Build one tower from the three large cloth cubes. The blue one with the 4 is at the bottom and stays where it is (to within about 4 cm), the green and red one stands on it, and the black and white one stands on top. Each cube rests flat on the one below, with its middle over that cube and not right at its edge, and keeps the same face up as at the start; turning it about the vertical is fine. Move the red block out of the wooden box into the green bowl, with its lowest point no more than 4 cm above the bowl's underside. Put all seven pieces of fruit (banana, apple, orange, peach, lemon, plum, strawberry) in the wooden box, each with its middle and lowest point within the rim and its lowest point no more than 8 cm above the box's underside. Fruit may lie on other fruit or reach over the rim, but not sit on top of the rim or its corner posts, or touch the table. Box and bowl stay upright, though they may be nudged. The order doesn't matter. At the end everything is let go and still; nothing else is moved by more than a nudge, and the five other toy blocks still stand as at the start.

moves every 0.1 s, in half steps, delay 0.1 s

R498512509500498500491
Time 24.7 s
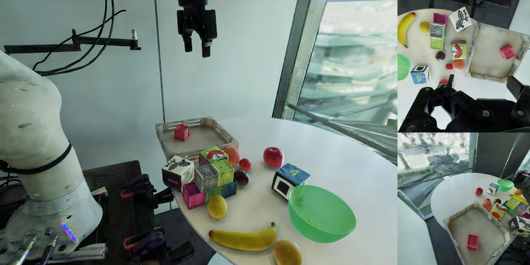C529 R498524393510599509446498584088e388464325

R495524515500496500491
R491548533498492500494
R488566546498490500500
R486580556498488500500
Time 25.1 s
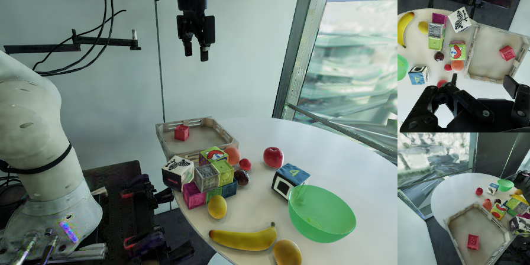C529 R497528396509599508444499583080e389463326

R485584559500486502500
R483586559500486502500
R483584559500484502500
R485582559500482502500
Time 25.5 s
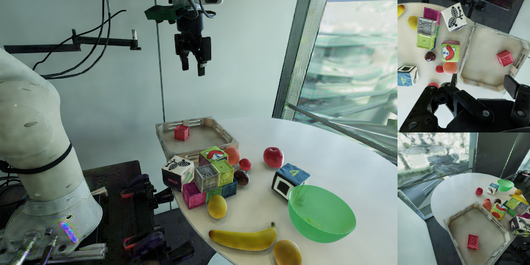C529 R494541404508599507438499578080e393462328

R485582559500480502500
R485582559500480502500
R485582559500478502500
R485582559501478504500
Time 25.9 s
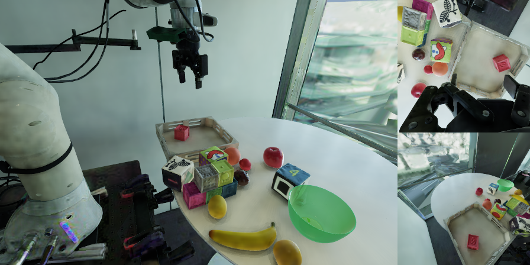C529 R492553412506600506431500572080e399460332

R485582559501478504500
R485582559501478504500
R485582561498478502500
R483582561498478502500
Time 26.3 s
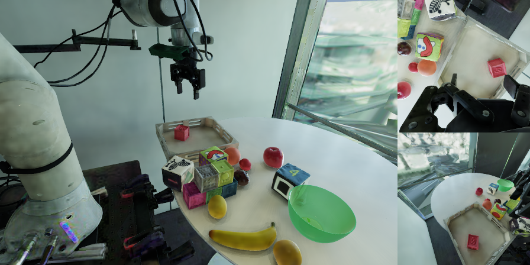C529 R489565420504600505424500565080e406459338

R485582561498478502500
R487582560498478502500
R491580559498476500500
R493580559498476500500
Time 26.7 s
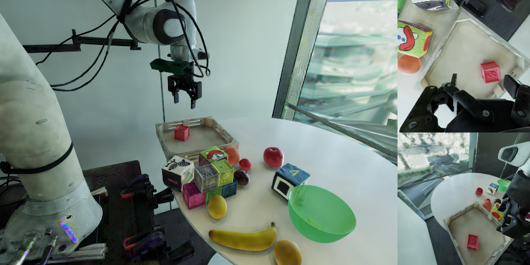C529 R486578428502600504418499557080e415459345

R495578561496478499500
R496578562496478499500
R499578566498480498500
R498576564498482498500
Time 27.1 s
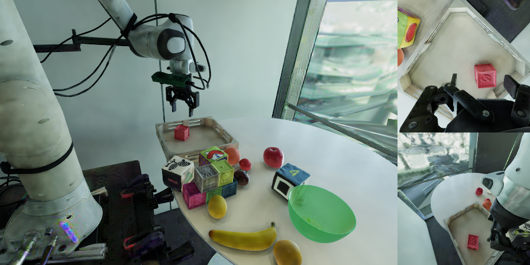C529 R483590436501600502412500548080e423461353

R499568560498486500500
R499558551498490500500
R502546545500494498500
R505536538
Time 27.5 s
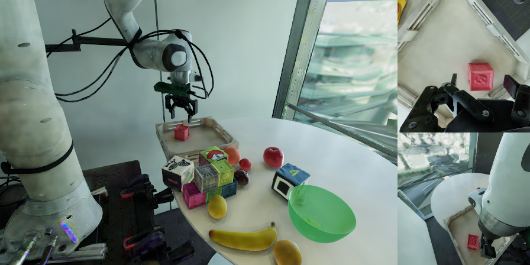C529 R482599442499600501409499542080e431464360

R503528532499496496500
R504522528
R504516526
R505514523
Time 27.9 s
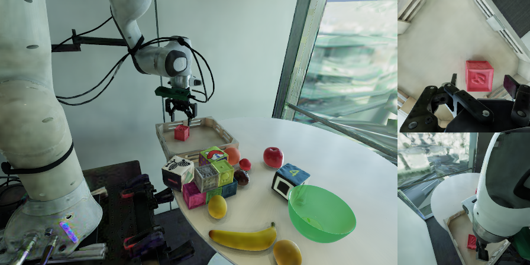C529 R481604445500600500408499540080e435466364

R505512521
R504512520
R504514520
R505510515
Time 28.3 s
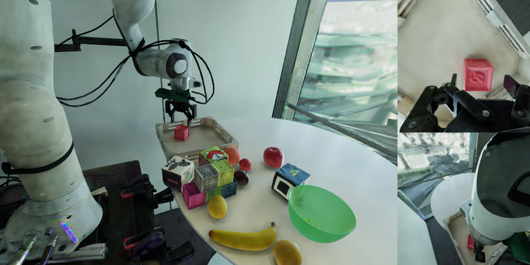C529 R481606447500600500408499540080e436467365

R507506513
R509500510
R508498508
R508496508
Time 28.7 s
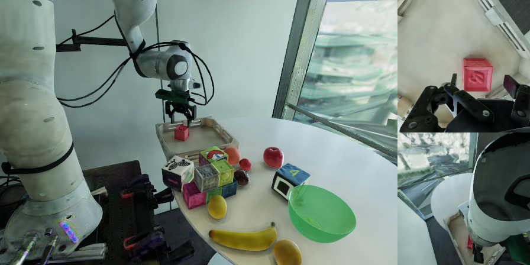C529 R481607448499600500408499540080e437467366

R508498506
R506498507
R503500505
hold
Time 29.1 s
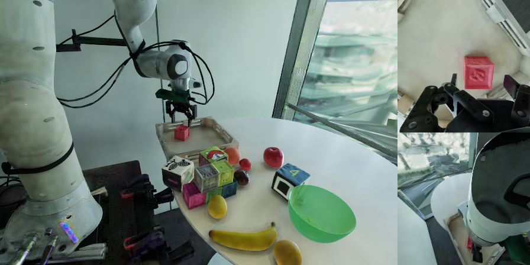C529 R482606449501600501408501540080e437468366

hold
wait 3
R502514500
R502526500
R502528500
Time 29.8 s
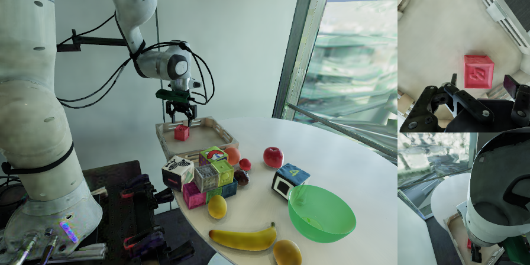C529 R482607449501600501408501540080e438468367

R502530500
R504528499
R504524499
R504522499
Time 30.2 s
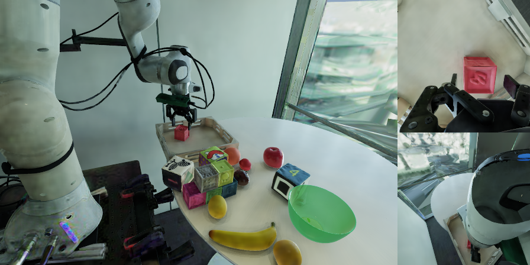C529 R481612449501600501408500540080e440470369

R502520500
R502518500
R502518500
R504514499
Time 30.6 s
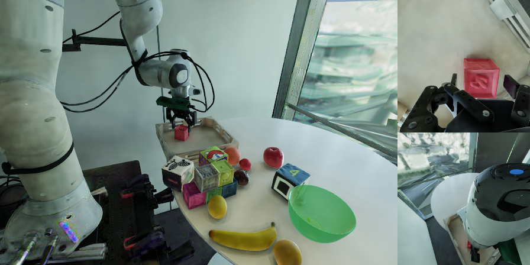C529 R481615449501600501408500540080e442471370

R504508499
R504504499
R504500499
R504498499
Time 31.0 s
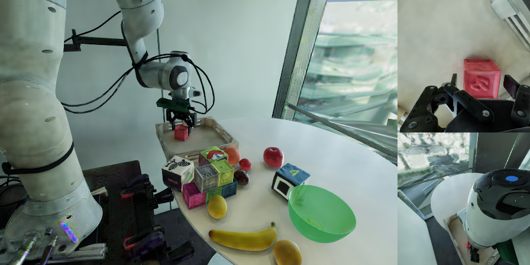C529 R481616449501600501408500540080e442471371

R503498497
hold
hold
hold
hold
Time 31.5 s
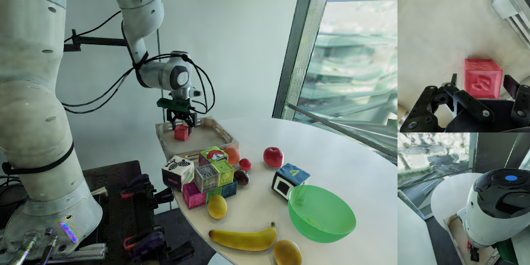C529 R482616449501600501408501540080e442471371

hold
R500498500500498502460
R500498500500498502460
R500498500500498502460
R500498498500498502460
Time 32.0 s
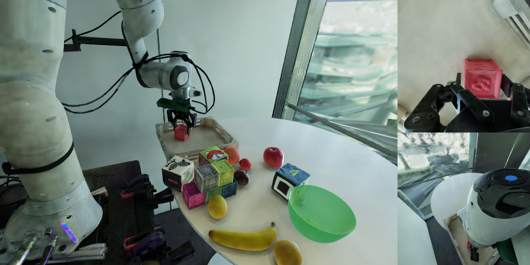C529 R482616449501600501408501540057e442471371

R500498498500498502460
R500498498500498502460
R500498498500500502460
R500498498500500502460
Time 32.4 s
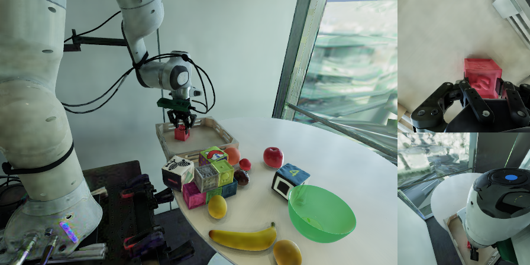C529 R482616449501600501408501539045e442471371

R498480498500500502460
R498464498
R509426484500502500490
R519390467498504500490
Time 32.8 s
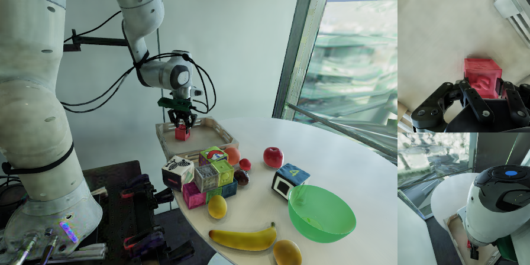C529 R483613449500600502408500539045e441470369

R532386450498508500490
R539394438500510498490
R539418430500510498490
R538440422498510500490
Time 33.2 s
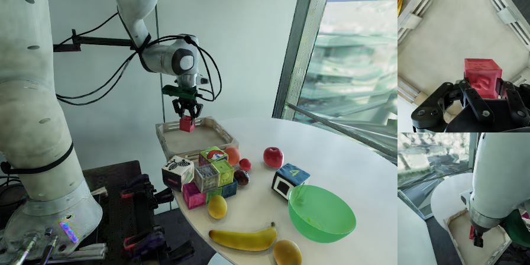C529 R491598443501600502410500543045e436465362

R537454418498512500490
R541458417498514500490
R543462418498514500490
R543462418500514500490
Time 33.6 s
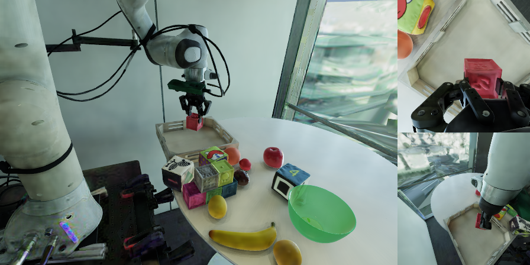C529 R499592432501600501413500549045e432463356

R545466418500516500490
R545468418500516500490
R545472418500516500490
R543476420500516500490
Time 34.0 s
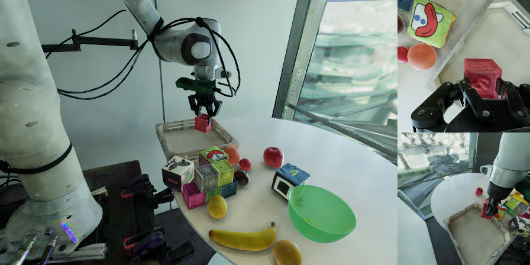C529 R508588421501600501417500555045e431462352

R543480420500518500490
R543482420500518500490
R546484422500518502490
R546486422500518502490
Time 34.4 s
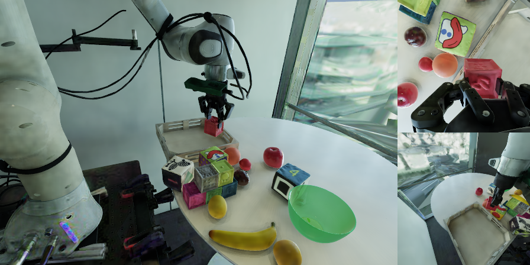C529 R517586409501600501422501562045e431461349

R548488423500518502490
R551488427500518502490
R553490428500518502490
R556492432498518502490
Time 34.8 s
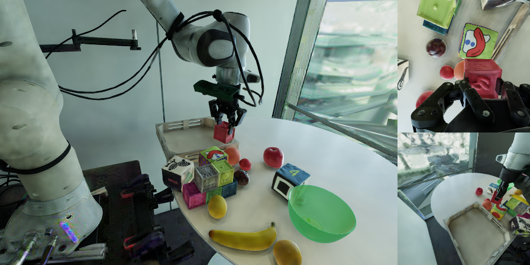C529 R525585396502600501428500569045e432461347

R559496433498518502490
R561500435498518502490
R565502434498518502490
R567504432498518502490
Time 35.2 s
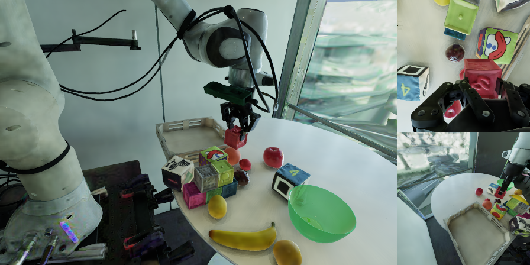C529 R534584385502600501435501576045e435462346

R568504431498518502490
R568504431498516502490
R569506433498516502490
R569506433498516502490
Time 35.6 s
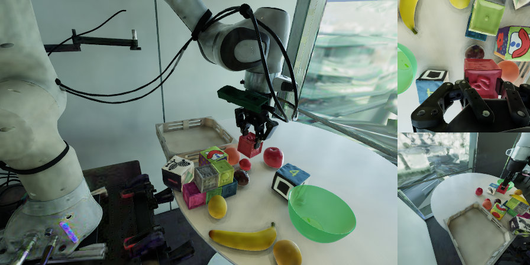C529 R543584373502600501442501581045e439463345

R569506433498516502490
R569506433501516504490
R571506435501516504490
R571506435501516504490
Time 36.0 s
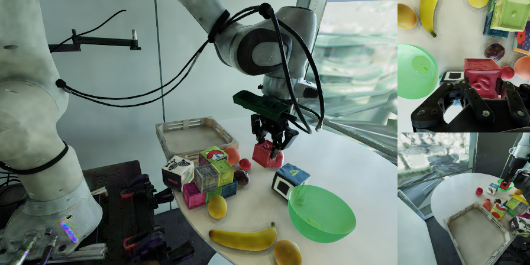C529 R552584362502600500448501586045e445465344

R573506434498516502490
R571506435498514502490
R571506435501514504490
R571508435501514504490
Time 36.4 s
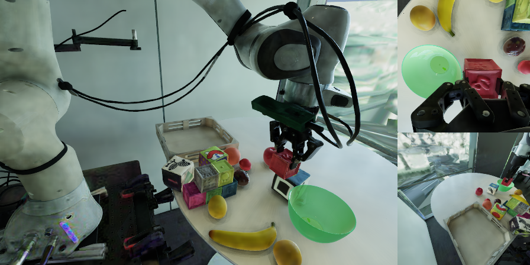C529 R561584351502600500455501589045e451468343

R573516434501512504490
R573524434498512502490
R569544441498510502490
R564560449498508502490
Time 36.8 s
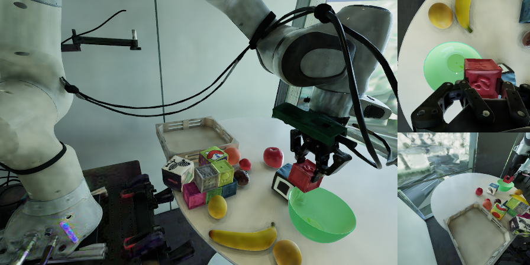C529 R570586340502600500461501592045e459472341

R554578459501506504490
R548590469
R540594479
R534590488
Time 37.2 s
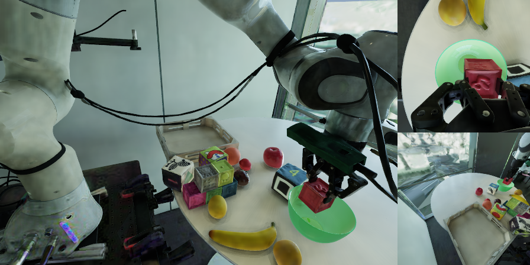C529 R575597333500600501463499593045e467478340

R530574495
R525562501
R521548503
R517540504
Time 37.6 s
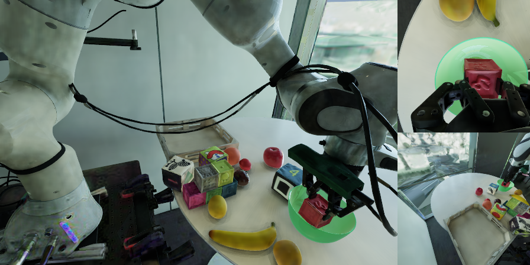C529 R576607332499600500463500593045e472483340

R515536505
R515530505
R513528505
R514526507
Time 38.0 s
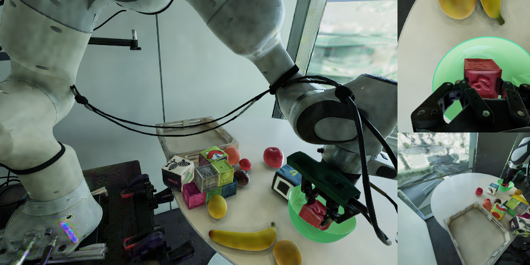C529 R577611331499600500463500593045e474485340

R514526507
R514526507
R514522507
R514516509
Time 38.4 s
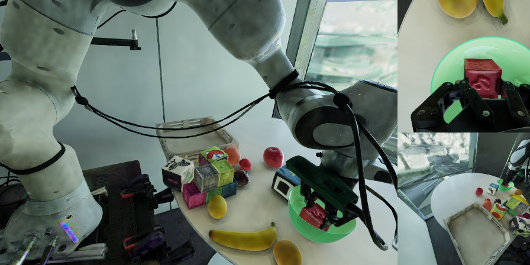C529 R577614331499600500463500593045e475486340

R512512509
R512508509
R512508508
R512508508
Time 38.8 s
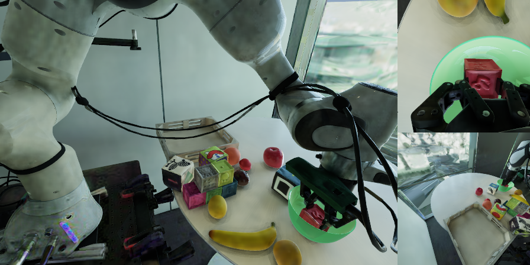C529 R577614331500600500463500593045e476487341

R510508506
R507506505
R505504503
hold
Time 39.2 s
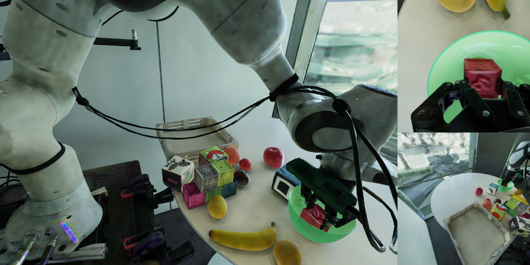C529 R578615332501600500463500593045e476487341

hold
hold
hold
R498500500500500500518
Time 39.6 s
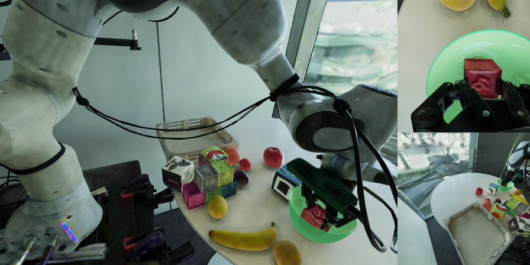C529 R579615332501600500463500593045e476487341

R498500500500500500518
R498500500500500500518
R498498500498500500511
hold
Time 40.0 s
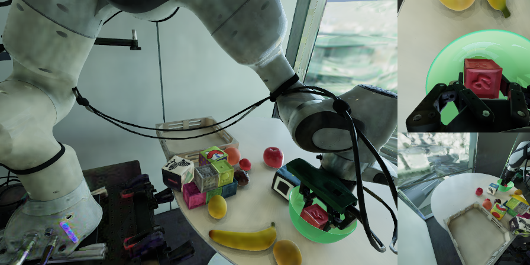C529 R579615332501600501463500593063e476487341

hold
R498472498
R498448498
R482404494
R463368490498502502500
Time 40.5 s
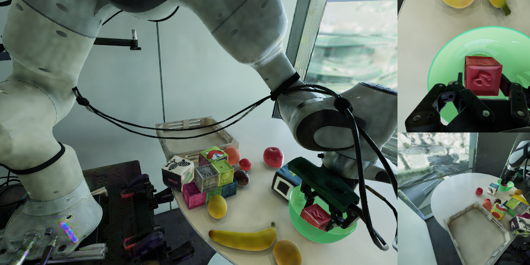C529 R580612333502600501463500593063e474485340

R432374481498508502500
R406398472497512503500
R380440468497516505500
R365472467495520507500
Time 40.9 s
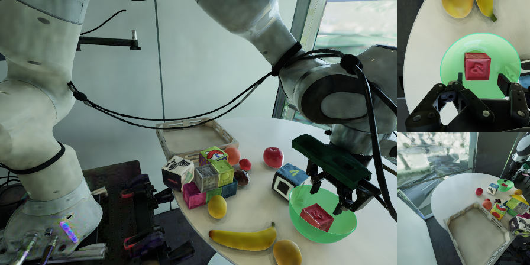C529 R575596331503600502467499594063e466478339

R361488468495522505500
R365494467495522503500
R372506470494522501500
R379518472496524499500
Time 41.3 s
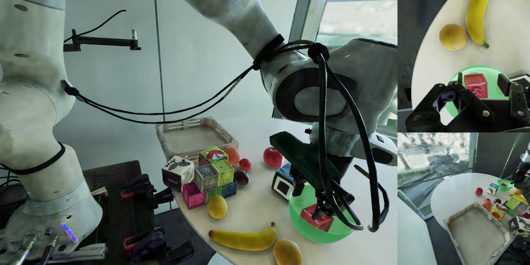C529 R559597326500600502478498597063e457471338

R386530475496524499500
R390538476496522499500
R416526484496516499500
R425524486496512499500
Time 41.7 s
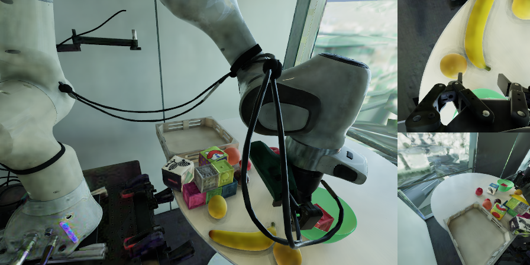C529 R547603322501600501489499599063e452468337

R434518488496512499500
R435518486496510499500
R444512488496508501500
R450508489498506500500
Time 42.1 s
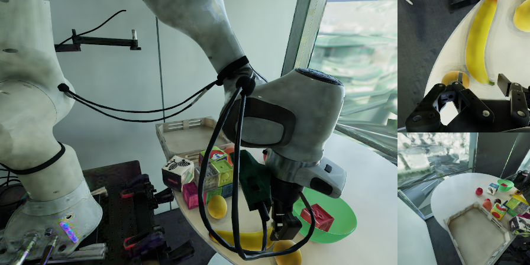C529 R540608321501600501494499600063e451467337

R457504491
R461502492
R461500492498504498500
R464500494
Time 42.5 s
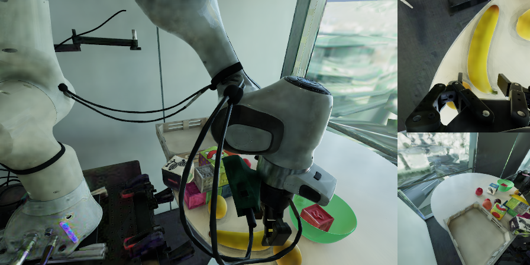C529 R537610320500600500496500600063e450467336

R468496495
R468496495
R468498493
R472496494
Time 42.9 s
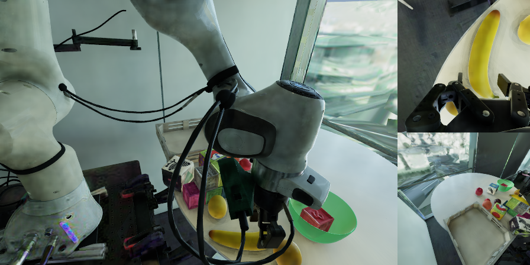C529 R535612319500600500496500600063e450467336

R474492496
R479490497
R481488496
R483488496
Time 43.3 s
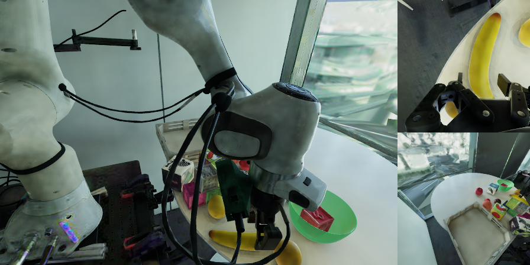C529 R534612319500600500497500600063e449466336

R483488496
R485488497
R487492499
R492494502
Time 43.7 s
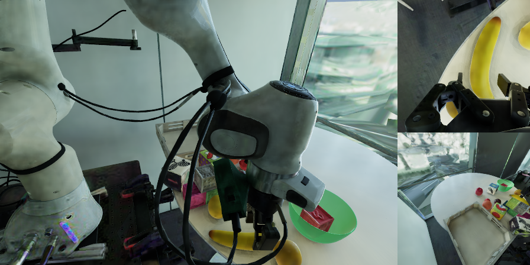C529 R532611318501600500497500600063e447466336

hold
hold
R504504499
R503504497
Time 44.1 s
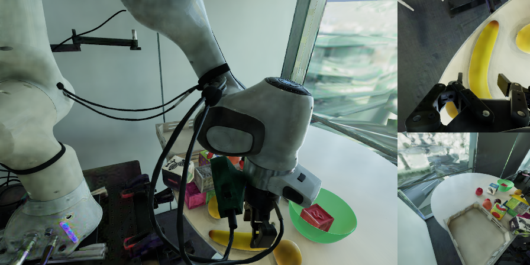C529 R531610319501600500497500600063e446465336

R503504497
R503504497
R504504499
R504504499
R504504499
R504504499
R504518501
R505532503
R505542503
R505546505
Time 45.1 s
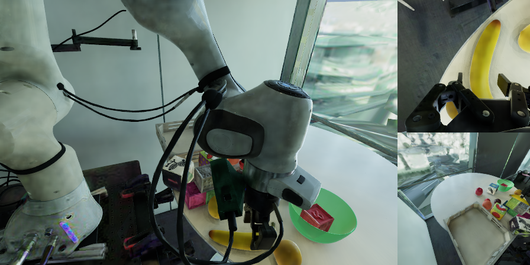C529 R531613318501600499497501600063e448466336

R506542507
R506534509
R509528510
R509522510
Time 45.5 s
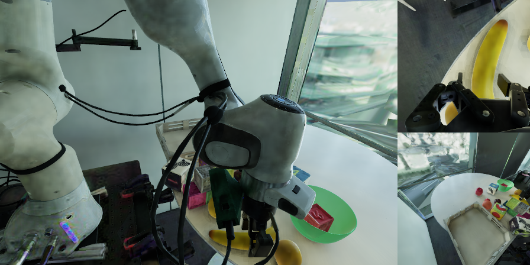C529 R530618318501600497497503600063e452468337

R510516510
R508516508
R510518508
R508514508
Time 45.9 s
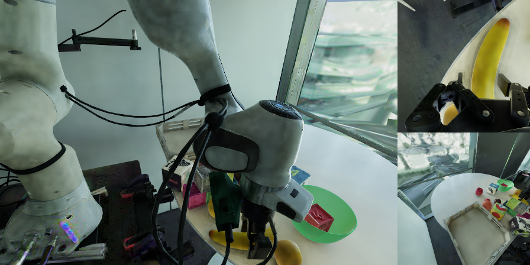C529 R531620318501600497497503600063e454469337

R508510506
R508506506506496499500
R508504506506496499500
R508502506
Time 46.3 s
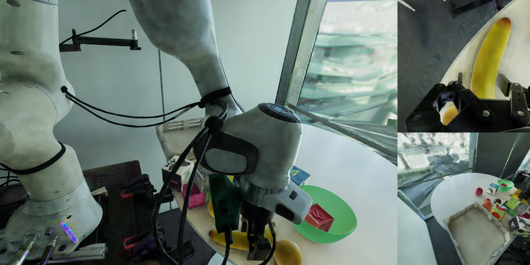C529 R531621319501600497497503600063e455469337

R508502506
R507502503
R504502501
hold
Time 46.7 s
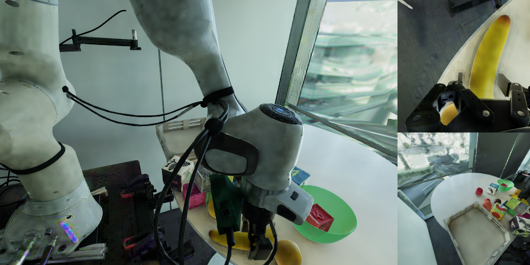C529 R532622319501600500496501600063e455470337

hold
hold
hold
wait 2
R498500500500502500460
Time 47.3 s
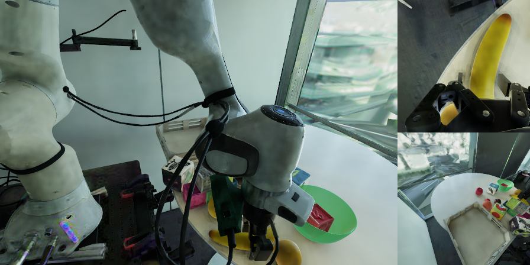C529 R532622319501600500495500600063e456470337

R498498500500502500460
R498498500500502500460
R498498500500500500460
R498498500500500500461
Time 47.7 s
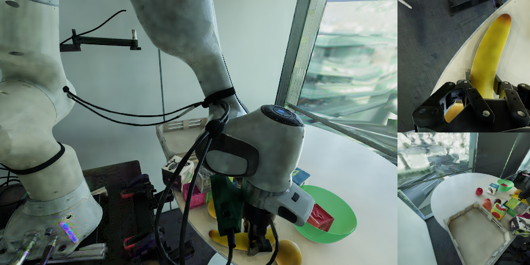C529 R532622319501600500496500600036e456470337

R498498500500500500465
R498498500500500502465
R498498500500500502466
R498480500
R498464500
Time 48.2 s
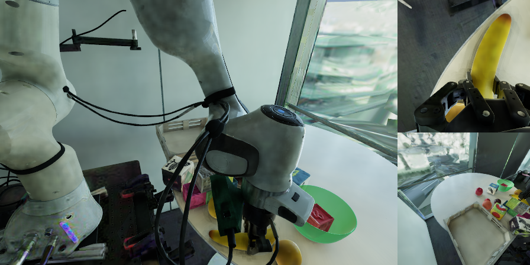C529 R532622319501600500496500600035e455469337

R498420517500498500490
R495380534498494500490
R490364556498488498490
R483366571498482498490
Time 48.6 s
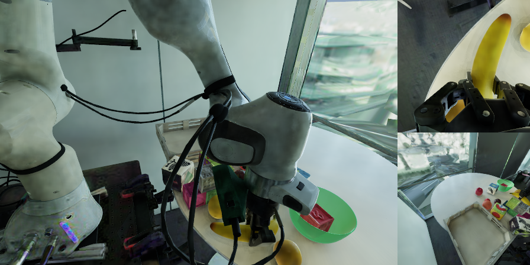C529 R533611323500600501493499600035e449466337

R478388577498480498490
R472410576498480500490
R470430576496478501490
R470442576496478499490
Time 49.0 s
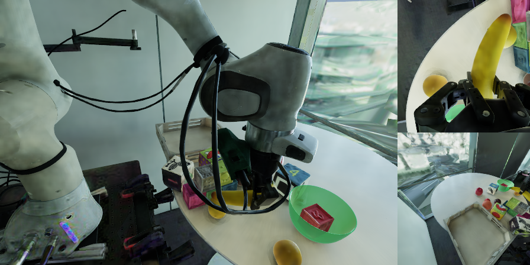C529 R533597336501600502482498598035e436462338

R471452578496476499490
R472456582496476499490
R472462582496474499490
R474466584496472499490
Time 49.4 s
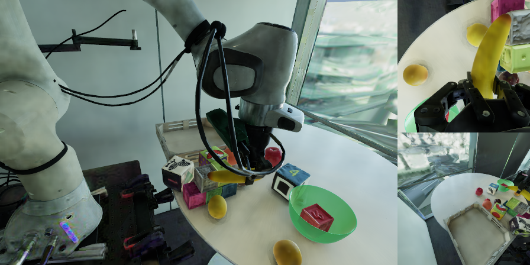C529 R531591350501600502469498595035e431460339

R476470583496472499490
R478474583496470499490
R480478584496468499490
R484482584496468499490
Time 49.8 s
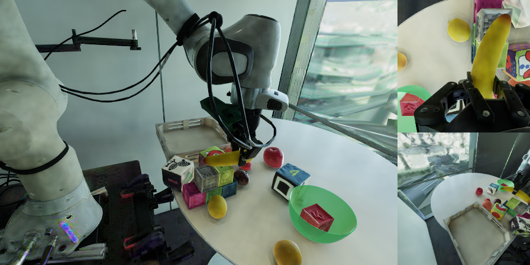C529 R528588364500600502457498590035e428460340

R486484585496468499490
R489486587496466499490
R491490586496466499490
R493494588496468499490
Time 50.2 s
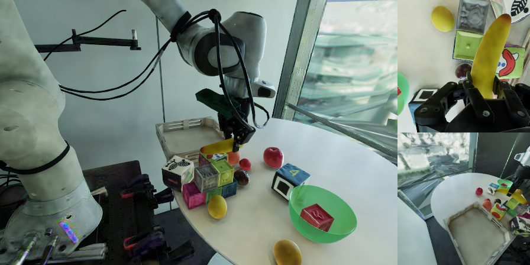C529 R525586378501600502443499582035e428460343

R496500589496468501490
R498506591496468501490
R500510590496470501490
R500512592496470501490
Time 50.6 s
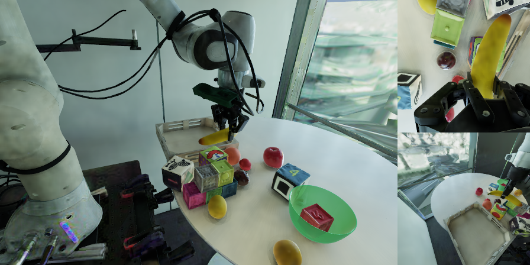C529 R523586392501600502431499573035e430460346

R500516592496470501490
R501518594496470501490
R500522592496472501490
R502526592496474499490
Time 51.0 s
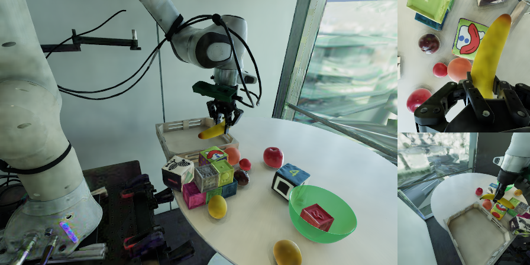C529 R521588407500600502422499562035e434462350

R504534589496474499490
R506540589496476499490
R508552582497476497490
R511562577497478497490
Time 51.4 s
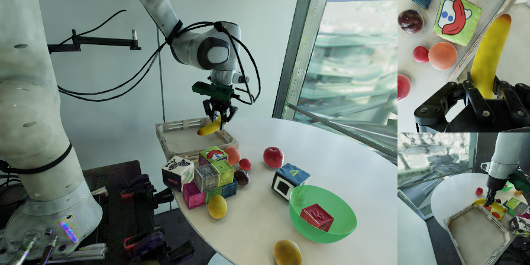C529 R519593420499600502416498554035e440465356

R513576567497482497490
R515586558497488497490
R517566539497492495490
R518564527499496494490
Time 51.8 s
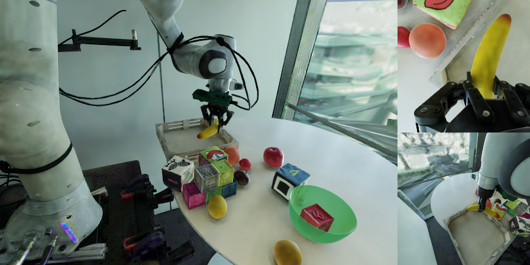C529 R518603429498600501412498547035e446469362

R517560521499498494490
R516556517
R513542513
R513538511497500495490
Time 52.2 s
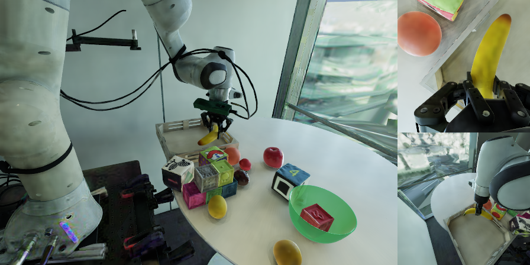C529 R519611430498600502411497546035e451473365

R512534509497500495490
R514530507499500494490
R513530505499500494490
R513528505499500494490
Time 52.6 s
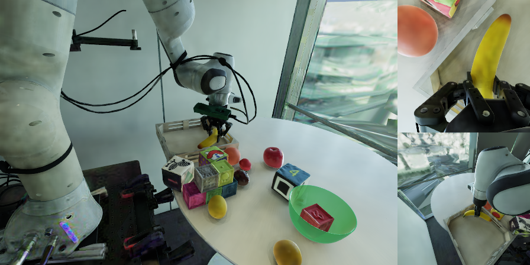C529 R518615431498600502411497546035e453475367

R513526503499500494490
R513524503496500493490
R513524503496500493490
R513518503496502493490
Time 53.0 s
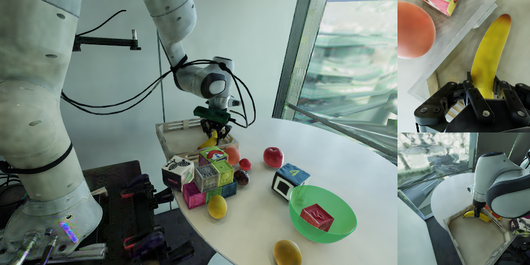C529 R518618431498600502411497546035e455476368

R515512503499502494490
R515508501499500494490
R515504501499500494490
R515504501499500494490
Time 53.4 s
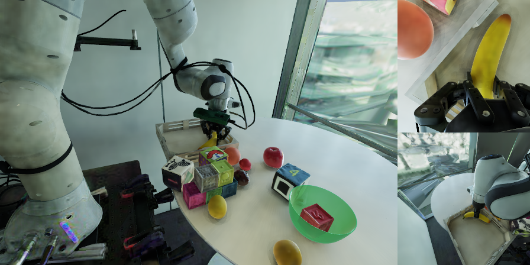C529 R518619432498600502411497546035e455477368

R515504501499500494490
R510504500
R506504501
hold
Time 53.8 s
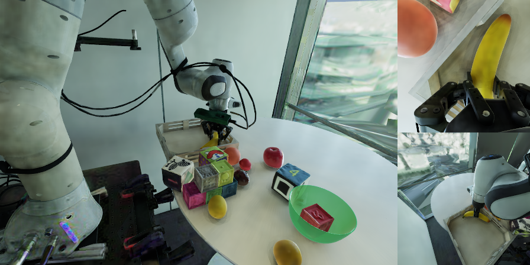C529 R520620431500600501411499546035e456477369

hold
hold
hold
hold
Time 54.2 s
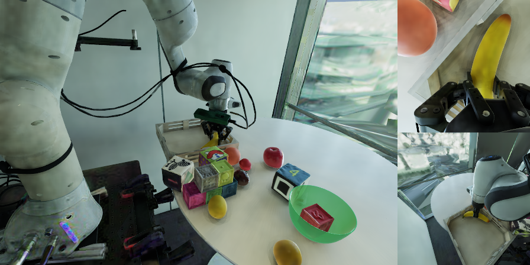C529 R520620432500600501411500546035e456478369

hold
R500500498500500500540
R500500498500500500540
R500498498500500500540
R498498498500500500540
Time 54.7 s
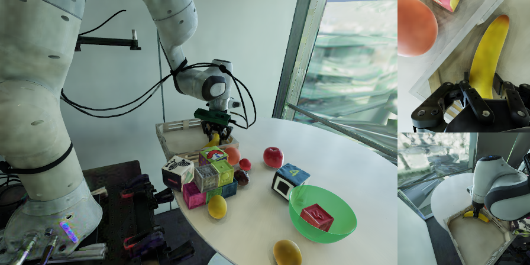C529 R520620432500600501411500547053e456477369

R500474498500500500535
R500450498500500500526
R512408491500500500517
R522374479498500502508
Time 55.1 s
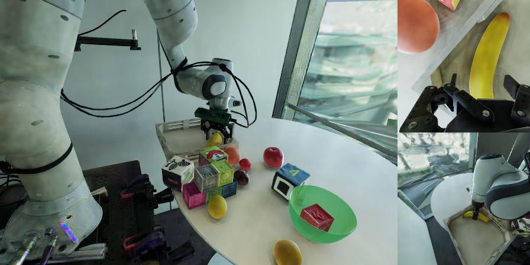C529 R522617432502600502412501547089e454476368

R541380464
R553400453
R560440447501500506500
R564474447501500506500
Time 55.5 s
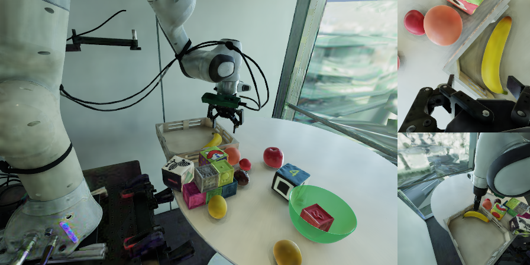C529 R531601427504600500412503548088e451472363

R567492450502500508500
R570502455502500508500
R574506463502500510500
R576508464502500510500
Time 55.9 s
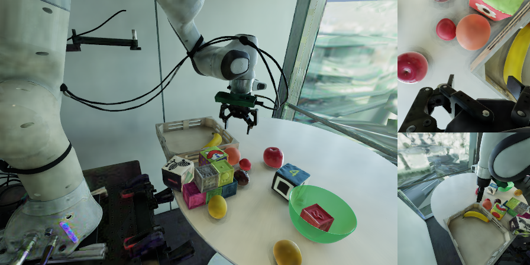C529 R543599418504600499413504549088e455473361

R578512466504500509500
R579514468504500509500
R579518468504500509500
R577520468504500507500
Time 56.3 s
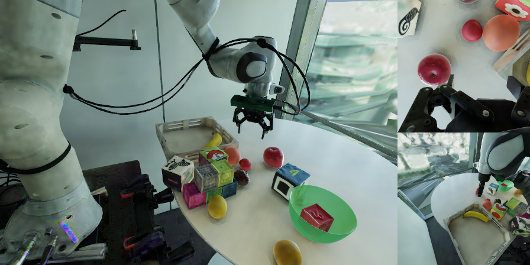C529 R555600411504600499414504551088e461477361

R554518484504500507500
R548516487506498507500
R541514489506498509500
R539512489506498509500
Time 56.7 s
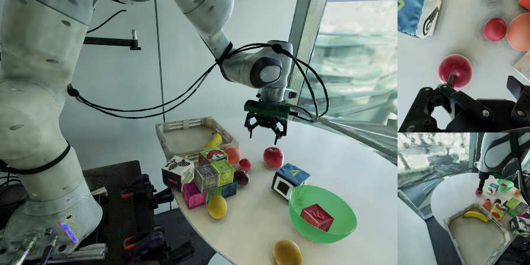C529 R565602407504600498415504552088e466482361

R533510491506498509500
R527508494506498507500
R522508497506498507500
R516506498506498507500
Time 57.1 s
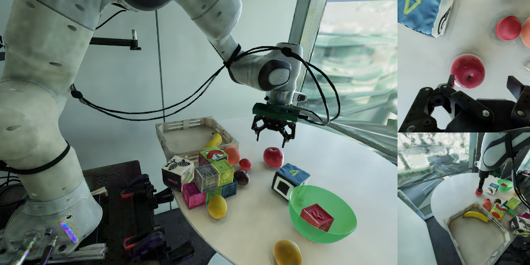C529 R570603404504600498415504552088e469485360

R512506499504498509500
R512506499504496509500
R508506500506496509500
R508506500506496507500
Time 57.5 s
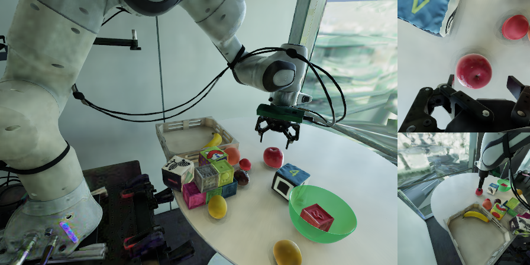C529 R573604403504600498415504552088e471486360

R508506498506498507500
R502504502506498507500
R499504504506498507500
R495502507506496509500
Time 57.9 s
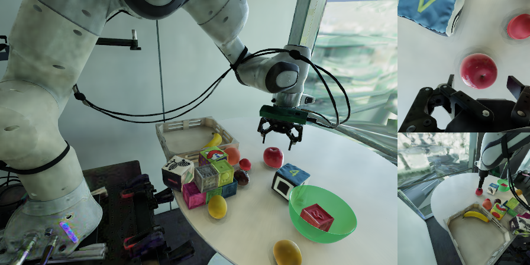C529 R575604402504600498415504553088e472487360

R494502508506496509500
R493502506506496507500
R493502506506498507500
R495502505506498507500
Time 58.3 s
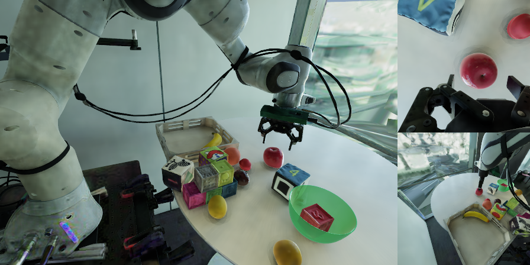C529 R574604402502600499415503552088e473488360

R497502505503498505500
R499500504
R499500504
R497500505
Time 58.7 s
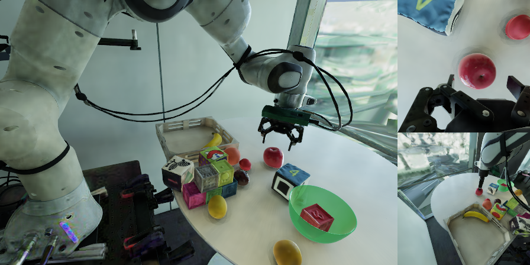C529 R574604402500600500414500551088e473488360

hold
hold
hold
hold
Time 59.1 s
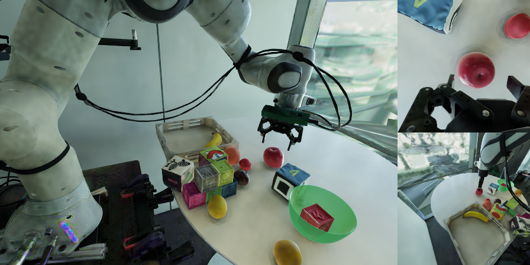C529 R574605403500600501414500551088e473489360

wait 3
R500514500
R503528503
R503548503
R505558503
R509558504
R511552504
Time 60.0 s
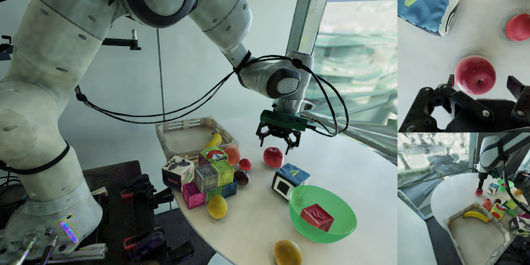C529 R573611403498600500414498551088e475491361

R512534506501500494500
R513524505501500494500
R513520505501500494500
R511520504
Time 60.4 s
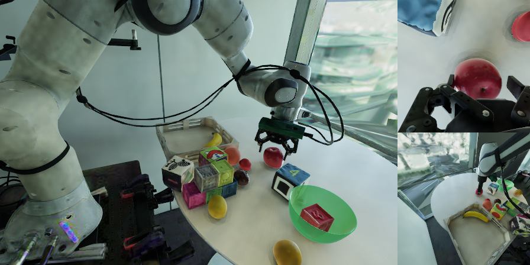C529 R573616403498600501414498551088e477494361

R511522504
R511520504
R511520504
R511520504
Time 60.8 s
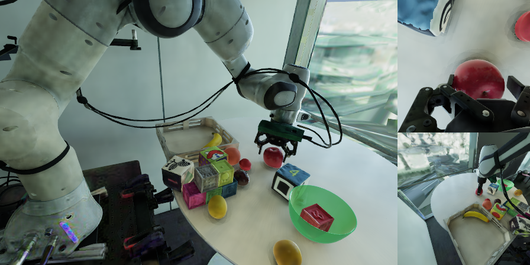C529 R573619403498600501414498551088e477495361

R511516504
R511512504
R511506504
R511504504
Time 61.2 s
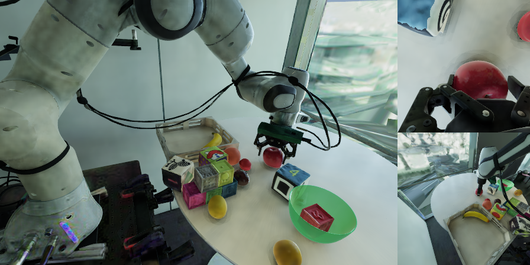C529 R573620403499600501414499551088e478495362

R509502502
R506502501
R504502499
hold
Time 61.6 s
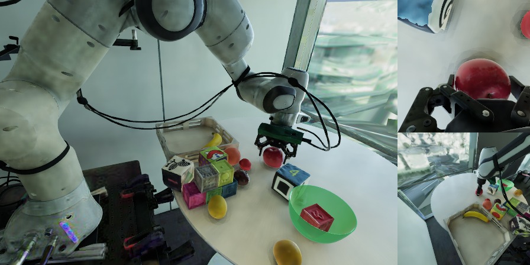C529 R574621403500600502414499551088e478496362

hold
hold
hold
hold
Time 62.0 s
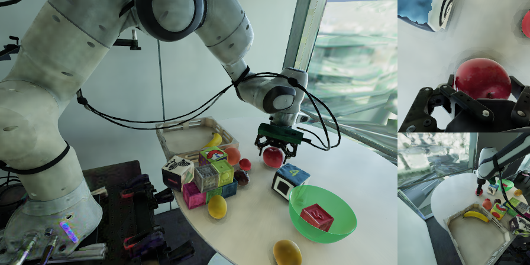C529 R574621403501600501414500551088e478496362

hold
R500500498500502500460
R500498498500502500460
R500498498500500500460
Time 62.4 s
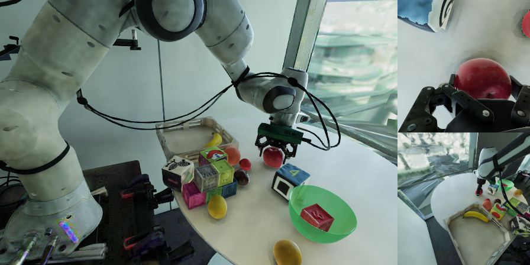C529 R574620403501600501414500551077e478496362

R498500498500500500460
R498500498500500500460
R498500498500500500460
R498482498500500500460
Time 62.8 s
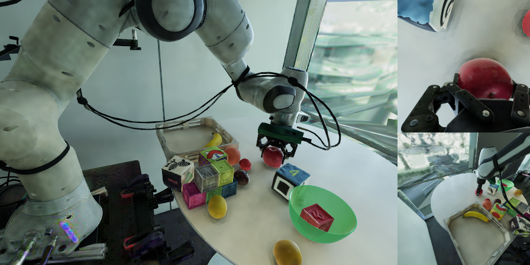C529 R575620403501600501414500551075e478495362

R498466498
R482432512
R467400526
R444396541
R423404550
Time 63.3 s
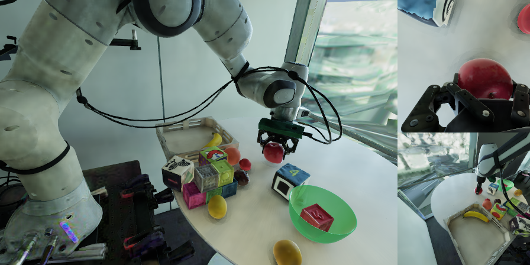C529 R574612407503600501414502551074e475492363

R408428554
R401450553
R399462552
R401466551
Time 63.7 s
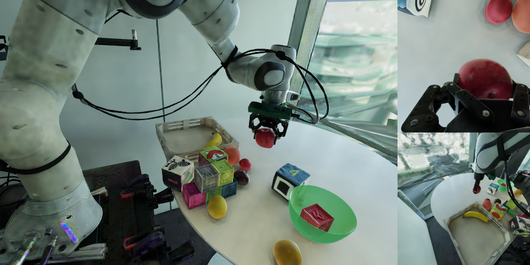C529 R565605417503600501414502551074e469486365

R403464551
R405462552
R407464552
R409466551
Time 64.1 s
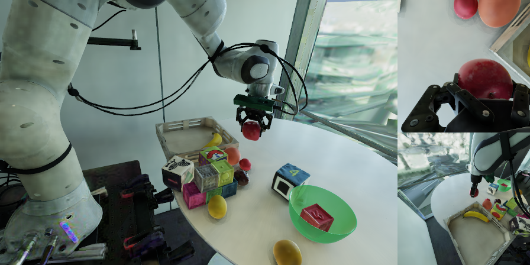C529 R553602427501600501414501552074e463482367

R409472551
R409478551
R411484551
R412490553
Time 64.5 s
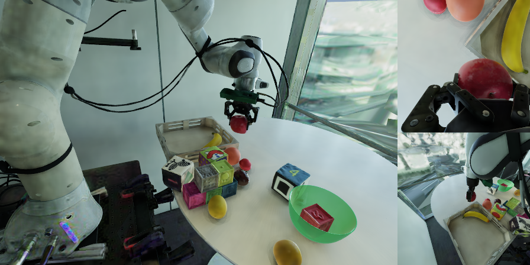C529 R542600437501600501414500552074e459480369

R414494554
R416496554
R418496554
R418496554
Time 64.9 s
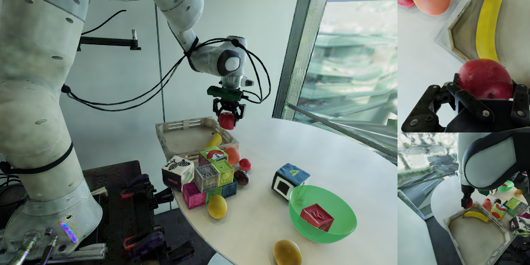C529 R530602447500600500414500552074e455479372

R420498553
R420500553
R424510552
R429520549
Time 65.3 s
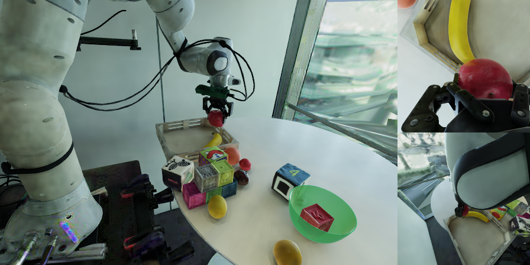C529 R519604456501600500414500552074e453479375

R450518534
R463530525
R475538518
R479542515
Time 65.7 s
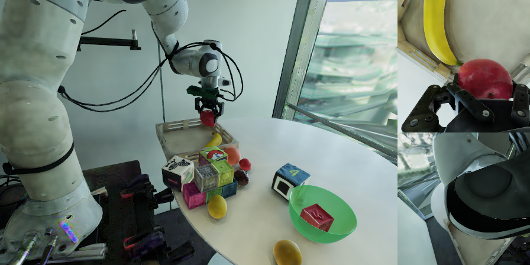C529 R512608461501600500414501552074e451480378

R482536512
R486530509
R489524507
R493520504
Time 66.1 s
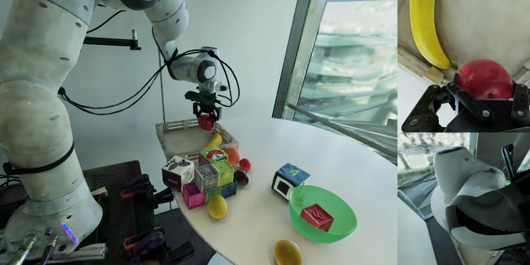C529 R511614462501600500414501552074e453483381

R495518503
R495516503
R497510503
R497510503
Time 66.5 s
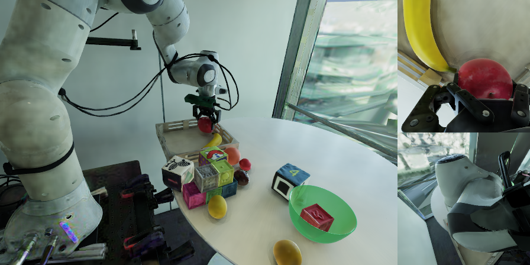C529 R510617462501600500414501552074e454484381

R497510503
R497508503
R497504503
hold
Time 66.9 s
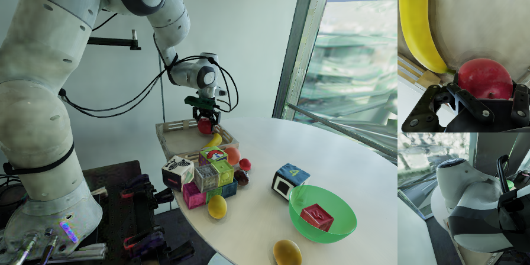C529 R510619462501600500414500552074e454485382

R498496502
R498496502
R497496503
R497496503
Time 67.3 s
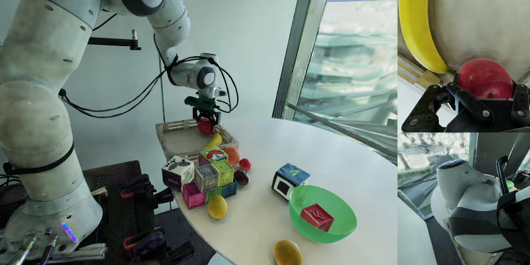C529 R510619462501600501414501552074e454485382

R496496501
R498496500
hold
hold
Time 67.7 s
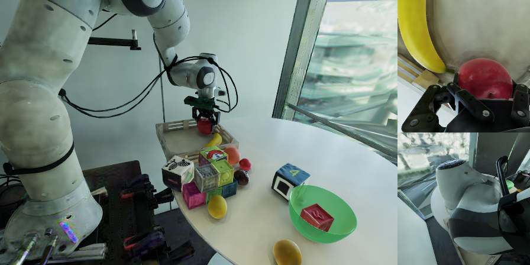C529 R510619463501600501414501551074e454485382

hold
hold
hold
hold
hold
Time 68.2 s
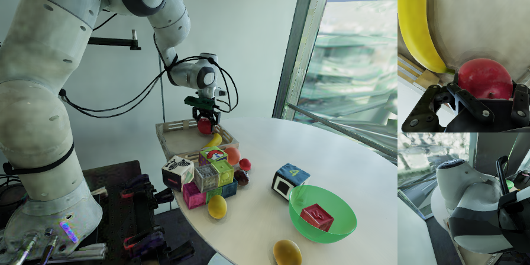C529 R510618463501600501414500552074e454485382

R498498498500500500514
R498498498498500500514
R498498498498500500514
R498498498498500500507
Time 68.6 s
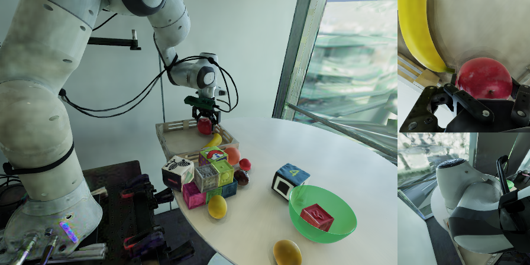C529 R510618463501600501414501551088e454485382

R499476496
R499452494
R504420474498504502500
R510398455498508502500
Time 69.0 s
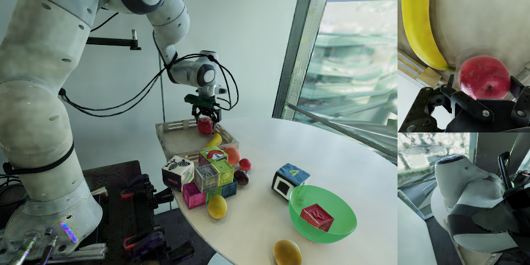C529 R511614463502600501414501552088e453482380

R513408431500516502500
R512426415501520504500
R507452406501524506500
R507470402501526506500
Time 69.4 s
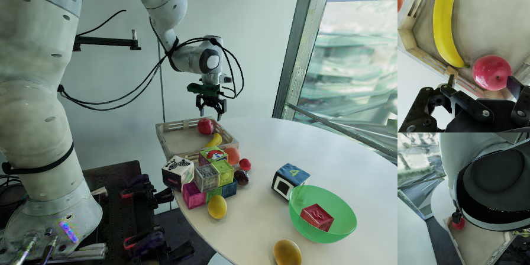C529 R516600453503600500419502558088e449476373

R508482400501530506500
R510486401501532504500
R511488403503534503500
R514488407503534503500
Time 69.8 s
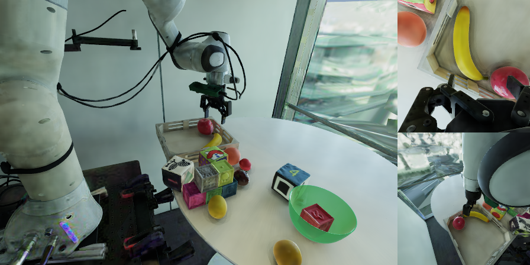C529 R519598438502600498428503569088e446471366

R514490409505536503500
R517494410506536501500
R518496410506536501500
R519498412506536501500
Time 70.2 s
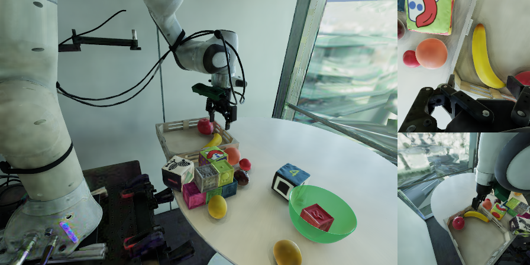C529 R523597423501600498441503580088e444468361

R519498412506536501500
R521498413506536501500
R522500415506536499500
R522500415506536499500
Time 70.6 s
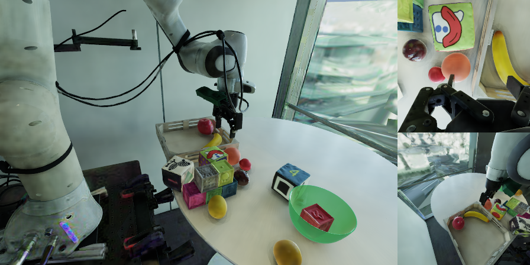C529 R527597409501600497455503589088e443466356

R522504417506536499500
R522504417506534501500
R524508417506532501500
R527510418506532499500
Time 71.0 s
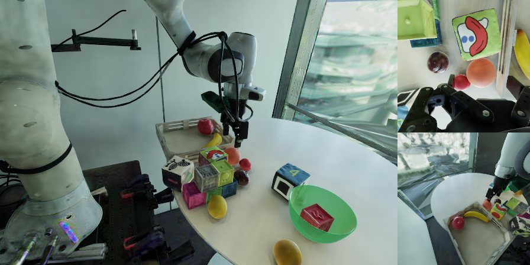C529 R531598395500600497470503595088e443465353

R527514418508530498500
R524516425508526498500
R519512447506520499500
R515514458506514499500
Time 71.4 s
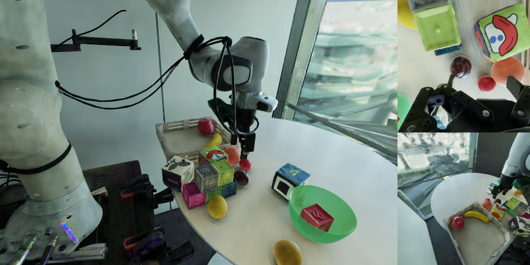C529 R534600381500600497483503599088e443465350

R516518470506510499500
R514520472506508499500
R515522474506506499500
R514520482506504499500
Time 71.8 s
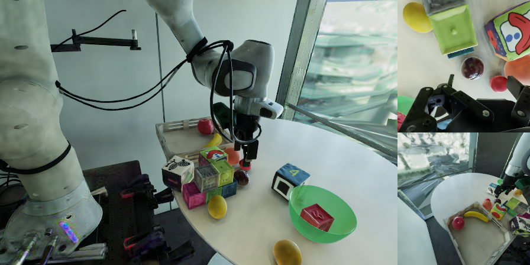C529 R535601376501600497488503599088e444465349

R515524493
R512528499
R513532503
R511532504
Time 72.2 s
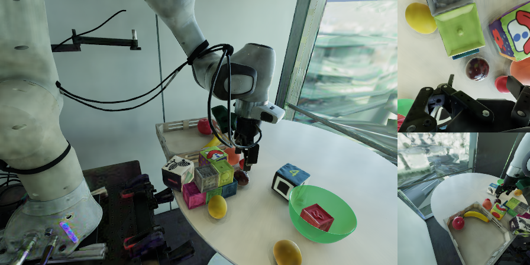C529 R535603374501600498489502599088e445465349

R511532504
R513530503
R513524503
R513518505
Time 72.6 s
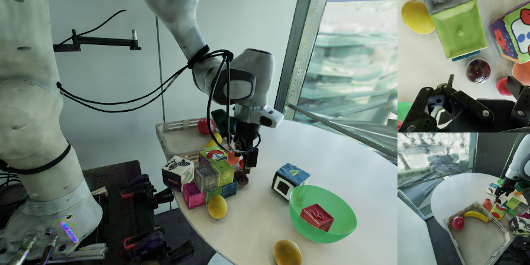C529 R535606374501600498489502599088e446466350

R513514505
R513512505
R513512505
R512512506
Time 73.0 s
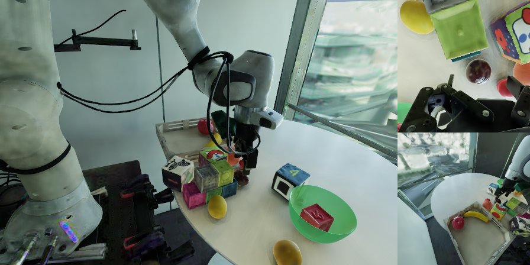C529 R536606375501600498489502599088e447467350

R511510502
R510508500
R508502500
R507500503
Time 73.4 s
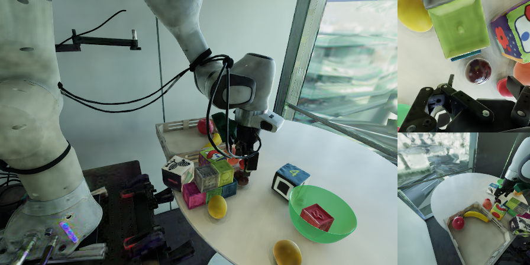C529 R536608374501600500489500599088e448467350

R505498505
R501498504
hold
hold
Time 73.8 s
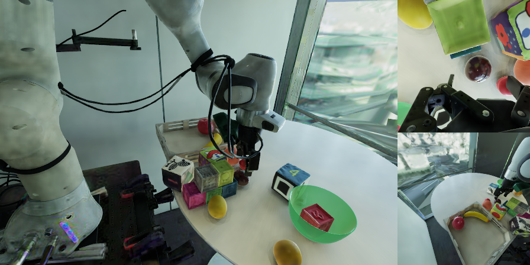C529 R537608375501600500488500599088e449467351

hold
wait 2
R498514500498502500491
R498528502498502502491
R498542502498502500494
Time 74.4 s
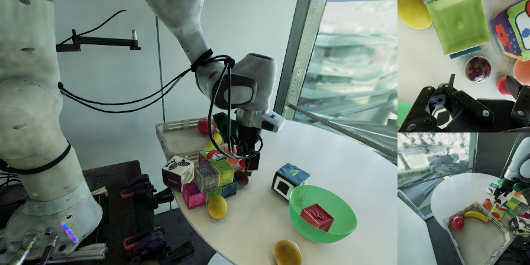C529 R537609375501600500488500599078e450468351

R503548503
R505548503
R505540503
R505532505
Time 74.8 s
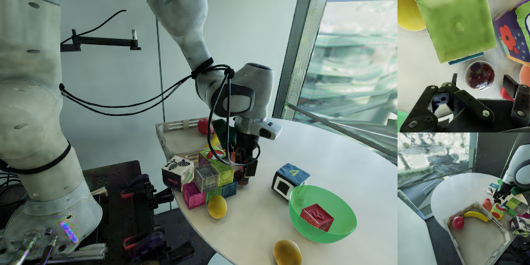C529 R536616375500600499488501599078e453470353

R505524505
R506516507
R506516507
R506516507
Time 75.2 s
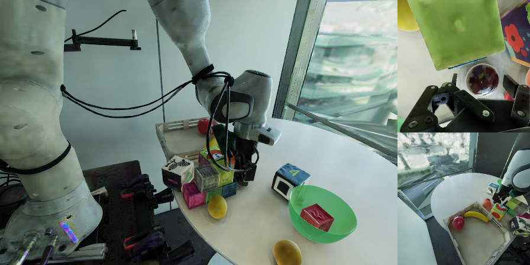C529 R536619374500600499489501599078e455472354

R506520507
R504516507
R504510507
R504506507
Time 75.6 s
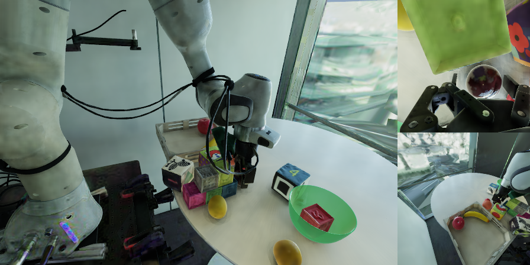C529 R536621374500600498489502599078e456472355

R504502509
R504500509
R504500507
R502500508
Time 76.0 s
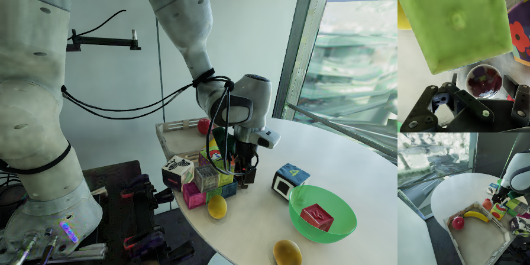C529 R537621375501600499489501599078e457473355

R501502504
hold
hold
hold
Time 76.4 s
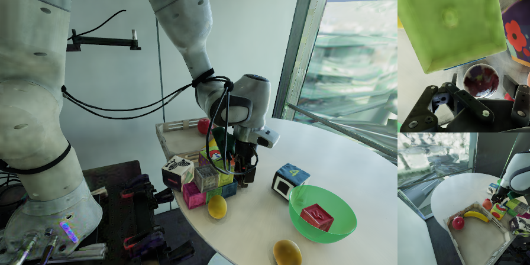C529 R537621376501600499489501599078e457473355

hold
hold
hold
hold
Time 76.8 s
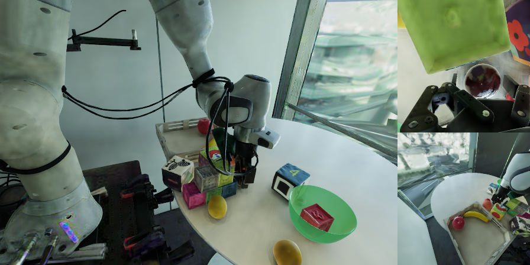C529 R537621375501600499489501599078e457473355

hold
R500498500500498500460
R500498500500500500460
R500498500500500500460
R500498500500500500460
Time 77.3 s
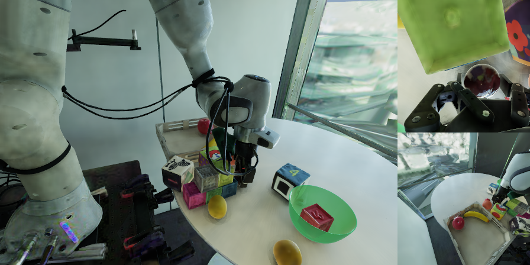C529 R537621375501600499489501599056e457473355

R500498500500500500460
R498498500500498500460
R498498500500498500460
R498498500500500500460
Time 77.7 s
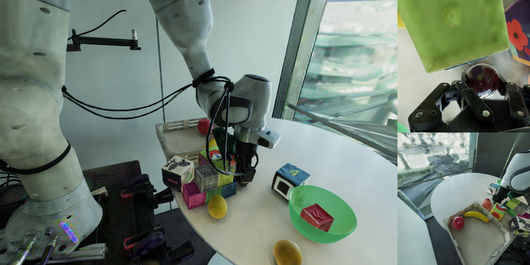C529 R537621375501600499489501599053e457473354

R498480500
R498464500
R495414503
R489370505
R471344517498502502490
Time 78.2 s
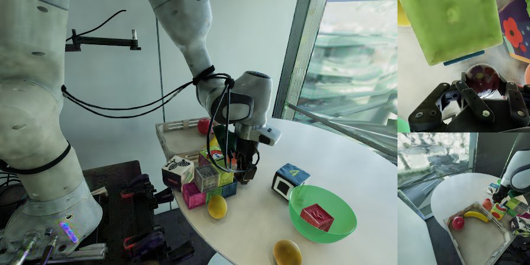C529 R538615376502600500489500599053e452470353

R455336527498508502490
R437366539498514500490
R424402544496518501490
R412442547496520501490
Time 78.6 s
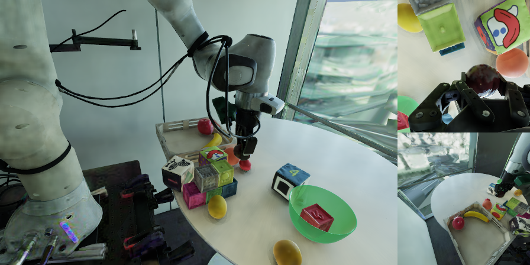C529 R534594383502600502494498600053e440464349

R406466548494524501490
R406478548494526501490
R409480549494528501490
R413486549496528501490
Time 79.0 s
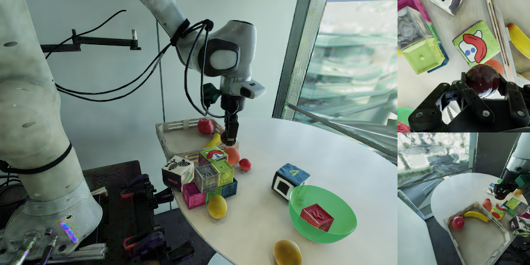C529 R523590393501600501506499600053e432461347

R415492548496528501490
R418508543496528501490
R419522543496530501490
R424534544496530499490
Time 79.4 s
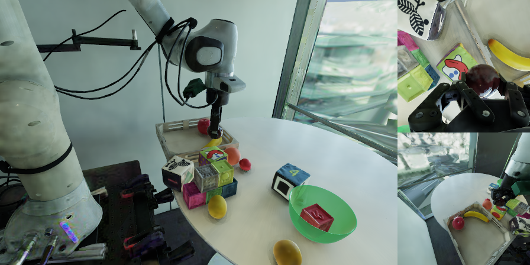C529 R511591403500600500519500598053e429460348

R428542545498528498490
R433548546498526498490
R437556547500524498490
R442566544500522498490
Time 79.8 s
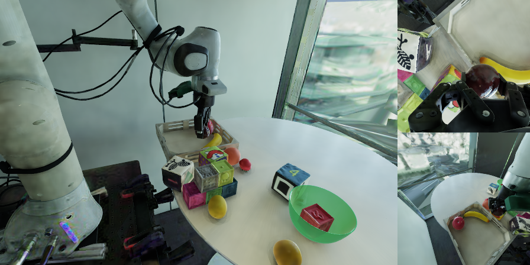C529 R501597411500600500532500595053e428461350

R448572541498520498490
R463558527498514498490
R475558518498508498490
R486554511
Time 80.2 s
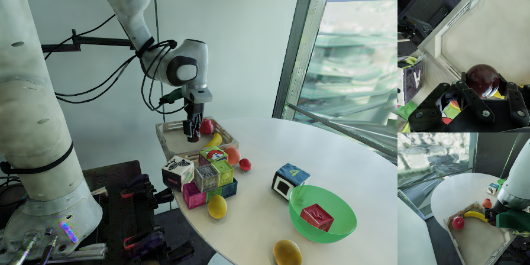C529 R494605417500600500539500592053e431462354

R489554507
R491546504
R492542502
R494536499
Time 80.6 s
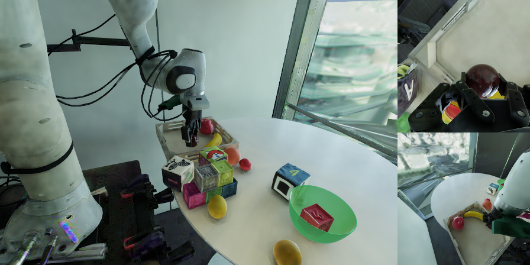C529 R493612418500600500539500592053e435464358

R496532499
R498528498
R498526498
R498520498
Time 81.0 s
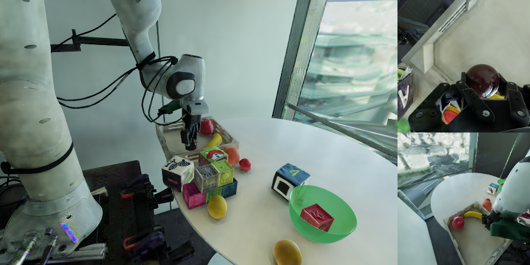C529 R493616418500600500539500592053e438465360

R498520498
R500520498
R500516498
R500512498
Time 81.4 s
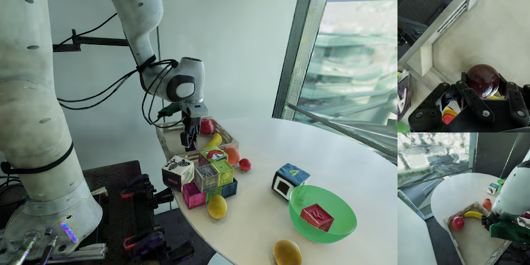C529 R493618418500600500539500592053e439466361

R500508498
R502506498
R502506498
R501504496
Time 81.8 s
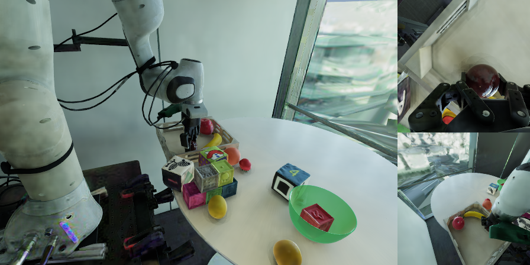C529 R492618418501600499539500592053e439466362

R503502495
hold
hold
hold
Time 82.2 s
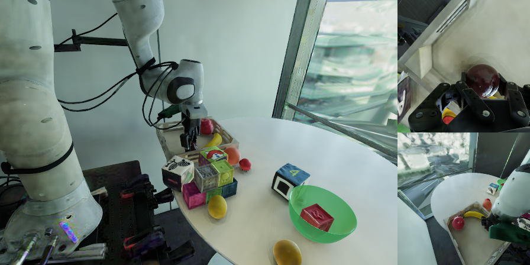C529 R493619418501600499540501592053e440467362

hold
hold
R498500500500500500516
R498498500500500500516
R498498500500500500516
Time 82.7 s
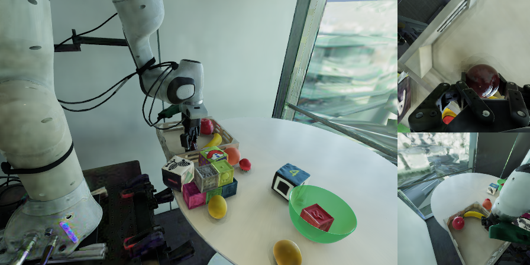C529 R493619418501600499540501592060e440467362

R500498500500500500509
R500474500
R500450500
R517406492500502500500
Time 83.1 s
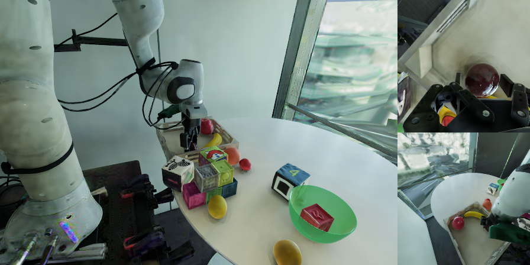C529 R493618418501600499540500592069e438466360

R529368483
R547364471500504502500
R557376462501506504500
R564408457501506506500
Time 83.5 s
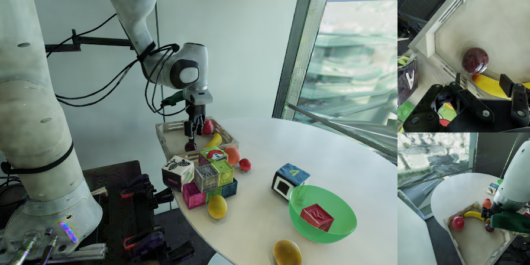C529 R500601416503600499542500591069e432463355

R566436456501504506500
R571460459502504508500
R574474463502504508500
R578484464502504508500
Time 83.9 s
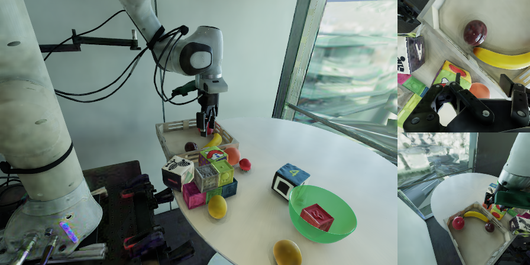C529 R512593409504600498545500589069e431461351

R581494467502504508500
R583506469502504508500
R586514470502504508500
R586522470502504510500
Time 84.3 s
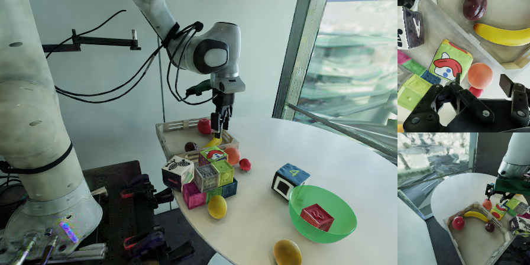C529 R524592402505600498549499587069e436463351

R584530473502502510500
R581542476502502510500
R575548479502502510500
R553542490504500507500
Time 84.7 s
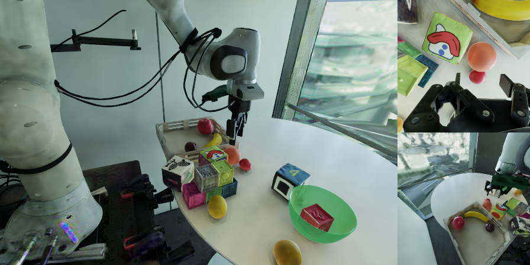C529 R536596396504600497551501586069e444466354

R544542494504500507500
R537540500505498505500
R535538502505498505500
R531534501505498505500
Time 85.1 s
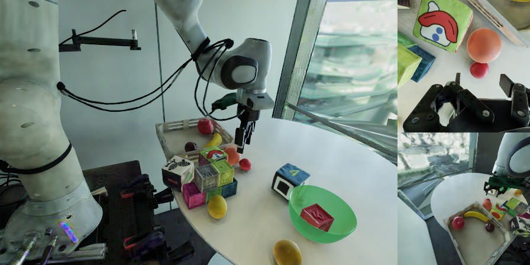C529 R542602394502600496552502585069e450469356

R525526502505498505500
R518524506507498503500
R512522509507498503500
R507522511507498503500
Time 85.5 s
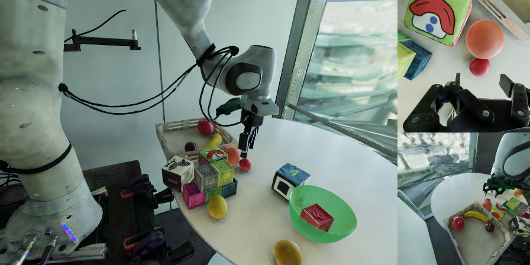C529 R544605393502600496552502585069e454472357

R504522509507498503500
R504524509507498503500
R504524509507498503500
R502518508505498505500
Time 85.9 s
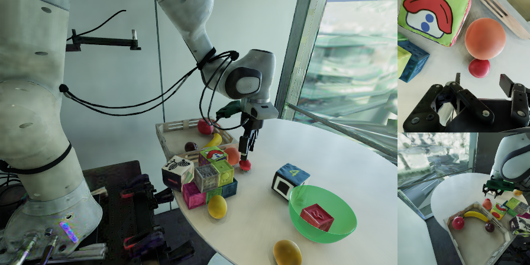C529 R545608393502600496552502585069e455473358

R502512508505498505500
R502506510507498503500
R504504509507498503500
R502504510507498503500
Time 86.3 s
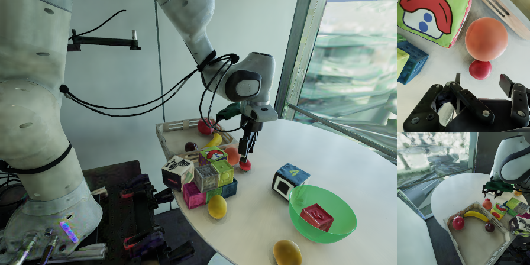C529 R544609393502600497552502585069e456473358

R504504507
R503504505
R501502504
R499502504
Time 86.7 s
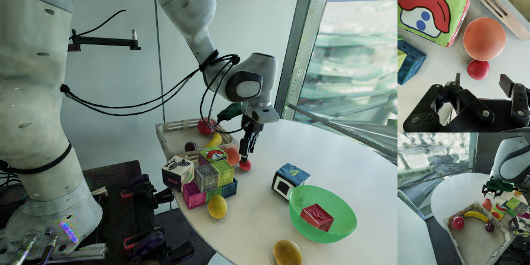C529 R545610394501600499552500586069e456473358

R497500503
hold
hold
hold
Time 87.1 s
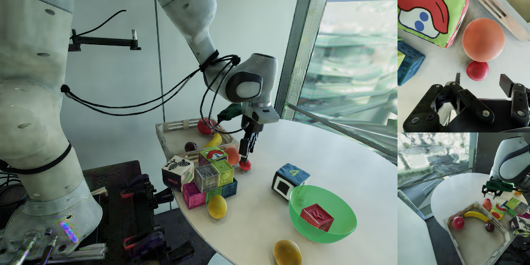C529 R545610394501600499552500586069e457474358

hold
R500512498
R500528500
R500540500
R500546500
R500544500
R500536500
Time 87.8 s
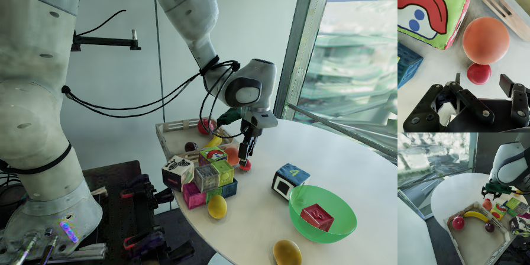C529 R545616394500600499552501586069e459476359

R500528502
R502522502
R502518502
R502518502
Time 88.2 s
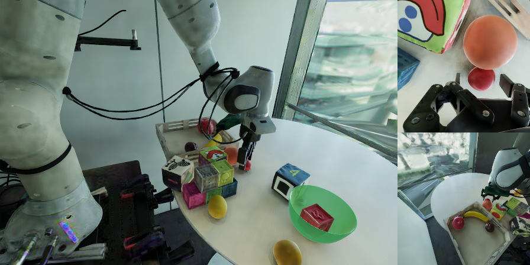C529 R544619394500600499552501586069e461478360

R502520502
R502514502
R504510501
R504506501
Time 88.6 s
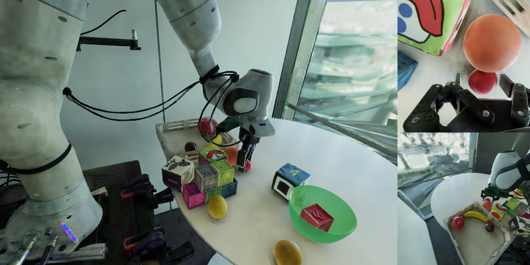C529 R544621394500600499552501585069e462478361

R504502501
R504502501
hold
hold
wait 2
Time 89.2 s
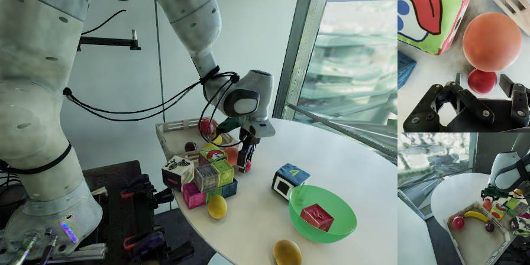C529 R545622394501600499552500586069e462479361

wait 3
R498498500500500500460
R498498500500500500460
R498498500500500500460
R498498500500500500460
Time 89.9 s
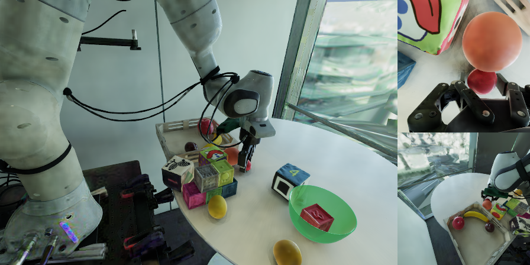C529 R545622394501600499552500586046e462479361

R498498500500500500460
R498498500500500500460
R498498498500500500460
R498498498500500500460
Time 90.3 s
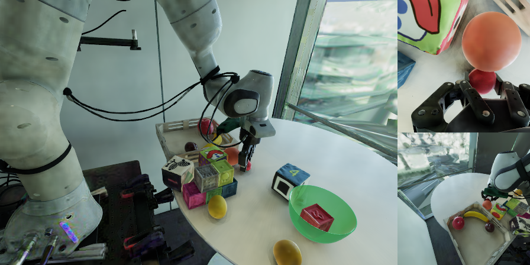C529 R545622394501600499552500586043e462479361

R498480498
R498464498
R495416503
R489370505
R470358521
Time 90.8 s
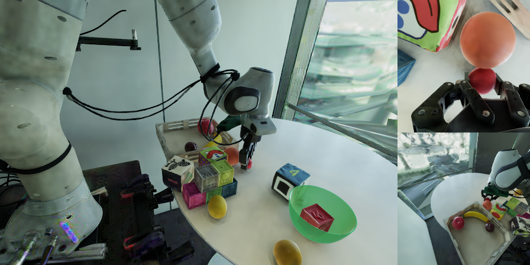C529 R546616395501600500552499586043e459476360

R451364536
R431402550
R418438555
R412468555495502503490
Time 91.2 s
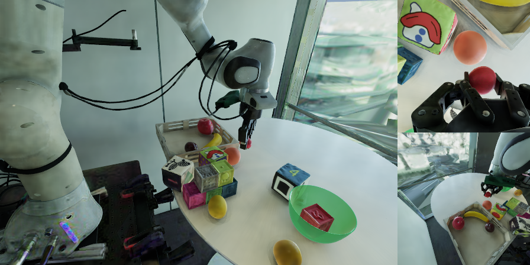C529 R541599403502600502550498586043e451470358

R412482553492504502490
R415488550492504502490
R419490549494504499490
R420492547494504499490
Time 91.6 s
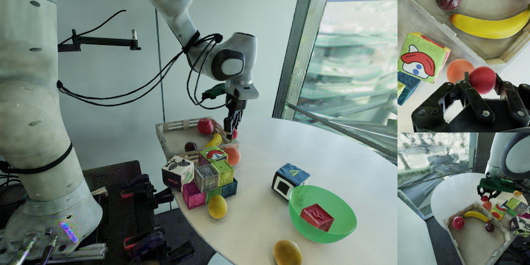C529 R529598415500600502550498586043e446468359

R424496546493504497490
R428504545493504497490
R431514547493502497490
R436528543495502495490
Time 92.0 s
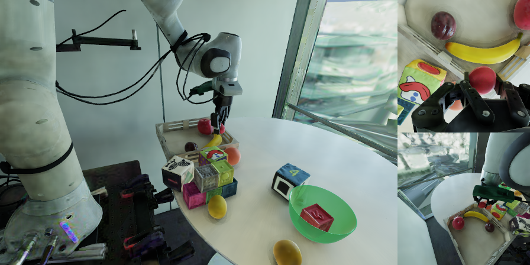C529 R518599425498600501550500586043e443468361

R442542542495502495490
R453558537495504495490
R462564531495504495490
R476558522495504495490
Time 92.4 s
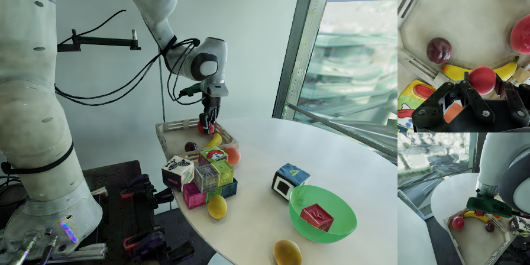C529 R509605432498600501550500586043e443469364

R486554511495502495490
R495548503495502495490
R498542500497502495490
R500536500497502495490
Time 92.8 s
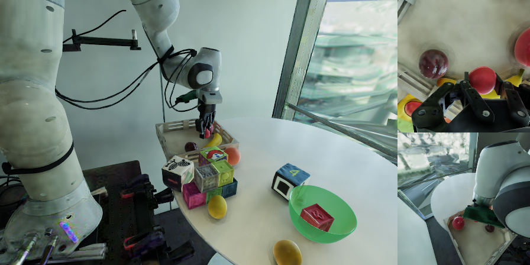C529 R507612435499600500550500586043e445471368

R500530500497502497490
R500526498497502497490
R500518498497502497490
R500518500497502497490
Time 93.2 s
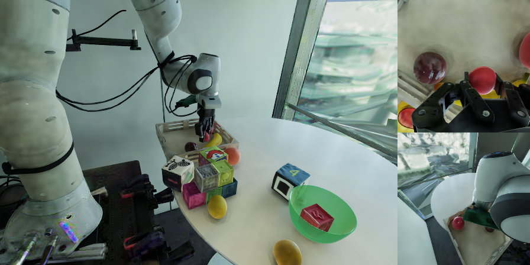C529 R507616435499600501550500586043e447473370

R500520500497502497490
R502520500497502497490
R502516498495502497490
R502512498495502495490
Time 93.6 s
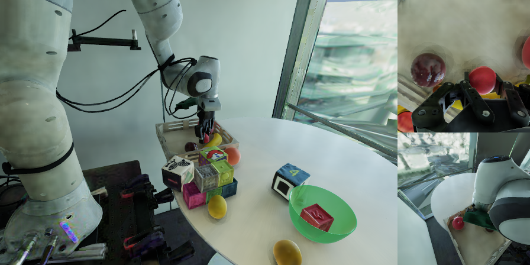C529 R507618435498600501550500586043e448474371

R502506500497502495490
R504504501497502495490
R504502499497502495490
R503502497497502497490
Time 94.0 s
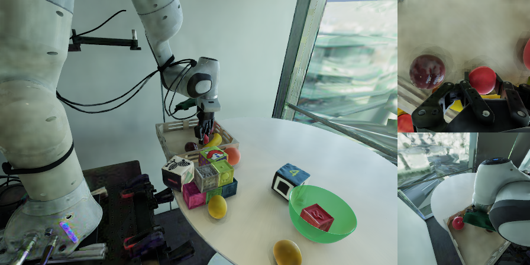C529 R507619435499600500551500586043e448474371

R503502497
R503502497
R503502497
R503502497
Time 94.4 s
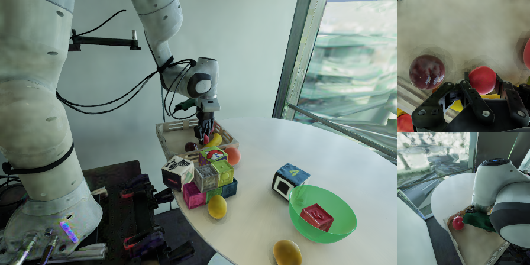C529 R507619435500600499551500586043e448474371

hold
hold
hold
hold
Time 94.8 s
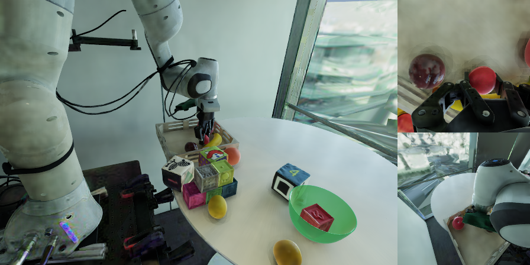C529 R507619435500600499551500586043e448474371

hold
R500498500500500500540
R500498500500500500540
R500498500500500500540
R500498500500500500533
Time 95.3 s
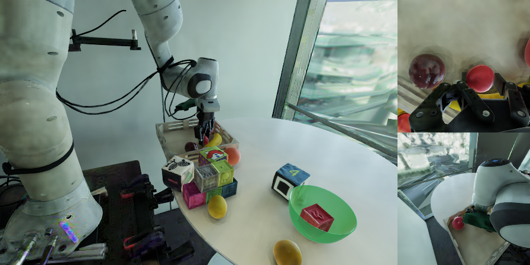C529 R507619435500600499551500586060e448474371

R500474500500500500524
R502450498500500500515
R507418476500498500506
R511392450498496500500
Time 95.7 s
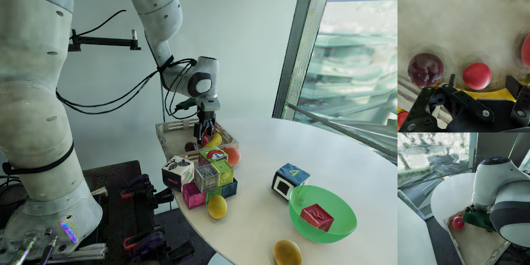C529 R508616435501600500552499586085e447473370

R514394427498492502500
R514408409498488502500
R510430397499486504500
R507448394499484504500
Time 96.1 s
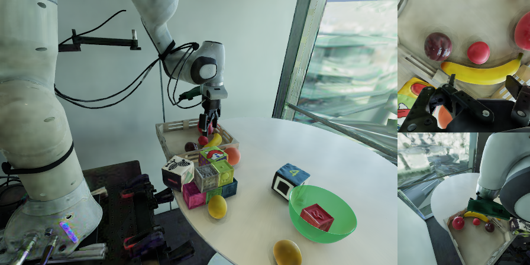C529 R514603426503600499549499587085e442468363

R505460394499482504500
R505464396499482504500
R505468396501480506500
R506470398501480506500
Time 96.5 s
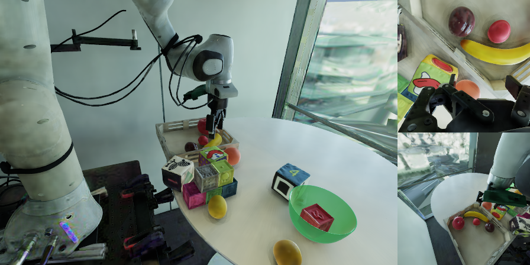C529 R519599412503600498542500591085e439465356

R508472398501480506500
R506474400501480506500
R507478402503478505500
R507480402503478503500
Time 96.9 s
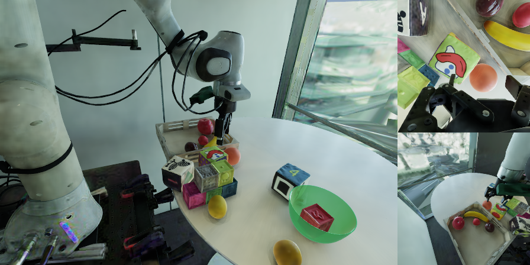C529 R524596397503600498533501594085e437463351

R507484404503478503500
R507486404503478503500
R507486406503476503500
R509488406503476503500
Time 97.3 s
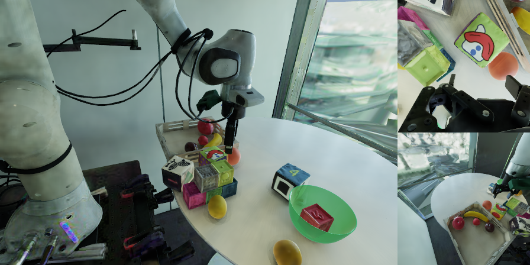C529 R528595383502600498523502597085e436462347

R512490407503476503500
R512490407503476503500
R512492407503476503500
R512494409503476503500
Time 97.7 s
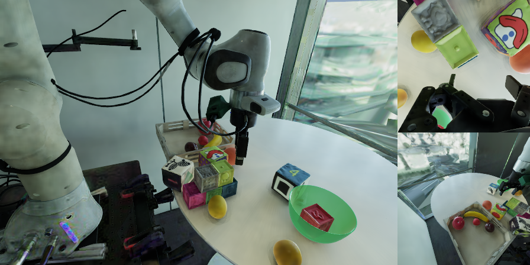C529 R532595369502600498513502599085e437462344

R515496411505478503500
R517498410505478503500
R519502414505478503500
R524506415505478503500
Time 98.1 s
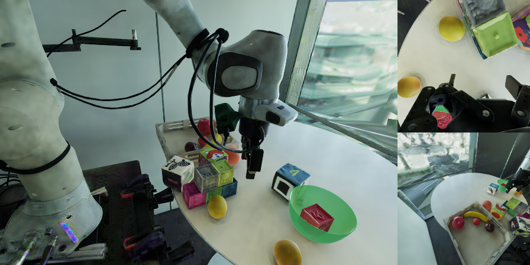C529 R535595354502600497503502600085e438462342

R528512418505478503500
R533516419505478503500
R537522418505480503500
R539526417504480501500
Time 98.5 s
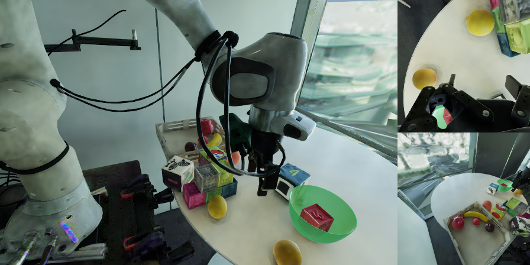C529 R539596340501600498493502600085e440463340

R541528417504482501500
R541530417504482501500
R543532418504482501500
R542532423504484499500
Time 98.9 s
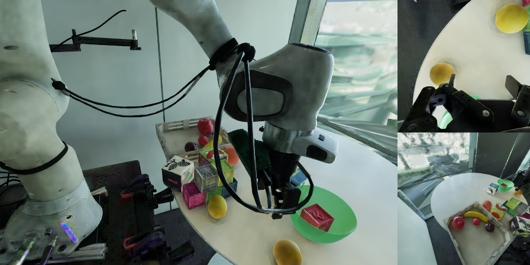C529 R543600327501600498484502599085e446465339

R535528445504488499500
R531526454504490499500
R527522463504490499500
R525520468504492499500
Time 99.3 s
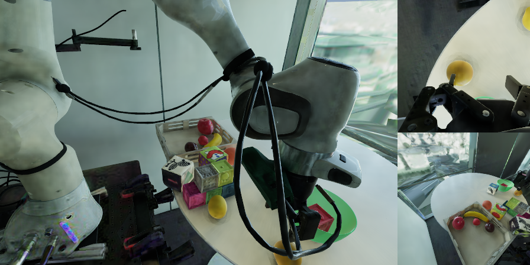C529 R546603318501600498479503598085e452468338

R524518470506494499500
R521514475506494499500
R520512479506494499500
R518512481504496499500
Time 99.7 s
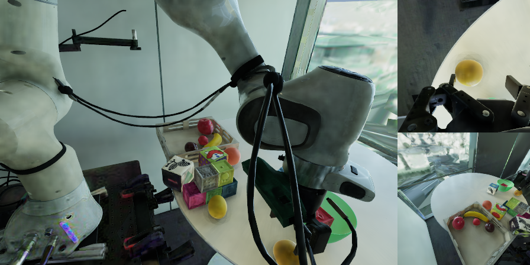C529 R548605313500600498477502597085e455469337

R517512486
R514510491
R514510491506498499500
R514508489506498499500
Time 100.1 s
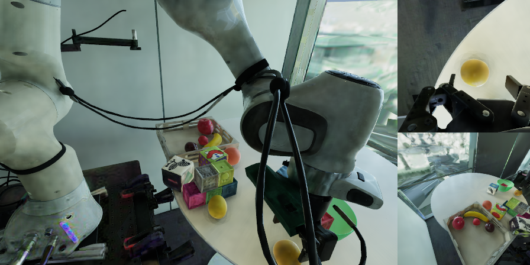C529 R549606311500600497477503597085e456470337

R512506491506498499500
R511506495
R510504500506498499500
R509504502506498499500
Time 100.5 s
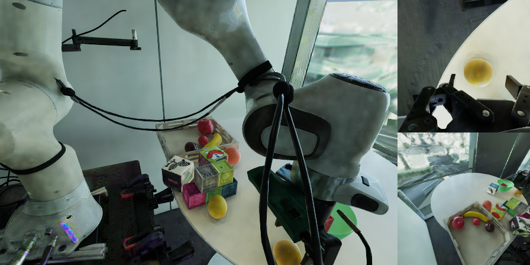C529 R550607310500600497477503597085e457471336

R509504502506498499500
R507504503
R507504503
R505502503
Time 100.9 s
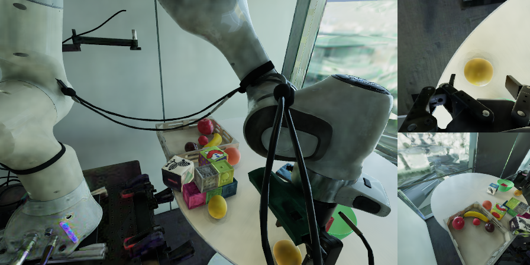C529 R550607309501600499476501597085e458471336

R503502503
R501500504
hold
hold
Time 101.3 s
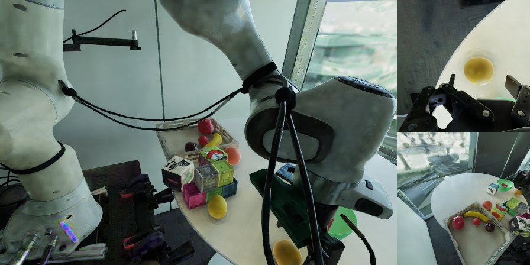C529 R551607310501600500476500597085e459472336

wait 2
R498512502
R501528506
R501542506
R502550502
R502550500
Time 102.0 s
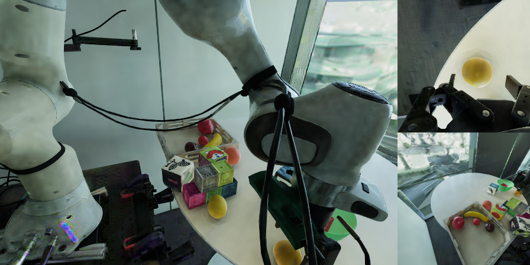C529 R551611311500600501476500597085e460473336

R503544497
R503534497
R505526497
R505520497
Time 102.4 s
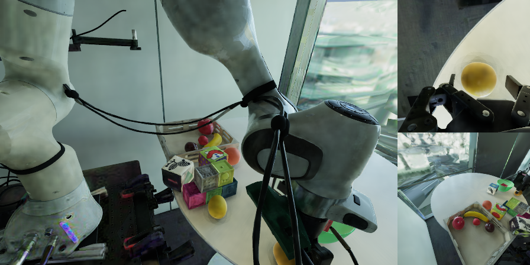C529 R550617311500600500476500597085e464475336

R505516497
R506518499
R506520499
R506516499
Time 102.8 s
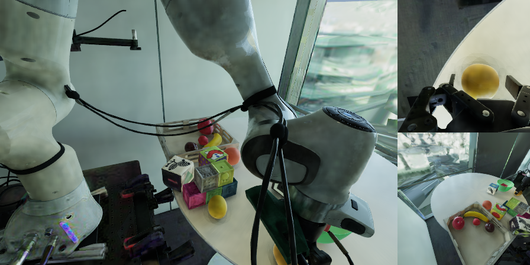C529 R550619311500600500476500597085e465476336

R505510497
R505504497
R505502497
hold
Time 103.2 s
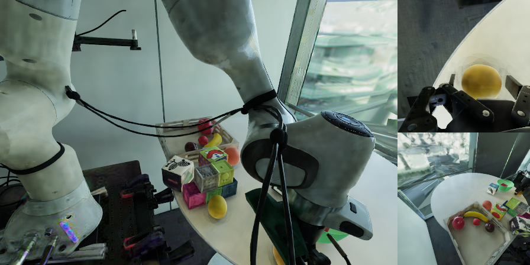C529 R551621311500600500476500597085e466477336

hold
hold
hold
hold
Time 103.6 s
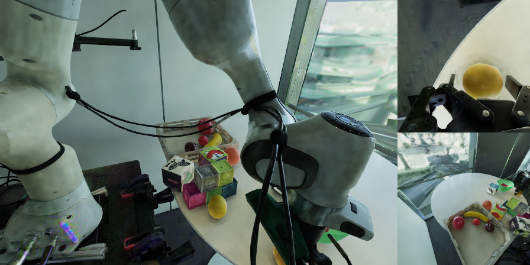C529 R551621310501600500476500597085e466477336

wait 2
R498498500500500500460
R498498500500500500460
R498498500500500500460
R498498500500500500460
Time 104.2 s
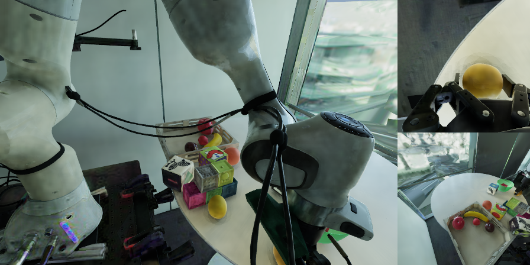C529 R551621310501600500476500597062e466477336

R498498500500500500460
R498498500500500500460
R498498500500500500460
R498498500500500500460
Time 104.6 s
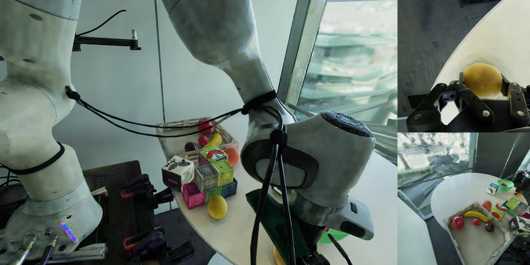C529 R551621310501600500476500597059e466477336

R498482500
R498464500
R487426517
R475392534
R457386553498502502490
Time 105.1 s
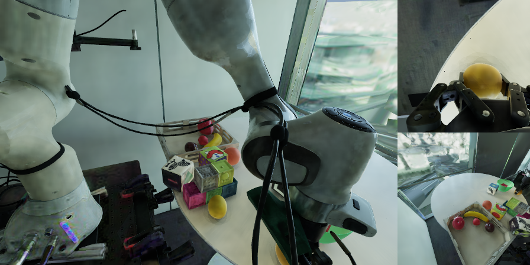C529 R552616312502600501475500597059e463475336

R439396565498504502490
R424420573497506505490
R416438572497508505490
R414450571497508505490
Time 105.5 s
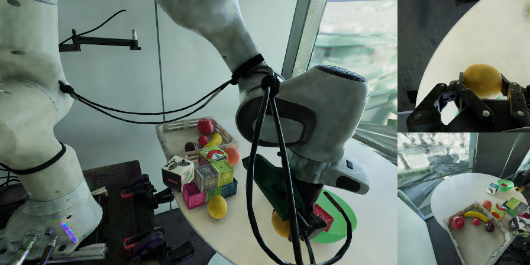C529 R548603323503600501476499597059e452468338

R415454570497508503490
R417454570497508503490
R419452570497508503490
R420450572497508503490
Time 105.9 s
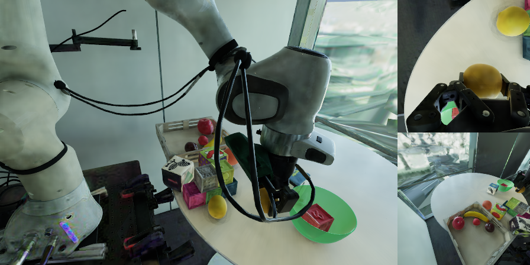C529 R539599334502600501479499598059e442463339

R422450571497510503490
R422450571497510503490
R422452571497510503490
R423454569496510501490
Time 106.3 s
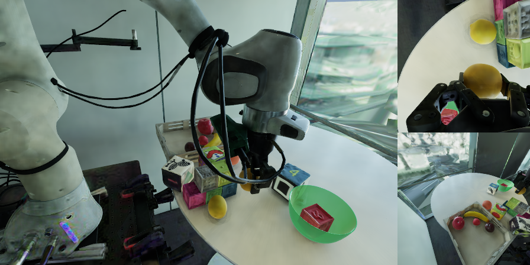C529 R531593346501600502482499598059e432461338

R423454569496510501490
R423458567496508501490
R423460567494508501490
R425466566494510501490
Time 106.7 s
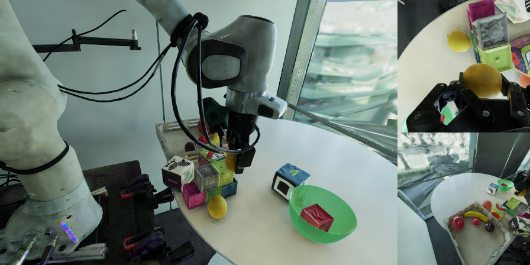C529 R523588358501600502485498599059e424459338

R425472566494510501490
R427484566494510499490
R427494566494510499490
R427504566496510501490
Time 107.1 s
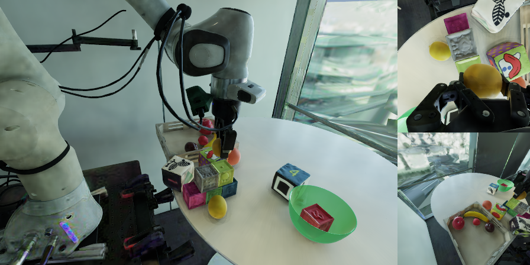C529 R515586370501600501488499599059e417458338

R429512565496510501490
R431518567498512498490
R436520570500512498490
R436522572500512498490
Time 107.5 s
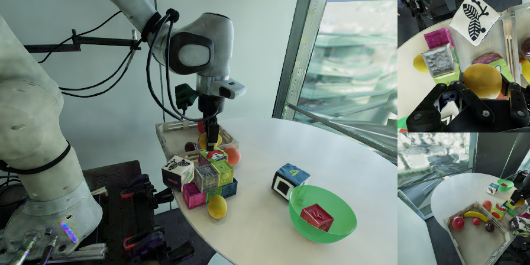C529 R506589381500600500491500600059e415458339

R439524573500512498490
R439524573500512498490
R441528573500512500490
R443530574500512500490
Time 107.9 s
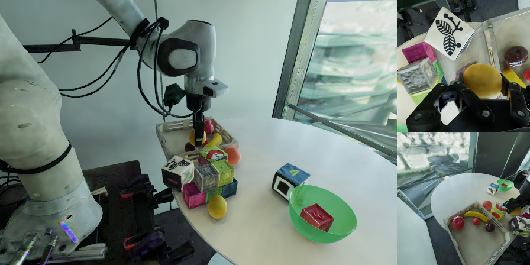C529 R497592393501600500494500600059e414458341

R443534574500510500490
R445536576500510500490
R444536576498510500490
R445538576498510500490
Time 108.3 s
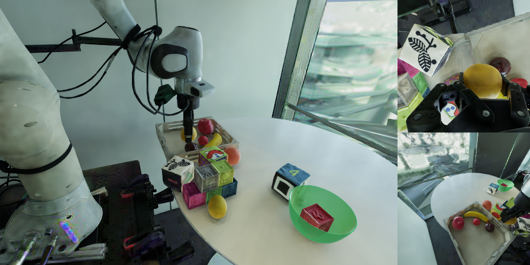C529 R489596404502600500496500600059e416459344

R446540578498510502490
R451546575500510502490
R457552571500510502490
R473542551498508502490
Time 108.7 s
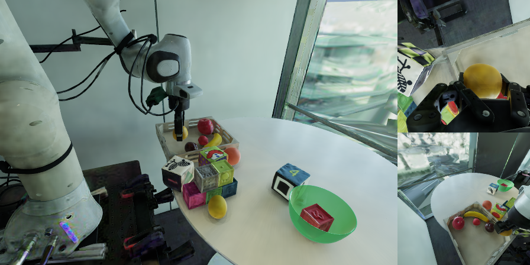C529 R481602415502600500499500600059e420459348

R481548541498506500490
R489550531
R492552527
R492544520
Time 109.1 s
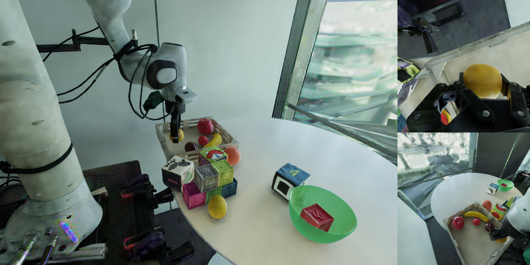C529 R478608419501600501501499600059e425461353

R495540515
R499534513
R502530510
R502526508
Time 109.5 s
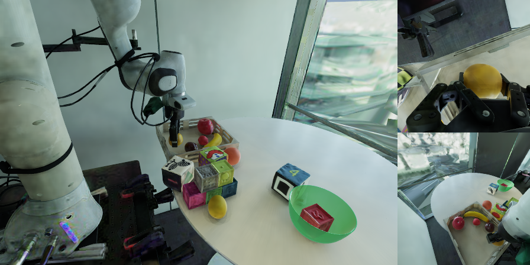C529 R477614421501600501501499600059e430462357

R503524505
R503518505
R505520503
R505520503
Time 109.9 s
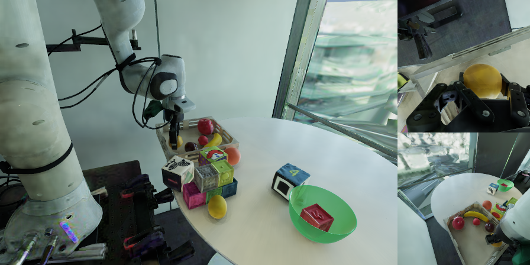C529 R476616421500600501501499600059e432463358

R506516501
R506512501
R506508501
R506506501
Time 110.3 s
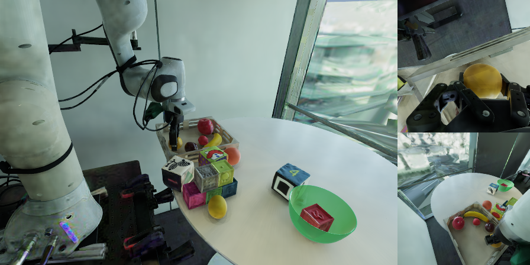C529 R476618421500600501501499600059e434464359

R506504501
R506504499
R504504499
hold
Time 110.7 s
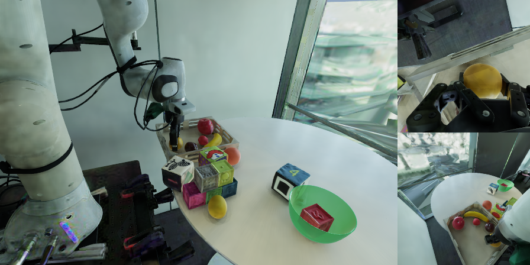C529 R477618421501600500501500600059e434464360

hold
hold
hold
hold
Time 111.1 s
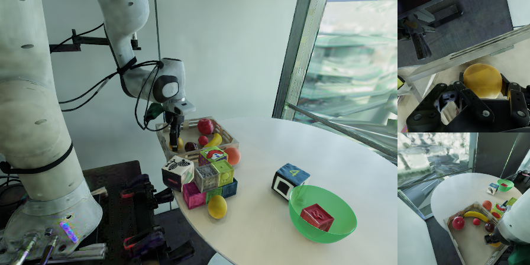C529 R477618422501600500502500600059e435465360

hold
R500498500500500500526
R500498500500500502526
R500498500500500502526
R500498498500500502518
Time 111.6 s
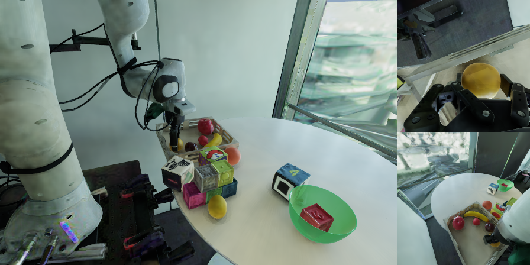C529 R477618422501600500502500600075e435464360

R499474496500500502510
R499450496
R509410477498504502500
R515378460498508502500
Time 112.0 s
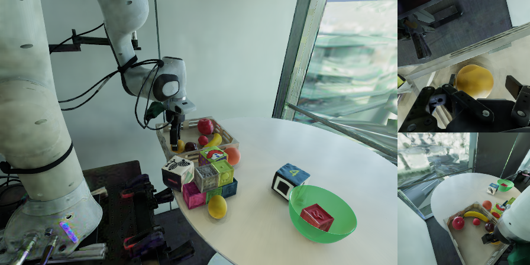C529 R478615422500600499503501600085e431463358

R523376437501514504500
R524386425501518504500
R525412412503522505500
R524434406503524505500
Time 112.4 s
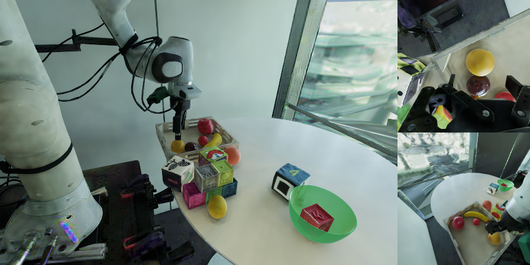C529 R484599414498600499513501599085e421460349

R523452402504526507500
R523462402504526509500
R523470402504528509500
R523474404504528509500
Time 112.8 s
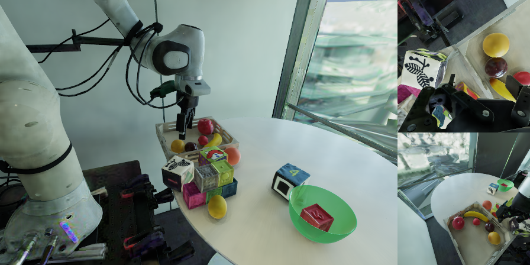C529 R490593401495600500527501596085e416459343

R524480406506530509500
R522484409506530509500
R522488409508532508500
R525490410508532508500
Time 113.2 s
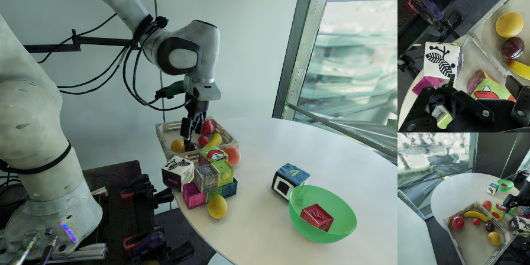C529 R496591387491600502543502590085e414458340

R525492410509532510500
R525494412509532510500
R526494416510530508500
R531494419510530508500
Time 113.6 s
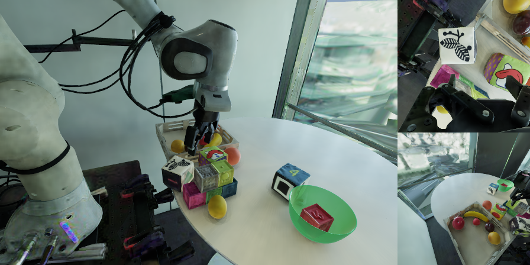C529 R501591373488599506558502582085e415458338

R533498421510528508500
R536500422510528508500
R540506421510528508500
R542512423510526508500
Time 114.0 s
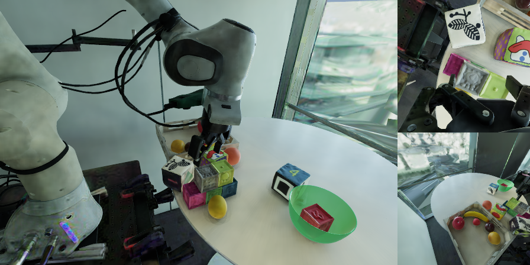C529 R506590360488599511570501571085e417458336

R542518423510524508500
R542522425510522508500
R538534432508516508500
R534542443508512506500
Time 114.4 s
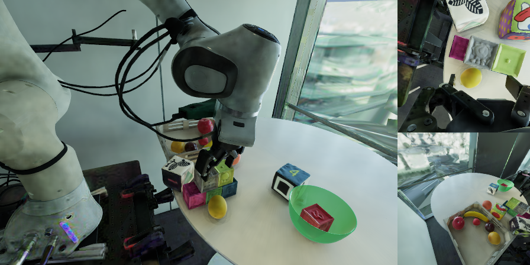C529 R512593347487598516578500562085e423459336

R526542459507508505500
R518546480505504503500
R513544493
R511542502
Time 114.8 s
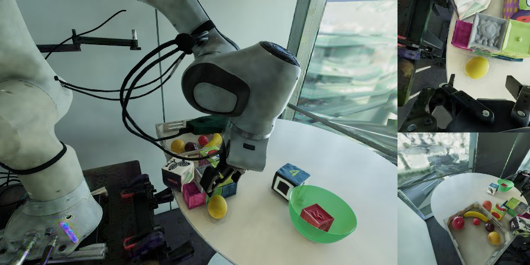C529 R514599341485597517581502559085e431460336

R509536504
R508532506
R508528506
R506522509
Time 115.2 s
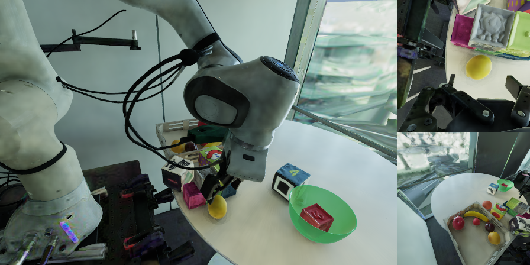C529 R514603341484597517581503559085e435461337

R507522511
R505522511
R505520513
R503516512
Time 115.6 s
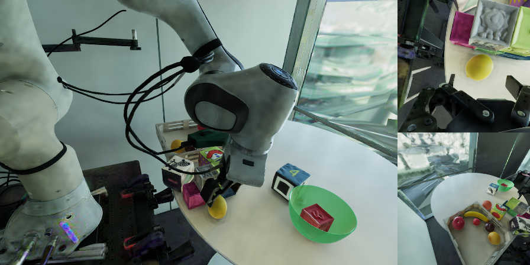C529 R514606341484597517581503559085e437462337

R503510512
R505506511
R505504511
R505504511
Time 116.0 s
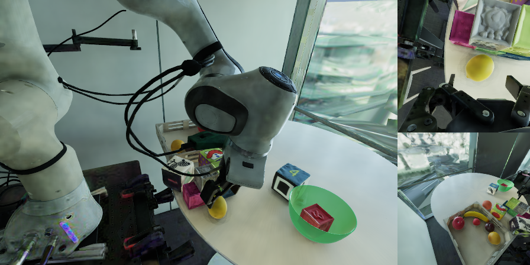C529 R514607341484597517581502559085e438462337

R502504510
R499504504
R498504500
hold
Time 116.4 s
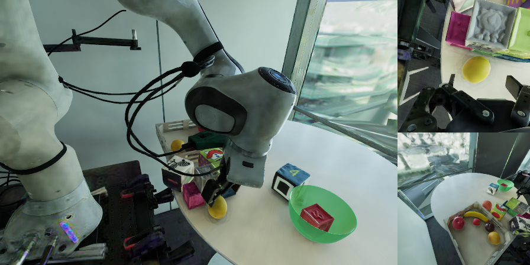C529 R515607343485597518580501559085e438462338

hold
hold
hold
hold
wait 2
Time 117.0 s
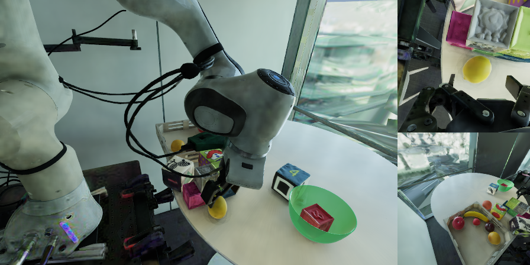C529 R515607342485597518580501559085e438462338

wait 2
R497512503
R495526505
R492542508
R492550508
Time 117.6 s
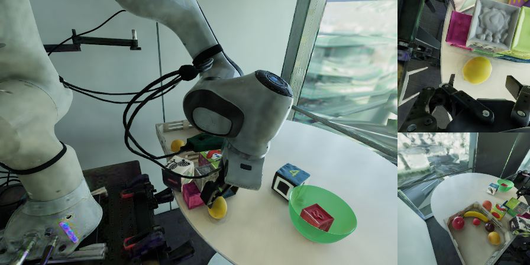C529 R514609343486597519581500559085e439462338

R494552508
R497546507
R499538506
R501528504
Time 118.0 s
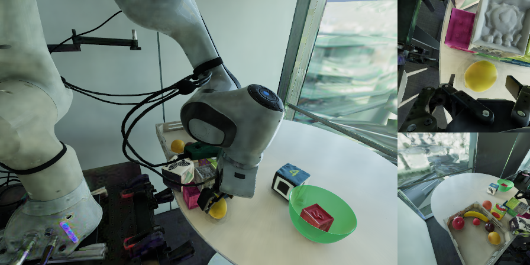C529 R513616344486597519581500559085e443464339

R501524504
R501522506
R503518505
R501520506
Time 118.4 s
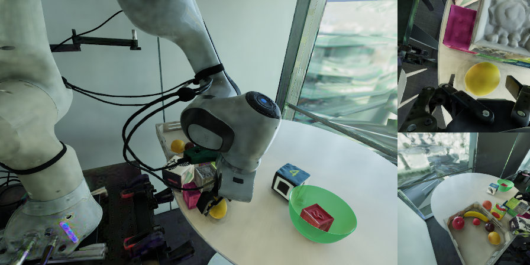C529 R512618344486597519581500559085e446465340

R501520506
R501518504
R503514503
R502510502
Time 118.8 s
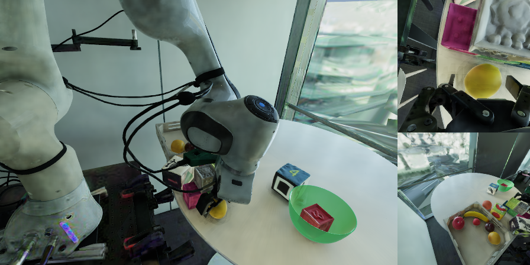C529 R512620345486597519581500559085e447465340

R502506502
R504504501
R504504501
R504504501
R505504503
R505502503
R505502503
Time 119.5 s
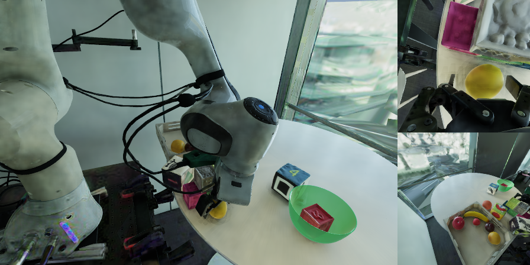C529 R512621345486597519580501559085e448466340

R504500501
hold
hold
hold
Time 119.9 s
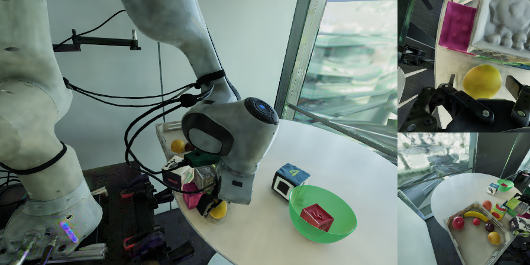C529 R513621345486597518580501560085e448466341

hold
hold
hold
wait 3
R498498500500500500460
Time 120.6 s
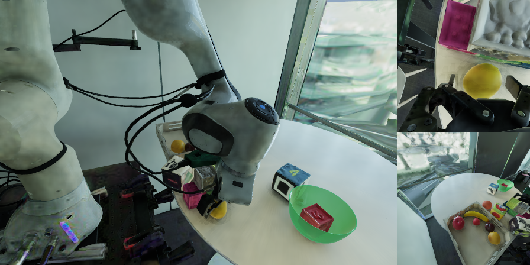C529 R513621345486597518580501559085e448466341

R498498500500500500460
R498498500500500500460
R498498500500500500460
R498498500500500500460
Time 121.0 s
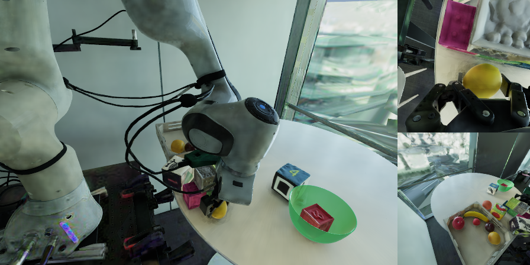C529 R513621345486597518580501559056e448466341

R498498500500500500460
R498498500500500500460
R498498500500500500460
R498482500
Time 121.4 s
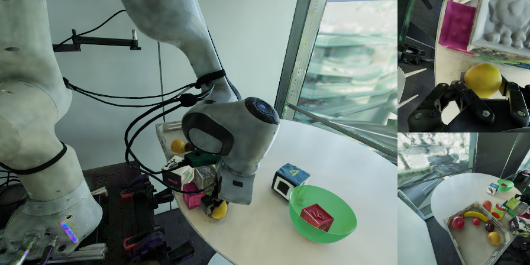C529 R513621345486597518580500559056e447465340

R498464500
R498416500
R498368498
R498332500
R496314501
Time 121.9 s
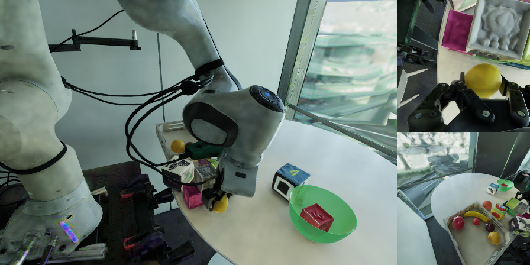C529 R514610346485597519580501560056e439463339

R491360498
R486368509498500498490
R482372519496496499490
R480388539494492499490
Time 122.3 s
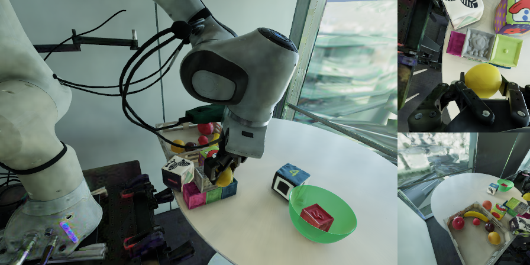C529 R513589348486597521580499560056e423459335

R481400560491490498490
R478432575489488498490
R477460581489486498490
R478482583489486496490
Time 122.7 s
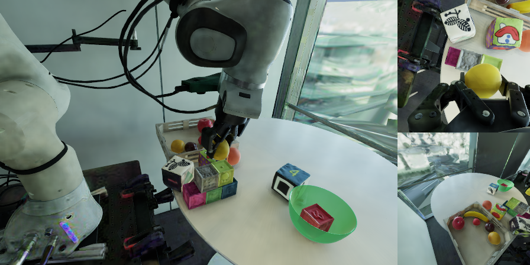C529 R511577360486597519576498565056e414458335

R479492581489484496490
R479496581489484496490
R482496582490484494490
R486496583490484492490
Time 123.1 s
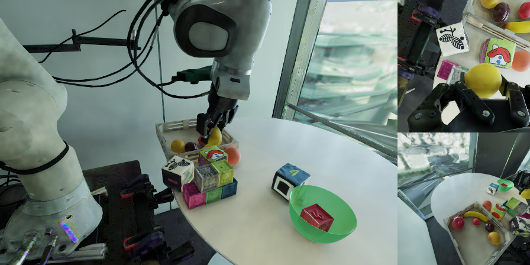C529 R507576373484598515569500572056e413458336

R491496586492484492490
R493496588492484492490
R496496589492484492490
R498498591492484492490
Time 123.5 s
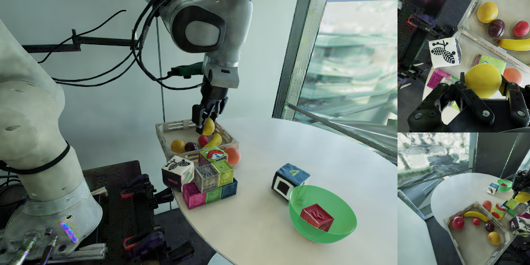C529 R503576387486598511561500579056e413458338

R498500593492482492490
R500504592492482492490
R500506592492482492490
R502510592492480492490
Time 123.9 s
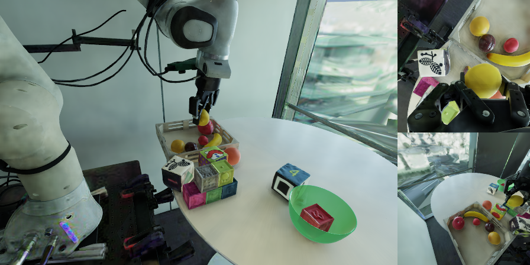C529 R500575401488599508553499585056e415459341

R503512594492480492490
R505518593492480492490
R505522595492482492490
R505530593492482492490
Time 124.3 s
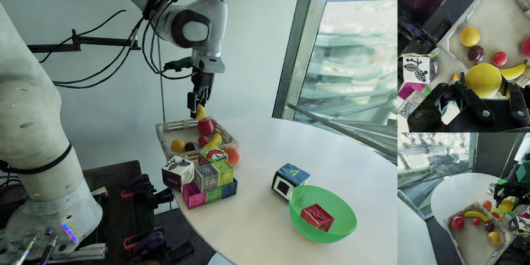C529 R497577415490599505544500590056e419459345

R505536593494482491490
R505544593494482491490
R504550591496482491490
R503556587496482491490
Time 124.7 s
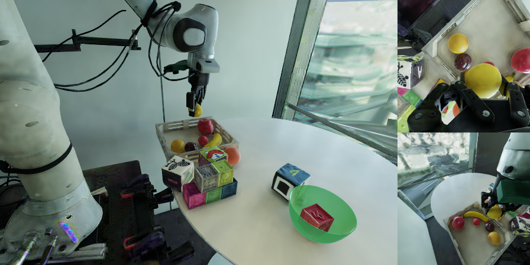C529 R495582428493600503534500594056e425461351

R505562585496482491490
R506570581496484491490
R506574579496484493490
R505578577498484492490
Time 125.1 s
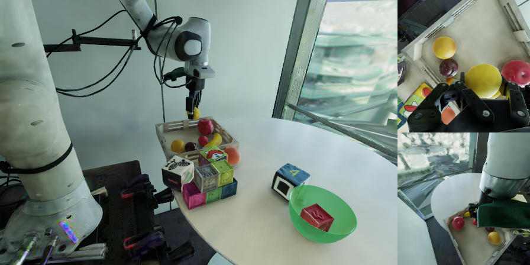C529 R494591438496600500525501597056e433464358

R505580575498486492490
R505580575499488494490
R504578573499488494490
R507558558499492496490
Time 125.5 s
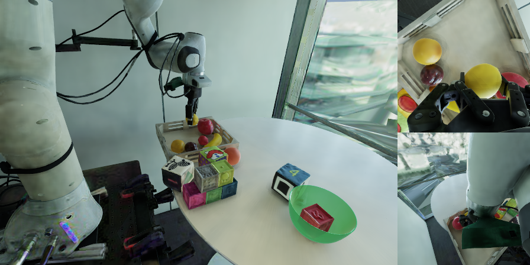C529 R492603447499600499518501598056e440468365

R509554547501494496490
R512548536
R513544530
R512542526
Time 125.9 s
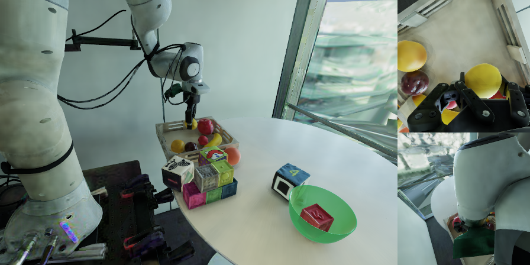C529 R491610452499600499515501599056e445473371

R513530522
R512526518
R513522513
R513520511
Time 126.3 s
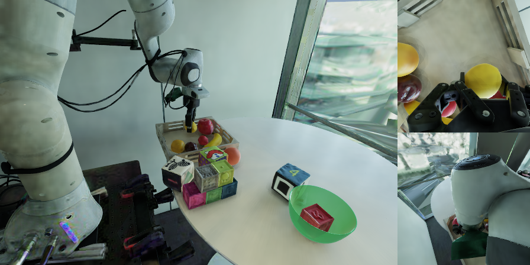C529 R491614453498600499515501599056e447475373

R512522509
R512518509
R512518509
R512518509
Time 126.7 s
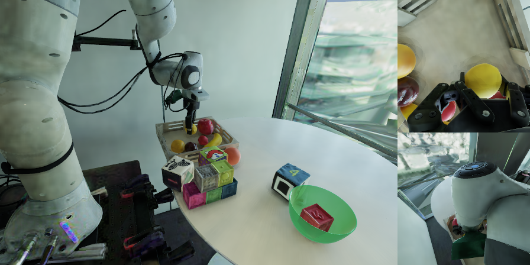C529 R491617453498600499515501599056e448476374

R512514509
R512510509
R512506509
R512504509
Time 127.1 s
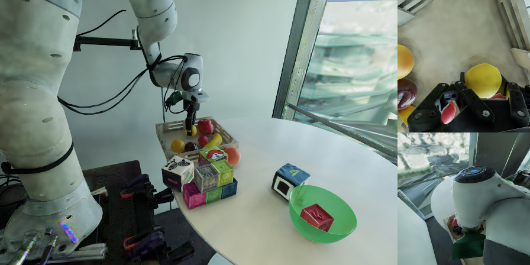C529 R492618454499600499515501599056e449477375

R510502508
R506502507
R503502503
hold
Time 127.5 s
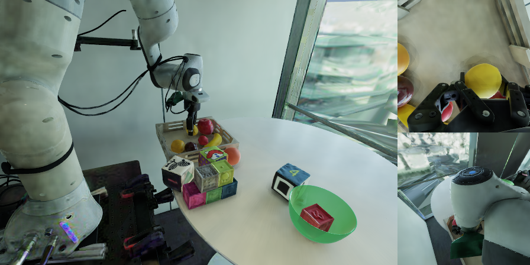C529 R493619455500600500515500599056e450477376

hold
hold
hold
R500498498500500500533
R500498498500500500533
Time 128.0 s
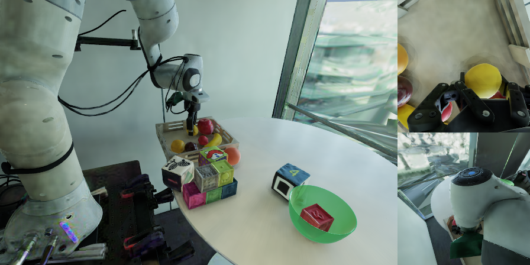C529 R493619455500600500515500599056e450478376

R500498498500500500533
R500498498500500500524
R500474498500500500515
R500448498500498500506
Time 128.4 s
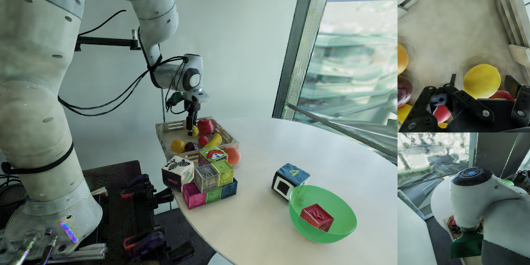C529 R493619455501600500515500599088e449477375

R505412478500494500500
R508382455498488500500
R511386430497480503500
R510402409499476504500
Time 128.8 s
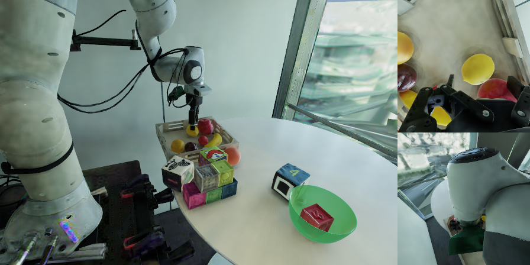C529 R498607454503600500511500599088e446473371

R507432396499470506500
R503456388499468506500
R501472387497464507500
R501478389499462506500
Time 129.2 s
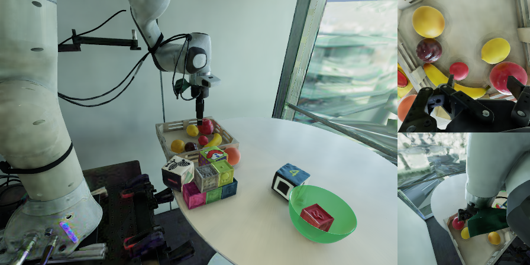C529 R503599440503600500497500600088e441467363

R502482391499460506500
R504484392501460504500
R507488394501460504500
R509490395503460503500
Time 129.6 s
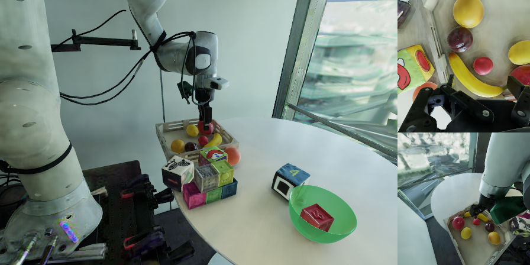C529 R507598426502600498478502598088e438465357

R511494397503462503500
R514498398504462501500
R514502400504464501500
R512504407504466501500
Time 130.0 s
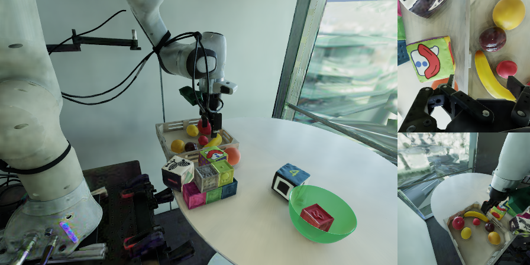C529 R512599411502600498461502592088e436463353

R504500429504476501500
R501502440504480501500
R499502451504482501500
R498502453504484501500
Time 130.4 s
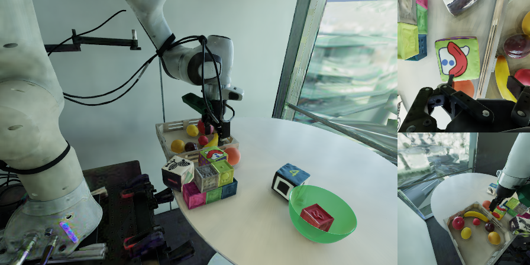C529 R515600402502600498451502587088e436463351

R499502457504486501500
R496498466504490501500
R494498473504492501500
R493498477504494501500
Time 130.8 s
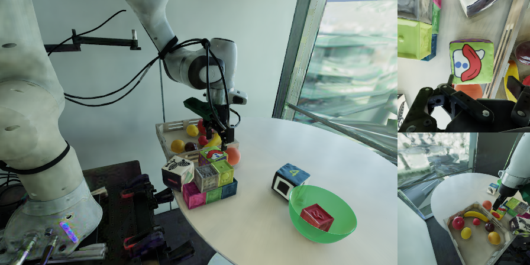C529 R517601397501600498447502585088e436463350

R493498477504494501500
R493498477504494501500
R495498477504496501500
R495498477
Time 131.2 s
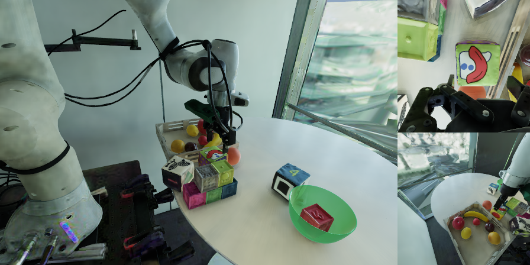C529 R517602394501600498445502584088e437463349

R492498481
R491498488
R490496492
R488496494
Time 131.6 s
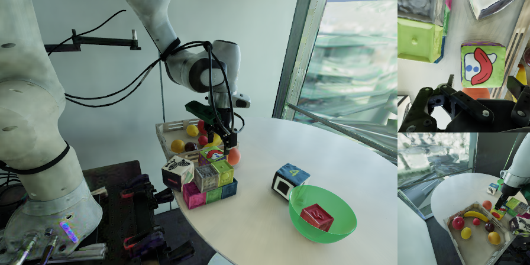C529 R518602393501600498445502584088e437463349

R488496494
R488496494
R490494494
R493494495
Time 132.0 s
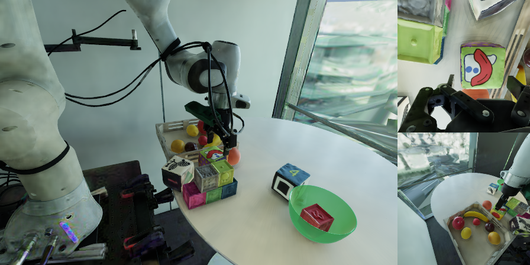C529 R517602392501600499445501583088e436462349

R496494499
R496496501
R497498503
R499500504
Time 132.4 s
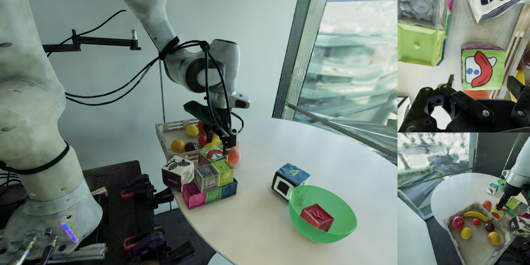C529 R516601392501600500444500583088e435462348

hold
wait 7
R501510506
R502520510500498500500
R502530510
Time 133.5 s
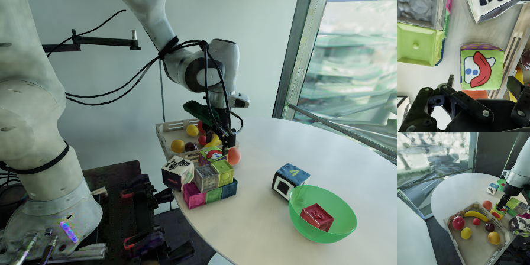C529 R516602392501600500444500583088e435462348

R502538508
R501538504
R500536502
R502526502
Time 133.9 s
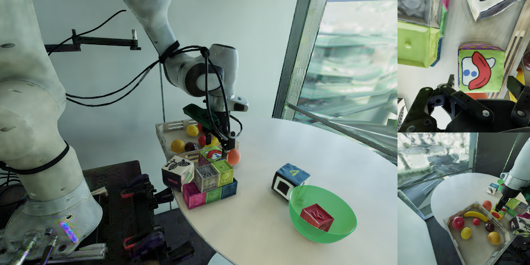C529 R516606393501600501444500583088e438463349

R502522502
R502520500
R502522500
R502526500
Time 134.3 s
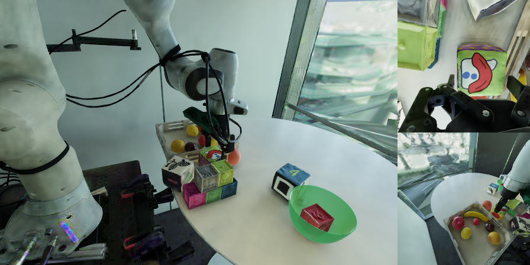C529 R516608393501600501444499583088e440464350

R502524500
R502518498
R503514497
R503510497
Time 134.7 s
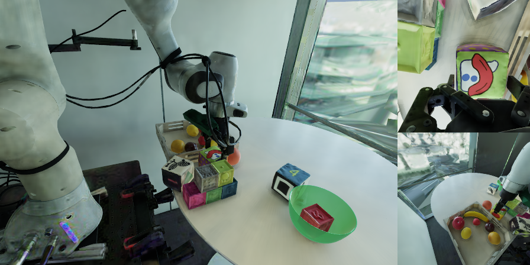C529 R516609394500600502444499583088e441464350

R503508497
R503508497
R503508497
R503506497
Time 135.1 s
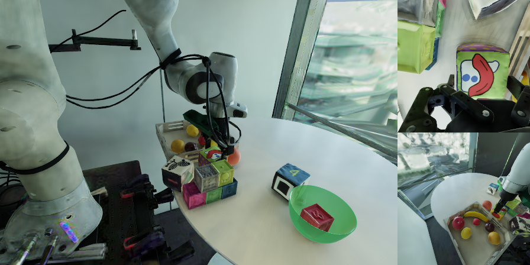C529 R516610393501600501443500582088e441464351

R502504500
hold
hold
hold
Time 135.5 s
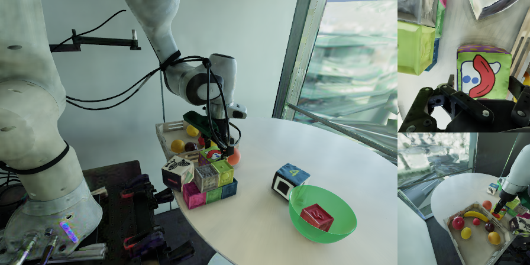C529 R516611393501600500443500582088e442465351

hold
hold
hold
hold
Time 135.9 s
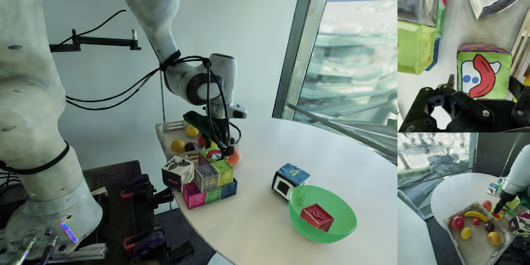C529 R516611393501600500443501582088e442465351

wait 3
R500500498500498500460
R500500498500498500460
R500498498500498500460
R500498498500498500460
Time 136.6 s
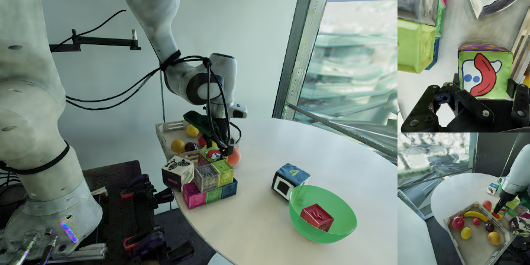C529 R516610393501600500443501582069e442465351

R500498498500498500460
R500498498500498500460
R500482498500498500460
R500464498
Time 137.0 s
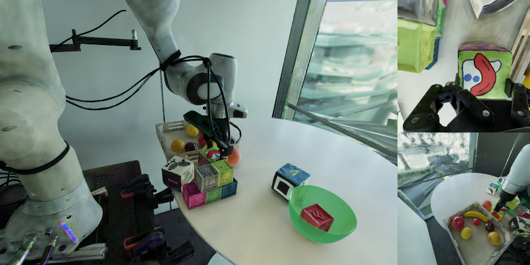C529 R517610393501600500443501582069e441464351

R498416498
R495370497
R497334497
R495316497
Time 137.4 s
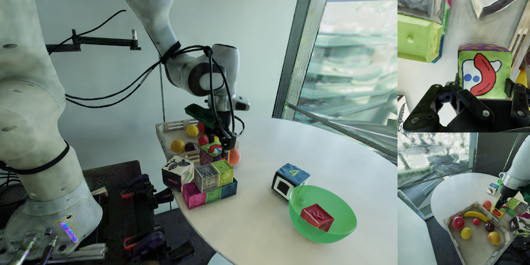C529 R518599393502600499443502582069e435462348

R512338489
R531368481
R553422472505500505490
R568464466504500507490
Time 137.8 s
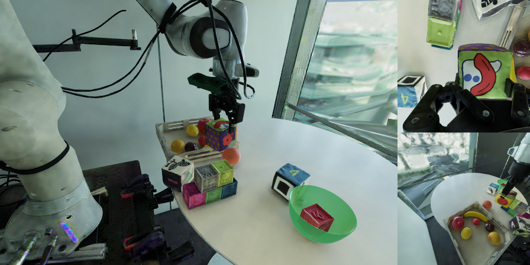C529 R523576390504600498443504582069e425459344

R578492466504500507490
R586504470504498507490
R590508473504498507490
R592508473503498505490
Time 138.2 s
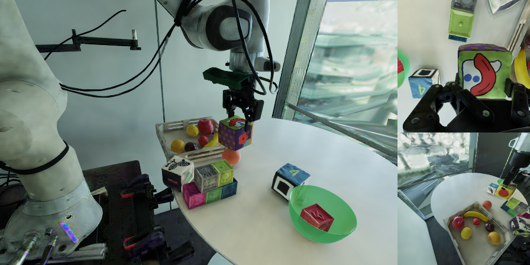C529 R535575384503600499443503582069e430460344

R594506472501498506490
R594504472501498506490
R596504472501496506490
R596504472501496504490
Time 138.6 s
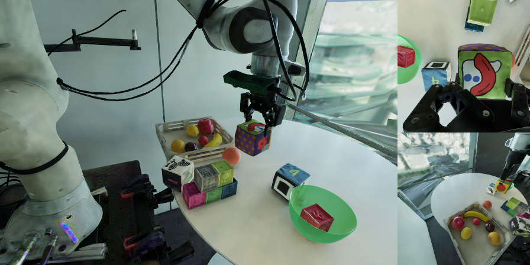C529 R548575378503600500443502582069e440463345

R598508470
R598512470
R596518470501496506490
R596522470501496506490
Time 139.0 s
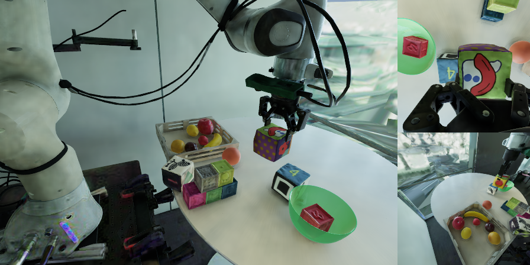C529 R561576373503600500442502582069e450468346

R590530473
R581534479
R566532485
R546536496
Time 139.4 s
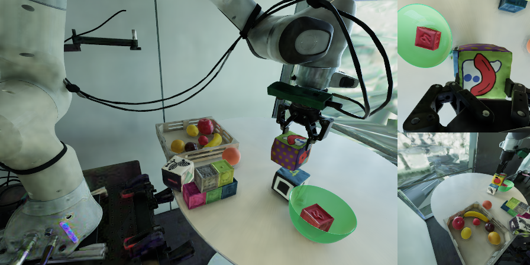C529 R573580367502600499442502581069e460473346

R529534502
R517532504
R513526505
R512522506
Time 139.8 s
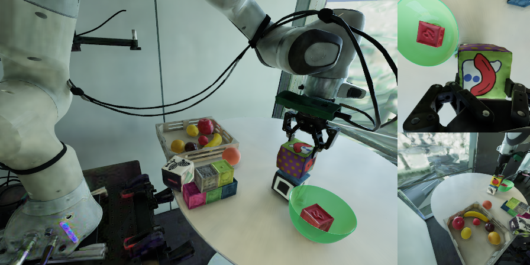C529 R576585367501600499442501581069e465477347

R513520503
R512516506
R512518506
R512518506
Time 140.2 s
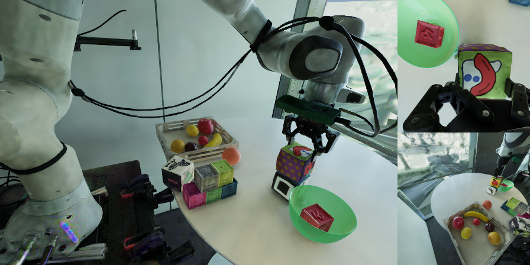C529 R576588366500600499442501581069e466478347

R510514506
R510510506
R510506506
R507502505
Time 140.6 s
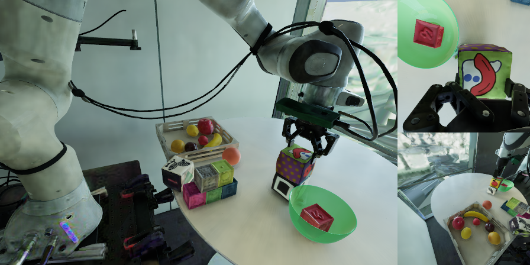C529 R576589367500600499442501581069e467478347

R507502505
R507502505
R508502506
R506504507
R502502508
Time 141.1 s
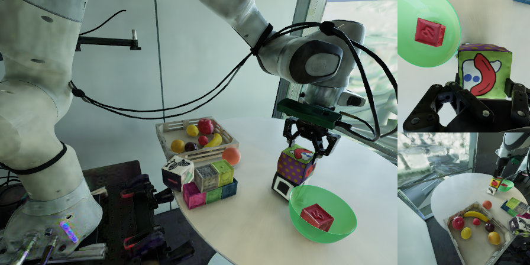C529 R577589366501600499441501581069e467479347

R500502508
R499500506
R499500506
R499500504
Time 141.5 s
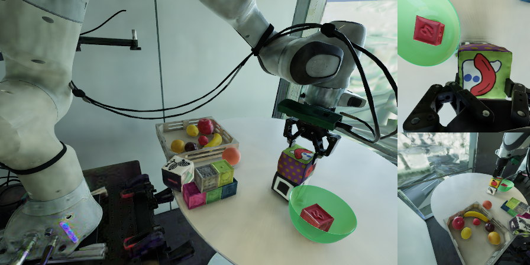C529 R578590367501600500441500581069e467479347

hold
hold
hold
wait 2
R498500498500500500519
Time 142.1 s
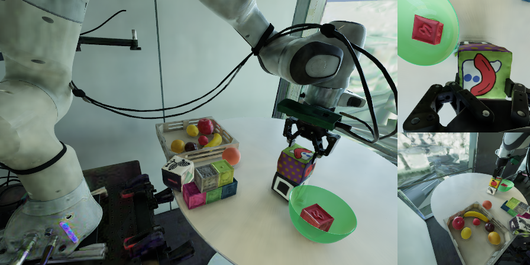C529 R578590367501600500441500581069e467479347

R498500498500500500519
R498498498500500500519
R498498498500500500512
hold
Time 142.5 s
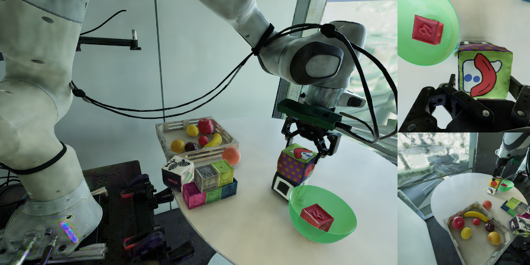C529 R578590367501600500441500581088e467479347

hold
R498488500
R498478500
R496466501
R493454504
R471446517500492500500
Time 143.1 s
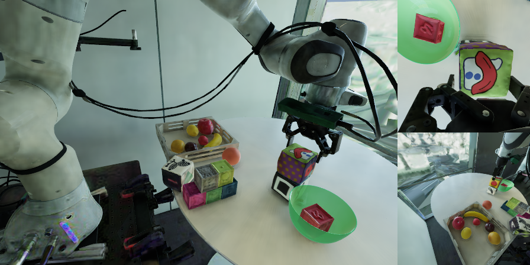C529 R579588367502600501441500581088e467478347

R449444530498486502500
R426452544498476502500
R409460549497470503500
R399468552497464503500
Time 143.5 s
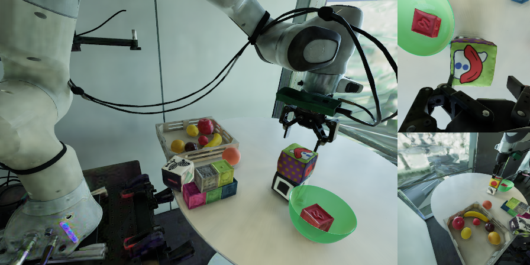C529 R574581374502600502433500575088e462475347

R394472549497462503500
R396476546496458501500
R397478544496456499500
R403496541496454499500
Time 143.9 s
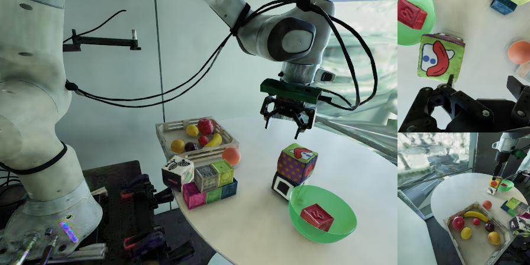C529 R562578384500600503420498559088e455470348

R408514537495454497500
R417540531495454497500
R426556527495454497500
R432564524495454497500
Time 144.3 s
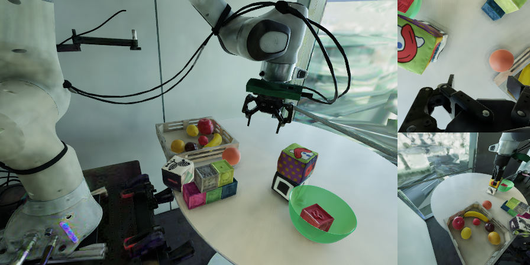C529 R551583392499600503408498539088e450468349

R435566523495454495500
R440566524495456495500
R444562523495460495500
R458548516495470495500
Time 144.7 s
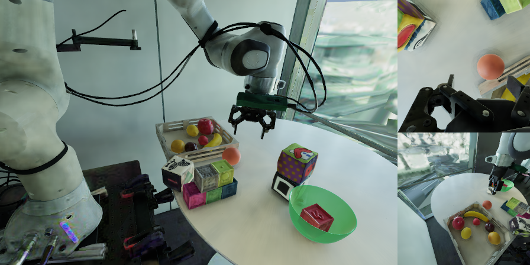C529 R542593398498600503402498519088e450468350

R466542512495476495500
R473536508495480495500
R477534507497482497500
R479530507497484497500
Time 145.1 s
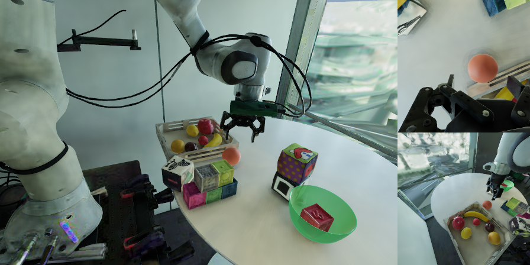C529 R537599401499600503400498509088e450468352

R483526506497486497500
R490518502495490497500
R490516502495492497500
R492514502495494495500
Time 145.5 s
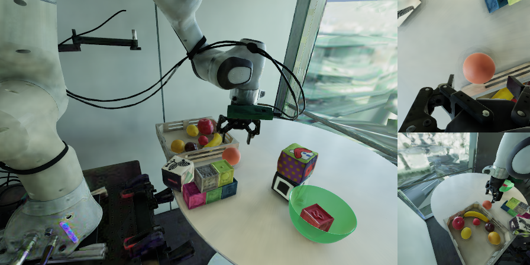C529 R535602402498600503400498504088e451469352

R492516502495494495500
R490516502495496497500
R488518503
R492514500
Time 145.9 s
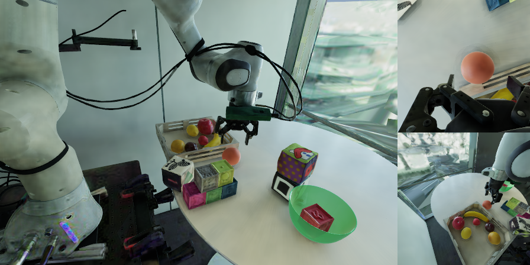C529 R534603403498600503400498502088e451469353

R496510499
R497506497
R499504496497500495500
R499504496497500495500
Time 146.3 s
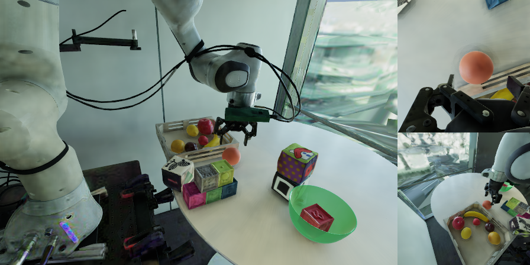C529 R533604404498600503400498502088e451469353

R497504497
R497502495
R497500497
R499498496
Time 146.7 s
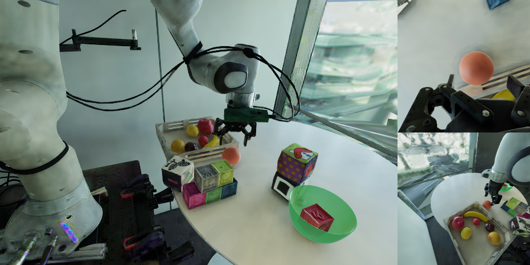C529 R533605404500600502400500501088e451469353

R501496496
R501496496
R501496496
R499496496
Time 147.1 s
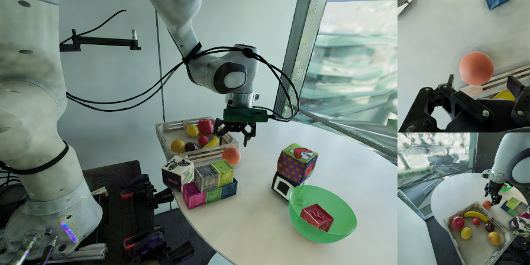C529 R533605404500600501400500502088e451469353

R500496498
R498496498
hold
hold
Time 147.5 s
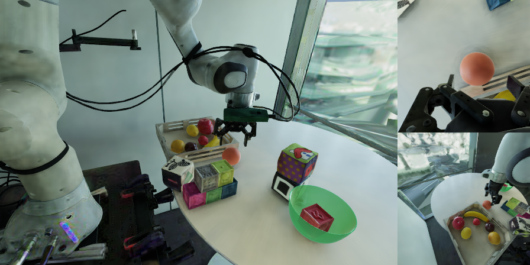C529 R533605403501600501400500502088e451469353

hold
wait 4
R502516502
R502530502
R504548501
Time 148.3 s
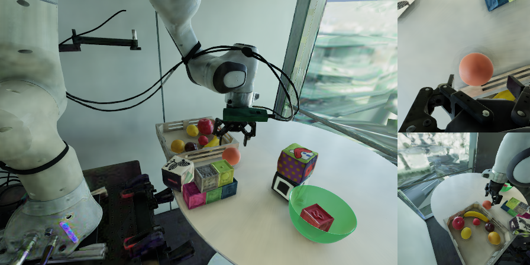C529 R533605403500600501400500502088e451469353

R505560503
R507564505
R508560506
R510548508
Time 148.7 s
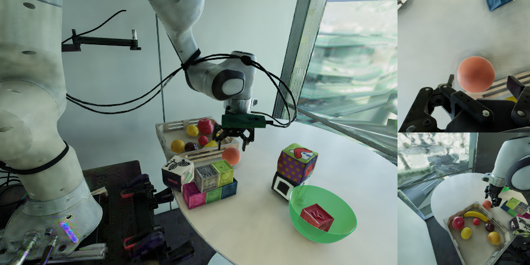C529 R532611402501600501400500502088e454471354

R510540508
R510534508
R510532508
R510530508
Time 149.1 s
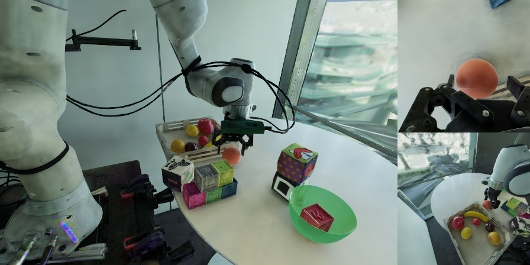C529 R532615402500600501400500502088e456472355

R512530508
R512532508
R512528508
R512524508
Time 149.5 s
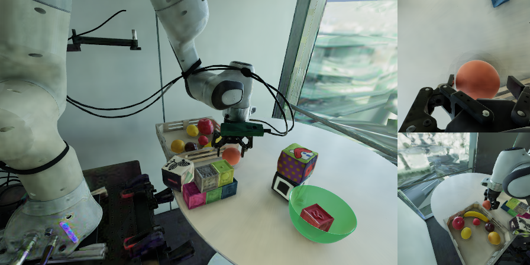C529 R532617402500600501400500502088e457473355

R512518508
R512516508
R512512508
R510510508
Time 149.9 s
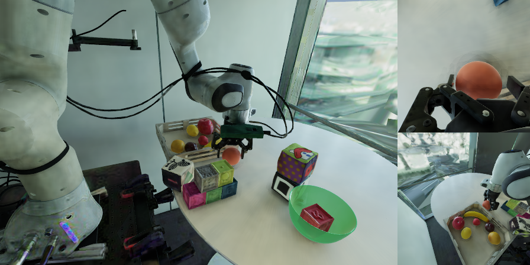C529 R532619403500600501400500502088e459474356

R507506505
R505502503
hold
hold
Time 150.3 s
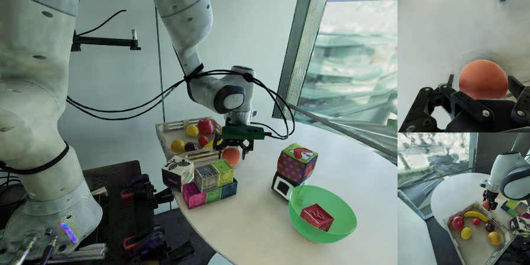C529 R534620403500600501400500502088e460475356

R498496498
R495498497
R495498497
R495498497
R495498497
R495498497
R495498497
R495496497500500500460
R495496497500500500460
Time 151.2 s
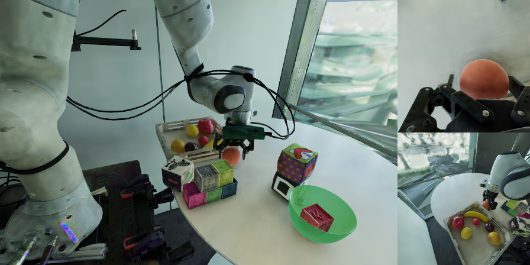C529 R534620404500600501400500502085e460475356

R495496497500500500460
R496496499500500500460
R496496499500500500460
R496498499500500500460
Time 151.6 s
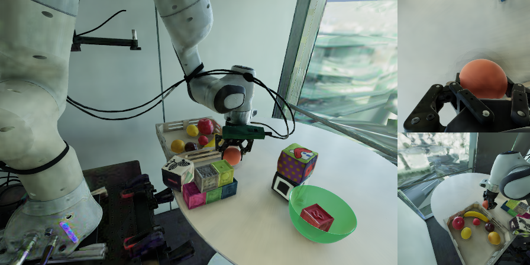C529 R534620403501600501400501502068e460475356

R498496498500500500460
R498496498500500500460
R500480500
R500462500
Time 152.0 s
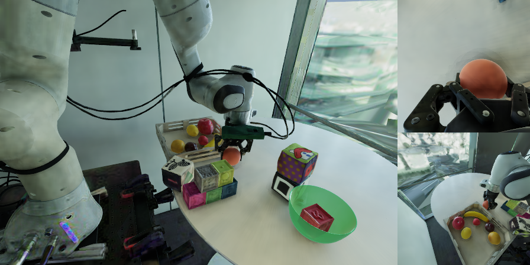C529 R533620403500600501400500502068e459474356

R497416505
R490376509
R465378524500512502490
R443396540503524503490
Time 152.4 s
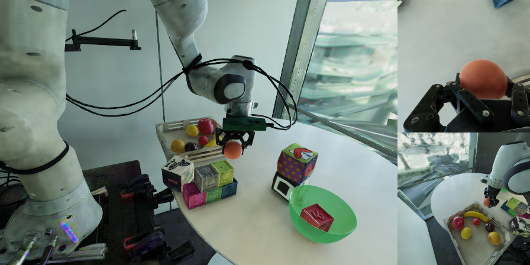C529 R533607404502600500400502503068e453471355

R444438535503522503490
R434472542503530503490
R429494547503538505490
R420502555503546505490
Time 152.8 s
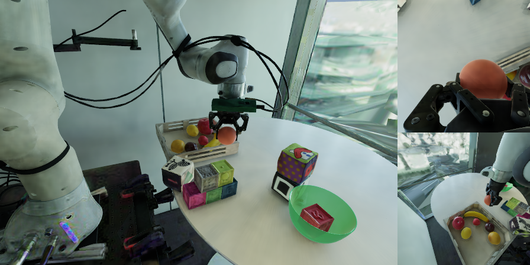C529 R525599409502600499401502517068e444466354

R416500562503550503490
R416496564505554503490
R419494566504556501490
R420494563504558501490
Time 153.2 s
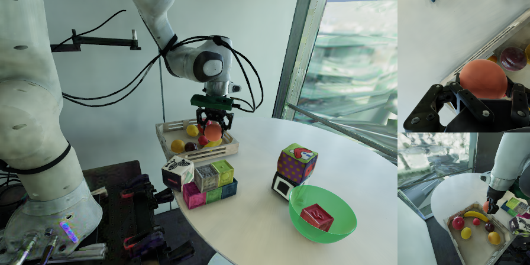C529 R512600417501600498409501542068e439465355

R422494563506558501490
R422500563506558501490
R422504565506558501490
R422514565504556501490
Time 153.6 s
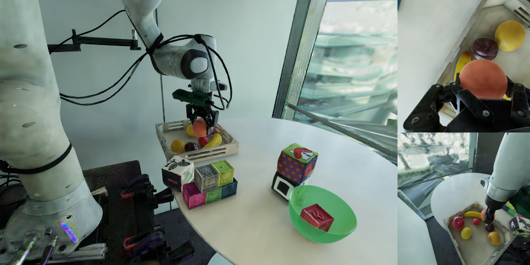C529 R500601425501600498425502566068e435464357

R424522564504554501490
R430534561504548501490
R439542557504540501490
R459540546504530501490
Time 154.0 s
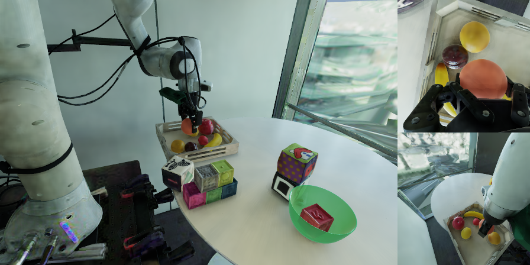C529 R488603432501600499444502583068e434464359

R473548537504518501490
R486550530502510502490
R492550527502506502490
R496546526
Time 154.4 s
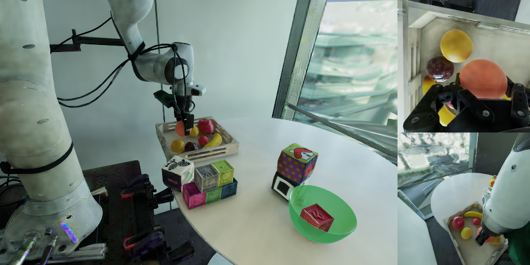C529 R484609435501600499450501587068e435465362

R498540525
R501530522
R503526522
R506526519
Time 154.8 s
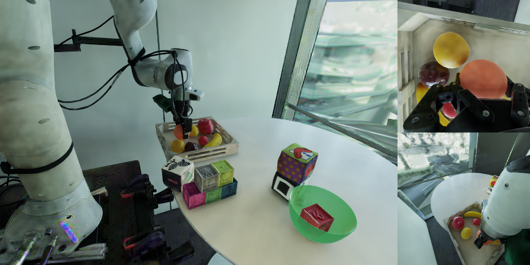C529 R483613436501600499451501587068e438467364

R508526519
R508528519
R508530519
R508526519
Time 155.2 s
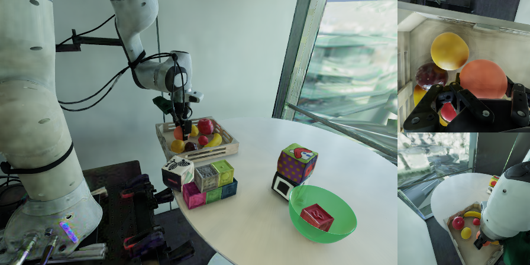C529 R482615436501600500451501587068e439467365

R510520518
R510514518
R510512518
R510510518
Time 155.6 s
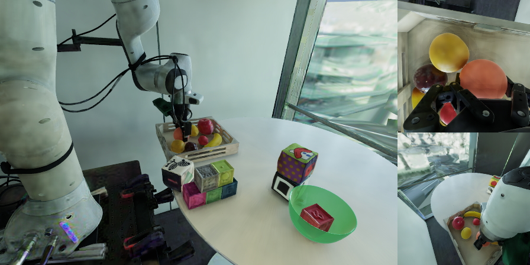C529 R482616436501600499451501587068e440468366

R510510518
R510510516
R509508514
R506506509
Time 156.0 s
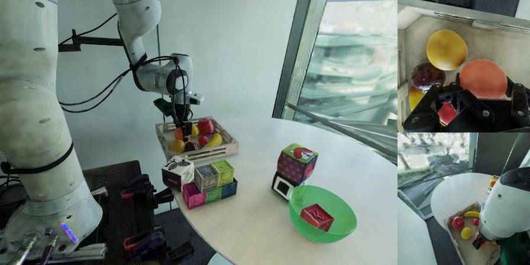C529 R483617438501600500451500587068e441469366

R503504505
hold
hold
R498496498
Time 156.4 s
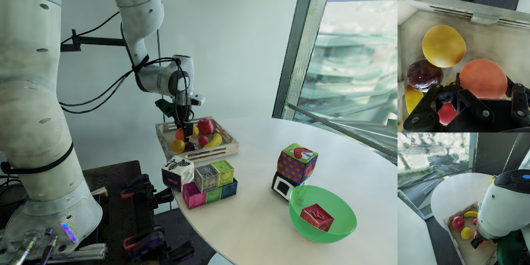C529 R484618439500600500451500587068e442470367

R497496497
R499496496
R499496496
R499496496
R499496496
R499496496
R499496496500500498521
R499496496500500498521
R499496496500500500521
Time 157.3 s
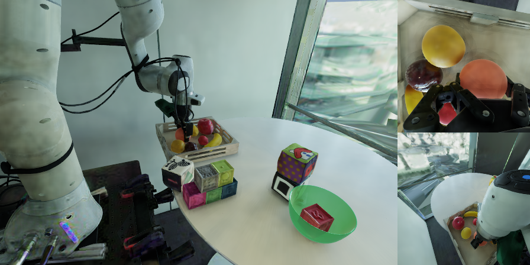C529 R484618439501600500451500587076e442470367

R497496497500500500513
R497472495
R497450495
R494414475498508500500
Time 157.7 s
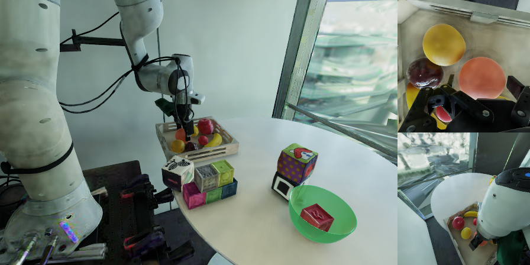C529 R485616439502600501451500587088e439468365

R492388455498518502500
R486396431499528504500
R484414413501534504500
R483442399501540504500
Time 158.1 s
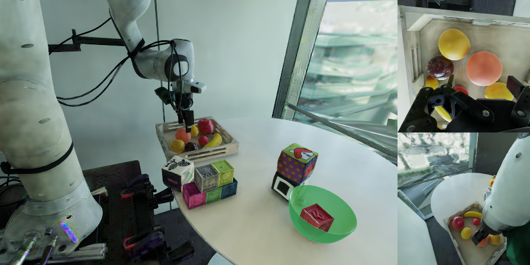C529 R485601433502600500462501592088e430463358

R484464393499546504500
R485478391499550504500
R486484392501554504500
R486488394501556504500
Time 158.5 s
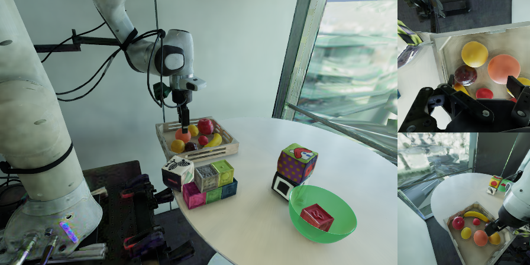C529 R485597418502600499484501599088e420460349

R487492396500556502500
R489494398500556502500
R490496400500556502500
R490500400502554502500
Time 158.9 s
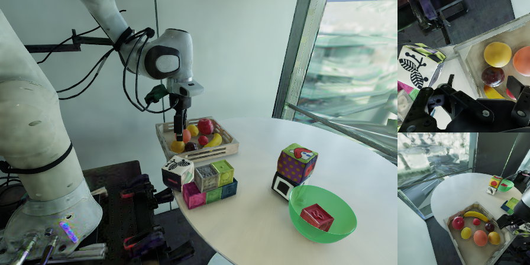C529 R484597402502600498513502599088e413459342

R490502402502554502500
R491506406502548502500
R493506415504542501500
R495506433504534501500
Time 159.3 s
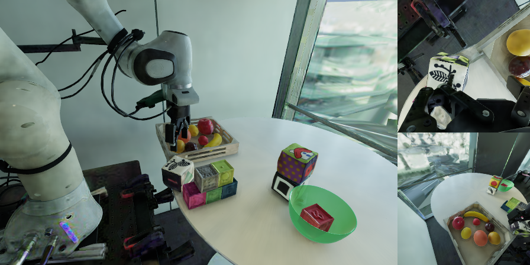C529 R483598388501600497536502593088e406459338

R498506447504526501500
R501506459504520499500
R503508467504516499500
R502506473504514499500
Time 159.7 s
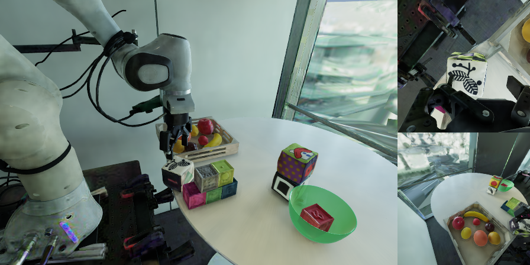C529 R482599380501600498546502589088e402459336

R503506479502510500500
R504504481502510502500
R505504485502508502500
R505504485504506499500
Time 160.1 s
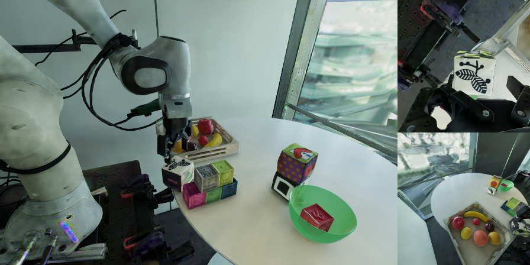C529 R482600377500600498550502587088e401459335

R504504483
R505502487
R504500491
R505498497
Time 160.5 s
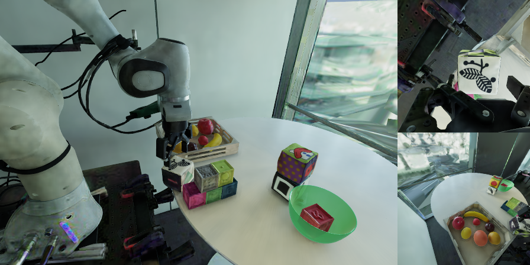C529 R482601375501600498552501586088e401459335

R508498498
R508498498
R508498498
R506498499
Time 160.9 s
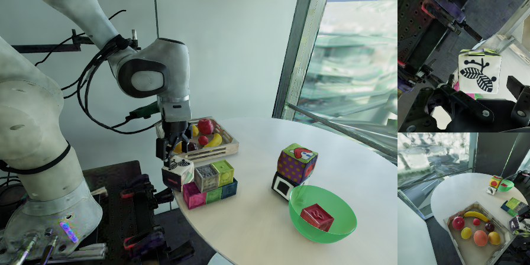C529 R482601374501600498552501585088e401459335

R504498501
hold
hold
hold
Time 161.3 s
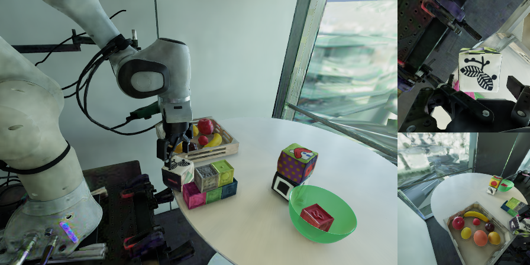C529 R483601374501600499552500586088e401460335

hold
hold
hold
hold
hold
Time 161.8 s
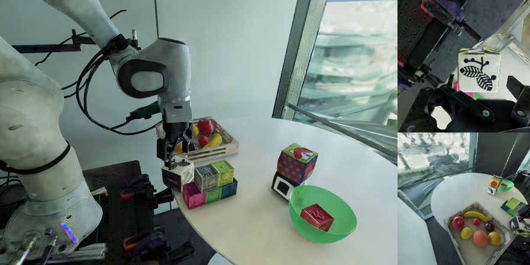C529 R483601374501600499551500586088e401459336

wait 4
R498510502
R500520502498502502500
R500534502
R502544502
R500546502500504502500
R500544502
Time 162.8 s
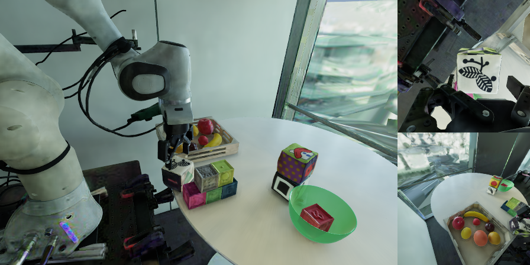C529 R483604375501600499551500586088e404459337

R498540502
R498536500
R498532500
R498530500
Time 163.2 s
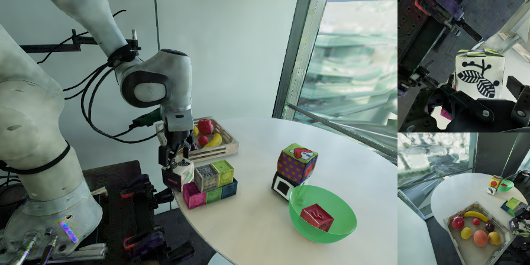C529 R483608375501600500552500585088e410459339

R498530500
R498526500
R498520500
R498516500
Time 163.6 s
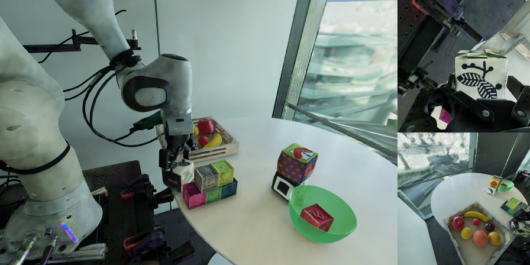C529 R483610375501600500552500585088e413458341

R498512500
R498510500
R498508500
R498508500
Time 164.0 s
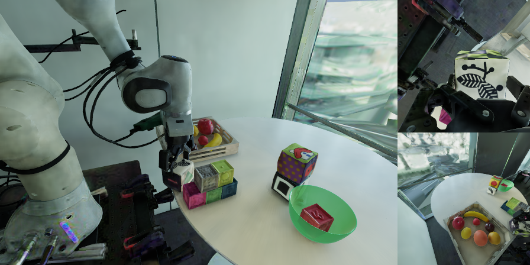C529 R483611375501600500552500585088e414458341

R498506500
R498504500
hold
hold
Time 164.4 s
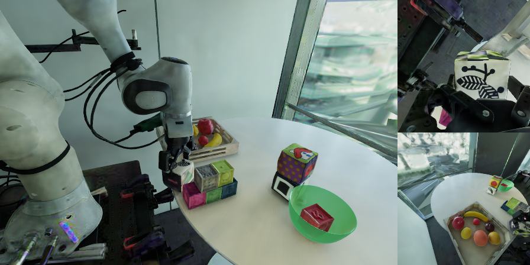C529 R483612375500600500553500585088e415459342

hold
hold
R500498500498500498460
R500498500498500498460
R502498498498500498460
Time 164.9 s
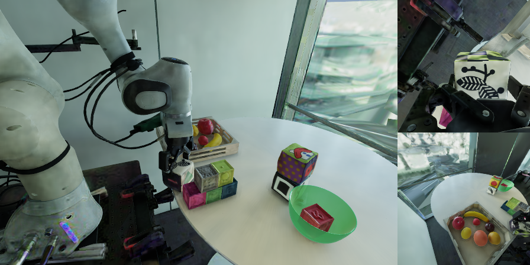C529 R483612375500600499553500585076e415459342

R502498498500498500460
R501496496500500500460
R501496496500500500460
R501480496500500500460
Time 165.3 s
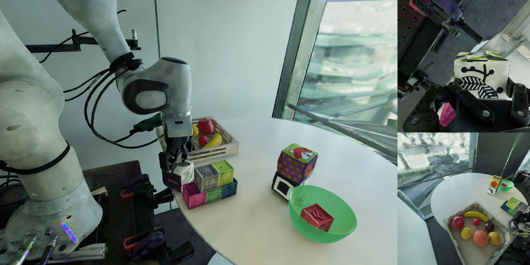C529 R483612375501600499553500585071e414459341

R501462496
R501414496
R502370498
R508336498
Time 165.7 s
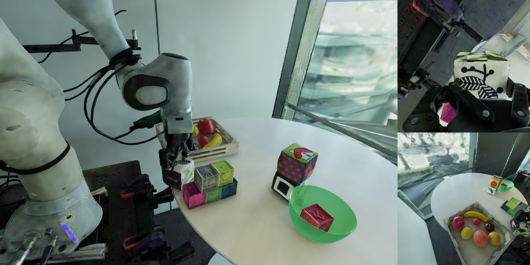C529 R483605375499600498553502584071e407459338

R514318497
R529324491502502498490
R542336488502506500490
R559370489502508502490
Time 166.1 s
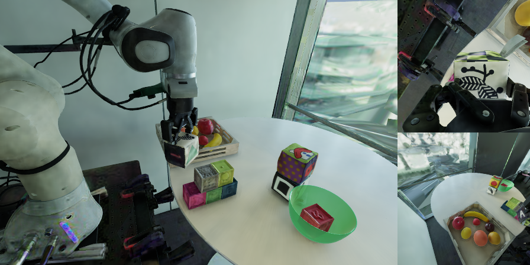C529 R488580375502600498555501583071e390462332

R570400490503508503490
R578432492501508506490
R583452494502508508490
R589468496500510508490
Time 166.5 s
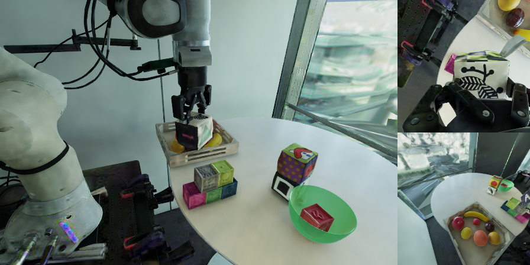C529 R498566372505600499560498580071e389462333

R594476499500510510490
R598484500500512510490
R601488502500512510490
R603492501500512510490
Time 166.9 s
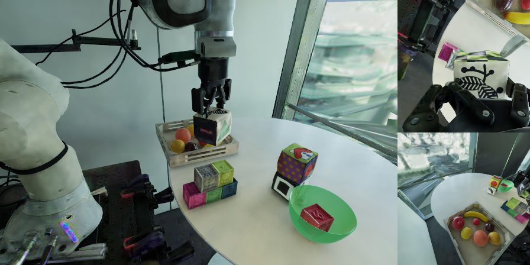C529 R512562371504600499565498576071e400460336

R604496499502512508490
R604500499502512508490
R604502499502514508490
R607504500500514508490
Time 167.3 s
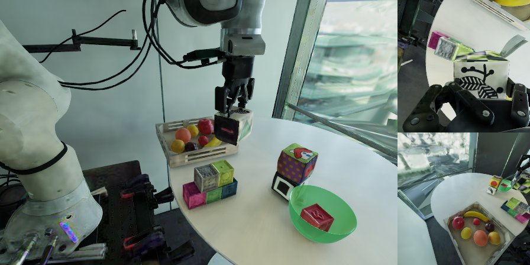C529 R526561369504600499569498572071e414459339

R607504500500514508490
R607506502500512508490
R607506500500512508490
R607506500500512508490
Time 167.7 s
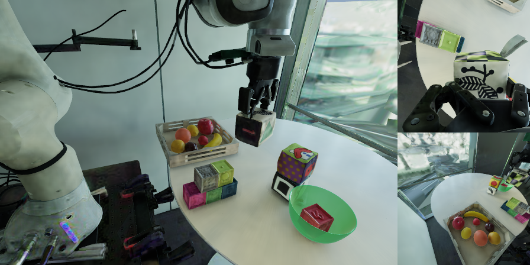C529 R541561368503600499574498567071e427460341

R607506500499512506490
R607506500501510506490
R607506502501510506490
R607506502499508506490
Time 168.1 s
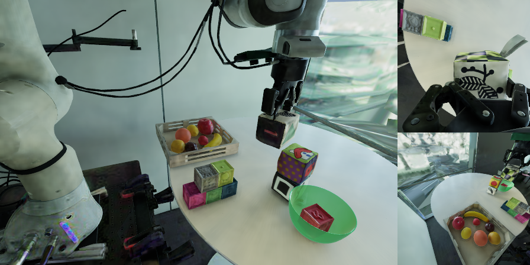C529 R556561366503600499578498562071e440463343

R601508504500508508490
R577508505499506506490
R563520508499504506490
R551528509501502506490
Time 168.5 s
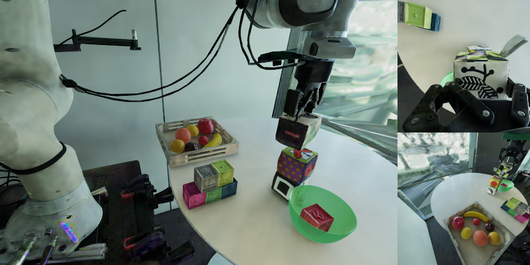C529 R568562365503600499581499559071e451467344

R543530509501500506490
R537530508
R525522509
R515520511
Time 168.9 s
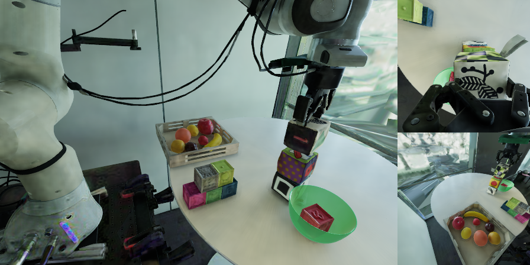C529 R573565364502600499581499558071e456471344

R507520511
R503522512
R503522512
R503524512
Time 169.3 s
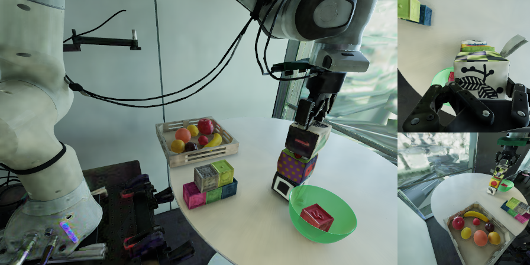C529 R574567364501600498581500558071e458472345

R503526512
R505522511
R505516511
R503512512
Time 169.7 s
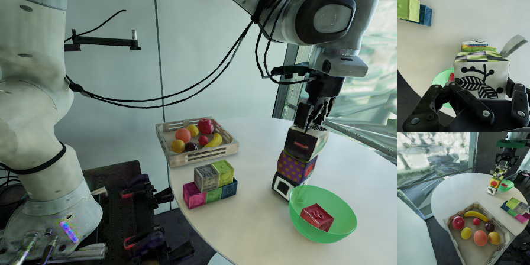C529 R574570364500600498581501558071e459472345

R503510512
R503508512
R503508512
R503508512
R503506512
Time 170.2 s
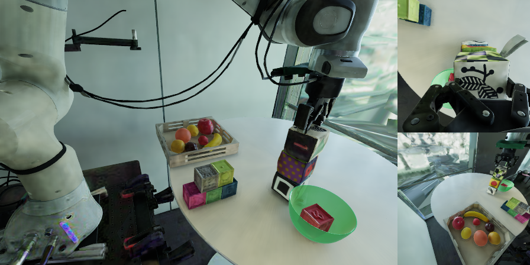C529 R574570365500600498581501558071e459473345

R502504510
R501500506
R501500504
hold
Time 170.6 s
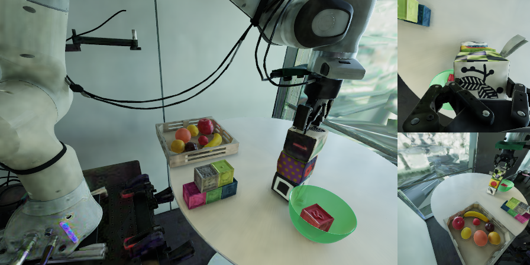C529 R574571365500600498581501559071e460473346

hold
hold
hold
hold
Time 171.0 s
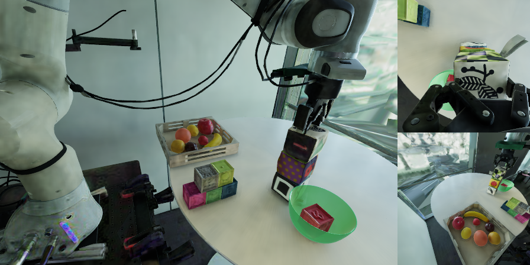C529 R574571366500600499581500559071e460473346

R500500500500500500518
R500498500500500500518
R500498500498500500518
R500498500498500500511
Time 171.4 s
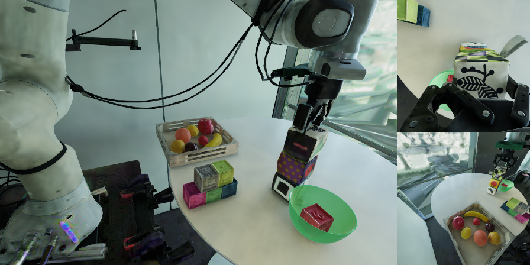C529 R574571366500600499581500559086e460473346

hold
hold
R497490497
R497480497
R497466497
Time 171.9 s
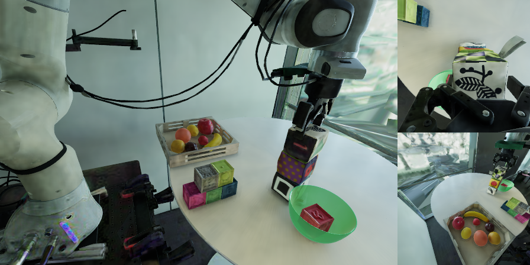C529 R575570366501600499580500559088e460473346

R495456497
R493436495
R491420496
R488412494
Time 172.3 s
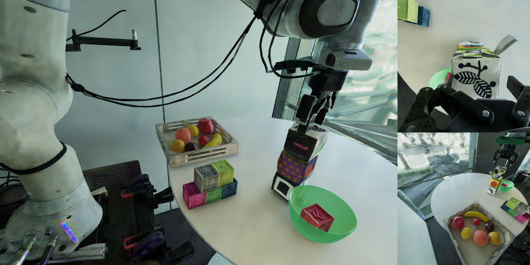C529 R576564366501600499580500559088e459473346

R487408495
R487428495
R487448495
R487472495
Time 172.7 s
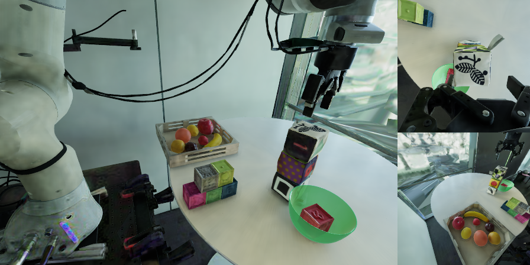C529 R576552366501600499580500559088e458472345

R488486494
R487494495
R488494494
R488494494
R488494494
R488494494
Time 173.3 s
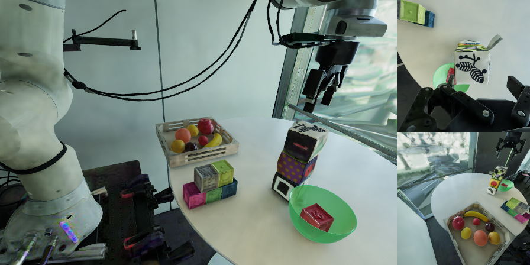C529 R575552366500600499580500559088e458471345

R491494496
R493494495
R495496497
R495500497
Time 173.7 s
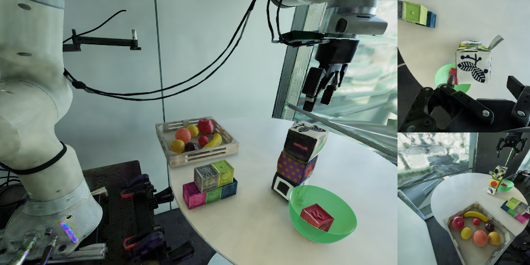C529 R575550366500600499580501559088e457471345

R497502497
R498504498
R498504498
R498504498
hold
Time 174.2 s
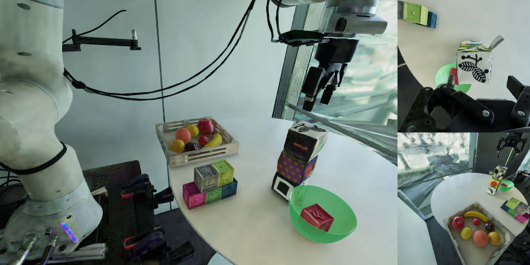C529 R574551366500600499580501559088e457471345

hold
hold
hold
hold
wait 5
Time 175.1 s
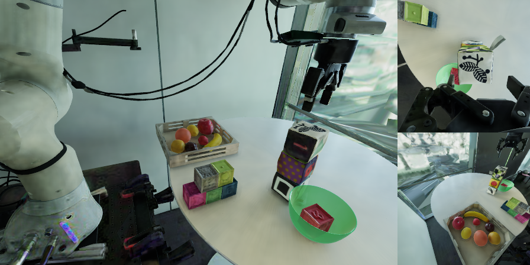C529 R574551366500600498581501559088e457471345

hold
hold
hold
hold
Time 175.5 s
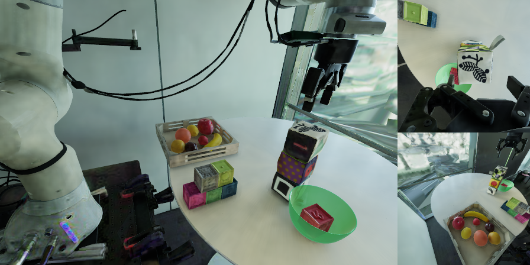C529 R574551366500600498581501559088e457471345

hold
hold
hold
hold
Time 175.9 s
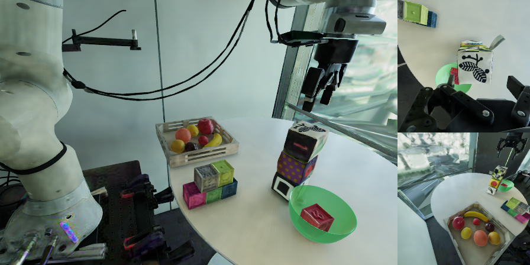C529 R574551366500600498581501559088e457471345

done
